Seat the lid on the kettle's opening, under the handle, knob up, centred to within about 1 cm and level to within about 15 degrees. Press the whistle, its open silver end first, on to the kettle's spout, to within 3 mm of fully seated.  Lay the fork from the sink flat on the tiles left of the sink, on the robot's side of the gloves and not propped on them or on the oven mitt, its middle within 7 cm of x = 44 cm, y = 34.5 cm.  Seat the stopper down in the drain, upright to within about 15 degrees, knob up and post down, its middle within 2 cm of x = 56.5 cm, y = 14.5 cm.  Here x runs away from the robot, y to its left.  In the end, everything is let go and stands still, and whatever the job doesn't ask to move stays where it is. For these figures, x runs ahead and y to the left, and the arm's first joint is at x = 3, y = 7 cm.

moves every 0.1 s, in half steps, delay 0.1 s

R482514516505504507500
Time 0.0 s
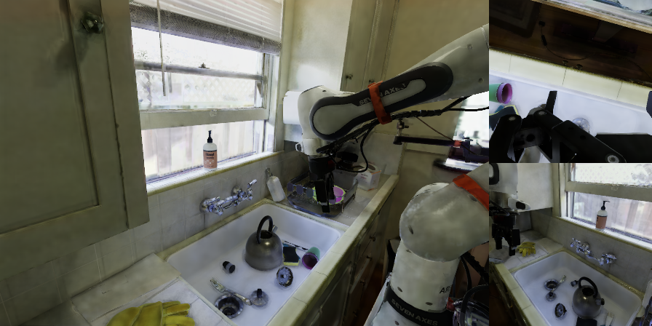C517 R566584412526596492454505411088e629488334

R466528532509508513500
R439554560515516526500
R421572578518522534500
R410584589520526540500
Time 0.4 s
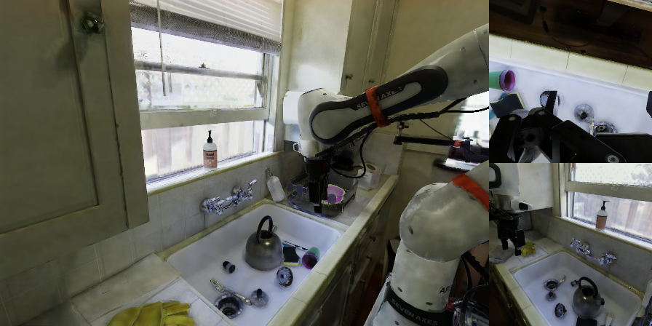C517 R560588417517598498451507413088e628486336

R407590592519528542500
R416580585516526538500
R427572574512522534500
R443558562509520527500
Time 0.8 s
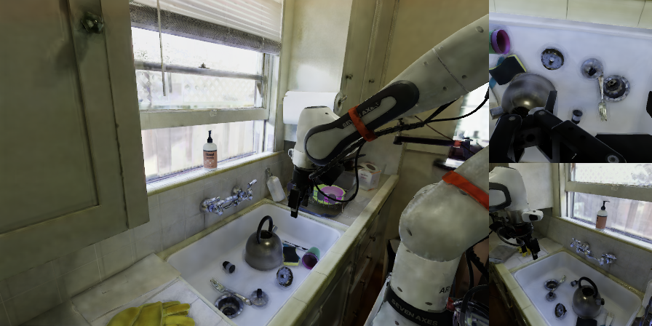C517 R545601431495599509440504420088e619481346

R450548555507516523500
R466530534504512515500
R478516520501508510500
R485504508499504506500
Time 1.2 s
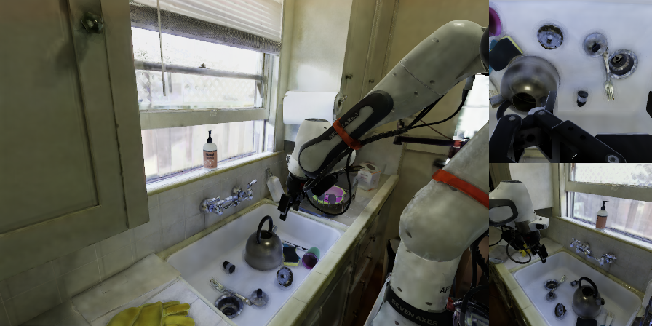C517 R540607437488598512436502423088e612479353

R487496505499504506500
R489494505
R489494505
R492494503
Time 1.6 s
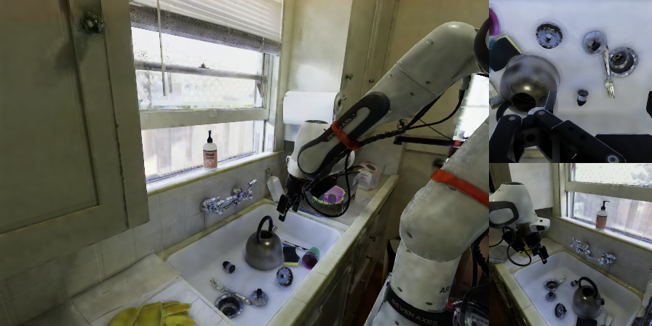C517 R540607438487598512435501424088e611479355

R494496503
R496498502
hold
hold
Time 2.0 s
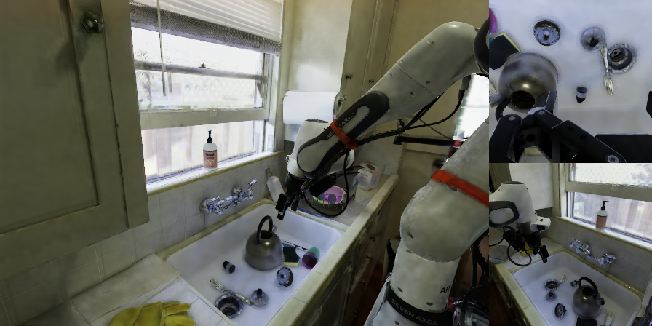C517 R539607438485598512434500425088e612479355

hold
R495514506494510503500
R489528511485522508500
R479552522472540515500
R472570533462552518500
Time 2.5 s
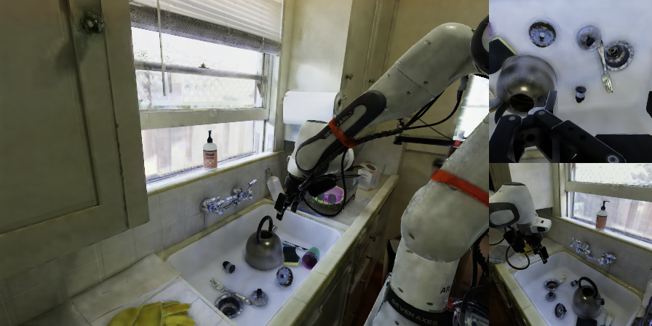C517 R538608438482598509429494430088e610479358

R469588543454560517500
R468600551450562515500
R468610553447562510500
R469618547443562508500
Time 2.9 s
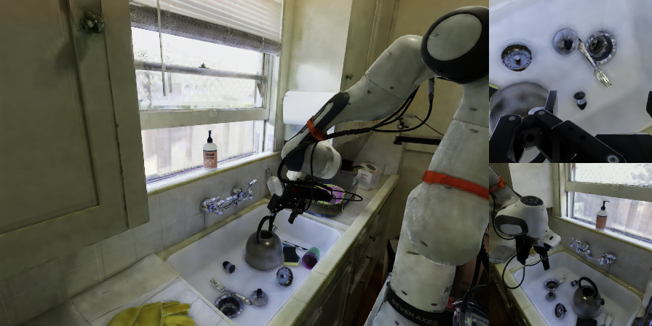C517 R533618441470595494413470461088e599479371

R469624545439560505489
R469630541437560505489
R475638540433560503484
R482644538432560500492
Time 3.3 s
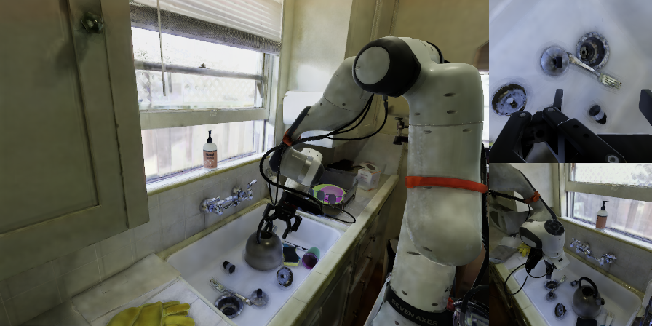C517 R529634446461589478408460503076e578487387

R486650533428560496487
R485654526426560496492
R488660517424558494487
R493662509424558492492
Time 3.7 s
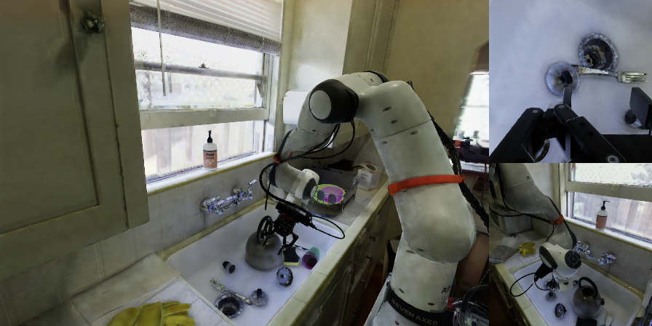C517 R529654450453580463415469543060e563504405

R498652500431550490495
R501640494437544491500
R493608489450532494500
R485580488460524498500
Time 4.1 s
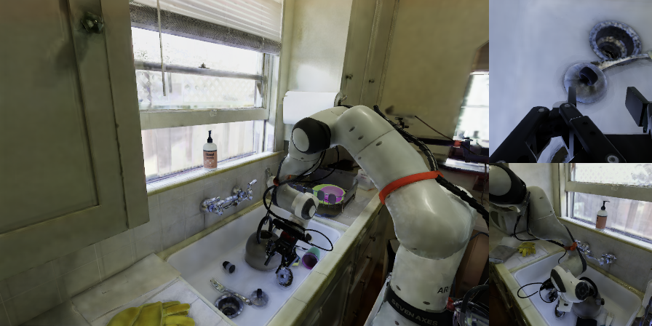C517 R530677450447570452427492568054e558525421

R481542492474516501500
R480514496482510502500
R482496500488508503500
R486486500489506505500
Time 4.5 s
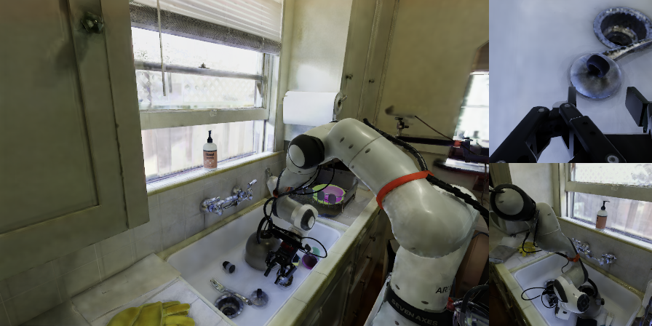C517 R530686449446567449432501573054e558536425

R488484497491506505500
R493486493489506505500
R495488493492504503500
R498490496494504503500
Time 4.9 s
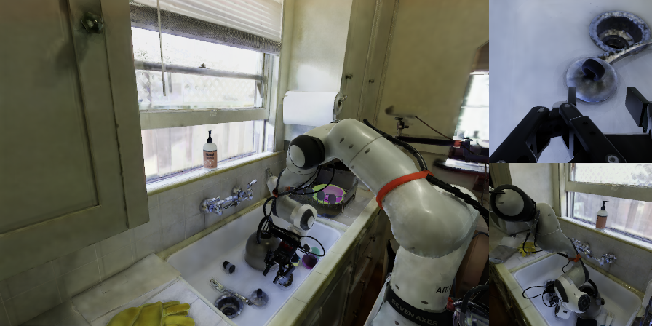C517 R528685449444565448434502575054e559537426

R500494498
R500496496
R500498496
R500498496
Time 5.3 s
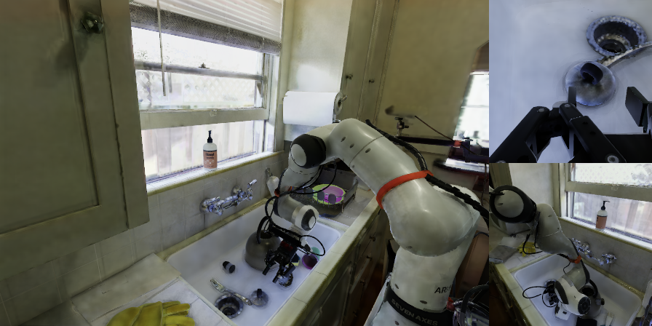C517 R528684449442563448435502576054e560537427

hold
R504498498
R504498498
hold
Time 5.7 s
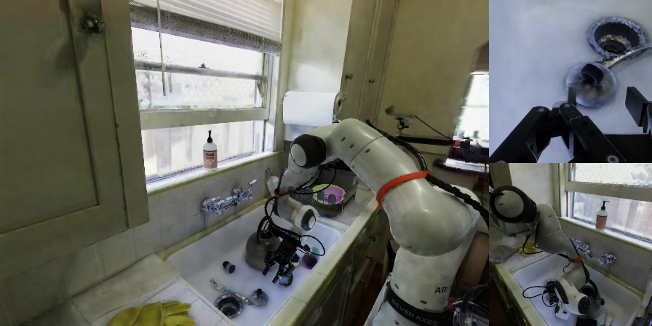C517 R528684448442563448434503575054e560537427

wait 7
R487516487500502500500
R475530475498504502500
R460546461498506504500
R449560456498508504500
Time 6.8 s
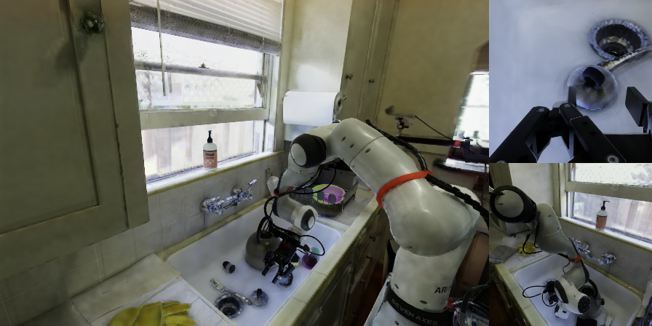C517 R526685446442562447434503575054e560537427

R452566460500508502500
R457564469502506502500
R464558480504504500500
R467550490506504503500
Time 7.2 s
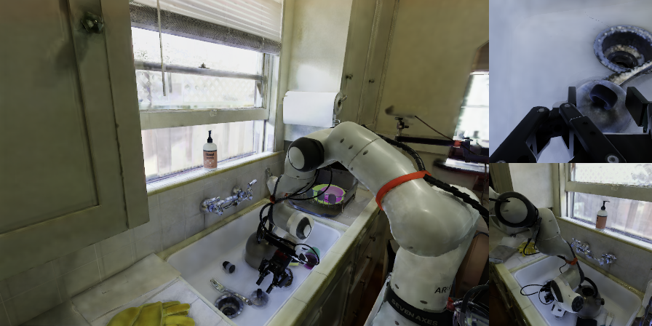C517 R521690439441560446435505576054e558540427

R476542499506504503500
R481534506506504503500
R489530509506504503486
R489528511506504503486
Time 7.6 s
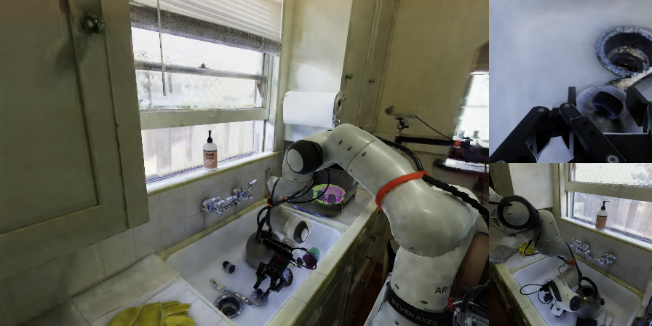C517 R519692437441560446435505576052e557542427

R491528511506504503490
R491528511506504503500
R493524507506502503500
R494518503
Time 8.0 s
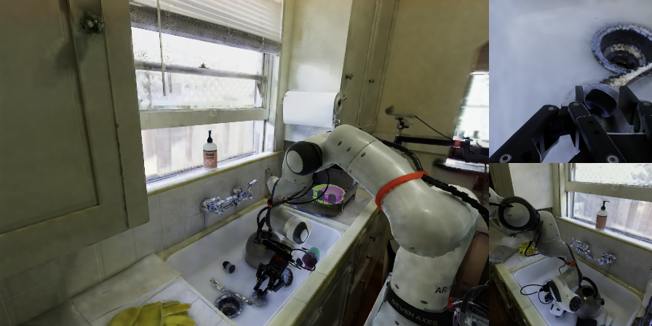C517 R518694439440560447437504577041e557543427

R496510502
hold
hold
R500494502
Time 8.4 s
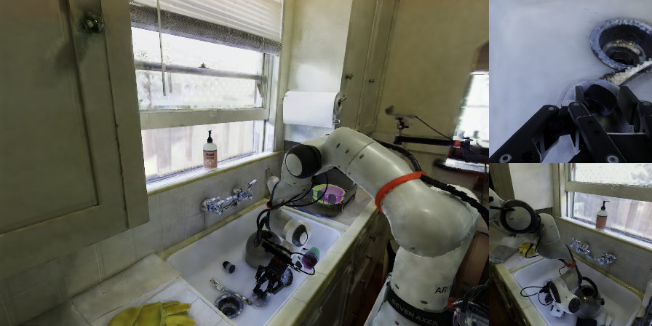C517 R517696439439561448437503577041e556546427

R500494500500500500460
R502496498500500500460
R502496498500500500463
R502496498500500500468
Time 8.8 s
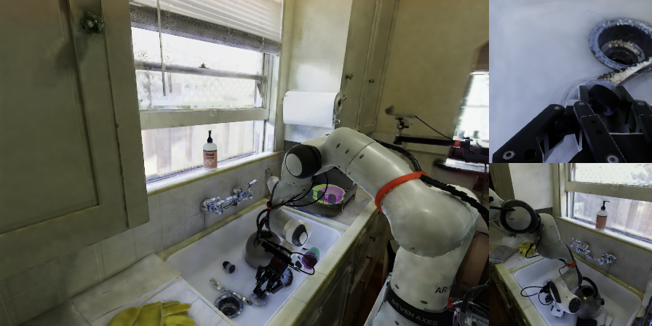C517 R517696439439561448437502577033e556545427

R502496498500500500468
R502496498500500500468
R502496498
R502496498
R502496498
R502496498
R508478505
R515460510
R524428521500506496490
R533400528501510494490
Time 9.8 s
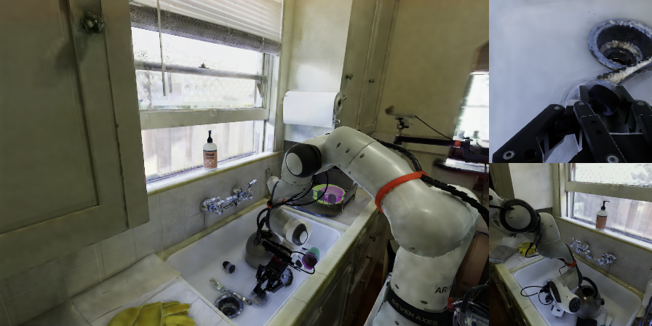C517 R518695440439561449437502578032e557543427

R540372535504528484490
R544352537505544476490
R540348535505560474490
R535350528505568474490
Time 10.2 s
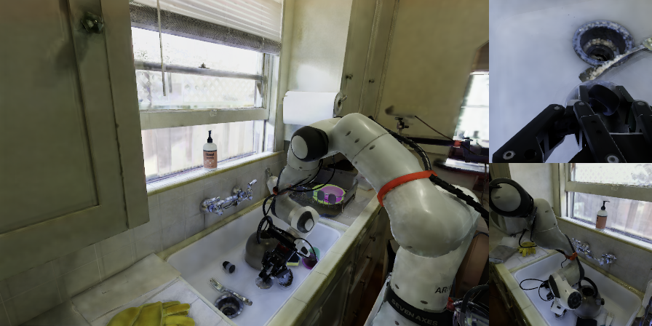C517 R523681448437567460448502585032e560529423

R533362526504572480490
R535374530504574484490
R539394551505574491490
R544410571505574494490
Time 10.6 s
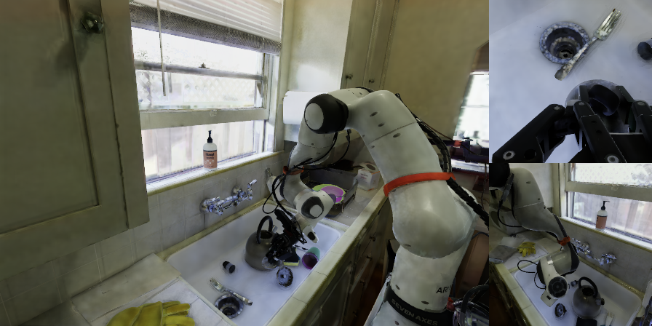C517 R528663455435575487481501598032e566509413

R549438604504574502490
R550460628503574508490
R543480640504572515490
R536492643504572519490
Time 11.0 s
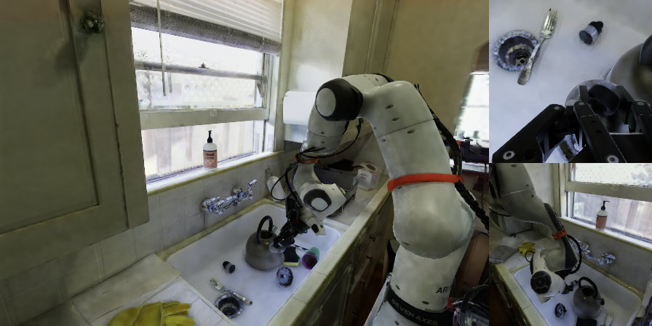C517 R536654469436575514518497598032e570501408

R523500633506564519490
R511508622506554519490
R497516600504540517490
R486520585504530515490
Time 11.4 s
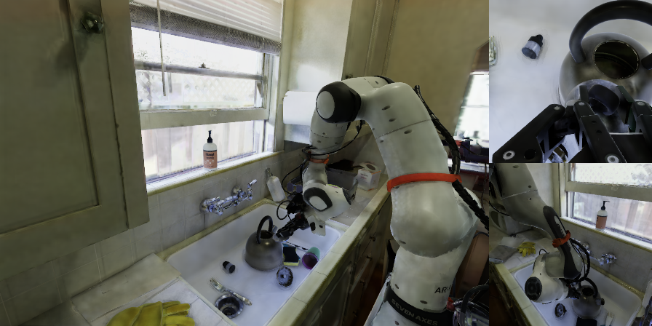C517 R542653486439569539551497586032e571503411

R483518564503518512490
R483514548503508510490
R484508536503504508490
R484504532503502508490
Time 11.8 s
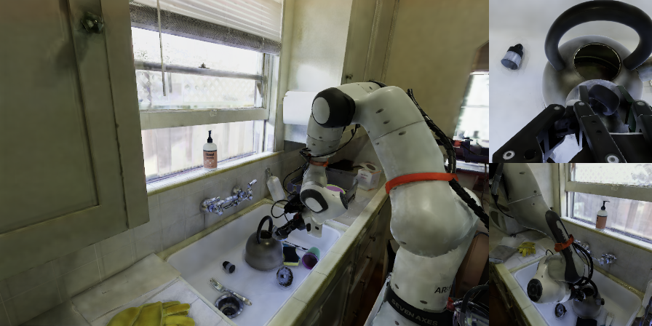C517 R542655490441568543557497582032e570506413

R485500530503502508490
R483500528503502508490
R487502525501502508490
R492504515
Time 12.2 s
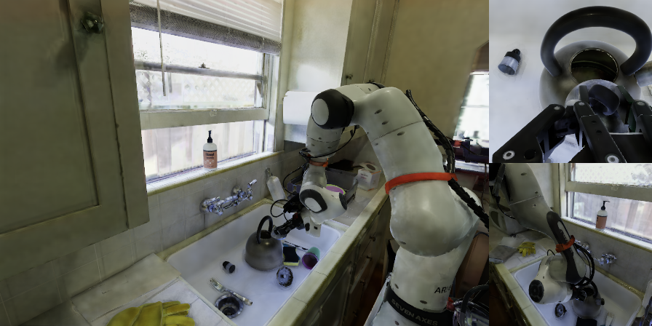C517 R540655493439565545557498582032e570507414

R495504508
hold
hold
R498498498
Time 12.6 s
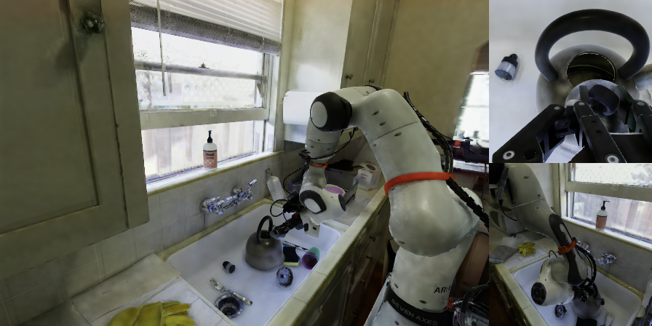C517 R540655494438565545558499582032e570509416

R500496498
R500496496
R500496496
R500496496
R500496496
R500496496
R500496496
R500496496
R500496496
R500496496
R500496496
R500496496
R500498496
R502498496
R502500496
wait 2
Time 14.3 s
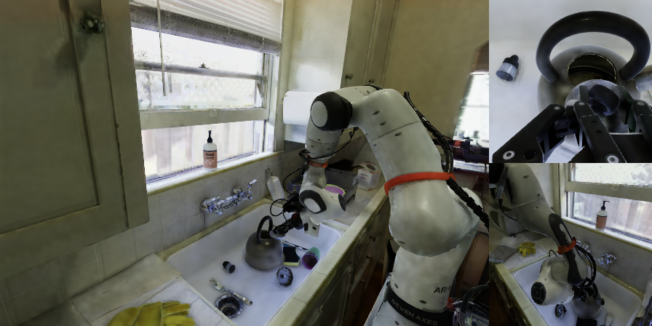C517 R539655494438565545558499581032e570508415

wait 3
R482506514498502500490
R465510526498504502490
R447516540496506502490
R438524547496508502490
R449530543496508500490
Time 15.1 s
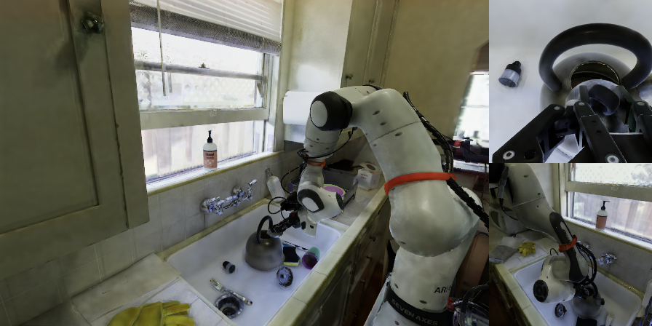C517 R536654496437564544558501581032e569509415

R457538542496510500490
R466540538496510500490
R474538535498510500490
R476536534498508498490
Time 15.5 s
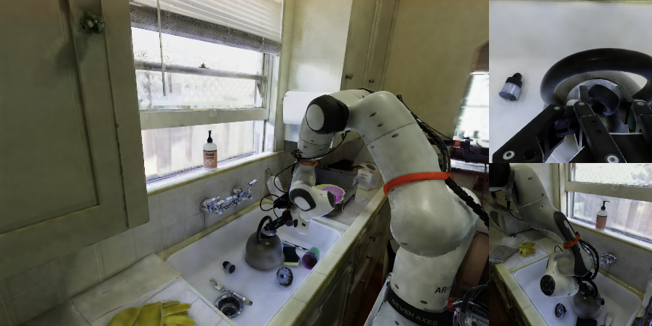C517 R529654499437564544559503581032e567511416

R478534532498508498490
R481530528498508498490
R485528525498506498490
R490528519500506498490
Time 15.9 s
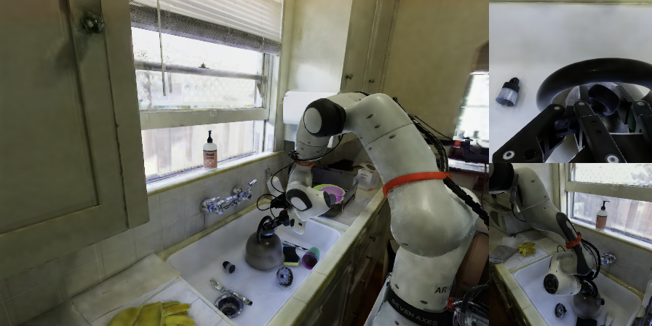C517 R527656501437564544560503580032e566513417

R492532517500506498490
R494538515500506498490
R494542515500506498490
R494546515
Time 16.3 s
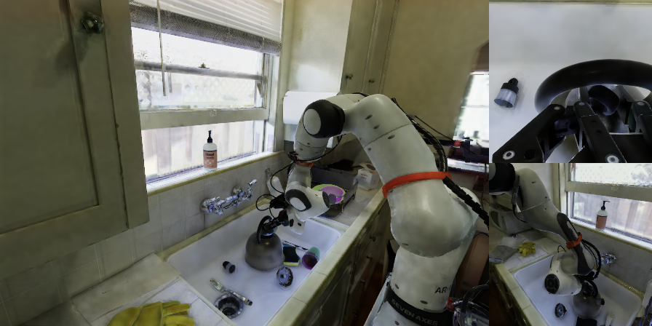C517 R527657502438564544560503580032e565514417

R492542515
R492536515
R492528515
R492524515
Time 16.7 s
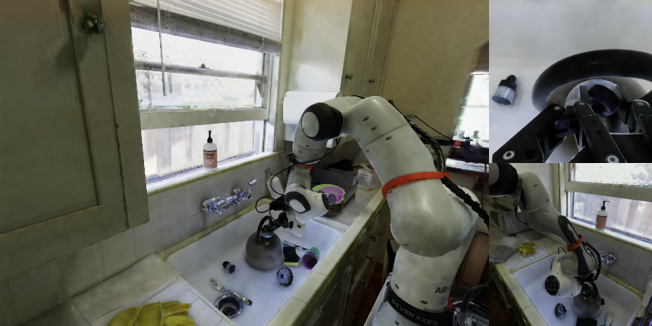C517 R527659502438565544560503580032e564516418

R492522515
R493522511502502498514
R497518508500502498514
R500512504500500498514
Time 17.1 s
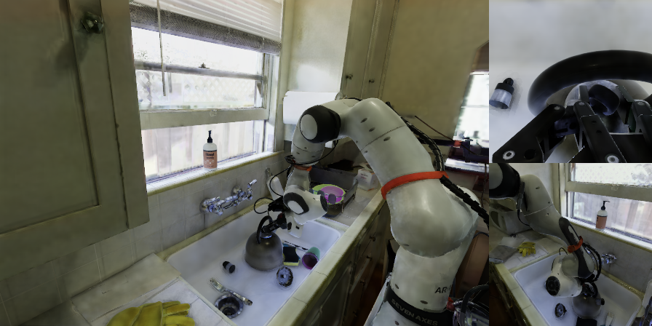C517 R526661503438564546562503579035e564518419

R502504502500500498507
hold
R504496500
R502496498
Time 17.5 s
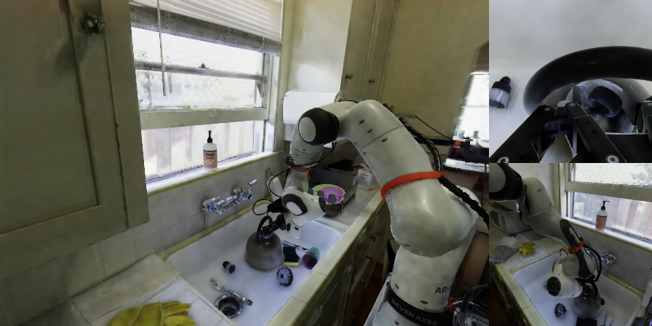C517 R525662504439565546562502579046e563519420

R502496498
R502496498
R502496498
R502496498
R502496498
R502496498
R502496498
R502496496
R500496496
R500496496
R500496496
R500496496
R500496496
R498498496
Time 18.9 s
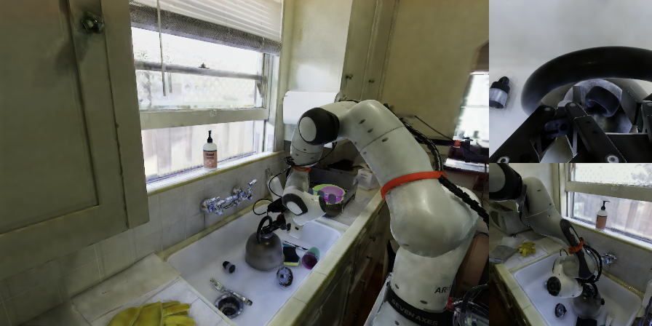C517 R526662504439565546562502578046e563519420

R500498496
hold
hold
hold
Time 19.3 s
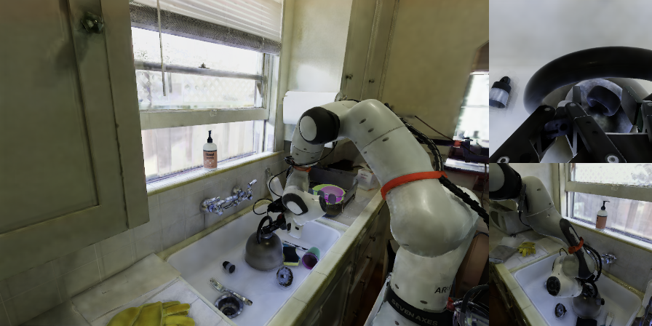C517 R526662504439565546562503578046e564518420

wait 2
R520486484
R542472470
R558460450498498498500
R566448435496498496500
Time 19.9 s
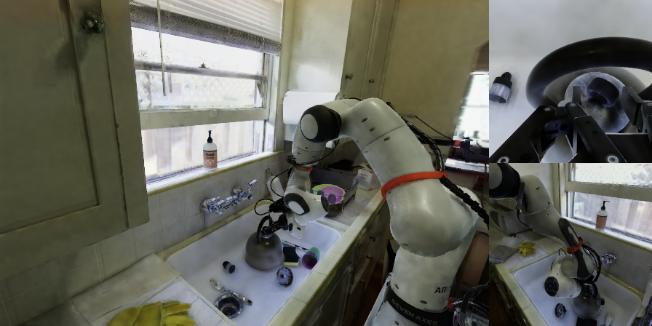C517 R529661501440566545562502578046e565516419

R537464418484492482500
R507482404473488471500
R458512387460482457500
R419538374453480451500
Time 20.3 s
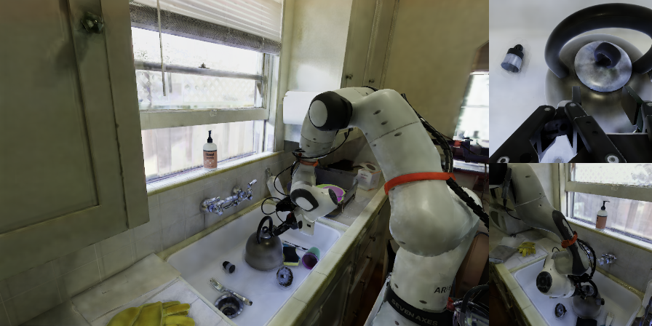C517 R536658490445575537558502581046e568509414

R390558367457484451492
R378574370465488454492
R378584382474494459490
R385594393480496462500
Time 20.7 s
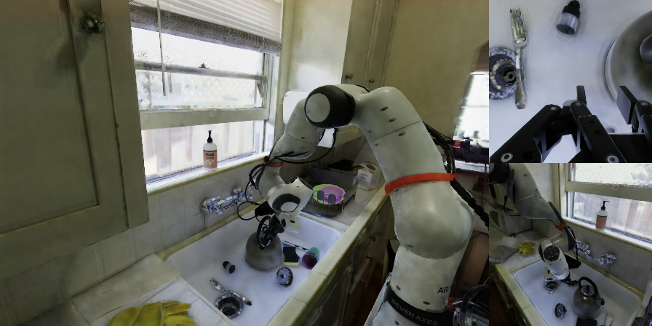C517 R518663466464593511548508588038e558509406

R397596412486500462492
R404592425490500463500
R412588442494502461500
R417582452498502462500
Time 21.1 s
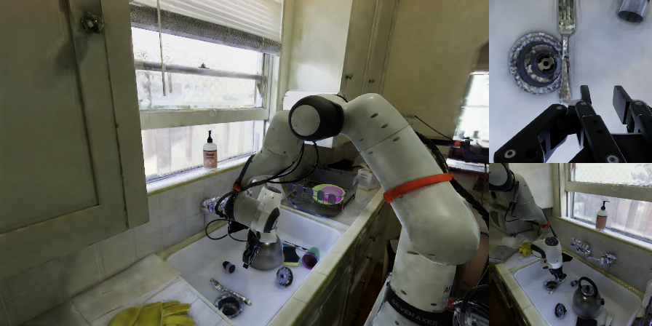C517 R503673450481598503545506589029e544516397

R433578470500502468500
R449574486499502474500
R471558505500504484500
R488542519499506490500
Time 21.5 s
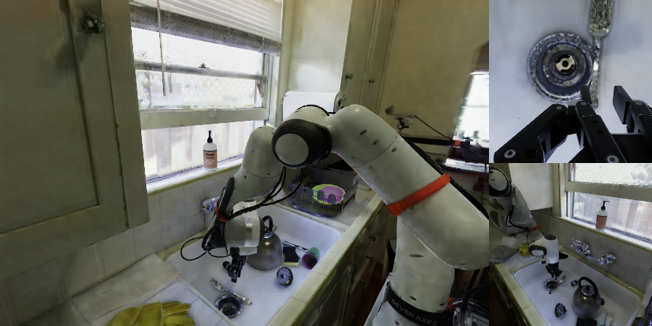C517 R494681442493600502544501590029e533523386

R495528524499506494500
R496518520498504496500
R492514513
R491514509
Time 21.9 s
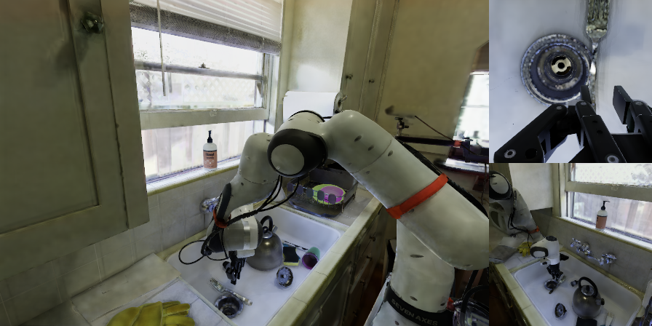C517 R494683444495600503545500589029e531527385

R493514507
R495512506
R498508502
R498504498
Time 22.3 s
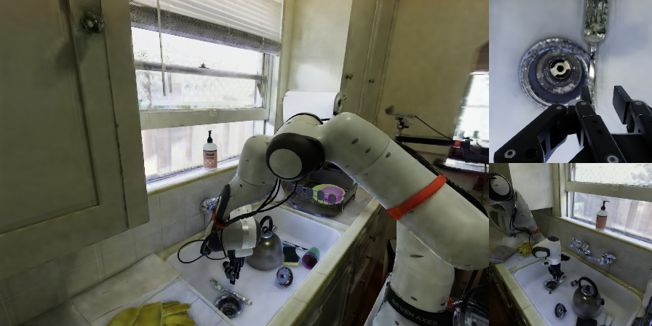C517 R493685445496600501546501589029e530528385

hold
R500496498
R502494500
R502496500
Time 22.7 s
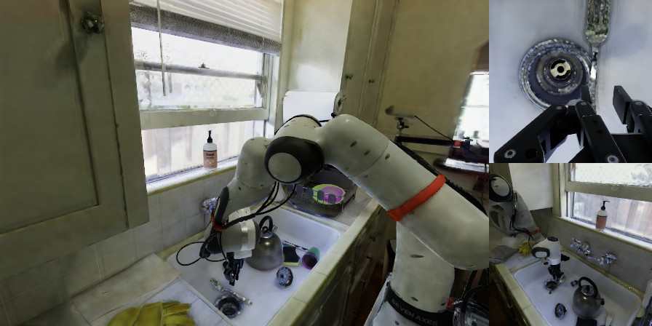C517 R493686445496600502546500589029e529530384

R502496500
R502496498
R502496498
R502496498
R502496498
R502496498
R502496498
R502496498
R502496498
R502496498
R500496496
R500496496
R500498496
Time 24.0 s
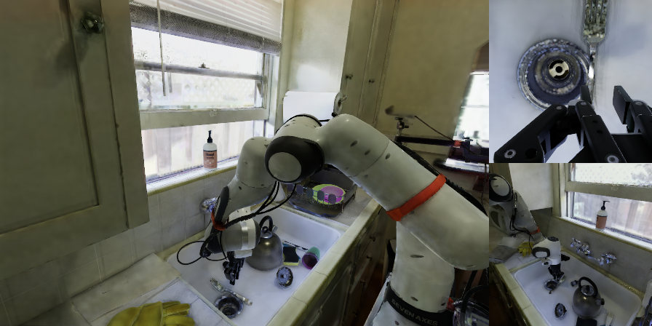C517 R493685446496600502546500589029e529529384

hold
hold
hold
hold
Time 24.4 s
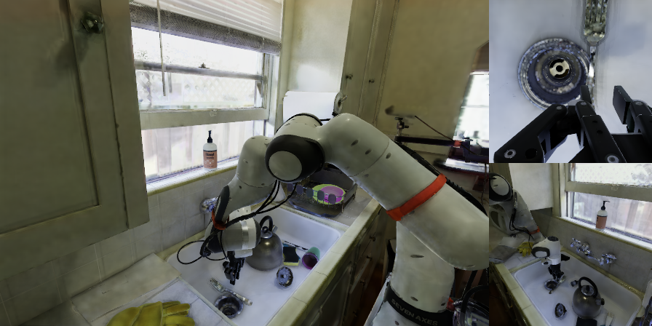C517 R494685445496600502546500589029e529529384

hold
hold
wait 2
R498522502500502500500
R496546504500504500500
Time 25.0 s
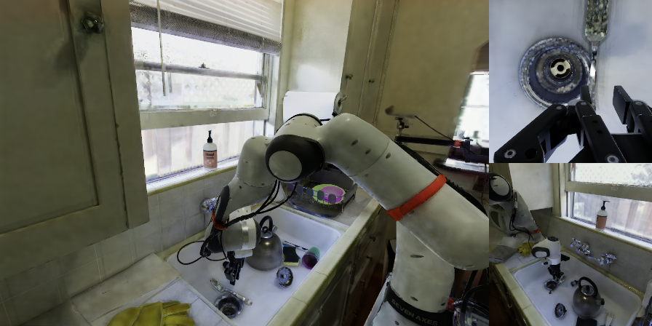C517 R494685445496600502546500589029e530529385

R495564506
R495574511
R492576515504504498500
R490562519506504501500
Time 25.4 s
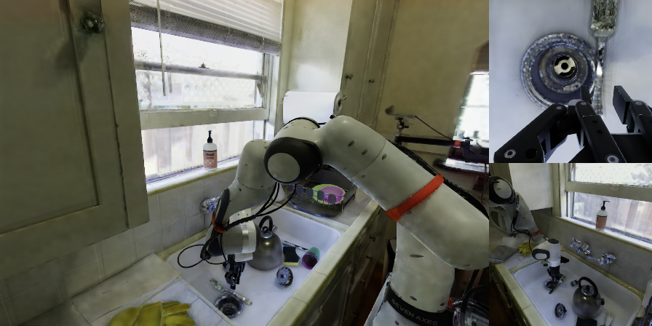C517 R494690443497600499547503588029e529532387

R488556519508504501500
R486550519508504501500
R486546519508504501500
R488544519508504503500
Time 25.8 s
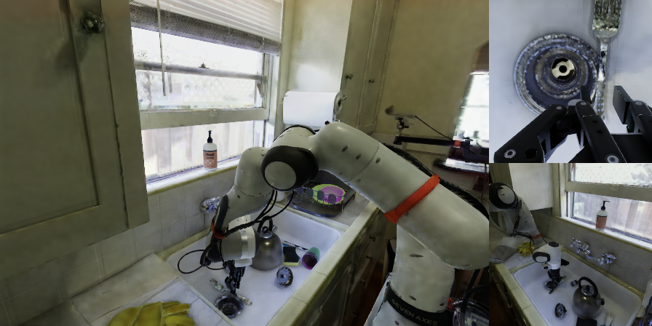C517 R494695443497600499547502588029e528536388

R488544517506504503500
R490544517506504503500
R490544517506504501500
R490540517506504501500
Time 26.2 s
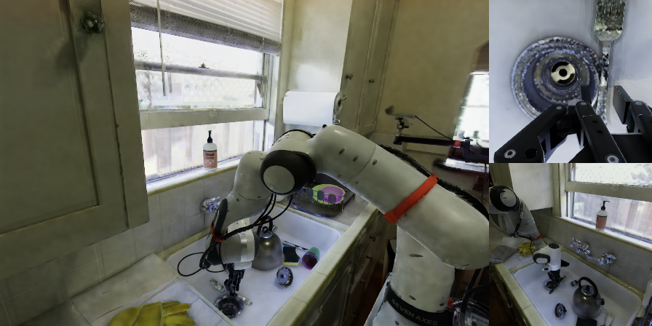C517 R494698444497600499547502588029e527539389

R490534515508502501500
R492530515506504501500
R492526515506504501500
R492524515506504501500
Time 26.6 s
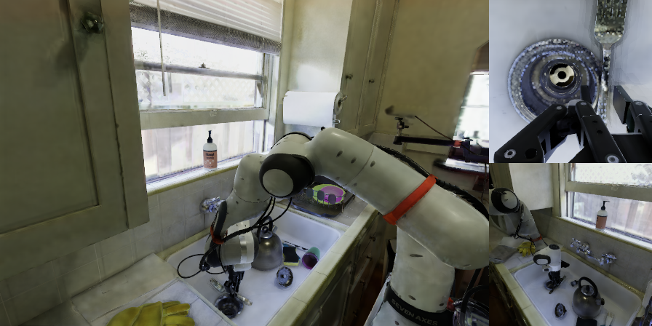C517 R494700444497600499547502588029e527541389

R492522513506504501486
R494520513506502501486
R497516510506502501489
R497510506
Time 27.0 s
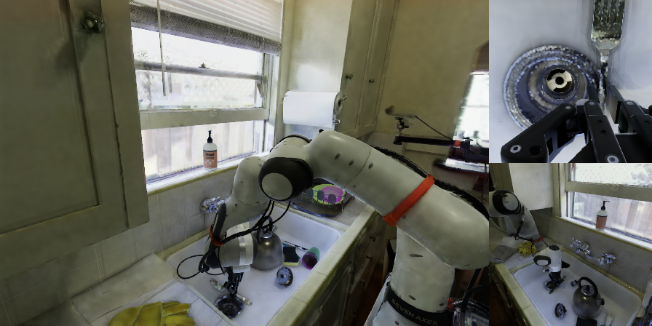C517 R493702445497600501548501588016e527543389

hold
R498496498
R500500500
hold
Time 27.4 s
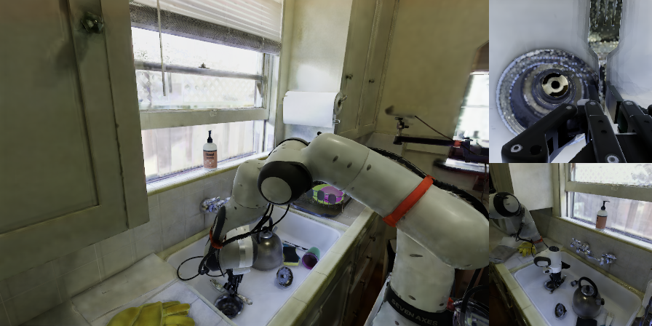C517 R493703446496600502549500587015e526545389

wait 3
R502496496
R502494496
R502494496500500500485
R502494496500500500485
R502494496500500500488
R505494494498500500493
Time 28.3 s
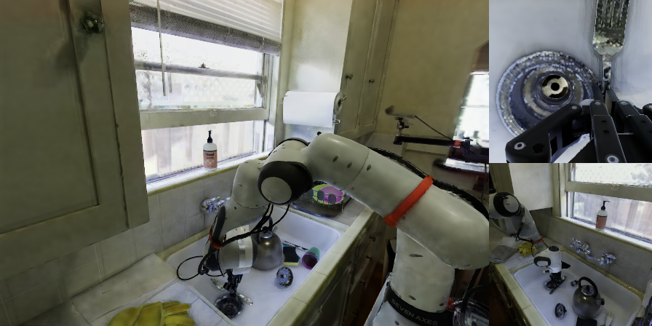C517 R492703446496600503549499587007e526545389

R505494494498500500493
R505494494498500500493
R505494494
R505494494
R505494494
R505494494
R505494494
R503494494
R500494496
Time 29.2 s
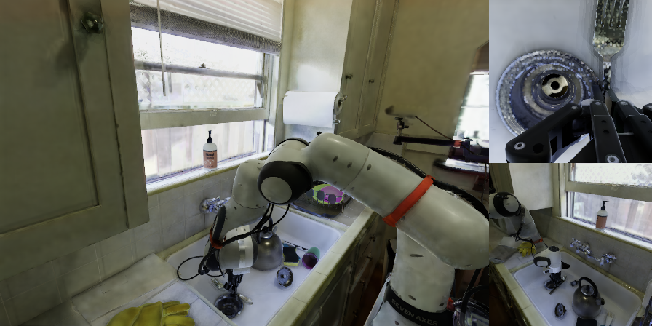C517 R493703446496600503549499587007e526545389

R498494498
R496494498
R496496500
R496496500
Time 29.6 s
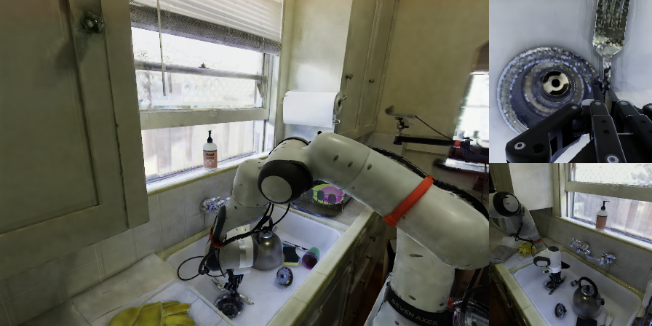C517 R493703446496600502549500587007e526544389

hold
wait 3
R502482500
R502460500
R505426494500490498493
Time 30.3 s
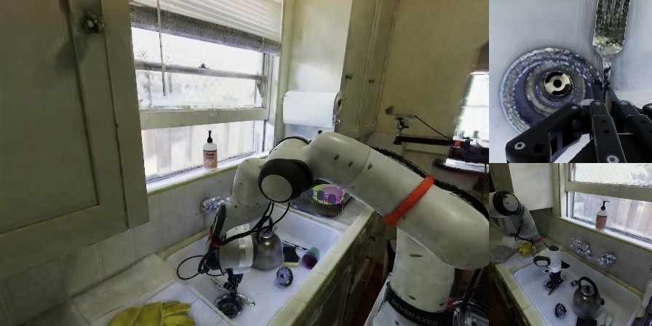C517 R493701446496600502549500587007e527541389

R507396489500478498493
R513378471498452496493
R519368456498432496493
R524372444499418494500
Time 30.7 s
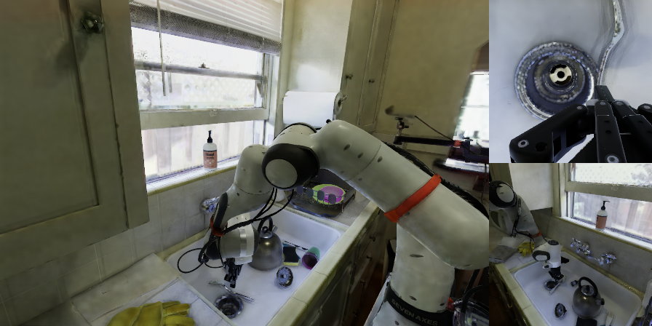C517 R492687444495600501532501595000e530530386

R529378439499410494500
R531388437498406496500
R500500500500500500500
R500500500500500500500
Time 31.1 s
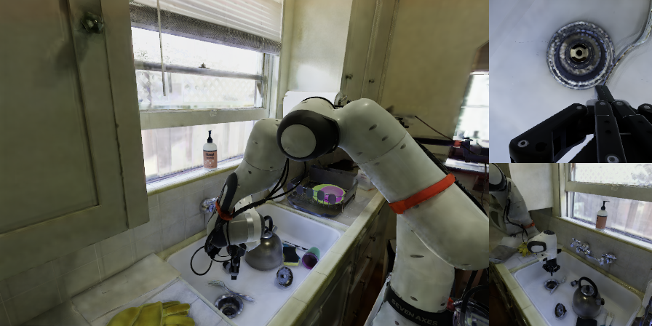C517 R493673436495600498497501600000e535517383

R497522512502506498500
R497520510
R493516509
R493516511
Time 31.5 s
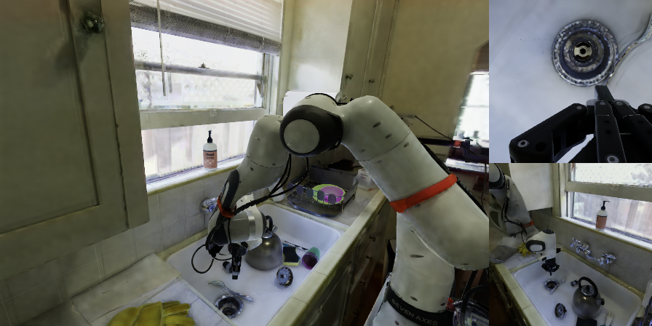C517 R494673435495600498499502600000e536516383

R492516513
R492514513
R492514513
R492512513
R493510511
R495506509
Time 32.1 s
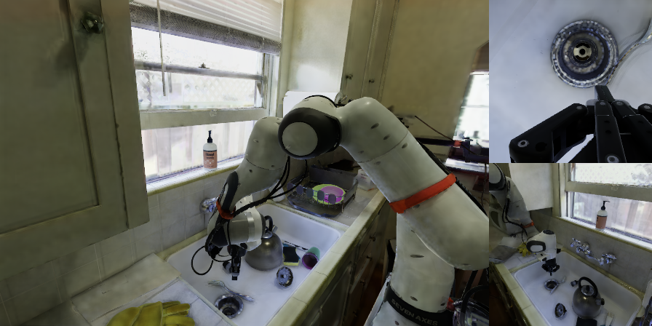C517 R493674436496600498498502600000e535517383

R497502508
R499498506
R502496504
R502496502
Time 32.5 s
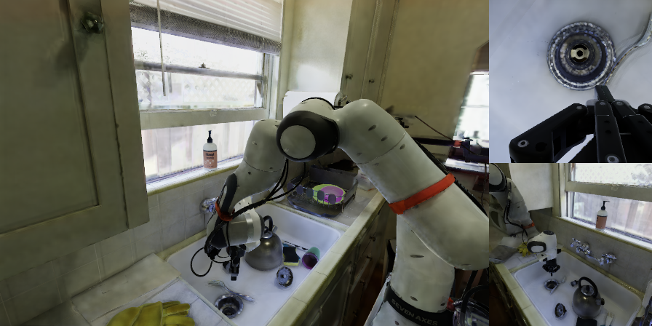C517 R493675437496600499497501600000e535518383

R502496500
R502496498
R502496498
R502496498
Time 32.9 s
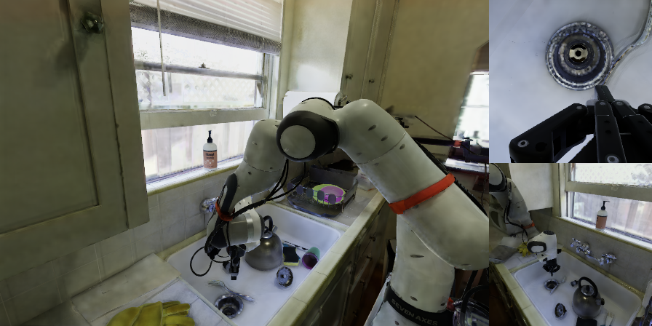C517 R493675437496600499498501600000e535518384

R488506515502514504500
R474514533503530506500
R456528553505546513500
R442542568506556517500
R435554575506562519500
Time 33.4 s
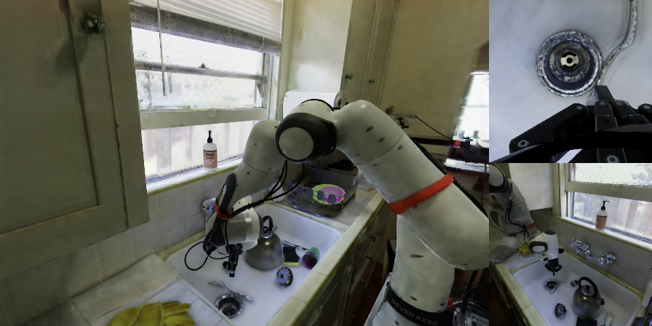C517 R489675444492600503516498599000e534521385

R431560577504564521500
R434564569502558520500
R439564560502552518500
R453568539500534514500
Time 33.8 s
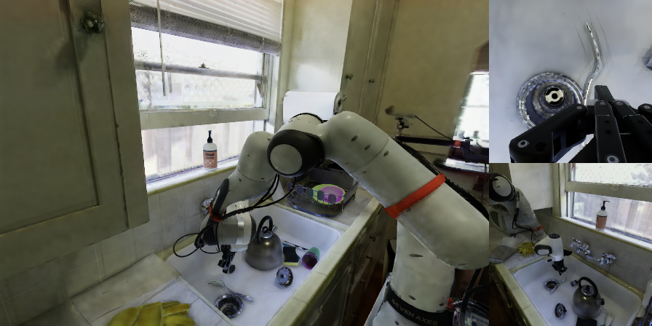C517 R483681453486599508542499591000e531529389

R468574521501520510500
R477558507501510506500
R482540502500506504500
R484522500500504504500
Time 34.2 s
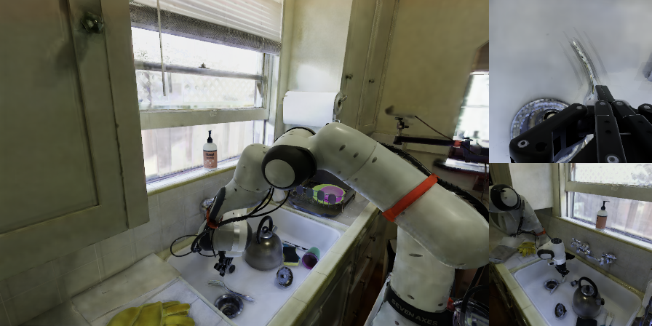C517 R480689457484598510551499586000e529537392

R484510500499504506500
R486506498
R488506497
R492508497
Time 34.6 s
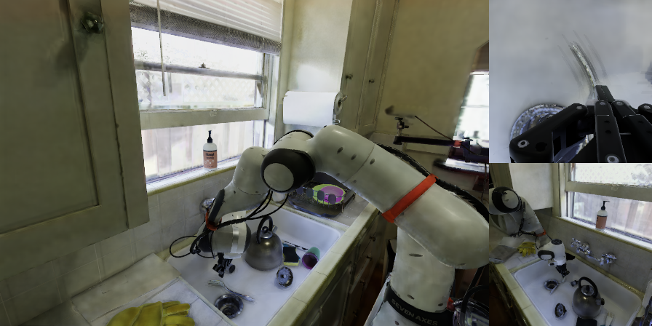C517 R479690457483598510552500585000e529539392

R496508498
R498506500
hold
hold
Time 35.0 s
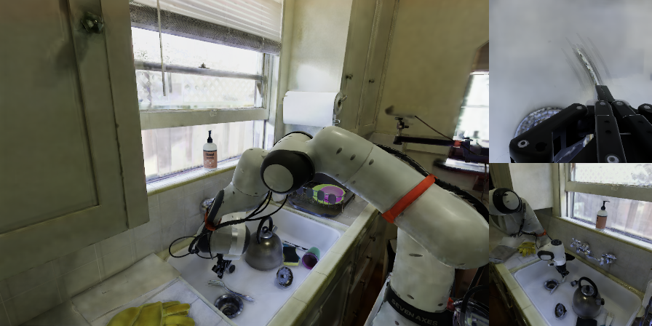C517 R478691457482598510553501585000e529540392

hold
hold
hold
hold
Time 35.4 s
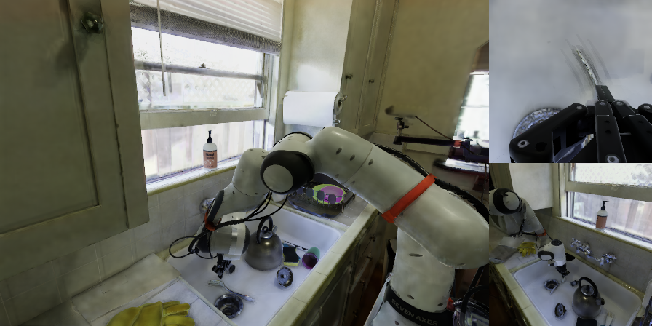C517 R478691457482598510552501585000e529541393

hold
R502510498
R502522498
R502528500
R502530502
R501528506
R501524508
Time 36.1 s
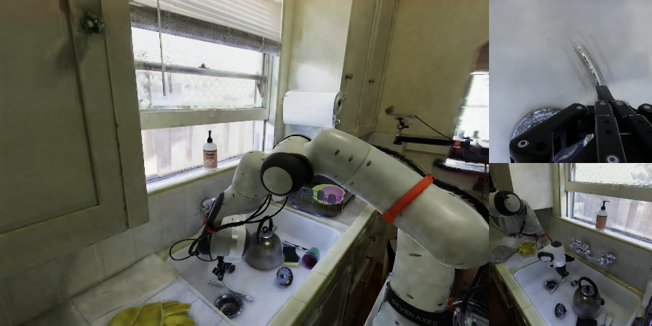C517 R478694456482598510552501585000e529543394

R502518514
R506514519
R508512521
R512516521
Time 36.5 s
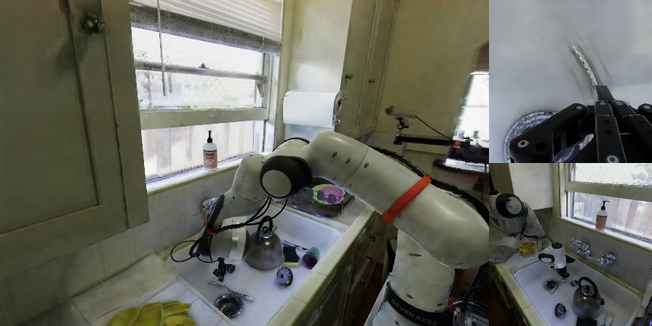C517 R479696458482598510552501585000e529545395

R512520521
R512522521
R506518515
R501512508
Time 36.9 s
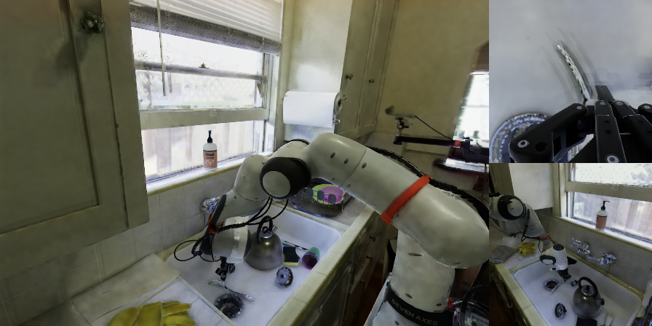C517 R481698461482598510553501585000e529546397

R498484502
R496456500
R509442489496498496514
R527432477495498491509
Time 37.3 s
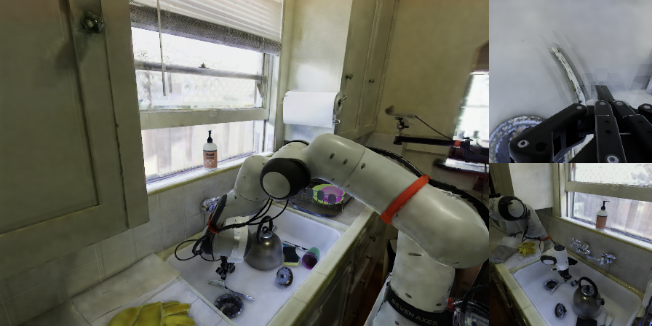C517 R480696463481598511553501585003e530545397

R549436459490498485522
R562446447488498481513
R565454443486500478512
R562460447488502481500
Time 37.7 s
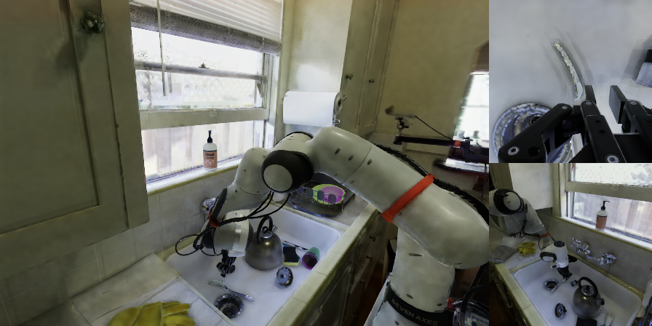C517 R484690460485598509551500586025e530540394

R553466454490502483500
R547470461490502485500
R542470464490504485500
R540472468491504487500
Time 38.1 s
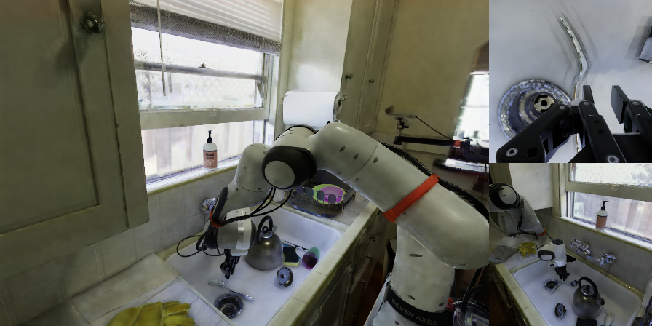C517 R488689457490599506551500586025e529536391

R540470470491504487500
R538472470491502487500
R538470470491502487500
R533472474493504489500
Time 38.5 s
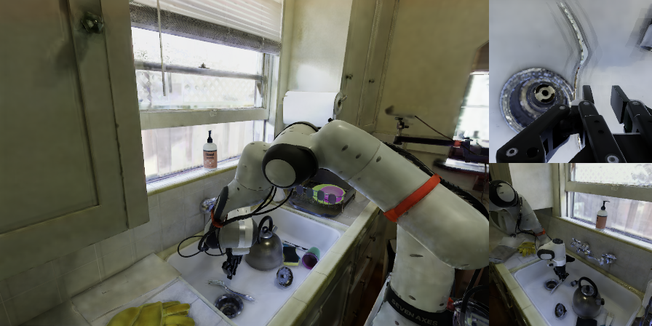C517 R490688455492600505551500586025e529534390

R529474477493504491500
R525478479495504491500
R522478480495504491500
R522480482495504491500
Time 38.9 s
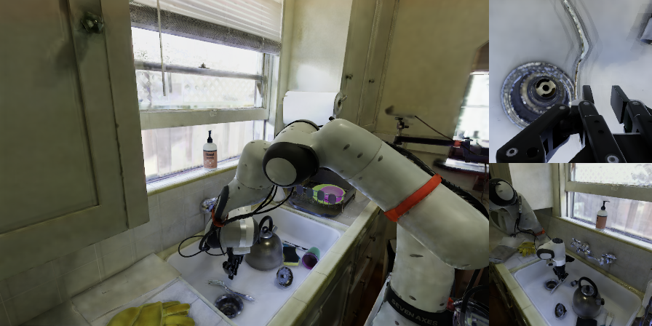C517 R491687454493600504551500586025e529533389

R522480482495502491500
R518480484495502493500
R511484489
R505490494
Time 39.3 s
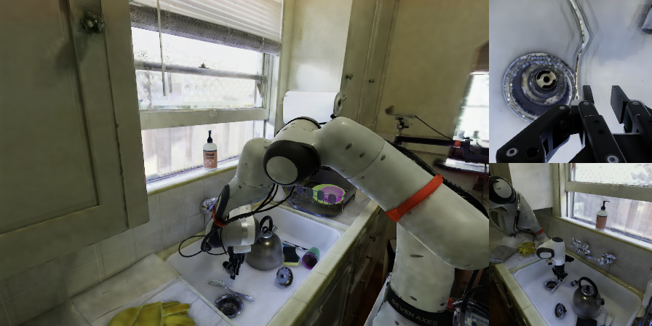C517 R494685452496600502551500586025e529531387

hold
hold
R500506502
R498506502
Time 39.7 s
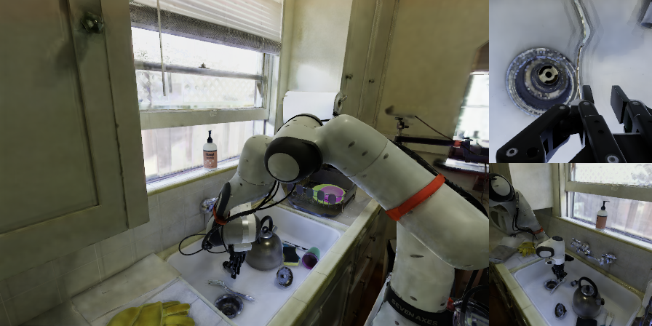C517 R494684452497600501552501585025e530530387

R498506504
R498506504
R498506504
R498506504
R498506504
R498506504
R498506504
R496506504
R496504504
R496502504
R496502504
R496502504
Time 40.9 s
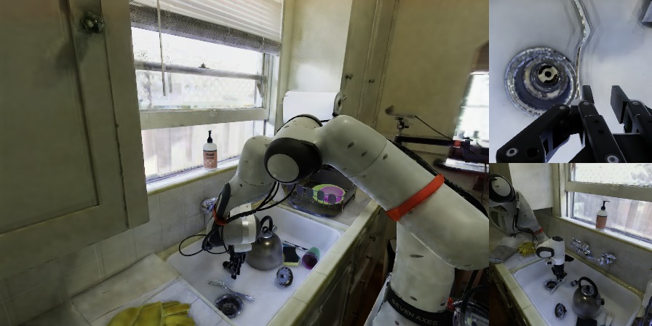C517 R494684452497600501552501585025e530530387

hold
hold
hold
hold
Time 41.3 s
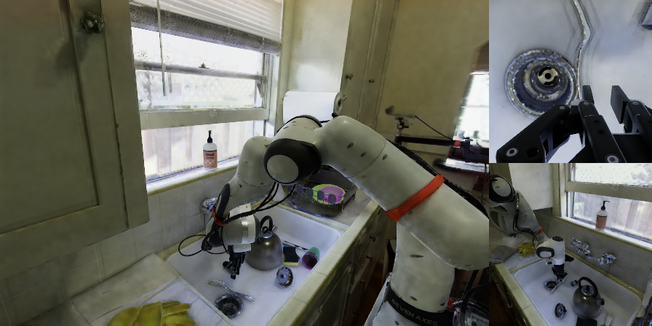C517 R494685452497600501552501586025e530531387

hold
R473504509505502509475
R444510518510502515475
R446510516508500515479
R435516519510500517488
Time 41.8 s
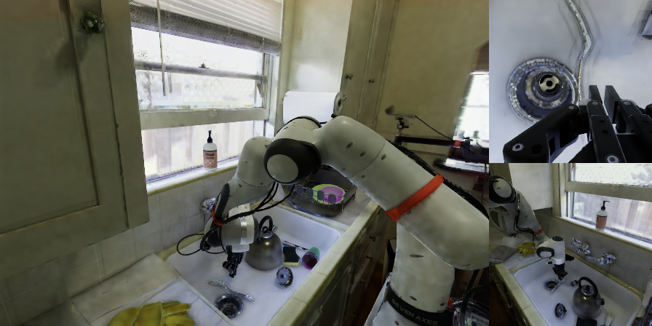C517 R490685453494600503552500585007e530532388

R433520523512500519500
R439518521512500517500
R454530517509500513500
R468538515507500509500
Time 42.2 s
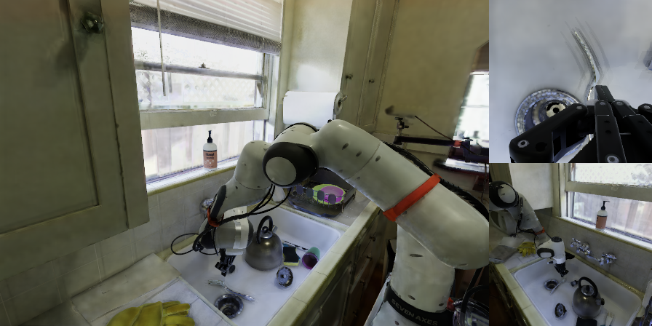C517 R481686455486599508552501585000e529535390

R479534512505500507500
R487536509504500504500
R491532505
R494526503
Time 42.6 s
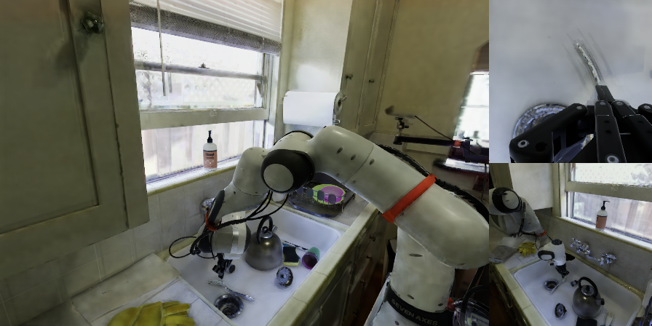C517 R479691456484598509552501585000e529540392

R494524503
R494522503
R496518502
R496518502
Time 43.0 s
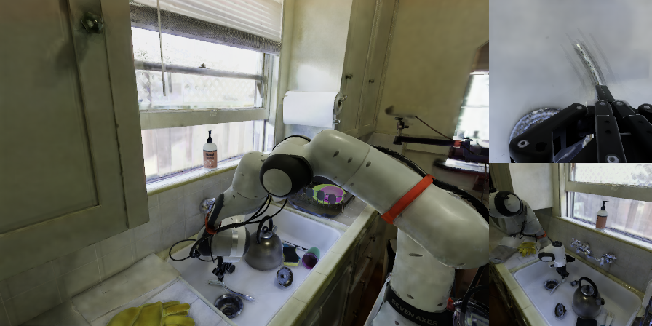C517 R478695457484598509552501585000e528543393

R496518502
R496516502
R496512502
R498512500
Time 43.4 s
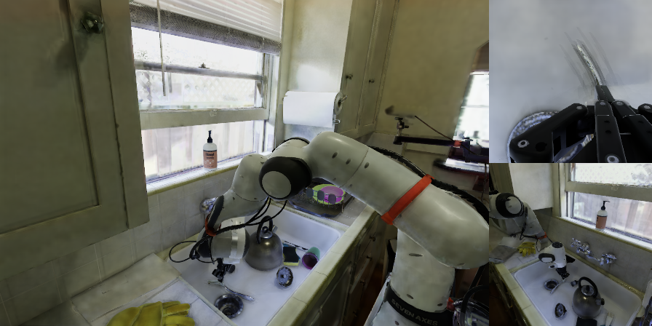C517 R478696457483598509552501585000e528545394

R500512498
R500512498
R500512498
R500512498
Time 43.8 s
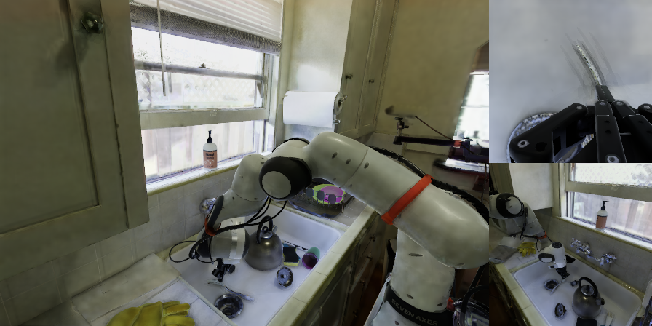C517 R478696457483598509552501585000e528545394

R500512498
R502512498
R504512502
R508512505
R509514509
R513514513
R514516516
R516518516
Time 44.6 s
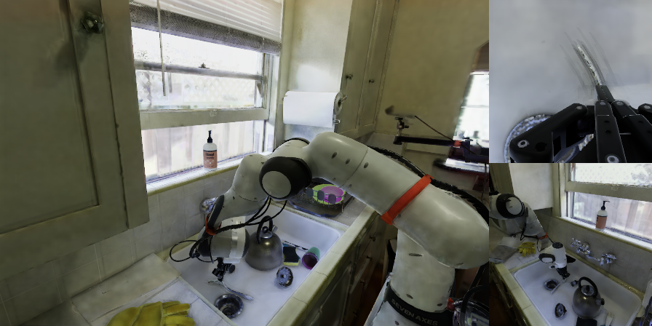C517 R478696458482598510552501585000e529545395

R517520514
R517522514
R519524512
R519526512
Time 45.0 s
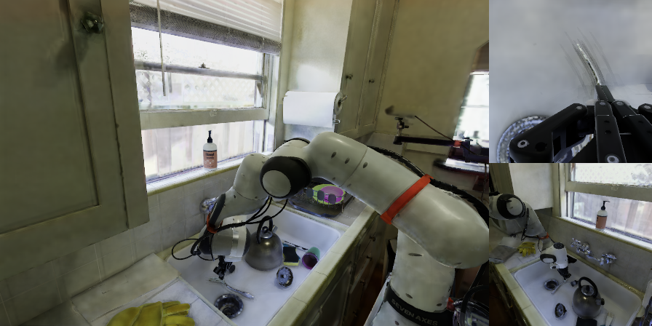C517 R479696461482598510552501585000e529545396

R519526508
R518526504
R516526502
R516526500
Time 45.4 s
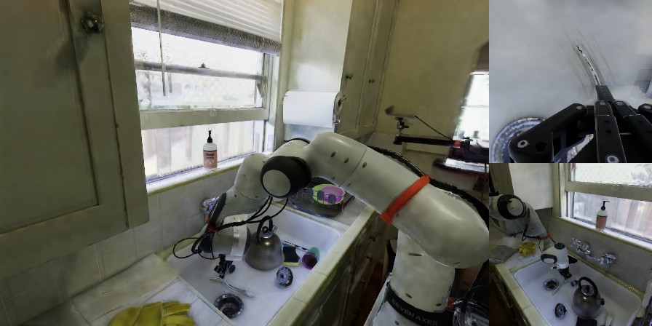C517 R479696462481598510553501585001e530545397

R514526498
R514526498
R514526498
R514526498
R525524495496500502500
R533522490489500505500
R542520485485500510500
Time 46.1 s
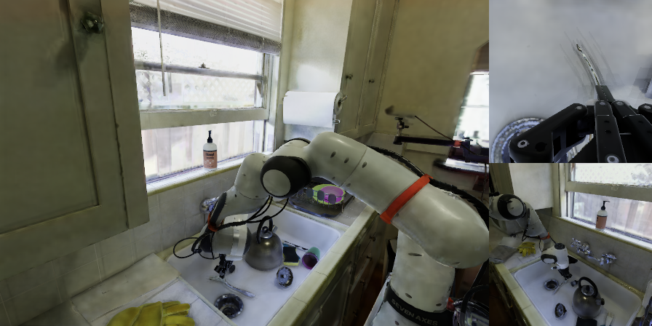C517 R479696462481598510553502585001e530545398

R551518477481500512500
R551518477483498508500
R555518472481498508500
R554516466481498508500
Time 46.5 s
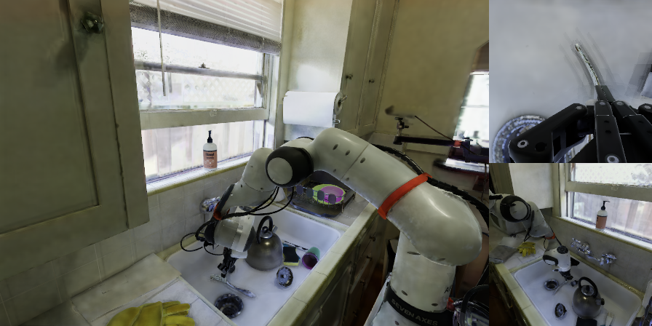C517 R481696464473596504553511584001e536544406

R551516459479498508500
R549514457475496509500
R547510457471496511500
R537506460475496509500
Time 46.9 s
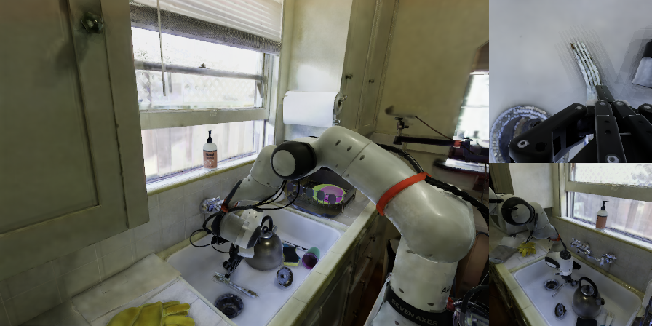C517 R486697463468595497552521583000e541543413

R525496473475496511500
R516490480472496515500
R510490479479496512500
R506488485487498509500
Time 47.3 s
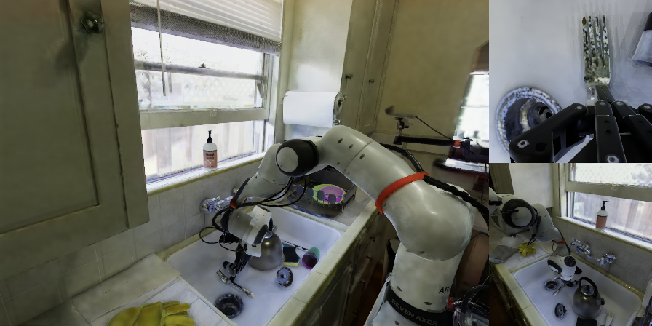C517 R490699462463592486550533580000e546543418

R500490484491498505500
R496492479494496501500
R494492479496496502500
R496492479
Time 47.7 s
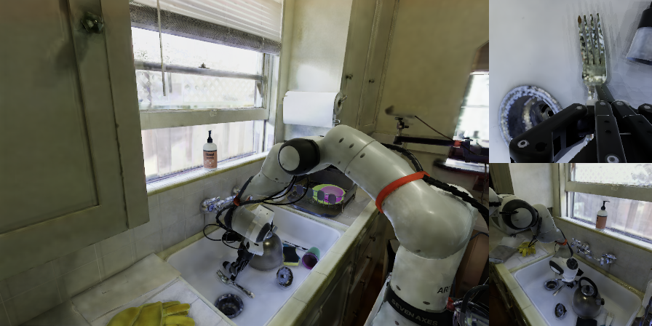C517 R491698462460590483550537579000e548543420

R500492484
R503492488
R505494492
R507494495
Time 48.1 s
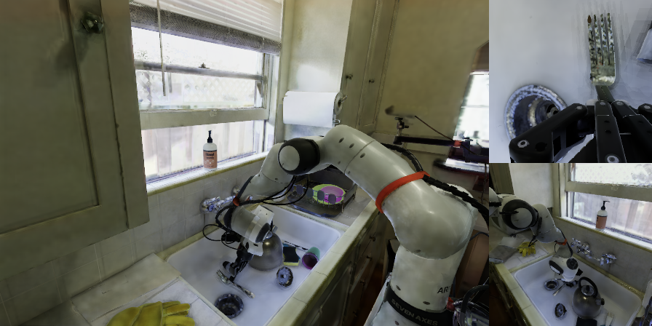C517 R489698460460590482548538579000e548543420

R509494495
R508496497
R506496499
R504498500
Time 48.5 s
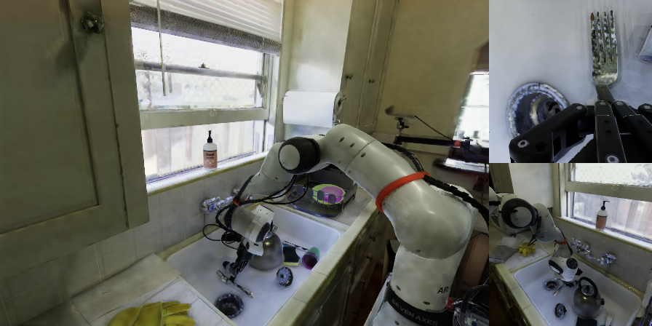C517 R490698460460590481548538579000e548542420

hold
hold
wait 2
R507490495505500491500
R513478491510500481500
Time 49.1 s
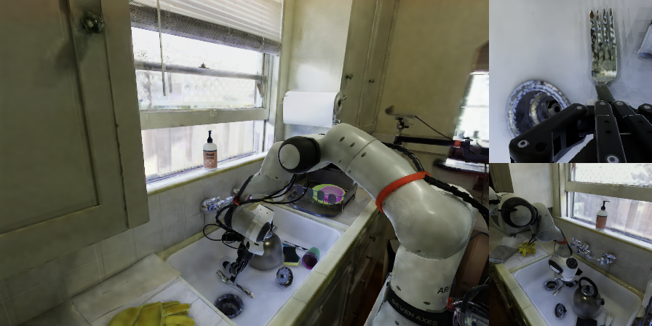C517 R491697460461590481548537579000e546541418

R518476486517498470514
R520474482523498460510
R522480480527498455523
R524486483532498451515
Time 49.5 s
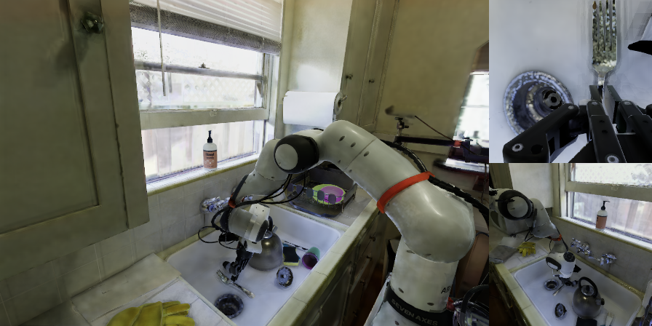C517 R493694458472595486551527582013e541538411

R524492487529498457516
R521496494526500463507
R516500502519500476500
R513504511514500485500
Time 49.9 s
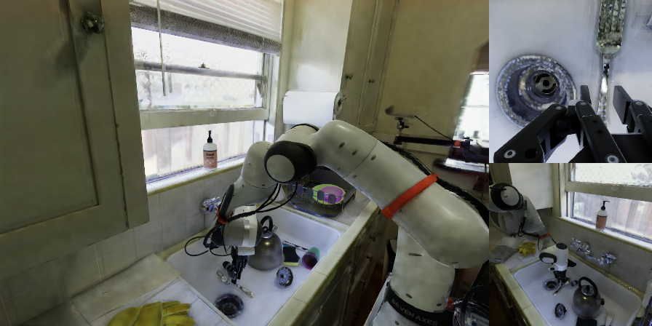C517 R495692453493600498553506585030e532536396

R510508517509500493500
R508512519506500497500
R504512517506500497500
R499512512506500499500
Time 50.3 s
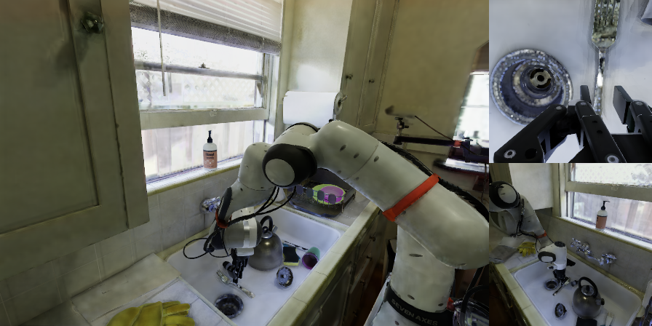C517 R497691454496600499553503585030e530535392

R497512510
R495512506
R494510501
R494506501
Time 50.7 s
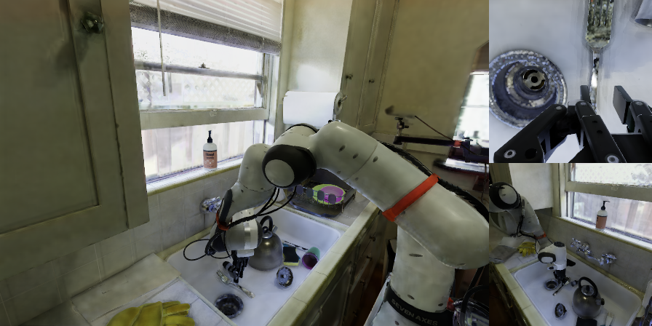C517 R497692455497600502553500585030e530536393

R492504503
R491500505
R494500503
R496500502
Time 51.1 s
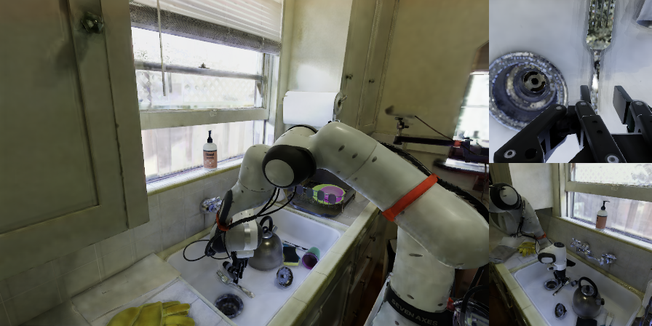C517 R497693456496600502553500585030e530537393

hold
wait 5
R500514498498502500500
R500526496498504500500
R500534496498506500500
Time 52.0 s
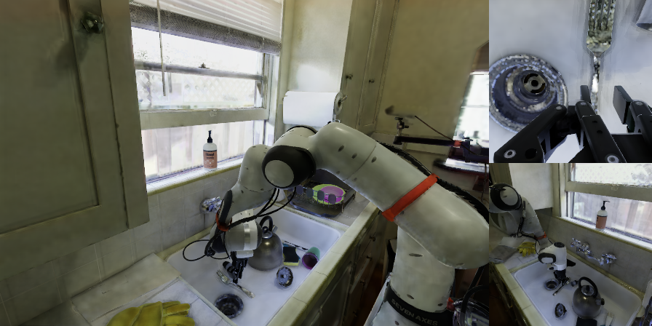C517 R496693456496600502553500585030e530537394

R500528498
R498526500500506500495
R496522502502506500495
R496520502
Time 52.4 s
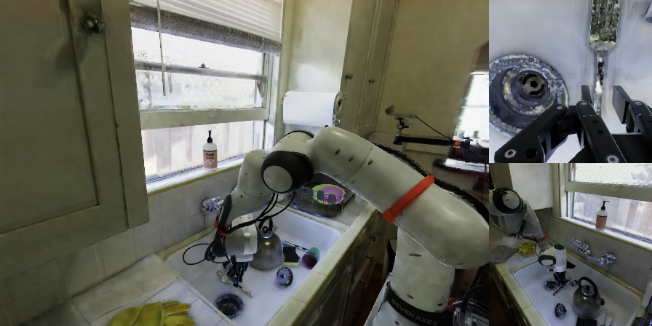C517 R497697455497600501555501584027e529541394

R496516502
R496516504
R495518506
R495516506
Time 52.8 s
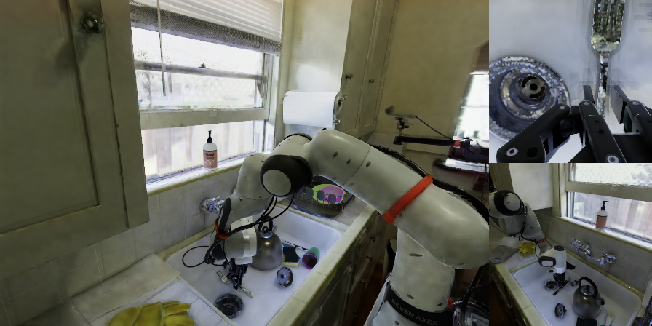C517 R497700454498600501555500583025e529543394

R497512506
R497508506
R497504506502502502490
R496500504502502504490
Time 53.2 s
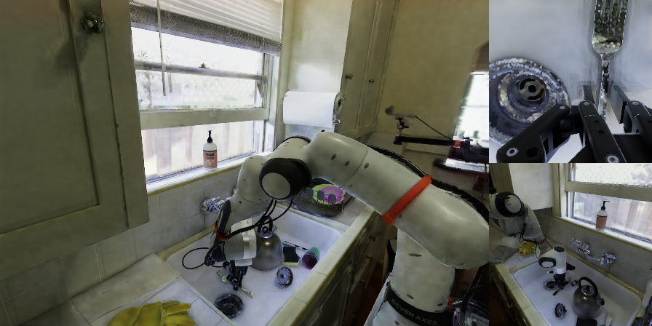C517 R497702455498600501555500583022e529544395

R496500504502502504492
hold
hold
hold
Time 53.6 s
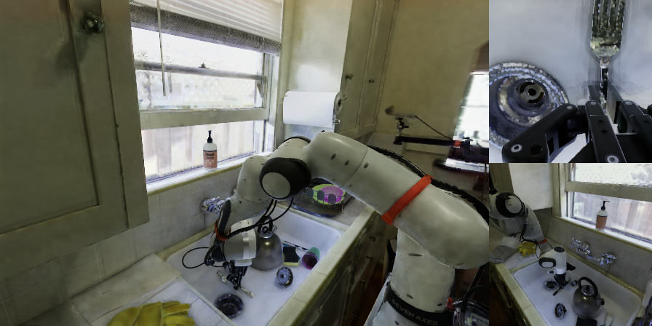C517 R496702455497600502557500582014e529545395

hold
hold
hold
hold
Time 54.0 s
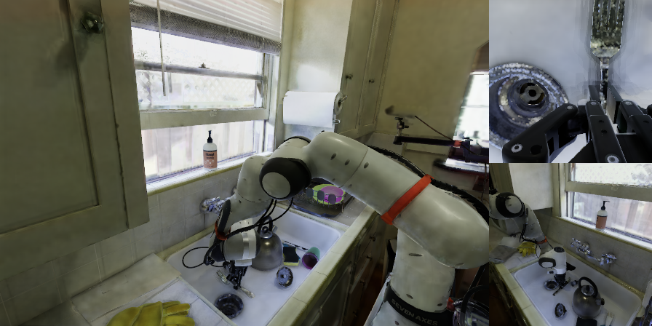C517 R496702455496600502556501583014e529545395

R502500500500500500486
R502500500500500498486
R502500500500500498490
R502500500500500498493
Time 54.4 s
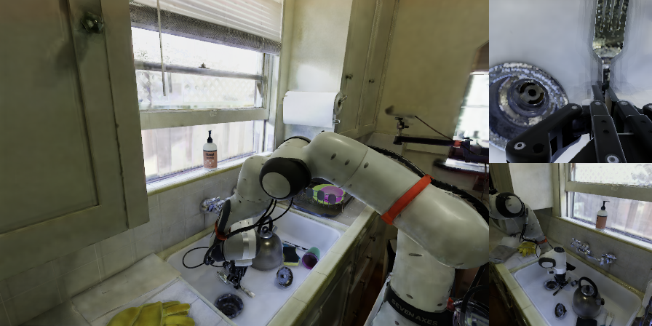C517 R496702455496600502556501583007e529545395

R502500500500500498493
R502500500500500498493
hold
hold
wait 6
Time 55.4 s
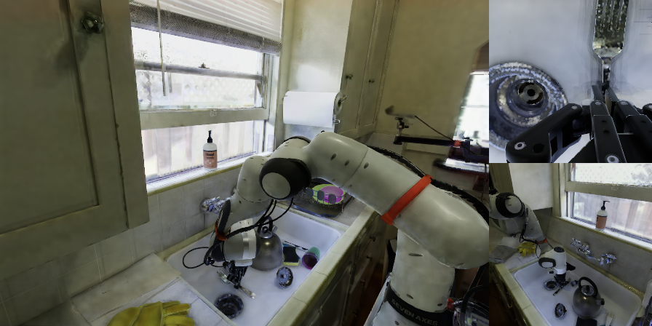C517 R496702455496600502556500583007e529545395

hold
hold
hold
hold
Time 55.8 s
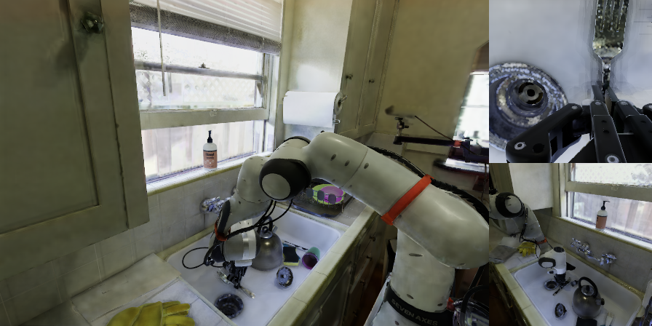C517 R496702455497600503556500583007e529545395

R500486496
R501474494
R501462492
R501450490
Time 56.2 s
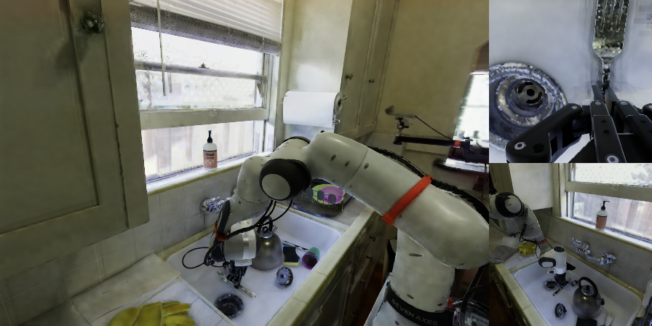C517 R496702456497600503556499583007e528545394

R503454488
R506460487
R508468485
R510476485
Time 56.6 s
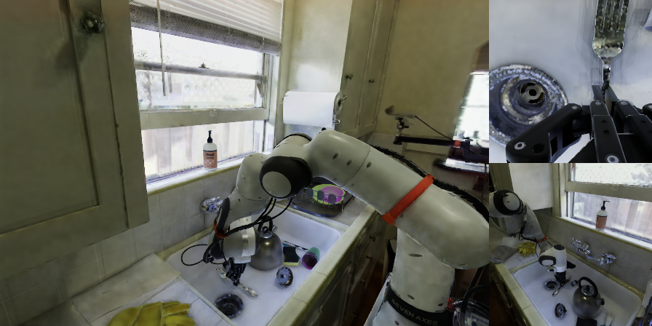C517 R495698456497600503556499583007e528542393

R510478487
R510480487
R507480489
R503484492
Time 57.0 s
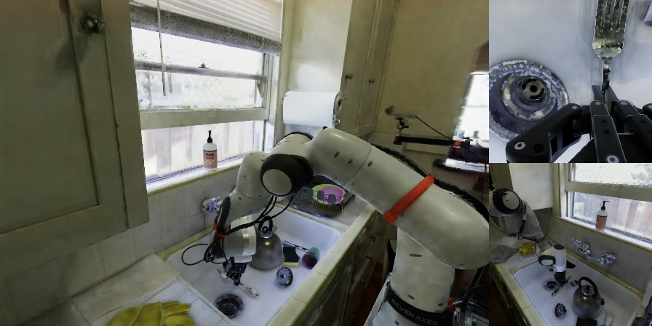C517 R496697455497600503556499583007e529541393

R501490494
R498496496
hold
R498506500
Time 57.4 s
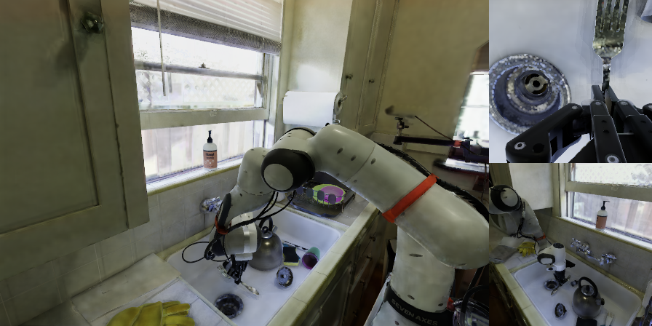C517 R497695454497600502556500583007e529538393

R498506502
R498506502
R498506504
R498506504
R498506504
R498506504
R499506506
R499506506
R499506506
R497504506
R497504506
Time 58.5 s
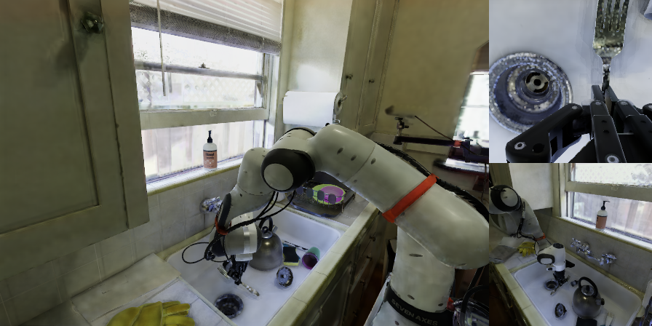C517 R497695454497600502556500583007e529538393

R495502506
R496502504
hold
hold
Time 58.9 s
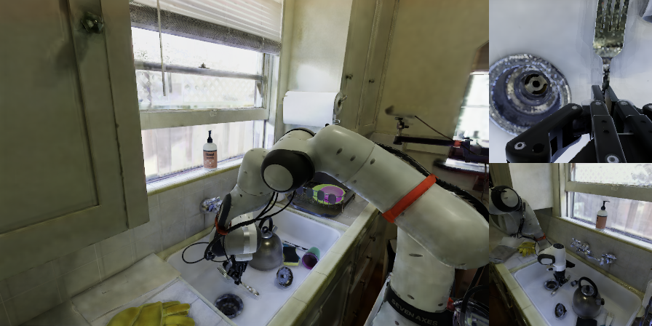C517 R497695454497600502556500583007e529539393

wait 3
R502480500
R502460500
R505426492500492502493
R508394485500484502493
R518370462500460500493
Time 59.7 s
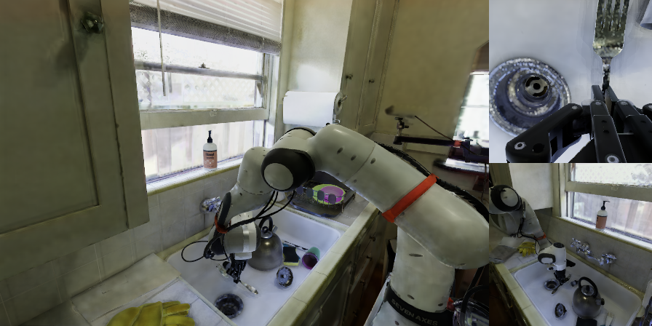C517 R495693455496600503554500584007e530536393

R531356439500440500493
R539358418500424500493
R545366406500416500493
R547376401502412500493
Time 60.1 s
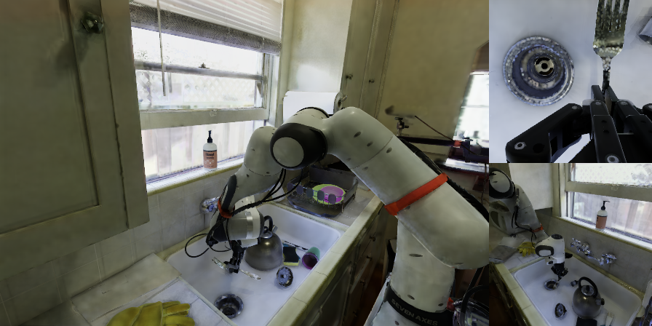C517 R495677451494600502527500596007e535522390

R545386400504410502493
R543396400504410502493
R539404400504408502493
R535414399506408503493
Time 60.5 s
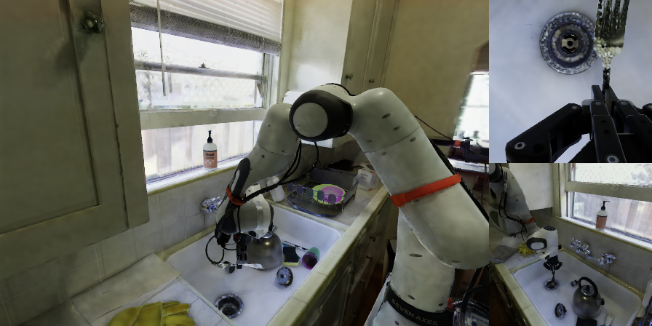C517 R498663440492600500481499598007e544508386

R531422399506410503493
R528434394506410503493
R524444394506410503493
R518456391508410503493
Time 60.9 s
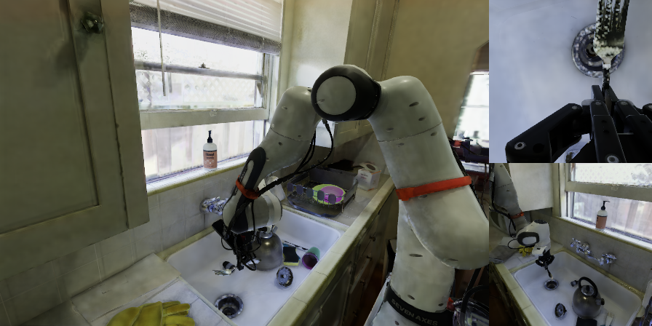C517 R499654426491600498434496575007e553498382

R512466389508410501493
R506474388508410501493
R502480388508410501493
R496482391508410499493
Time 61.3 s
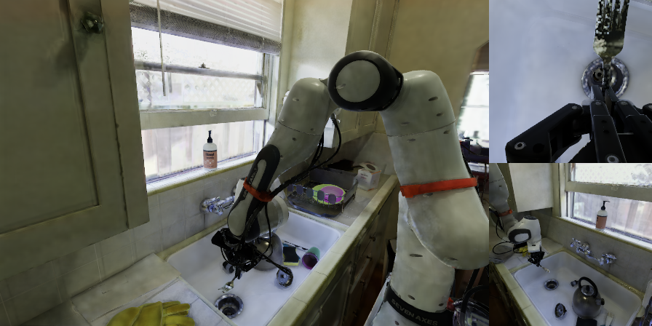C517 R497651412492600497409494542007e557494378

R494482395506410499493
R487478400506410497493
R483476403504410496493
R478474407505412494493
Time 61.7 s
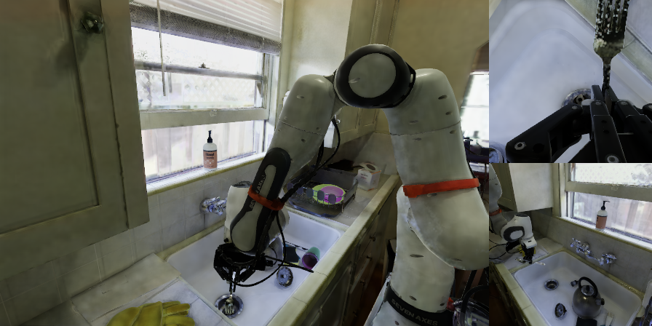C517 R493650398493600497400493495007e557492374

R474472411503412490493
R467472418501414490493
R462472425499418488493
R467482438499428488493
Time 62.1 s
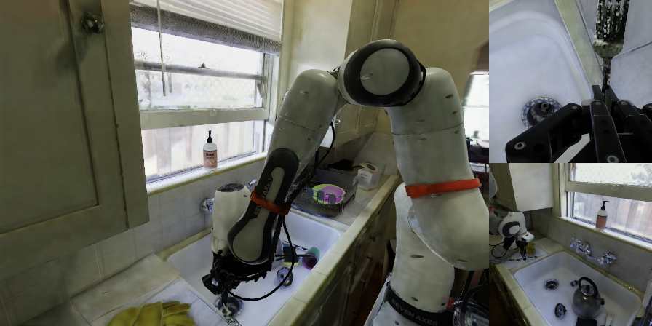C517 R486647385496600497413495452007e557492371

R472492449499438490493
R484518464499458492493
R495544475499472492493
R504560486501486492493
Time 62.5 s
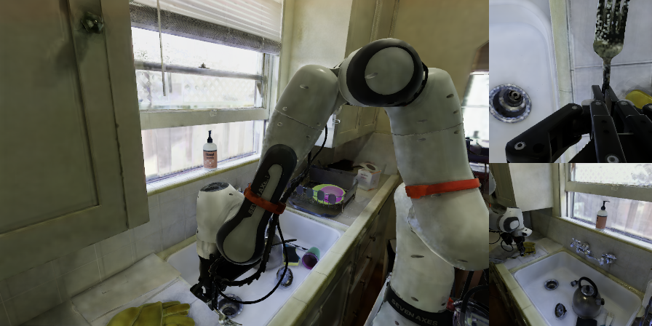C517 R481645378499600496431497428007e556492370

R507564493501492492493
R503558494500496496493
R500548496
R500534496
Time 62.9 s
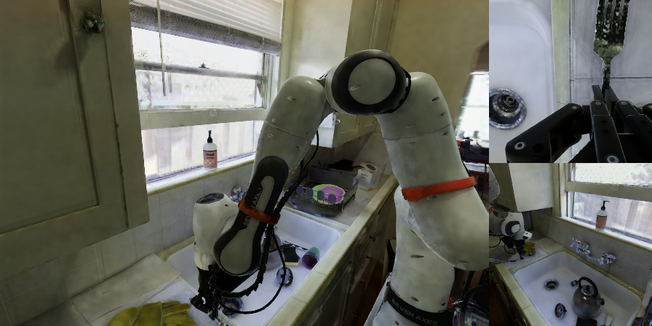C517 R481652377503600495434498425007e551496371

R500520496
R500512498
R502506498
R502506498
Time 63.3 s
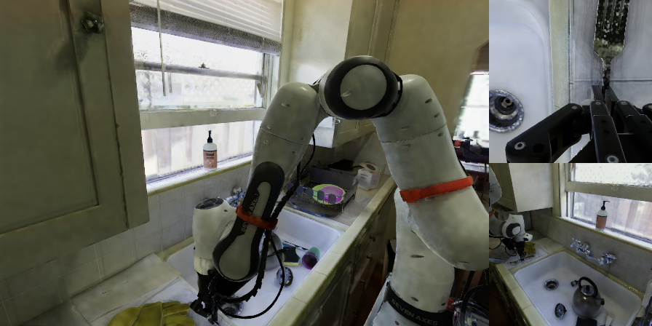C517 R481655377503600495434498425007e548498371

R504506496
R504506496
R504506496
R504504498
R504502502
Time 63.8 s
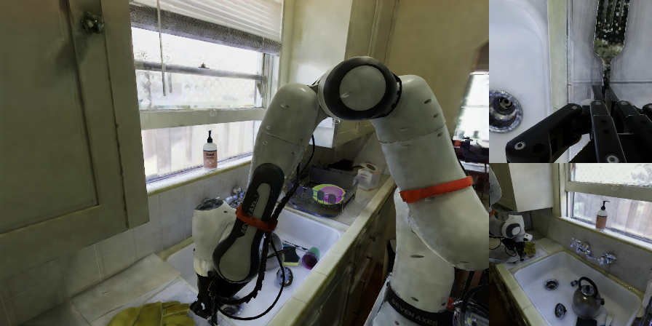C517 R481656376503600495435498424007e548499371

R504498502
R504498502
R504498500
hold
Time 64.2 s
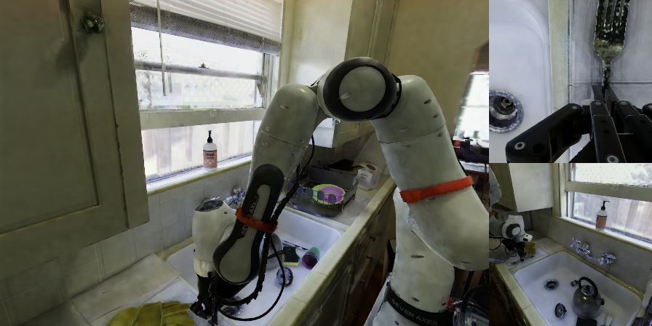C517 R481656376503600496435499424007e548499371

hold
R502498498
hold
hold
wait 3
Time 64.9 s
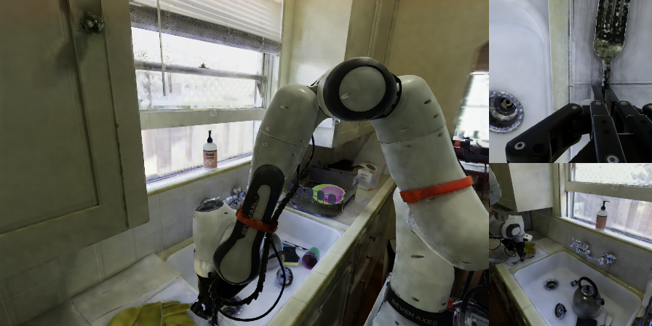C517 R481656376503600496434499425007e548499371

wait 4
R502500500
R502504500
R502504500500500500514
R500504500500500500514
R500504500500500500514
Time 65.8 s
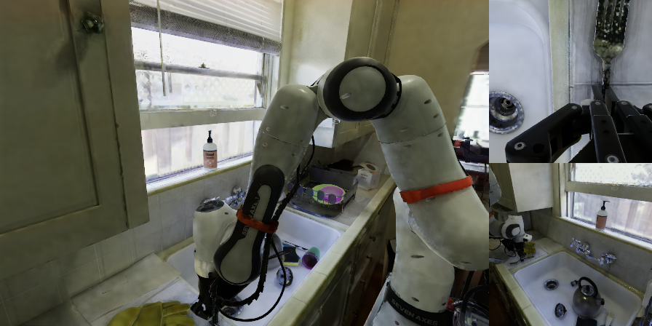C517 R481656376503600496434499425012e548499371

hold
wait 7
R498478502
R498452502
R502438518502500502500
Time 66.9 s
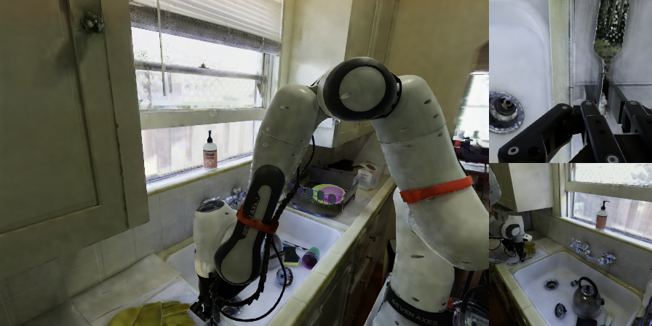C517 R481656376502600496434499425022e548498371

R510430535504502502500
R528450576508504505500
R542472611509504509500
R548494646513506513500
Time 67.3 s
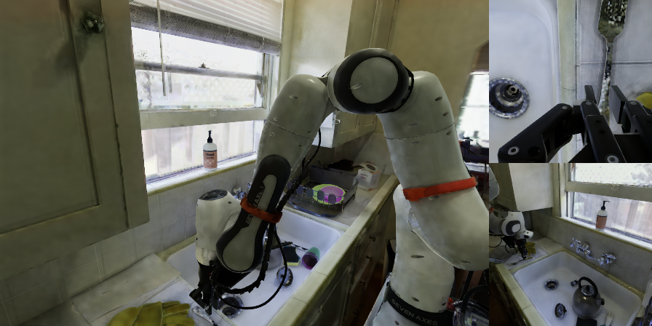C517 R481649385498600500433498426022e553495372

R548508668514504518500
R544510680516502520506
R538510681516500518506
R530514680518500518510
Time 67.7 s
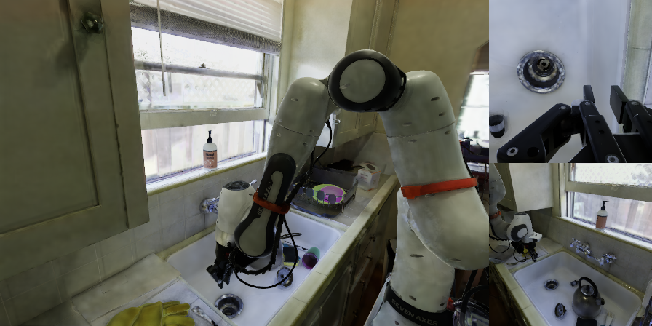C517 R487649407489599507430497429026e555495377

R524520682518500516506
R520540677518500516510
R514558679519498514506
R505588674517498514510
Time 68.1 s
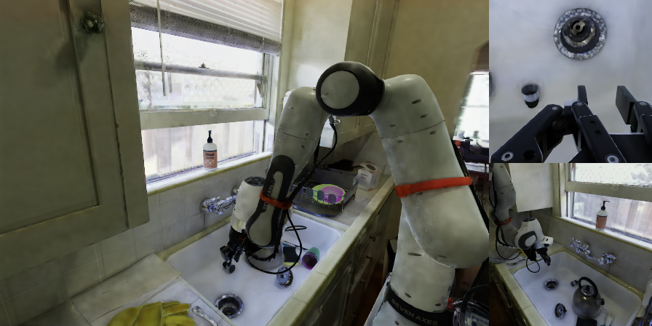C517 R492651433480596517428497431038e555499387

R499612669517498512506
R491632654517498512509
R484646641515498512505
R477642620513498510505
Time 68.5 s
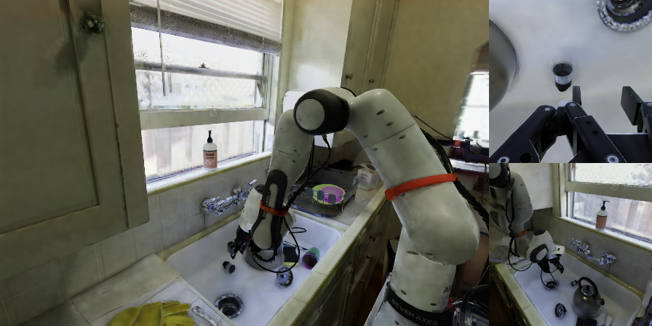C517 R495663456475593526426499432048e550512401

R474634608511496509500
R469608583507496507500
R468588567506496505500
R473556547504496504500
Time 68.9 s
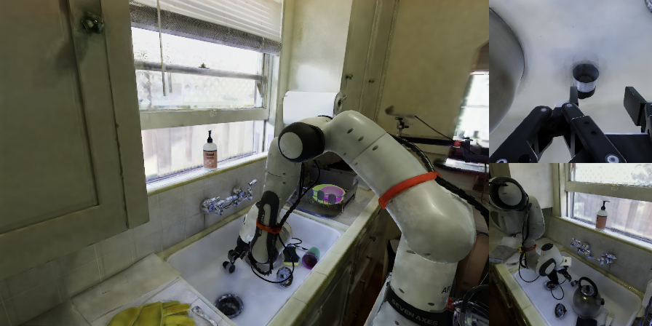C517 R494681470472591531426499433051e545531412

R476532532504496504500
R483516522
R490510517
R492508515
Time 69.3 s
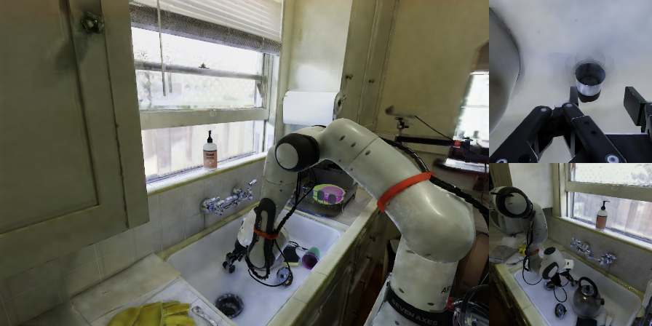C517 R492684472471590532426499433051e544536414

R494508513
R497508512
R499508508
R502506504
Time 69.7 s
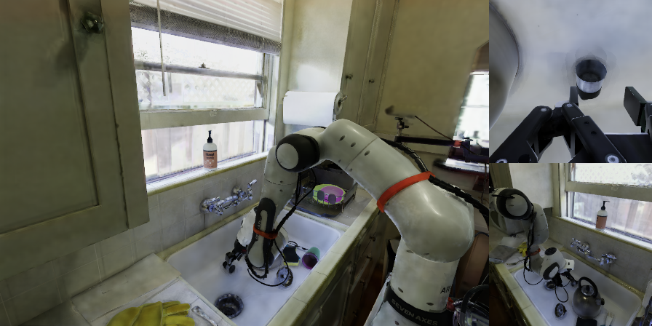C517 R491685473469590532427499432051e545537415

hold
hold
hold
hold
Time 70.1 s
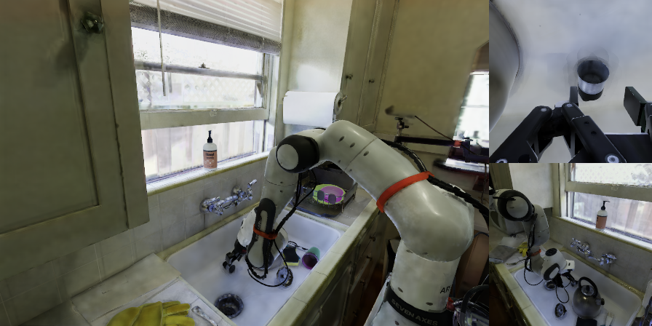C517 R491686474469590531427499431051e545539416

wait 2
R493524511498500498500
R486550521498498498500
R479570528
R476584532
R477580530
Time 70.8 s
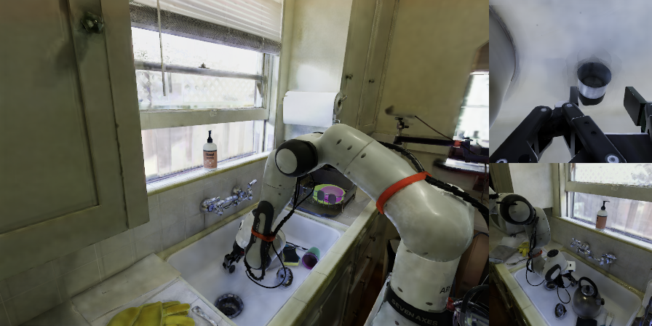C517 R490690476470590531428499431051e545543417

R479570526
R484548518
R489528513
R493514509500498498493
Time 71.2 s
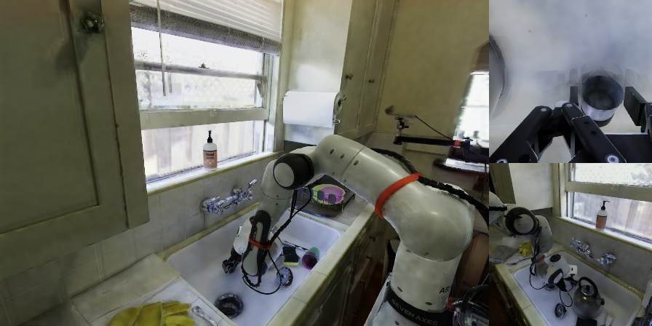C517 R487699478469590531428499431051e544552418

R495506508498500498493
R498504504
hold
R502502498
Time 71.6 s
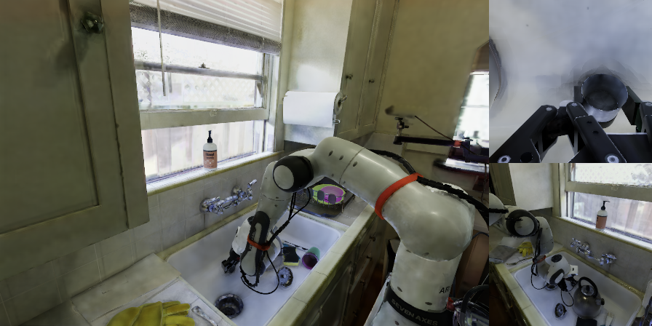C517 R486700480470590531428499431044e544554419

R504502496
R502502496
hold
hold
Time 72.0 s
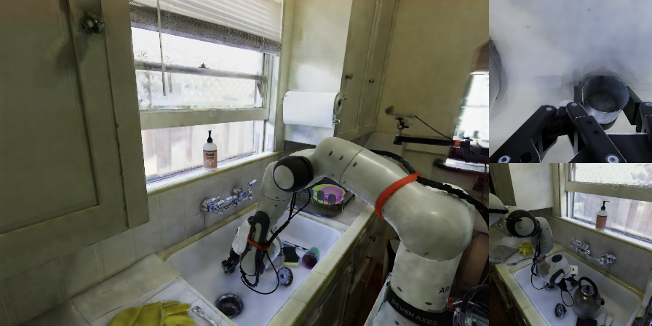C517 R486700479470590530428499431044e545554419

hold
R502498500500498500460
R502498500500498500460
R502498500500500500460
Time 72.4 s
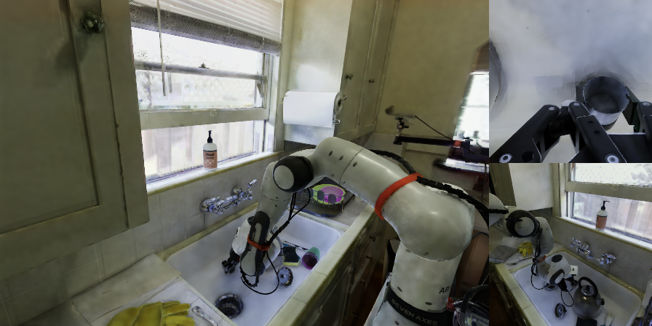C517 R486700479470590530428499431039e545554419

R502498498500500500462
R502498498500500500462
R502498498500500500462
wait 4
R504478496
R507460493
R514428483500496500490
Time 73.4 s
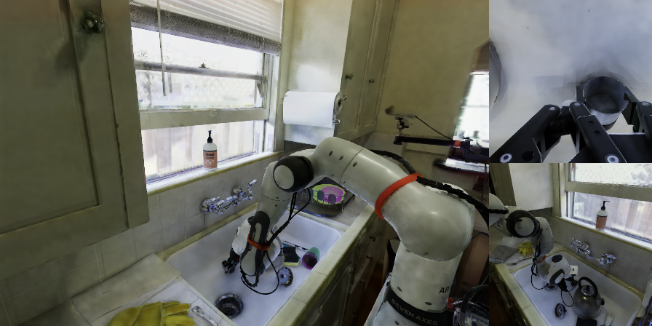C517 R487700479470590530428499431039e545552419

R519400476500490500490
R526392463498472498490
R532396449498456496490
R548414433497440494490
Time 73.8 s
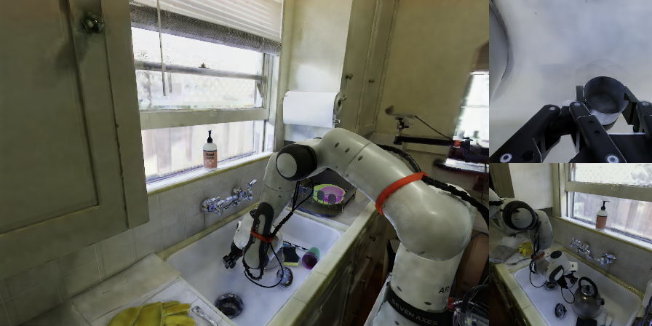C517 R487689476467591527436500423039e550543421

R561432422495428493490
R576456414497420494490
R586472415496418496490
R589494425498420500490
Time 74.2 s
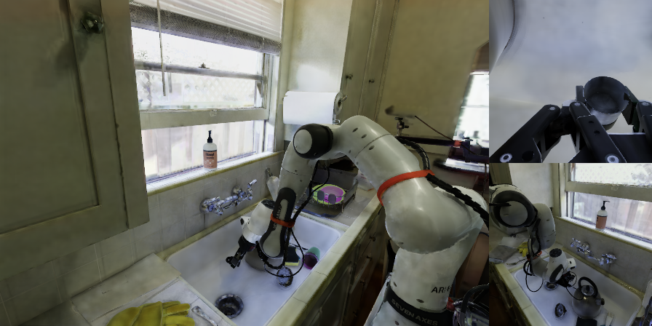C517 R496682465462592511470500405039e567535429

R584512433498424502490
R572530450499432506490
R559548458499436510490
R538562468499450512490
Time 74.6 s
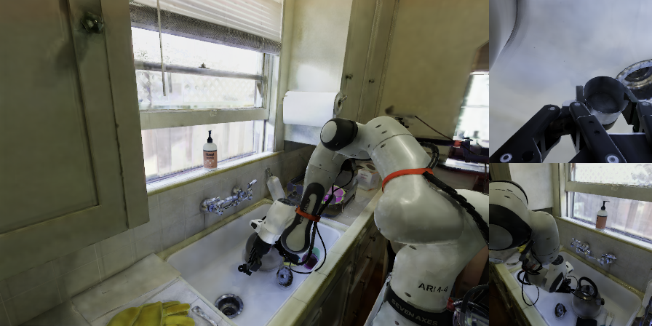C517 R509684457461592498504499400039e589536437

R519570476497464512490
R499570488499480510490
R484568496499490506490
R478560502
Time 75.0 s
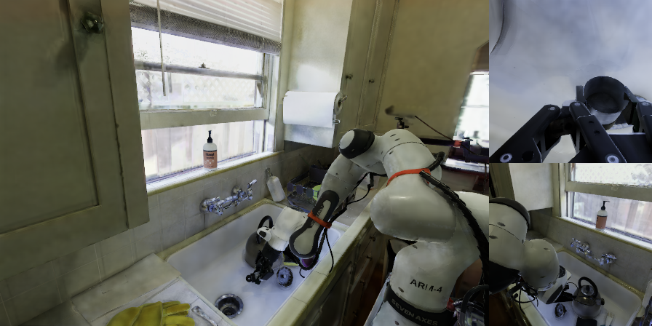C517 R516691453458590489522499403039e605546441

R479552504
R485540506
R489530507
R493524507
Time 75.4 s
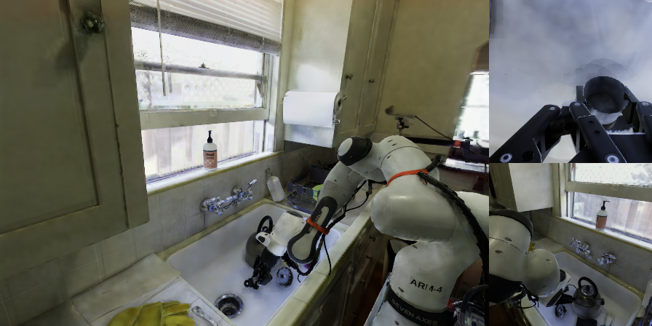C517 R514696453457589488524499403039e605553441

R495520508
R495518506
R496518504
R498514502
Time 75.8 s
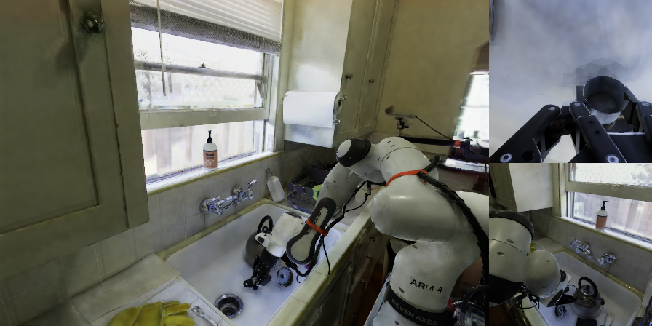C517 R513698453457590489524499403039e605554441

R498508500
hold
hold
R502496502
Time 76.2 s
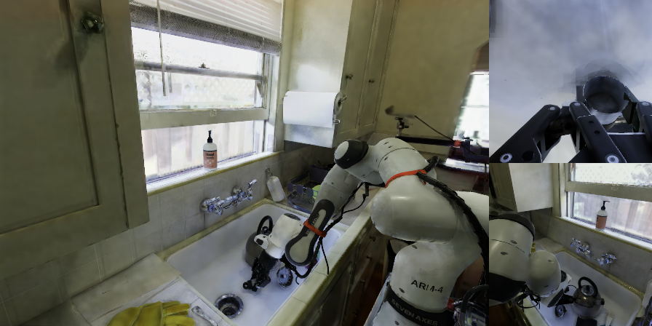C517 R513699453458590489525499403039e603555442

R502496500
R502496500
R502496500
R502496500
R502496500
R500496500
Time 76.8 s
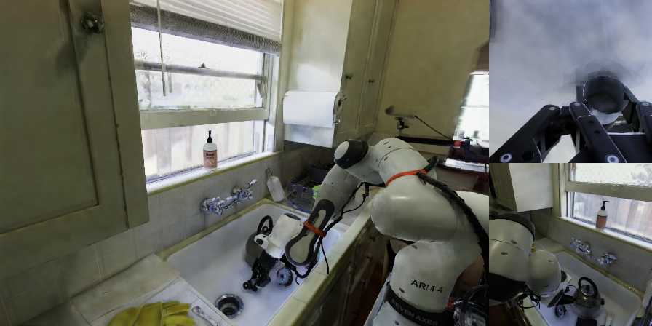C517 R513699454458590489524499403039e603555442

R500496500
R502496500
R502496500
R502496500
R500496498
R500496498
R500496498
R500496498
R500496498500500500514
R500496498500500500512
R500496498500500500512
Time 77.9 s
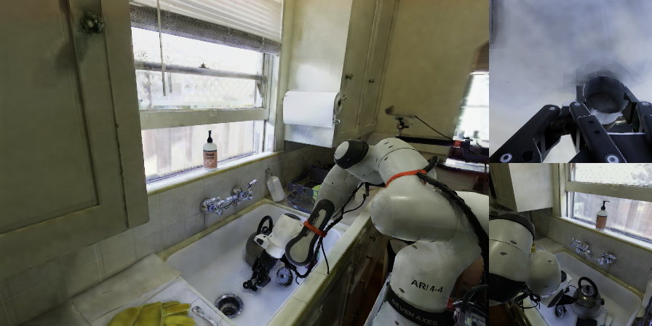C517 R513699454458590489524499403042e603555442

R500498498500500500505
hold
hold
hold
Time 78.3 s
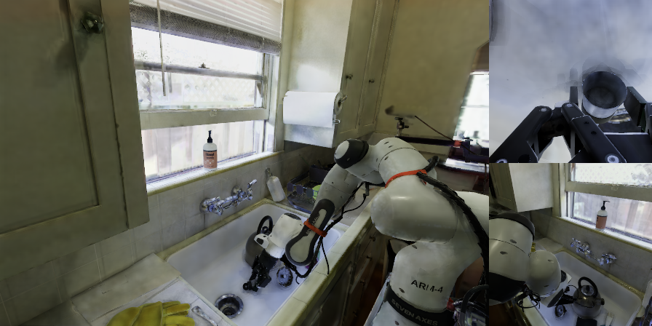C517 R513699454458590489524499403051e603554441

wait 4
R512478503
R522456504
R524438503501498492500
R523428496502498484500
R504440482504498466500
R487454470506496450500
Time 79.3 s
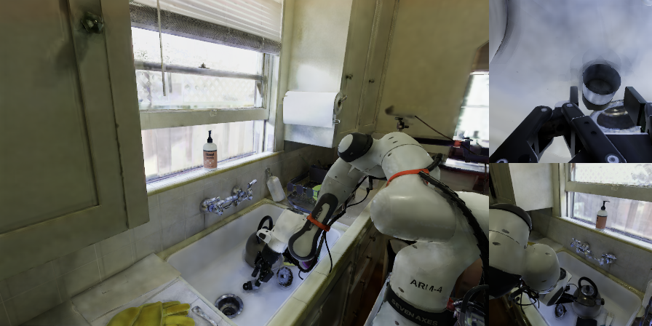C517 R516692454459591490523500403050e603547440

R464468466512496433500
R445472470517496421500
R436470483521496416506
R432468498526498414506
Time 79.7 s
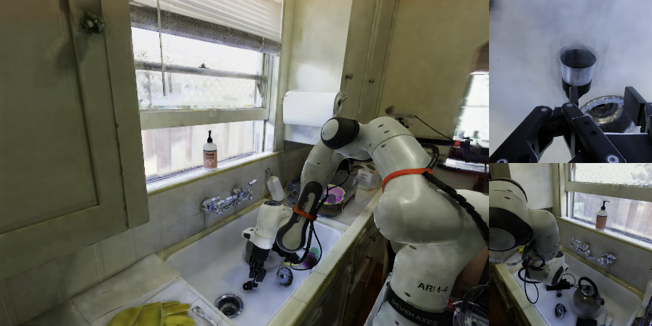C517 R511688447488599492524495403051e583534435

R442474514527498417507
R453484523525500420500
R469500527522500430500
R477514526517502439500
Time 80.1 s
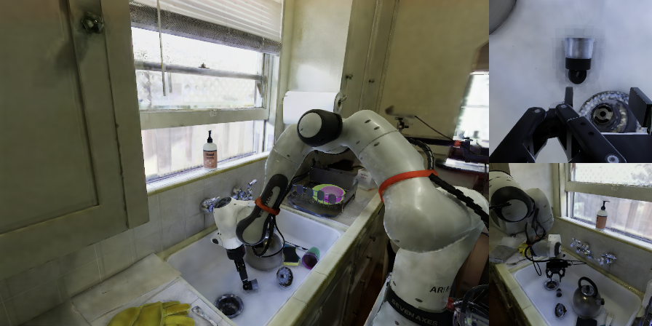C517 R502680448533594509525500403059e557530421

R486532521509504453500
R494546515506504462500
R499546510501504476500
R500540504498504484500
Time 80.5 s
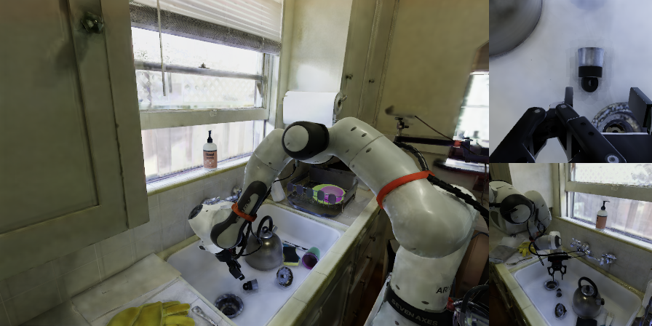C517 R501681451551585515526502403059e547536416

R500530498495504489500
R498520496495504491500
R497516494495502493500
R497516490495502493500
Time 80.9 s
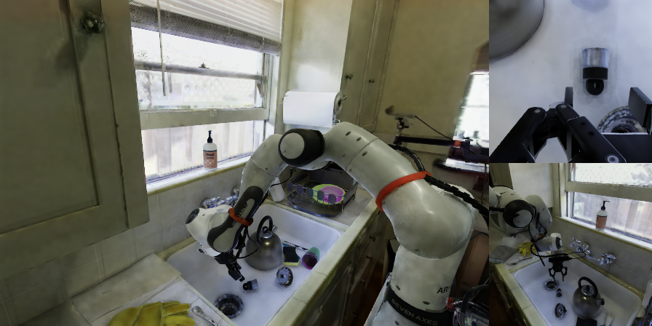C517 R501683452552584515525502403059e545540416

R497516490494500495500
R497512494494500497500
R496508498
R498502504
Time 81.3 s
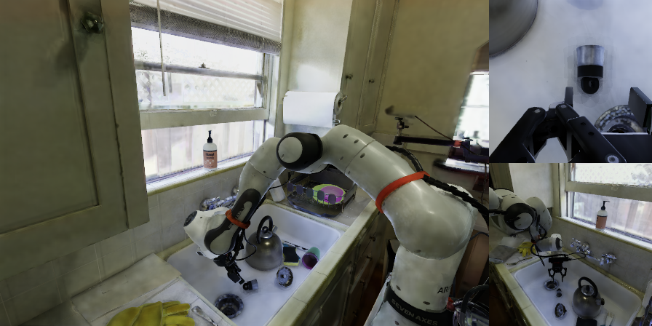C517 R501685450554583513524500403059e544542416

R500498504
R502496502
R502496500
R504496498
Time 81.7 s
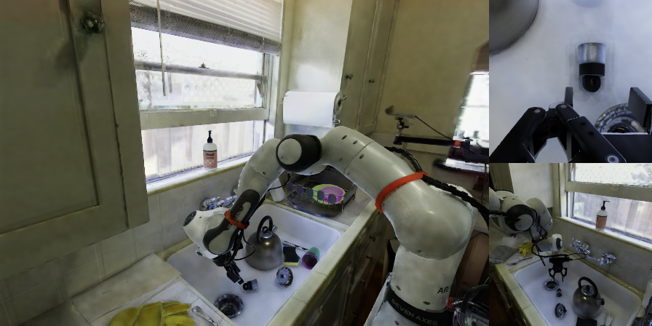C517 R501685451555583512524499403059e543543416

R504496498
R504496498
R504496498
R504496498
R504496498
R504496498
R504496498
R504496498
R502496498
R500496498
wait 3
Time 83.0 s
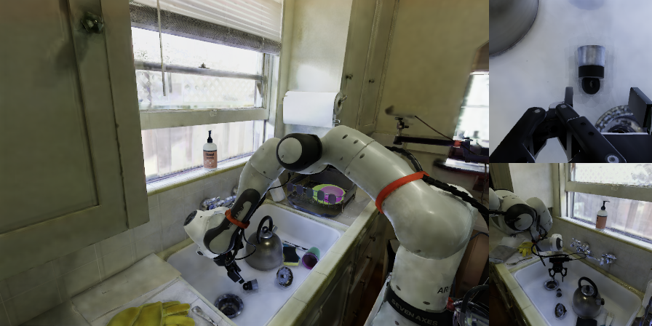C517 R501684451555583512524499403059e544543416

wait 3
R508522505502502498500
R519542508502504496500
R531560511502506496500
R537576512502504496500
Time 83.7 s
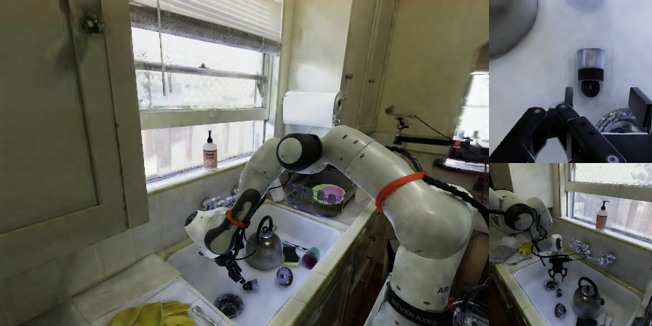C517 R503685451556582512524498403059e544543416

R531578511
R523572513
R515562514
R508552517
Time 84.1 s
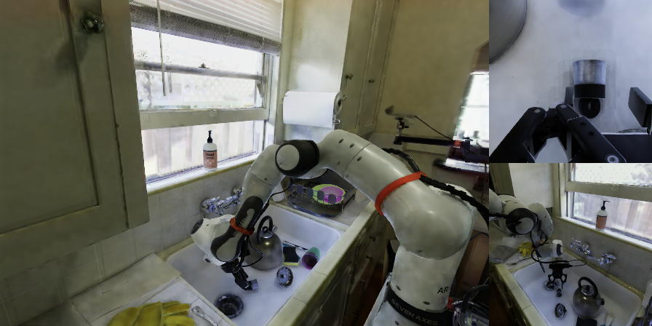C517 R510694451558581510522497403059e544548417

R500540518506502503500
R494530517506500503500
R490526517506500503484
R488522517506500503484
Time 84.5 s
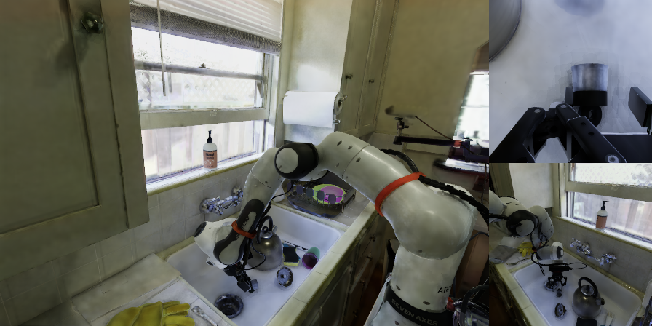C517 R512696451558581510522496402056e544549418

R488522517506500503487
R488522515506500503500
R490522513
R493518509
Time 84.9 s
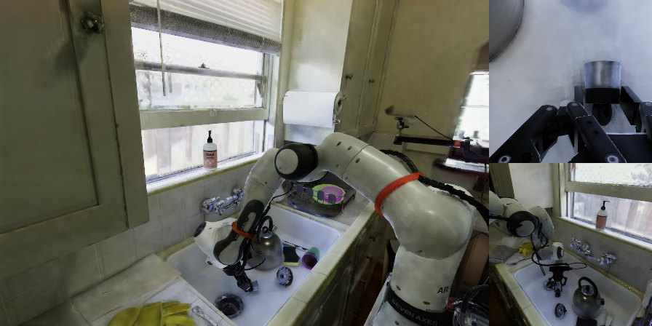C517 R511697452557582510521498402043e544550418

R495512506
R496504504
R498498502
R498494500
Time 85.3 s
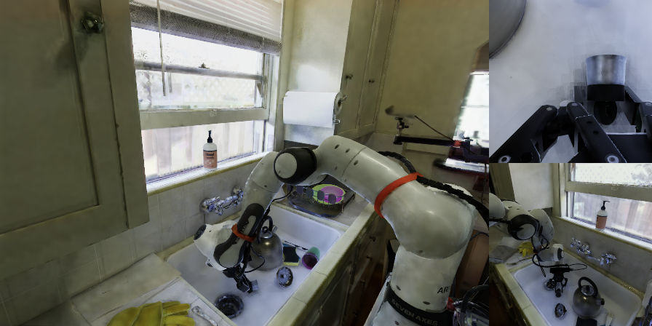C517 R510700453557582512521499402043e544553418

R498494498
R500494496500500498460
R500494496500500498460
R500494496500500498461
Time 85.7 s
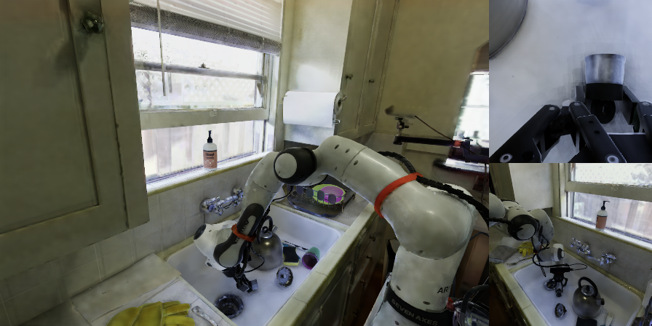C517 R510700453556582512521499402037e544553418

R502494498500500498465
R502494498500500498465
R504494498500500498465
R504494500
R504494500
R504494500
R504494500
R498476498
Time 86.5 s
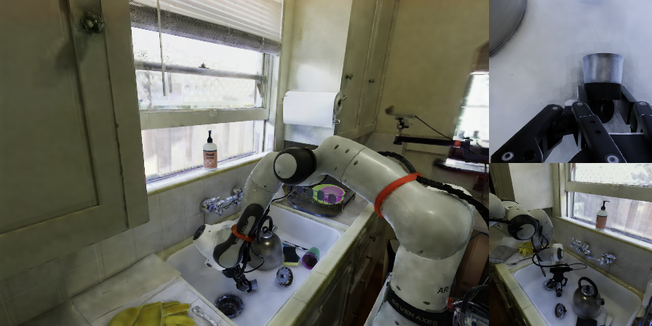C517 R510700453557582512522499402035e543552418

R490456497
R491426495502504502490
R493402491503508506490
R523374489514524516490
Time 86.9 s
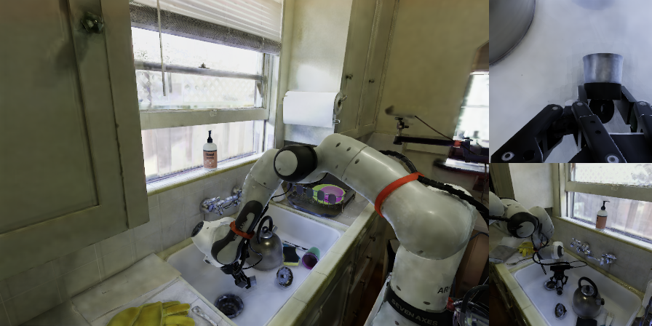C517 R508695454556581514522501402035e544549417

R554354486521538525490
R588342488528552535490
R614336489531562544490
R633340499533568550490
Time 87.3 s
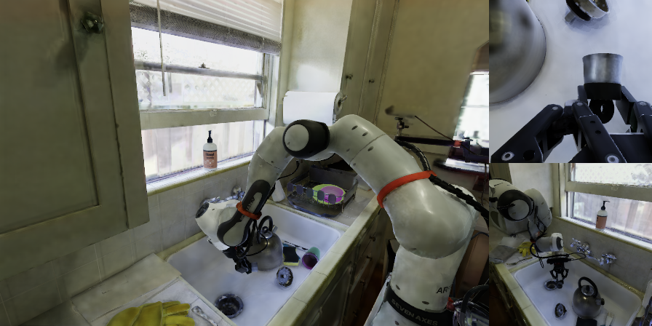C517 R511676457550585516504517401035e550529415

R640346504532572552490
R637366519530576554490
R629386535530578556490
R617418565526578557490
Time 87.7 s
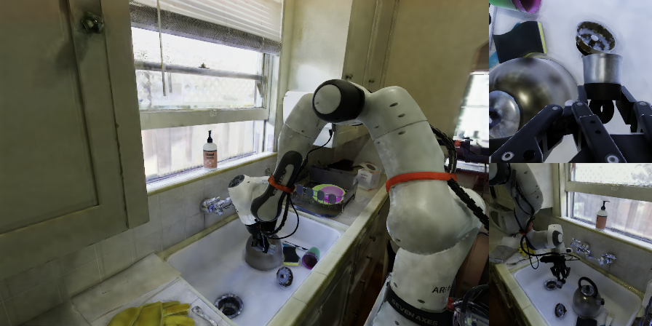C517 R529655463535592518464531412035e567505410

R607444590524578559490
R591472619520578559490
R577492639517578560490
R555510653515578560490
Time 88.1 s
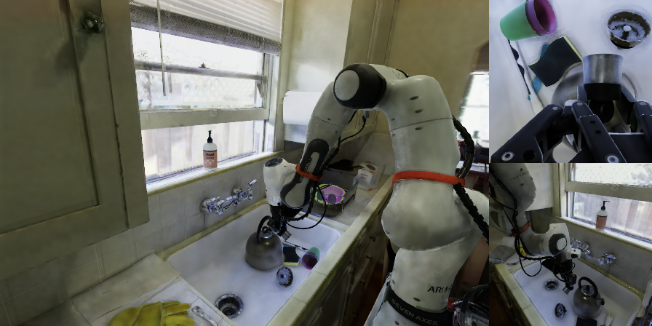C517 R546646478517596520426526438035e580496407

R538522663513578562490
R515536675509578561490
R500546683507578563490
R483554687505574565490
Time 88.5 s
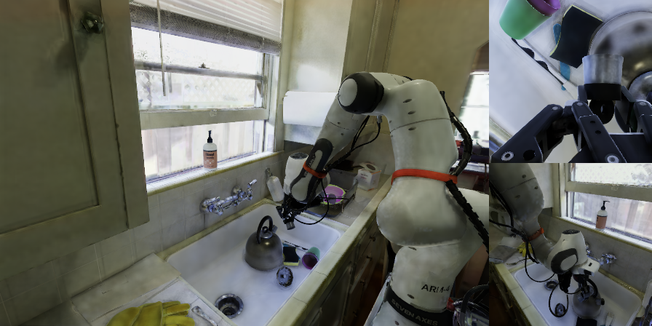C517 R555646500499597523403505475035e589501415

R475558688503574565490
R471564670499566560490
R469566651500560556490
R467566611499546546490
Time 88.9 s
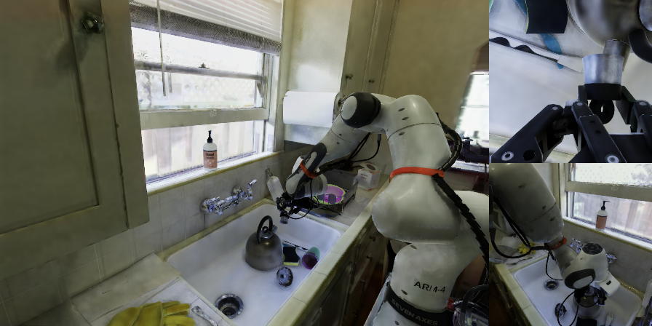C517 R553653524479594526404475513035e598516429

R469564579500534534490
R476546552503522525490
R484526538504514517490
R493510529505510511490
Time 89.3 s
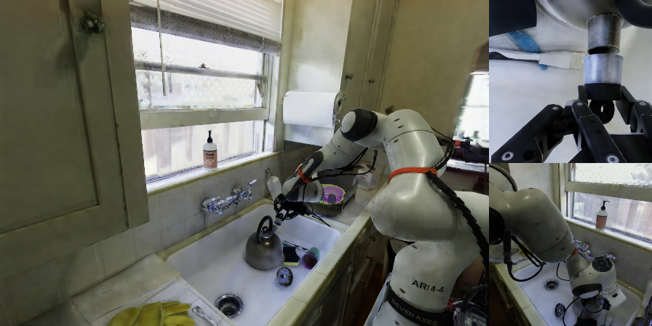C517 R549661530472592527410465525035e602527435

R501500526505508509490
R505498525505506507490
R506500523505506507490
R504504517504504504490
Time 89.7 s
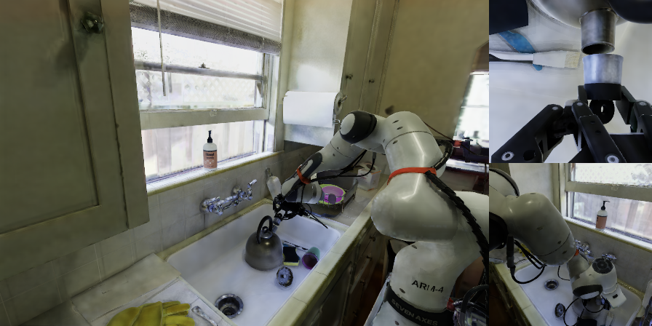C517 R548661532471591529411463527035e602529436

R503506510
R501506506
hold
hold
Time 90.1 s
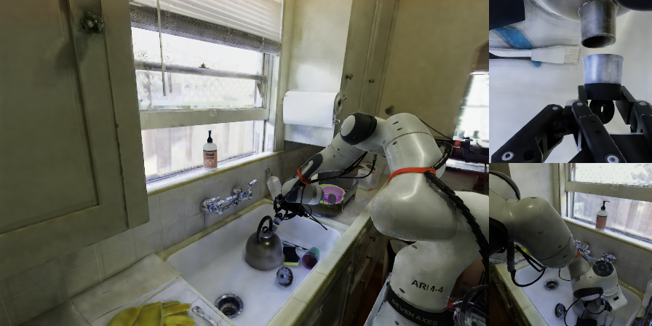C517 R549662533470590530412461528035e603530436

hold
hold
hold
hold
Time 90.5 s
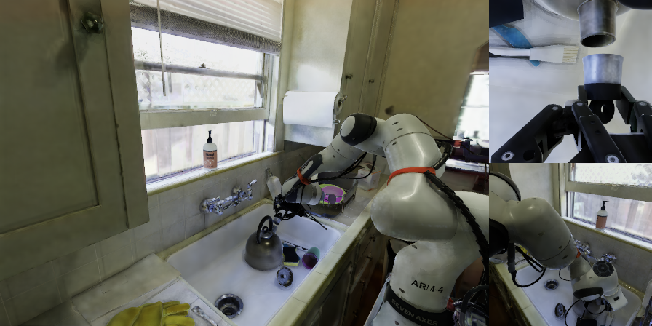C517 R549662534469590531412461527035e603531436

hold
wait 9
R499500494504496498490
R497502492506492497490
R497504488511490495490
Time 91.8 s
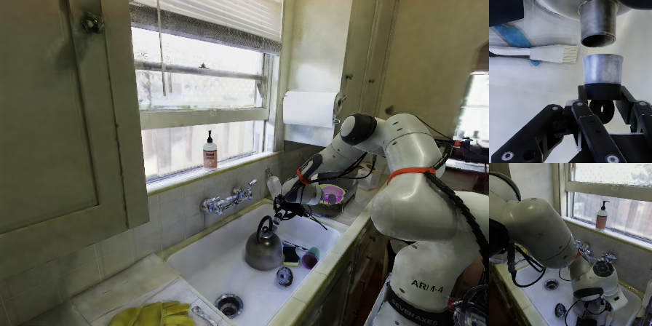C517 R549662534469590531412461526035e603531436

R496506485513488495490
R494508483511492495490
R494512483507494495490
R494512483505496494490
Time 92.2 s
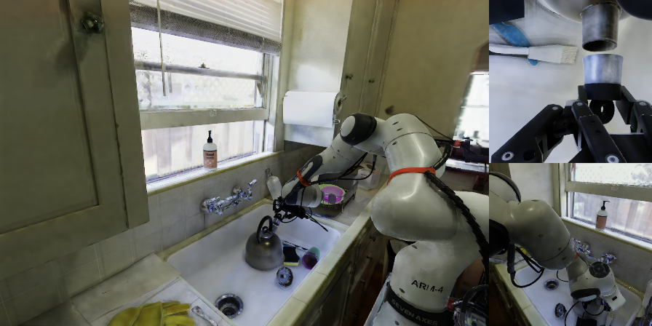C517 R548662532469589533411461522035e603531436

R494512485504496496490
R494512485504496496490
R494514485504498496490
R495512487
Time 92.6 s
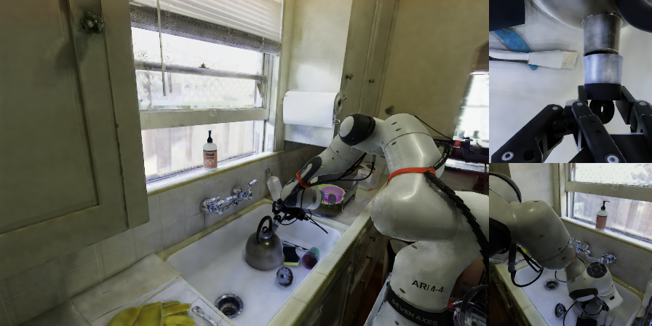C517 R547664531469589533410461521035e602531437

R493510489
R495510489
R495508491
R497506492
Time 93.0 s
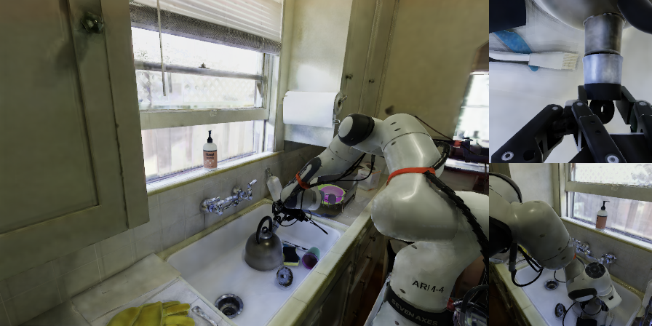C517 R547664530469589534410461520035e601531437

R497506494
R497506494
R498502496
R500500498
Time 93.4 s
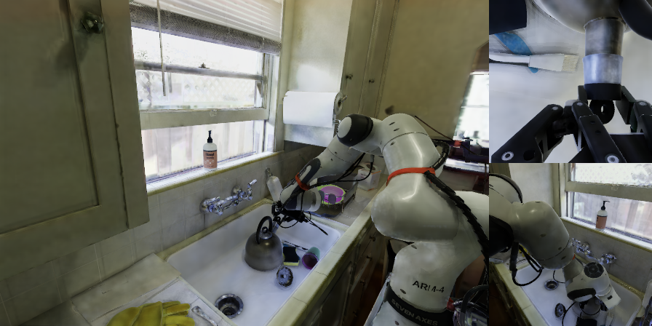C517 R546665529470589534409462519035e600531437

hold
hold
hold
hold
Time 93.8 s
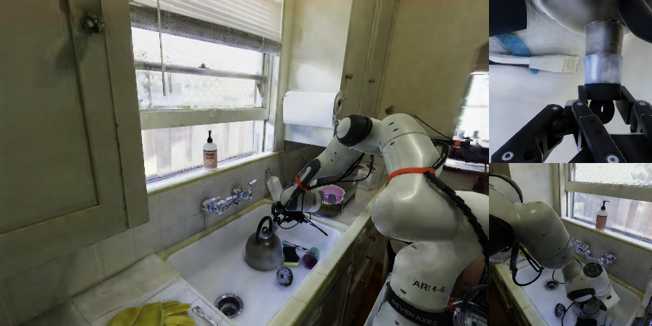C517 R546665529470589534410462519035e600531437

hold
R500502496500502500490
R497506488500504500490
R496508481500506500490
R495512475500508502490
R495514475
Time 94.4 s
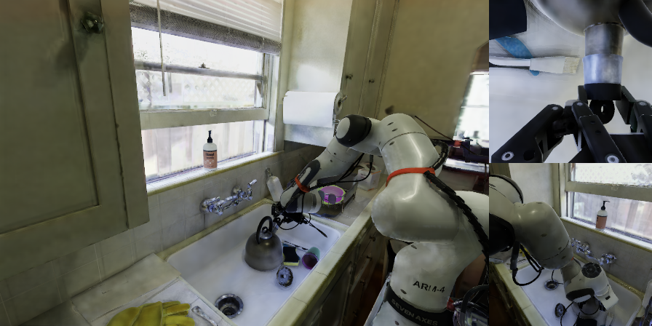C517 R546666528470589535410461521035e599531437

R497518475
R497524473
R497528473
R497528475
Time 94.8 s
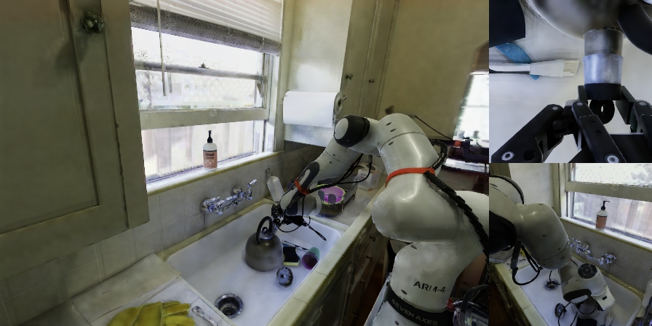C517 R545667527470588537411460522035e598531437

R499530476
R499532476
R499536476
R499540472
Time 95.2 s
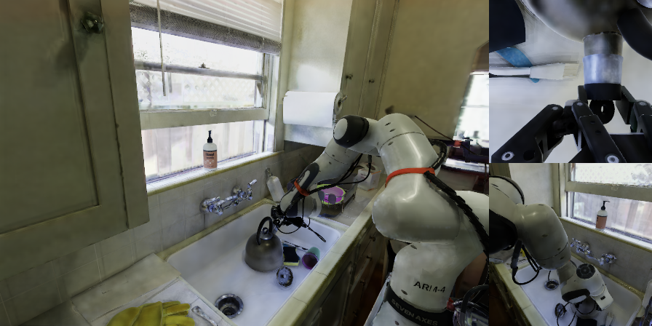C517 R545667526470588538411460523035e597531437

R499544472
R499546472494498497490
R499544472494498497490
R499544474494498497490
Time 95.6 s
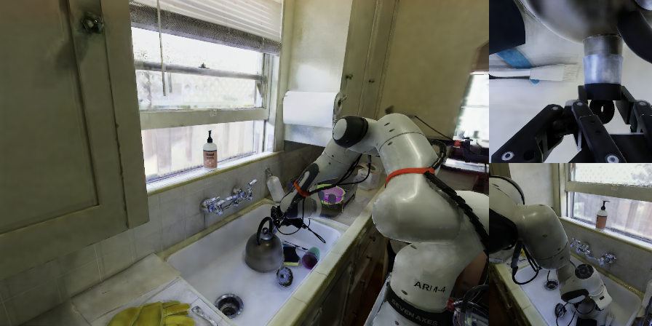C517 R545667525470587539411459522035e597531437

R499544474492498497490
R499544474492498497490
R501544474492498497490
R501544474492498497490
R501544474492498497490
R501544474492498497490
R501544474492498497490
R501544474492498497490
R499550472492498497490
R497554470492498497490
R496560465492498497490
R496564465492498497490
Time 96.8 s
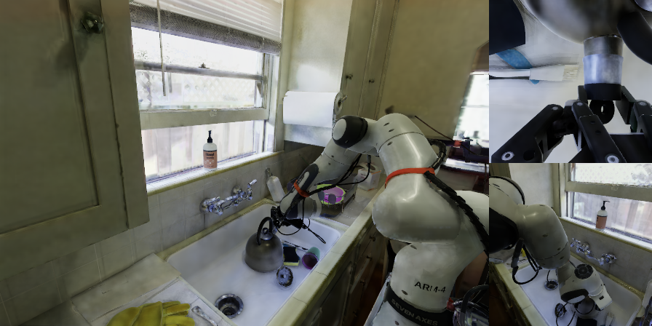C517 R544668525470587539411460522035e596532437

R498562468492498497490
R499558470492498497490
R499558470492498497490
R499558470492498497490
R499558470490498497490
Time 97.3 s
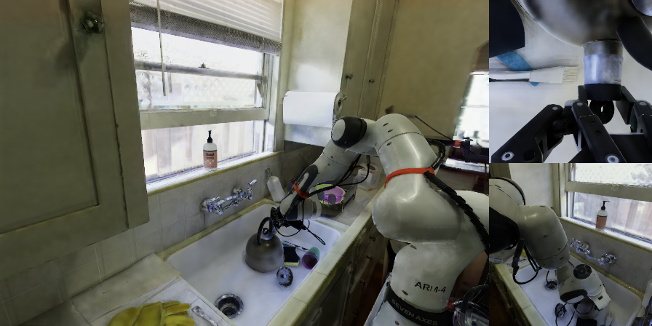C517 R544668524470587539411459522035e596532437

R499558470490498497490
R499558470490498497490
R499558470490498497490
R499558470490498497490
R499558470490498497490
R500534482490498497490
R501508492490498497490
R501508492490498497490
R501510492490498497490
R501510494492498497520
R501510494492498497520
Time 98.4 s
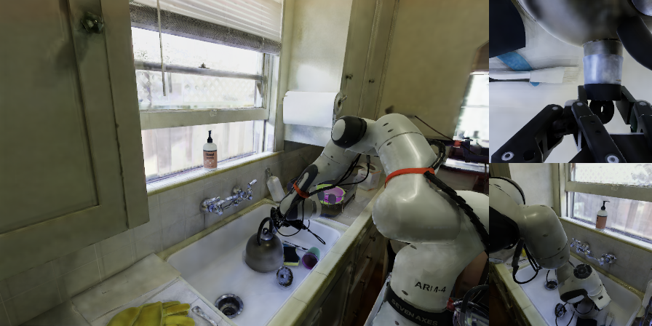C517 R544668524470587539411460522035e596532437

R501510494492498497520
R500508496492500499513
hold
R496498504
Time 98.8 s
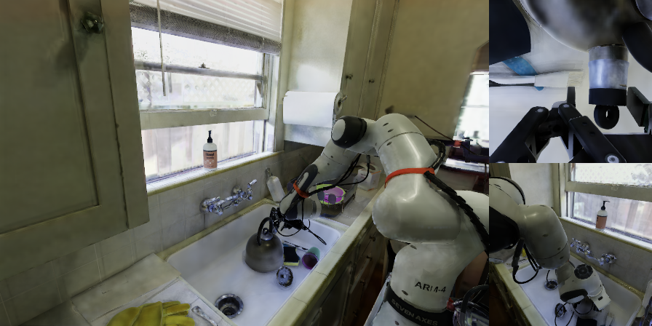C517 R545669523471589536411461523055e596532437

R496498504
R498498502
hold
hold
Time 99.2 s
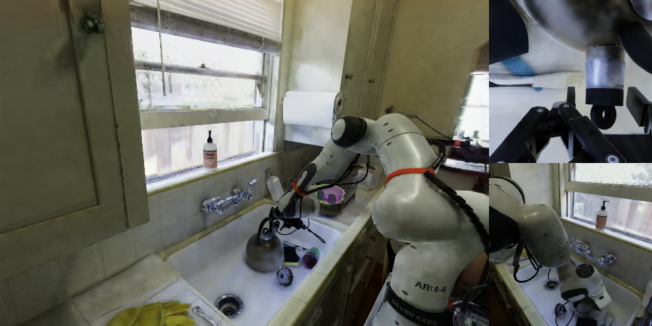C517 R544669523471589535411461523055e596531437

hold
hold
R513474495
R523448493
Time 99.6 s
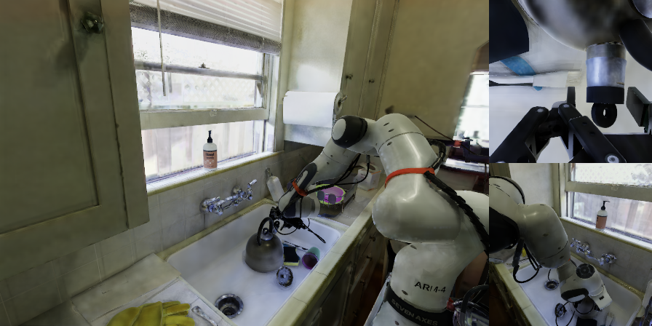C517 R544669524471589536411461523055e597531436

R532434479496510502500
R538428466487522505500
R534446445477542509500
R528464433468560515500
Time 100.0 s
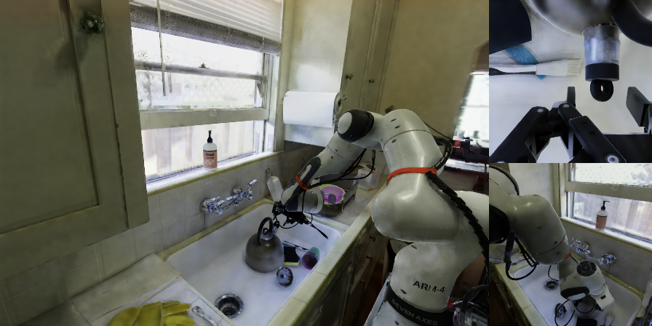C517 R548662524471589536413460529055e599526434

R521484424464574516500
R515498421462582516500
R513508417462588514500
R516512413465590510500
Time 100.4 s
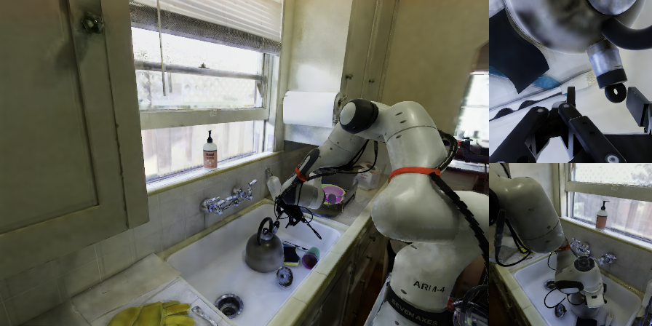C517 R551661514474593527437462568055e596518430

R517516399467592508491
R519518385467594506491
R520524355471594505489
R522528335475594503500
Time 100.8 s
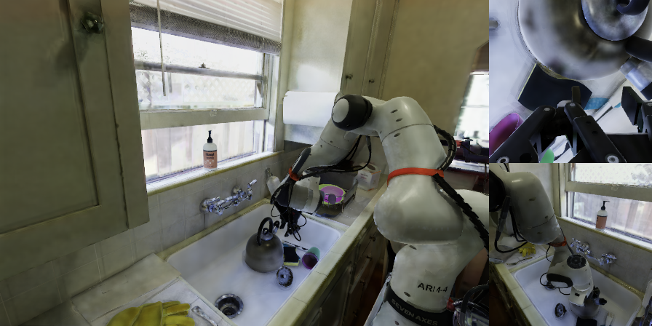C517 R551665500478595521470473592046e589515427

R523526333480594500491
R522524339484596498500
R515516363490598497492
R511508384492598497495
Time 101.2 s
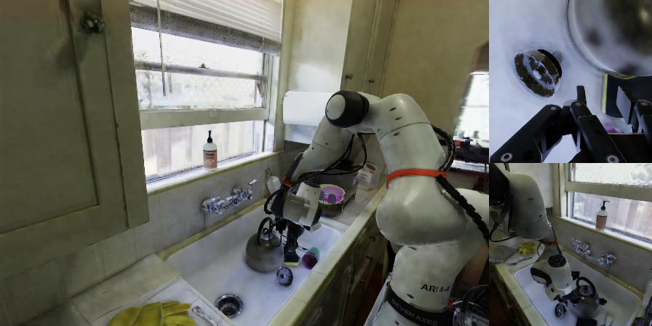C517 R552672475485598515515488598037e582512424

R509506404496598498494
R507506420498596498500
R507512438500588496500
R506522450503580494500
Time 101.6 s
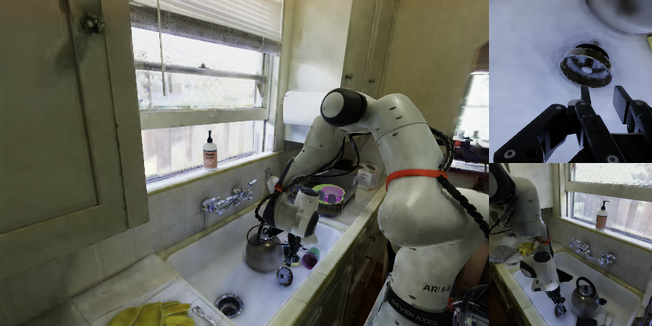C517 R551673457492599514562494578030e577513422

R505532472505562494500
R503538488505548494500
R506532505507532495500e472540515
R506524517509522495500e477530509
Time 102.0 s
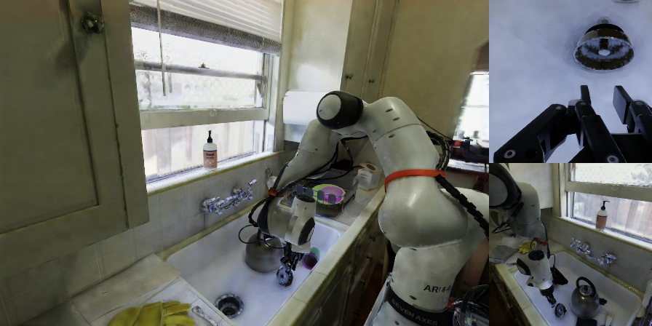C517 R551677450496599513579496561030e574515423

R507514523509514495500
R507508525511508495500
R507504527511506495500
R507504525509506495500
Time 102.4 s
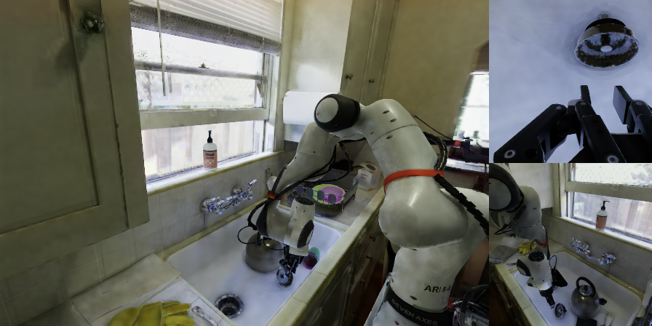C517 R551678451497599513581495558030e573517424

R506506519507504495500
R503506512504504496500
R499504506
hold
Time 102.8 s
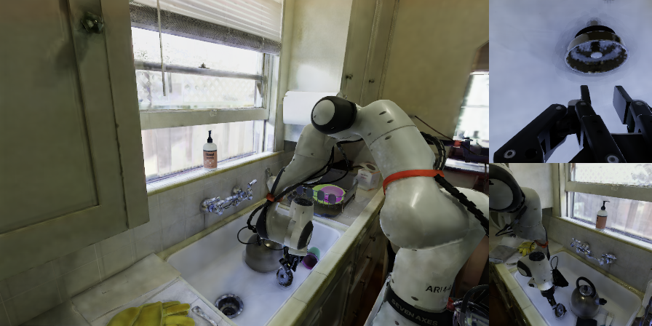C517 R551679453499599516582491556030e571518423

hold
hold
hold
hold
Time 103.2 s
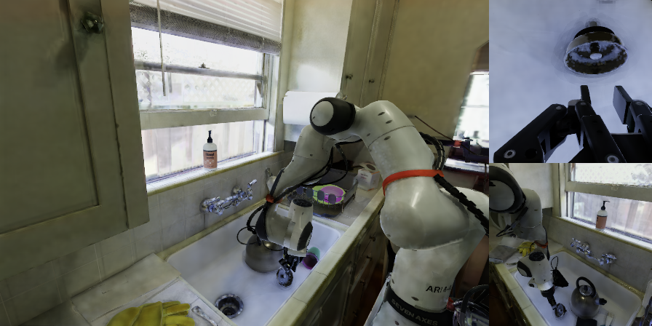C517 R552679453500599517583491555030e570519424

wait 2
R495516509504500502500
R492536519508500505500
R489552525508502505500
R489562525504504504500e506566539
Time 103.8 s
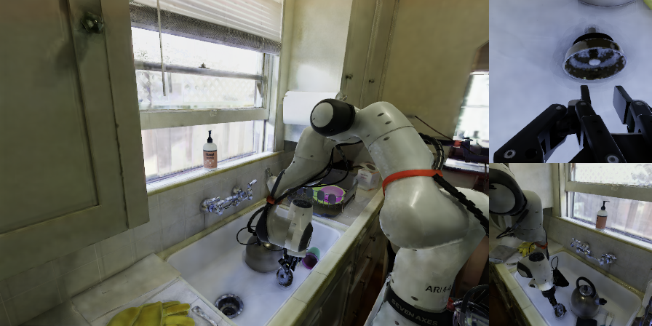C517 R551680455499598519582490556030e571521425

R487560523e493560527
R488540519
R488532517
R488524515
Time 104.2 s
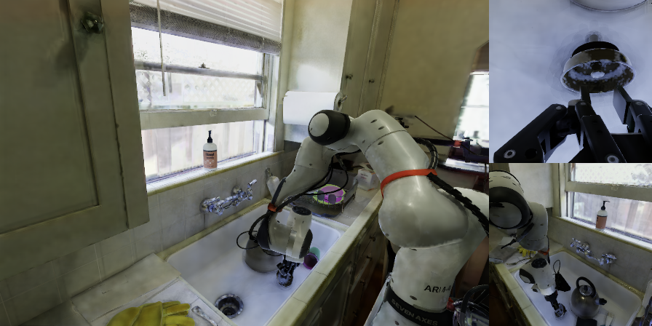C517 R550688458497598520583491555030e572528430

R488522515
R491522511
R491522509e472516495
R493524509e473514493
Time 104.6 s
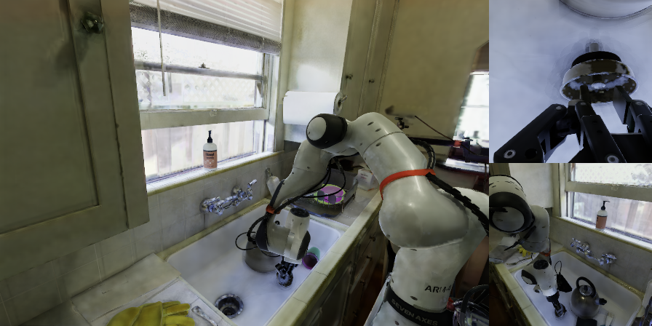C517 R549690460497598521583491554030e571531430

R491524507
R492520501
R492516499
R492510497
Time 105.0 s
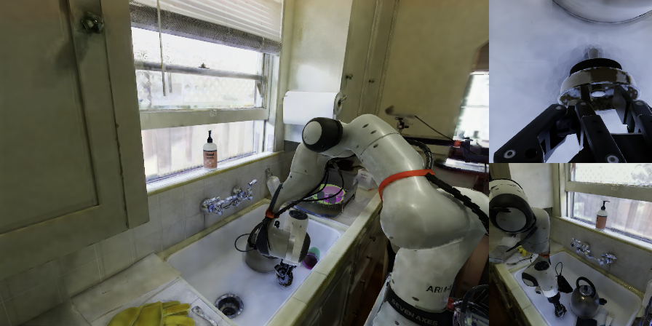C517 R549692462498598522583489554030e568533430

R494508497
R494506497
R494506495496500502492
R496506496498500502492
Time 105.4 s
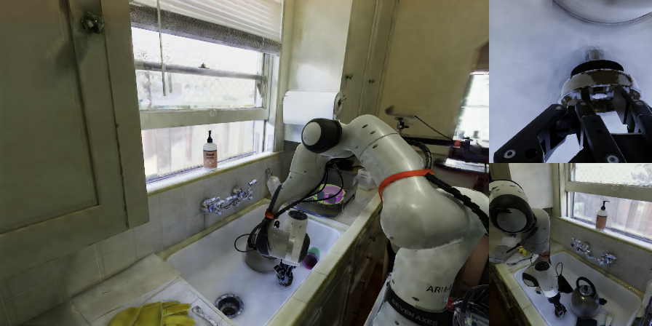C517 R548693462498598521583490554029e568533430

R498504498498500500495
Re494498497
hold
hold
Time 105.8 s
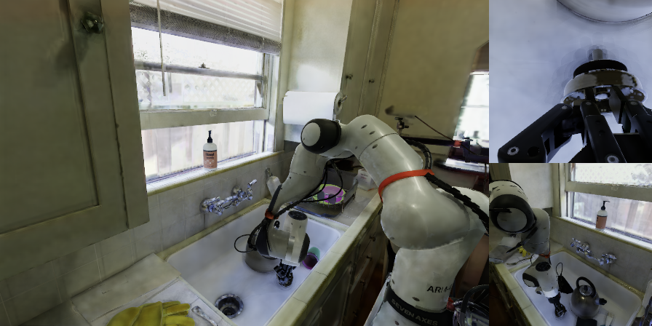C517 R548694462498598520583491555022e567533430

hold
hold
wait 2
R500498500500500500478
R500498500500500500478
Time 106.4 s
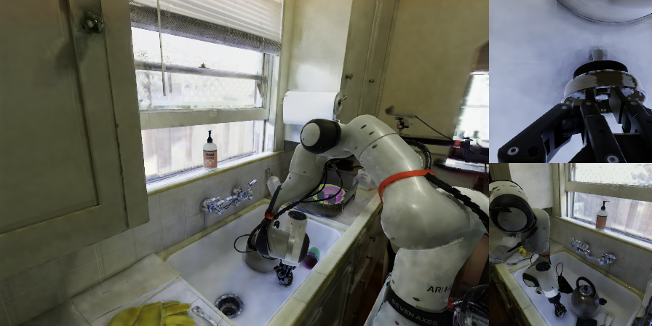C517 R548694462498598520583491555020e567534429

R500498498500500500482
R500498498500500500486
R500498498500500500486
R500498498500500500486
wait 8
R503480494
R505460491
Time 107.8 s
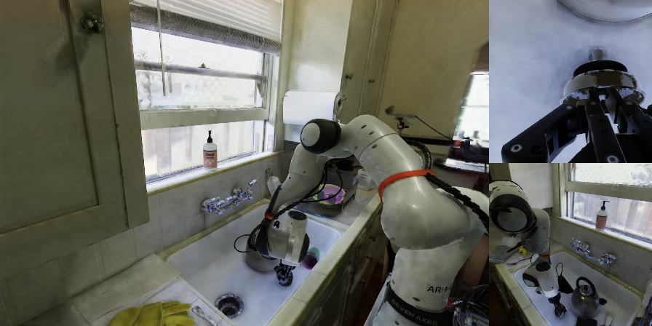C517 R548694462498598520583491554015e567533429

R504428482500490500490
R503400474498480498490
R494380465494456497490
R485370458491436495490
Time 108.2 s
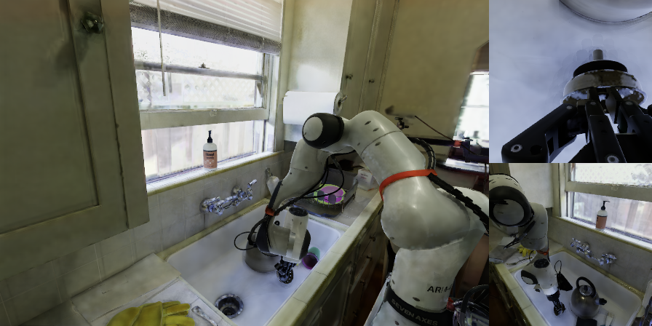C517 R547686459497598520580490560015e567525425

R477370453489422493490e491352384
R477372453489412493490
R476380449489408493490
R480388447489406495490
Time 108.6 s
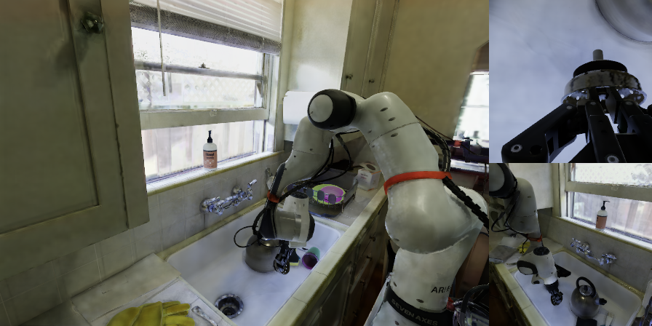C517 R542672455493599514555492583015e566510414

R483398452490406497490
R485404456492406499490
R486414462496404502490e552430431
R486422464498404504490e553442441
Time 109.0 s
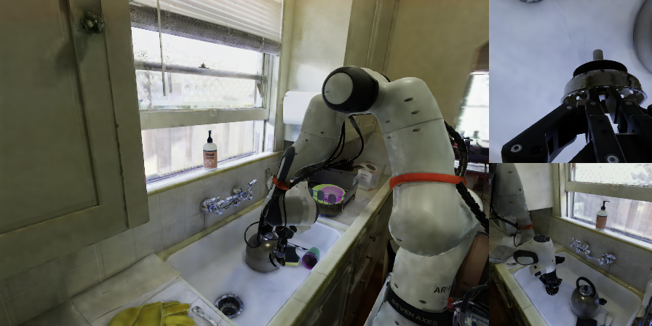C517 R536659449489599505512496599015e570497402

R483432468499404508490
R479438468499406510490
R481446472501406510490
R483452476503406512490
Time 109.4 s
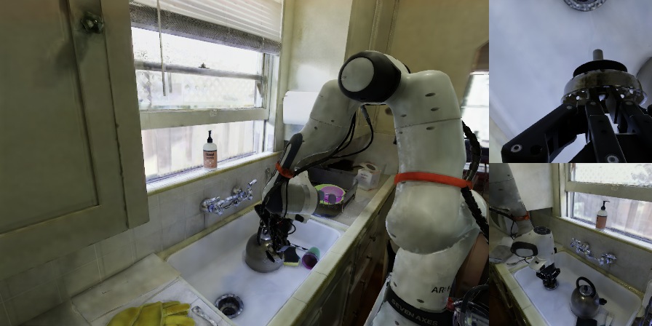C517 R531650444484599498466497594015e576491396

R482458480506404515490
R482462480506406515490
R480468482508408517490
R478472483510408519490
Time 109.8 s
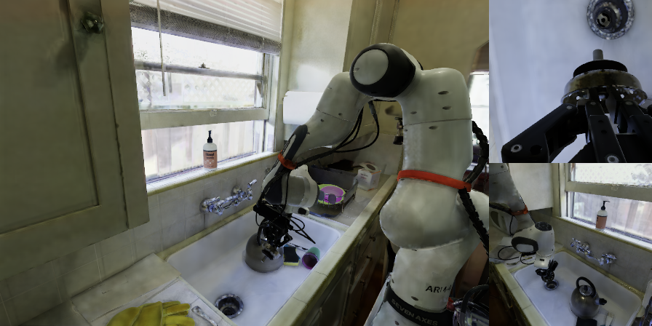C517 R527645440479598492428491569015e581488395

R474476485511410523490
R471478489513410526490
R469482492513410526490
R466484496515412528490
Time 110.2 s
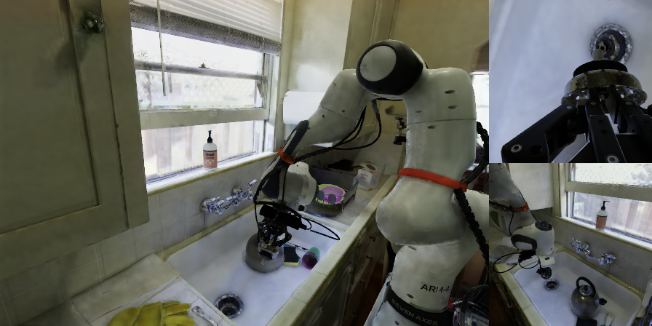C517 R523642436474596487407479529015e584488394

R464488498517412530490
R462494498519414532490e511510525
R460500498519414532490e512516536
R458504499520414534490
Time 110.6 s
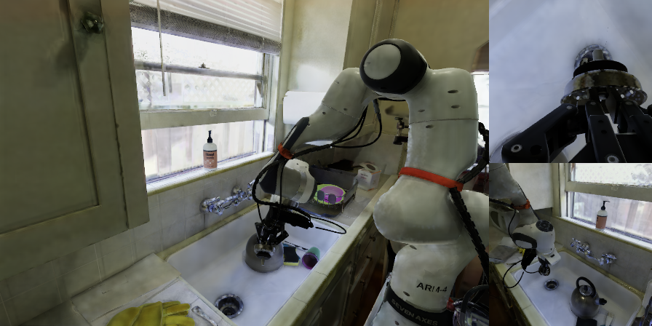C517 R519640434469593483407466484015e586488395

R454508501522416535490
R453512503524418537490
R451518505526418539490
R451522509528420541490
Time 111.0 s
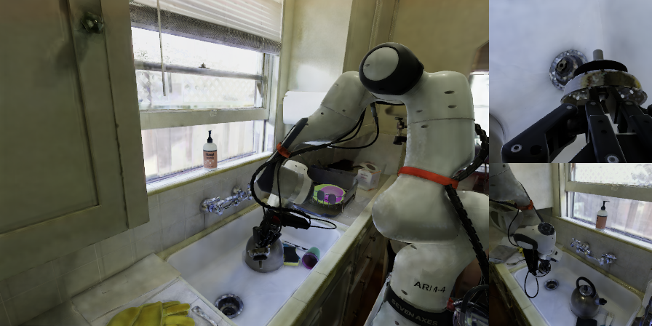C517 R514641431464590478429458444015e588490400

R448530512532422542490
R446538514535424544490
R442552518539424545490
R437562519541426547490e552618627
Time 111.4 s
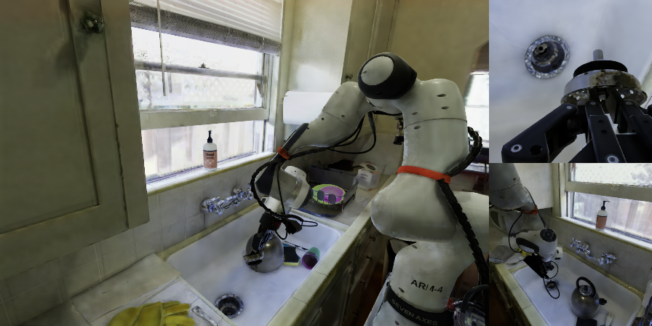C517 R509645430457587474466458416015e592497411

R429590524545428547490
R422614528549432550490
R418644529547440548490
R417668527543450545490
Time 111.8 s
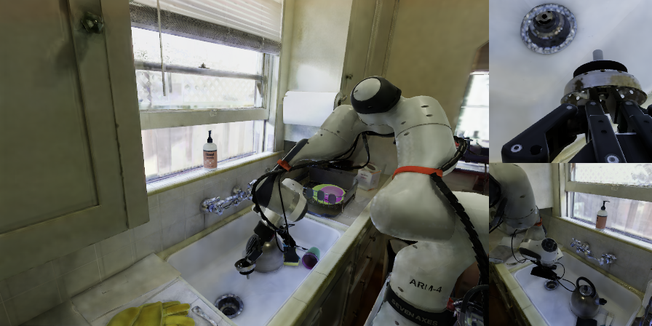C517 R502655430450583475508475403015e597513426

R423670524534464536490
R426664518527474527490
R438634513520484518490
R446606514517492512490
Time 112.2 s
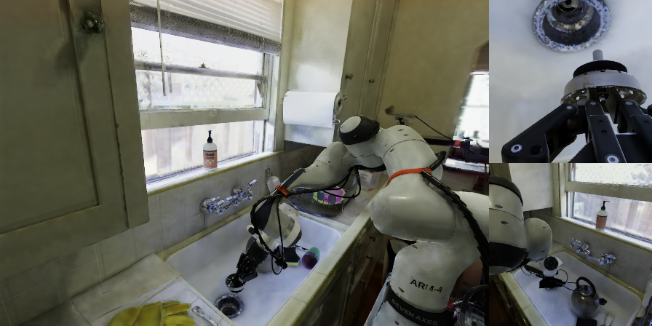C517 R493676430442577475529492405015e599540439

R462566518513496508490
R477540522512498503490
R487522523510498501490
R496514522510498501490
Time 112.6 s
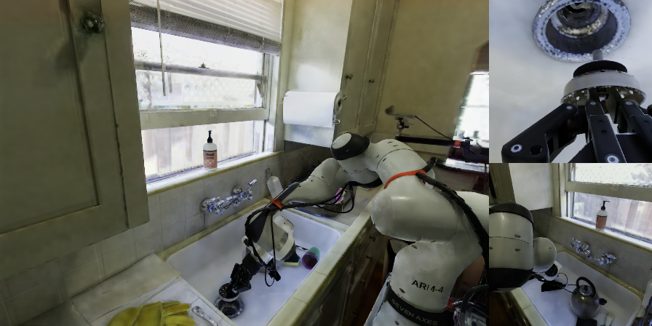C517 R488685430439575476531495405015e596553441

R498514518510496501490
R498514514510496501490
R501514510508498499490
R500512504
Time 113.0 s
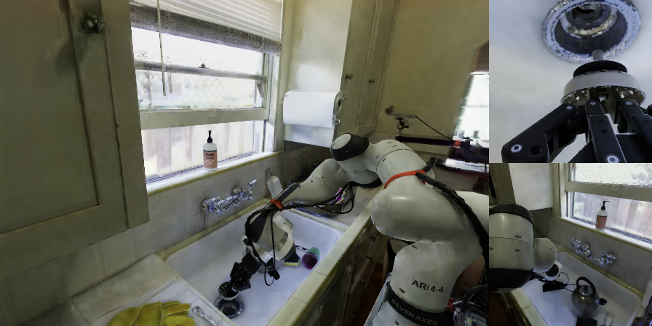C517 R488686432439576478532498405015e596554441

R498508500
hold
hold
hold
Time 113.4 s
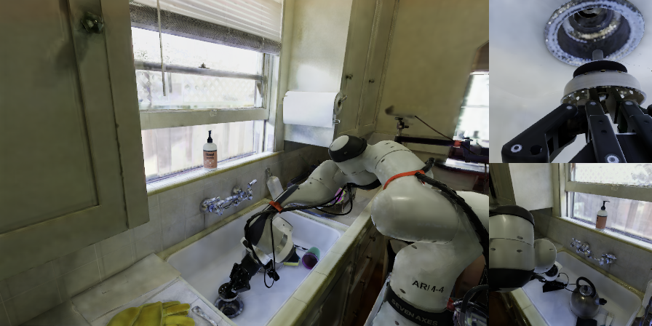C517 R487687432439577479533500405015e595555441

R504498502
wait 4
R500522500498500504490
R500548500497500508490
R498568500495500508490
R496578498495500508490
R492562497495500508490
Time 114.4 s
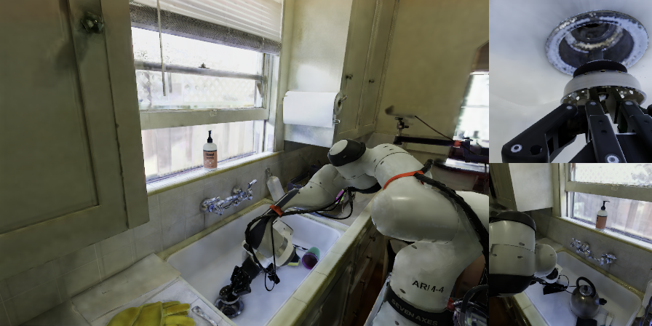C517 R489693433439577479532500405015e595559441

R488552497497500508490
R488540499497498508490
R490528501497498506490
R492524499
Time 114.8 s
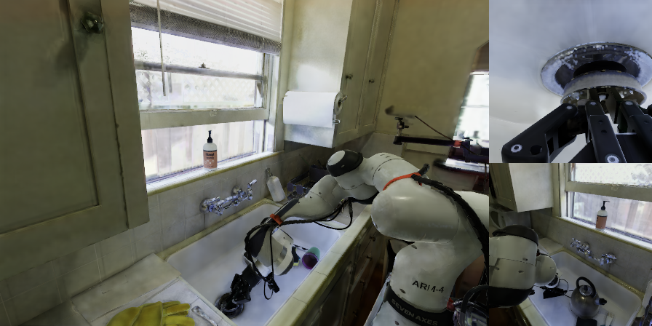C517 R488701433438576479532500405015e596569441

R494522497
R494516495
R494516495498496504490
R494516495498496504490
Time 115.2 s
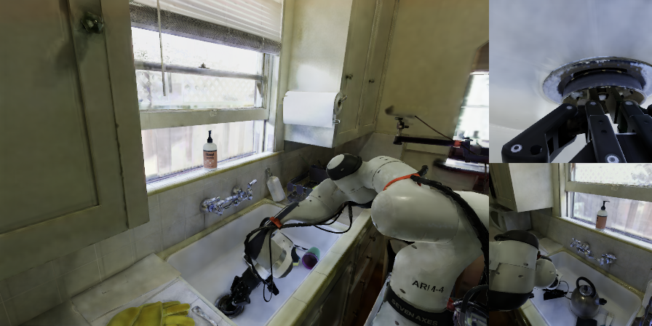C517 R488704433437575480531500405015e596571441

R495516493496496504490
R495516493496496504490
R495518493496496504490
R495518493
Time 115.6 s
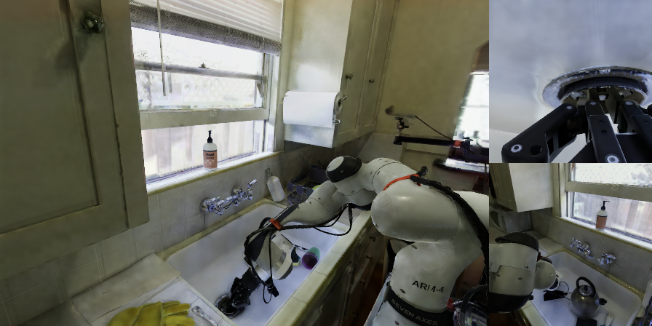C517 R488706433437575480531500405015e596573440

R495514493
R495510491
R495506493
R497506494
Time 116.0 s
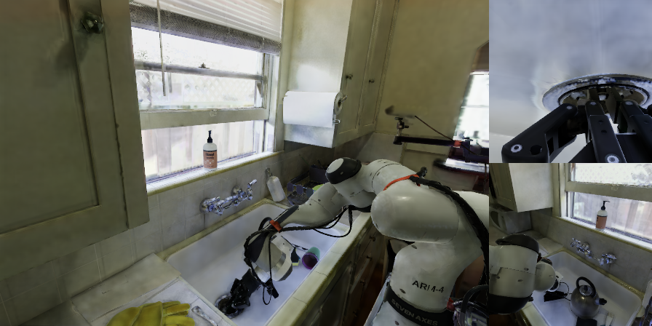C517 R488707433437575480531500405015e596575440

R497504494
R497504494
R497502494
R497502494
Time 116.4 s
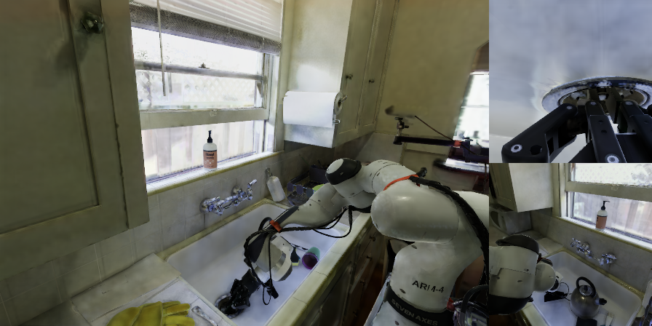C517 R488707433437574479532500405015e596575440

R497500494
R497498494
R497498494
R497498494
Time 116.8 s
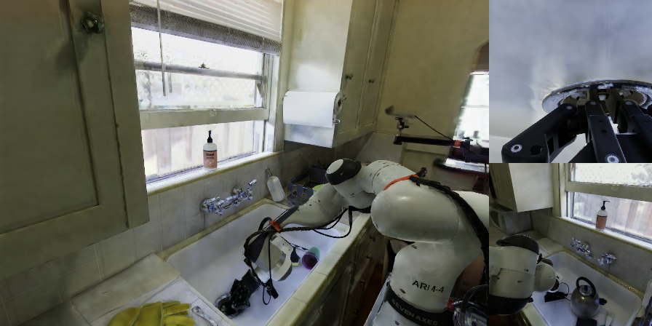C517 R488708433437574478533500405015e596575440

R497498494
R497498494
R497498494
R497498494
R497498494
R497498494
R497498494
R498496496
R500496496
R500496496500500500515
R500496496500500500515
R500496496500500500515
R503496506502502500507
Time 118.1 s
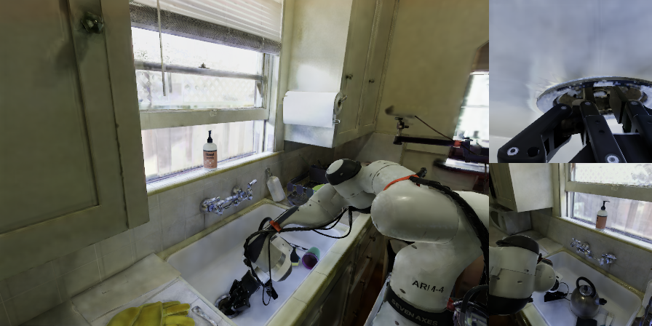C517 R487707431436573476533498406030e596576440

R508498517
R510498519
R510498519
R508498517
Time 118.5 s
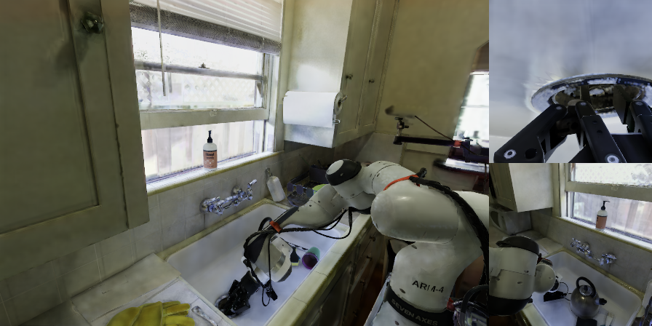C517 R487707431436573476533498406030e596576440

R507498513
R503498508
R502498504
R508476503
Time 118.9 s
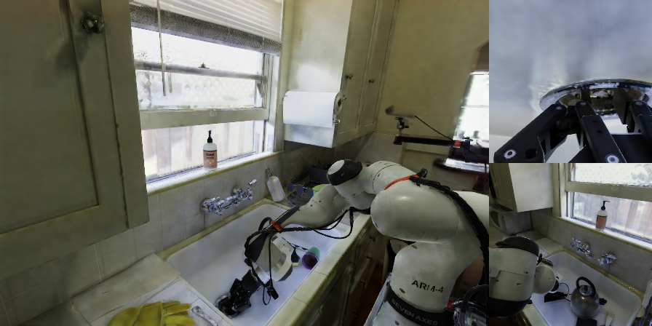C517 R488707433436573478532499405030e597576440

R516452504
R524426505500498498538
R532406506498500498538
R536394504496500498540
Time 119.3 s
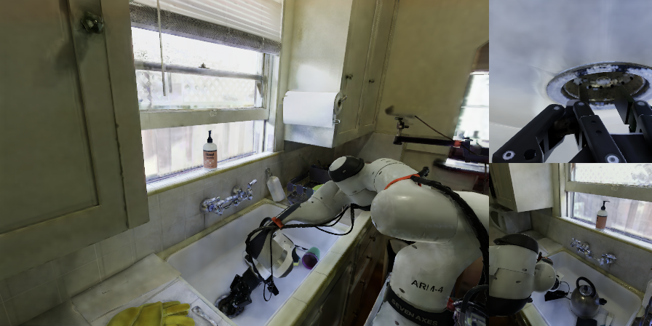C517 R488702434435573479533501406037e599572441

R536390500494502495540
R533404494494502495537
R529418489495502493528
R522448486495502493519
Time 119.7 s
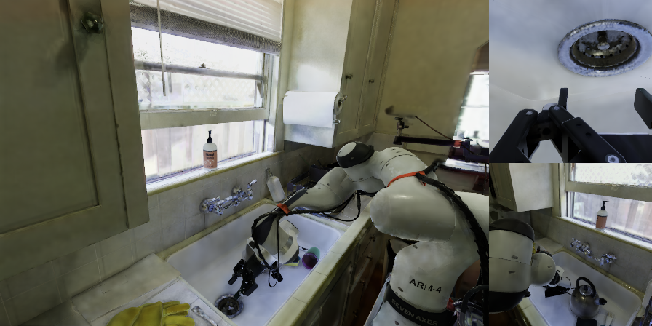C517 R491688437435573479533503406074e604560442

R516470486492502495510
R511486489492502495500
R507492493492504497500
R505494494492504497500
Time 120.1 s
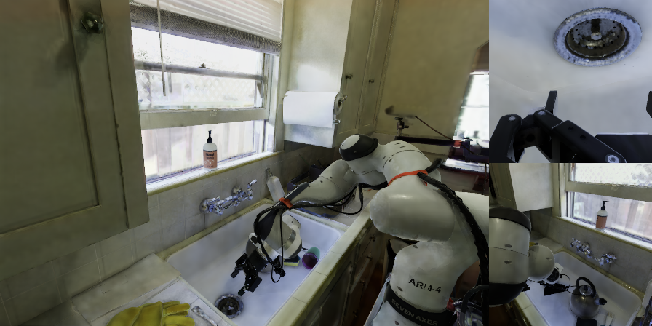C517 R493684436436574479534503406088e605554441

R504494496494504497500
R502494496494502497500
R502494498
R500496498
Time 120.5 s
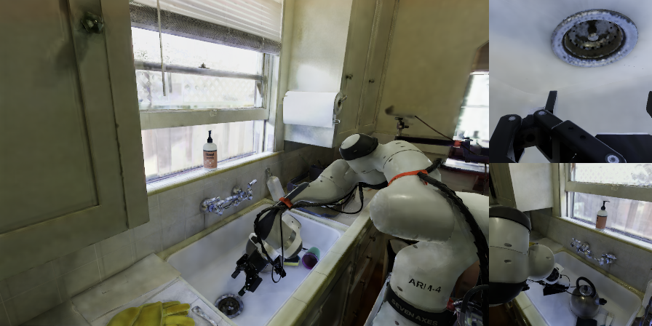C517 R494684435436574479532500405088e605553441

R498496498
hold
hold
hold
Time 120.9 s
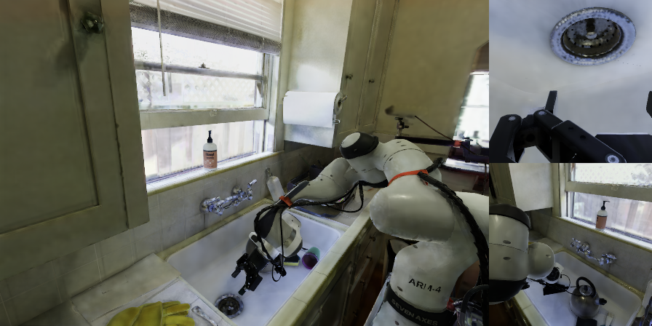C517 R494683435437574478532499405088e605552441

hold
hold
hold
hold
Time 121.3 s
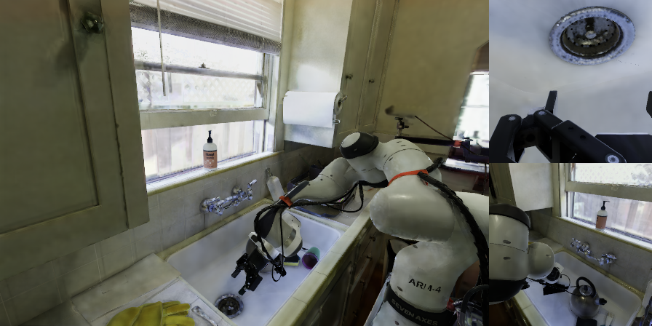C517 R494683435437574477533499405088e605552441

hold
hold
hold
hold
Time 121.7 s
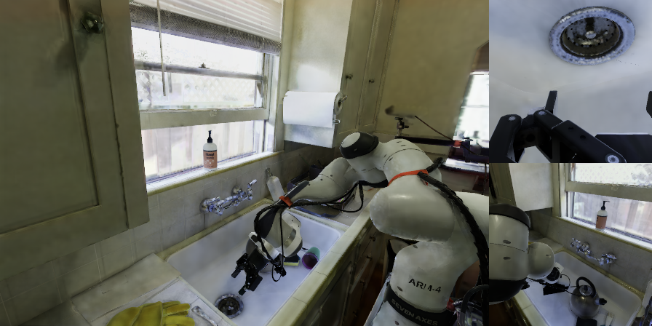C517 R494683435437574477533499405088e604552441

hold
hold
hold
R500504502
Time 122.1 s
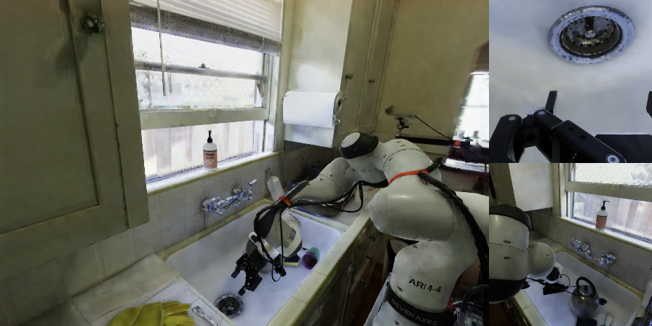C517 R494683435437574477533499406088e604552441

R500504502
R500504502
R500504502
R500504502
R500504502
R500504502
R500504502
done
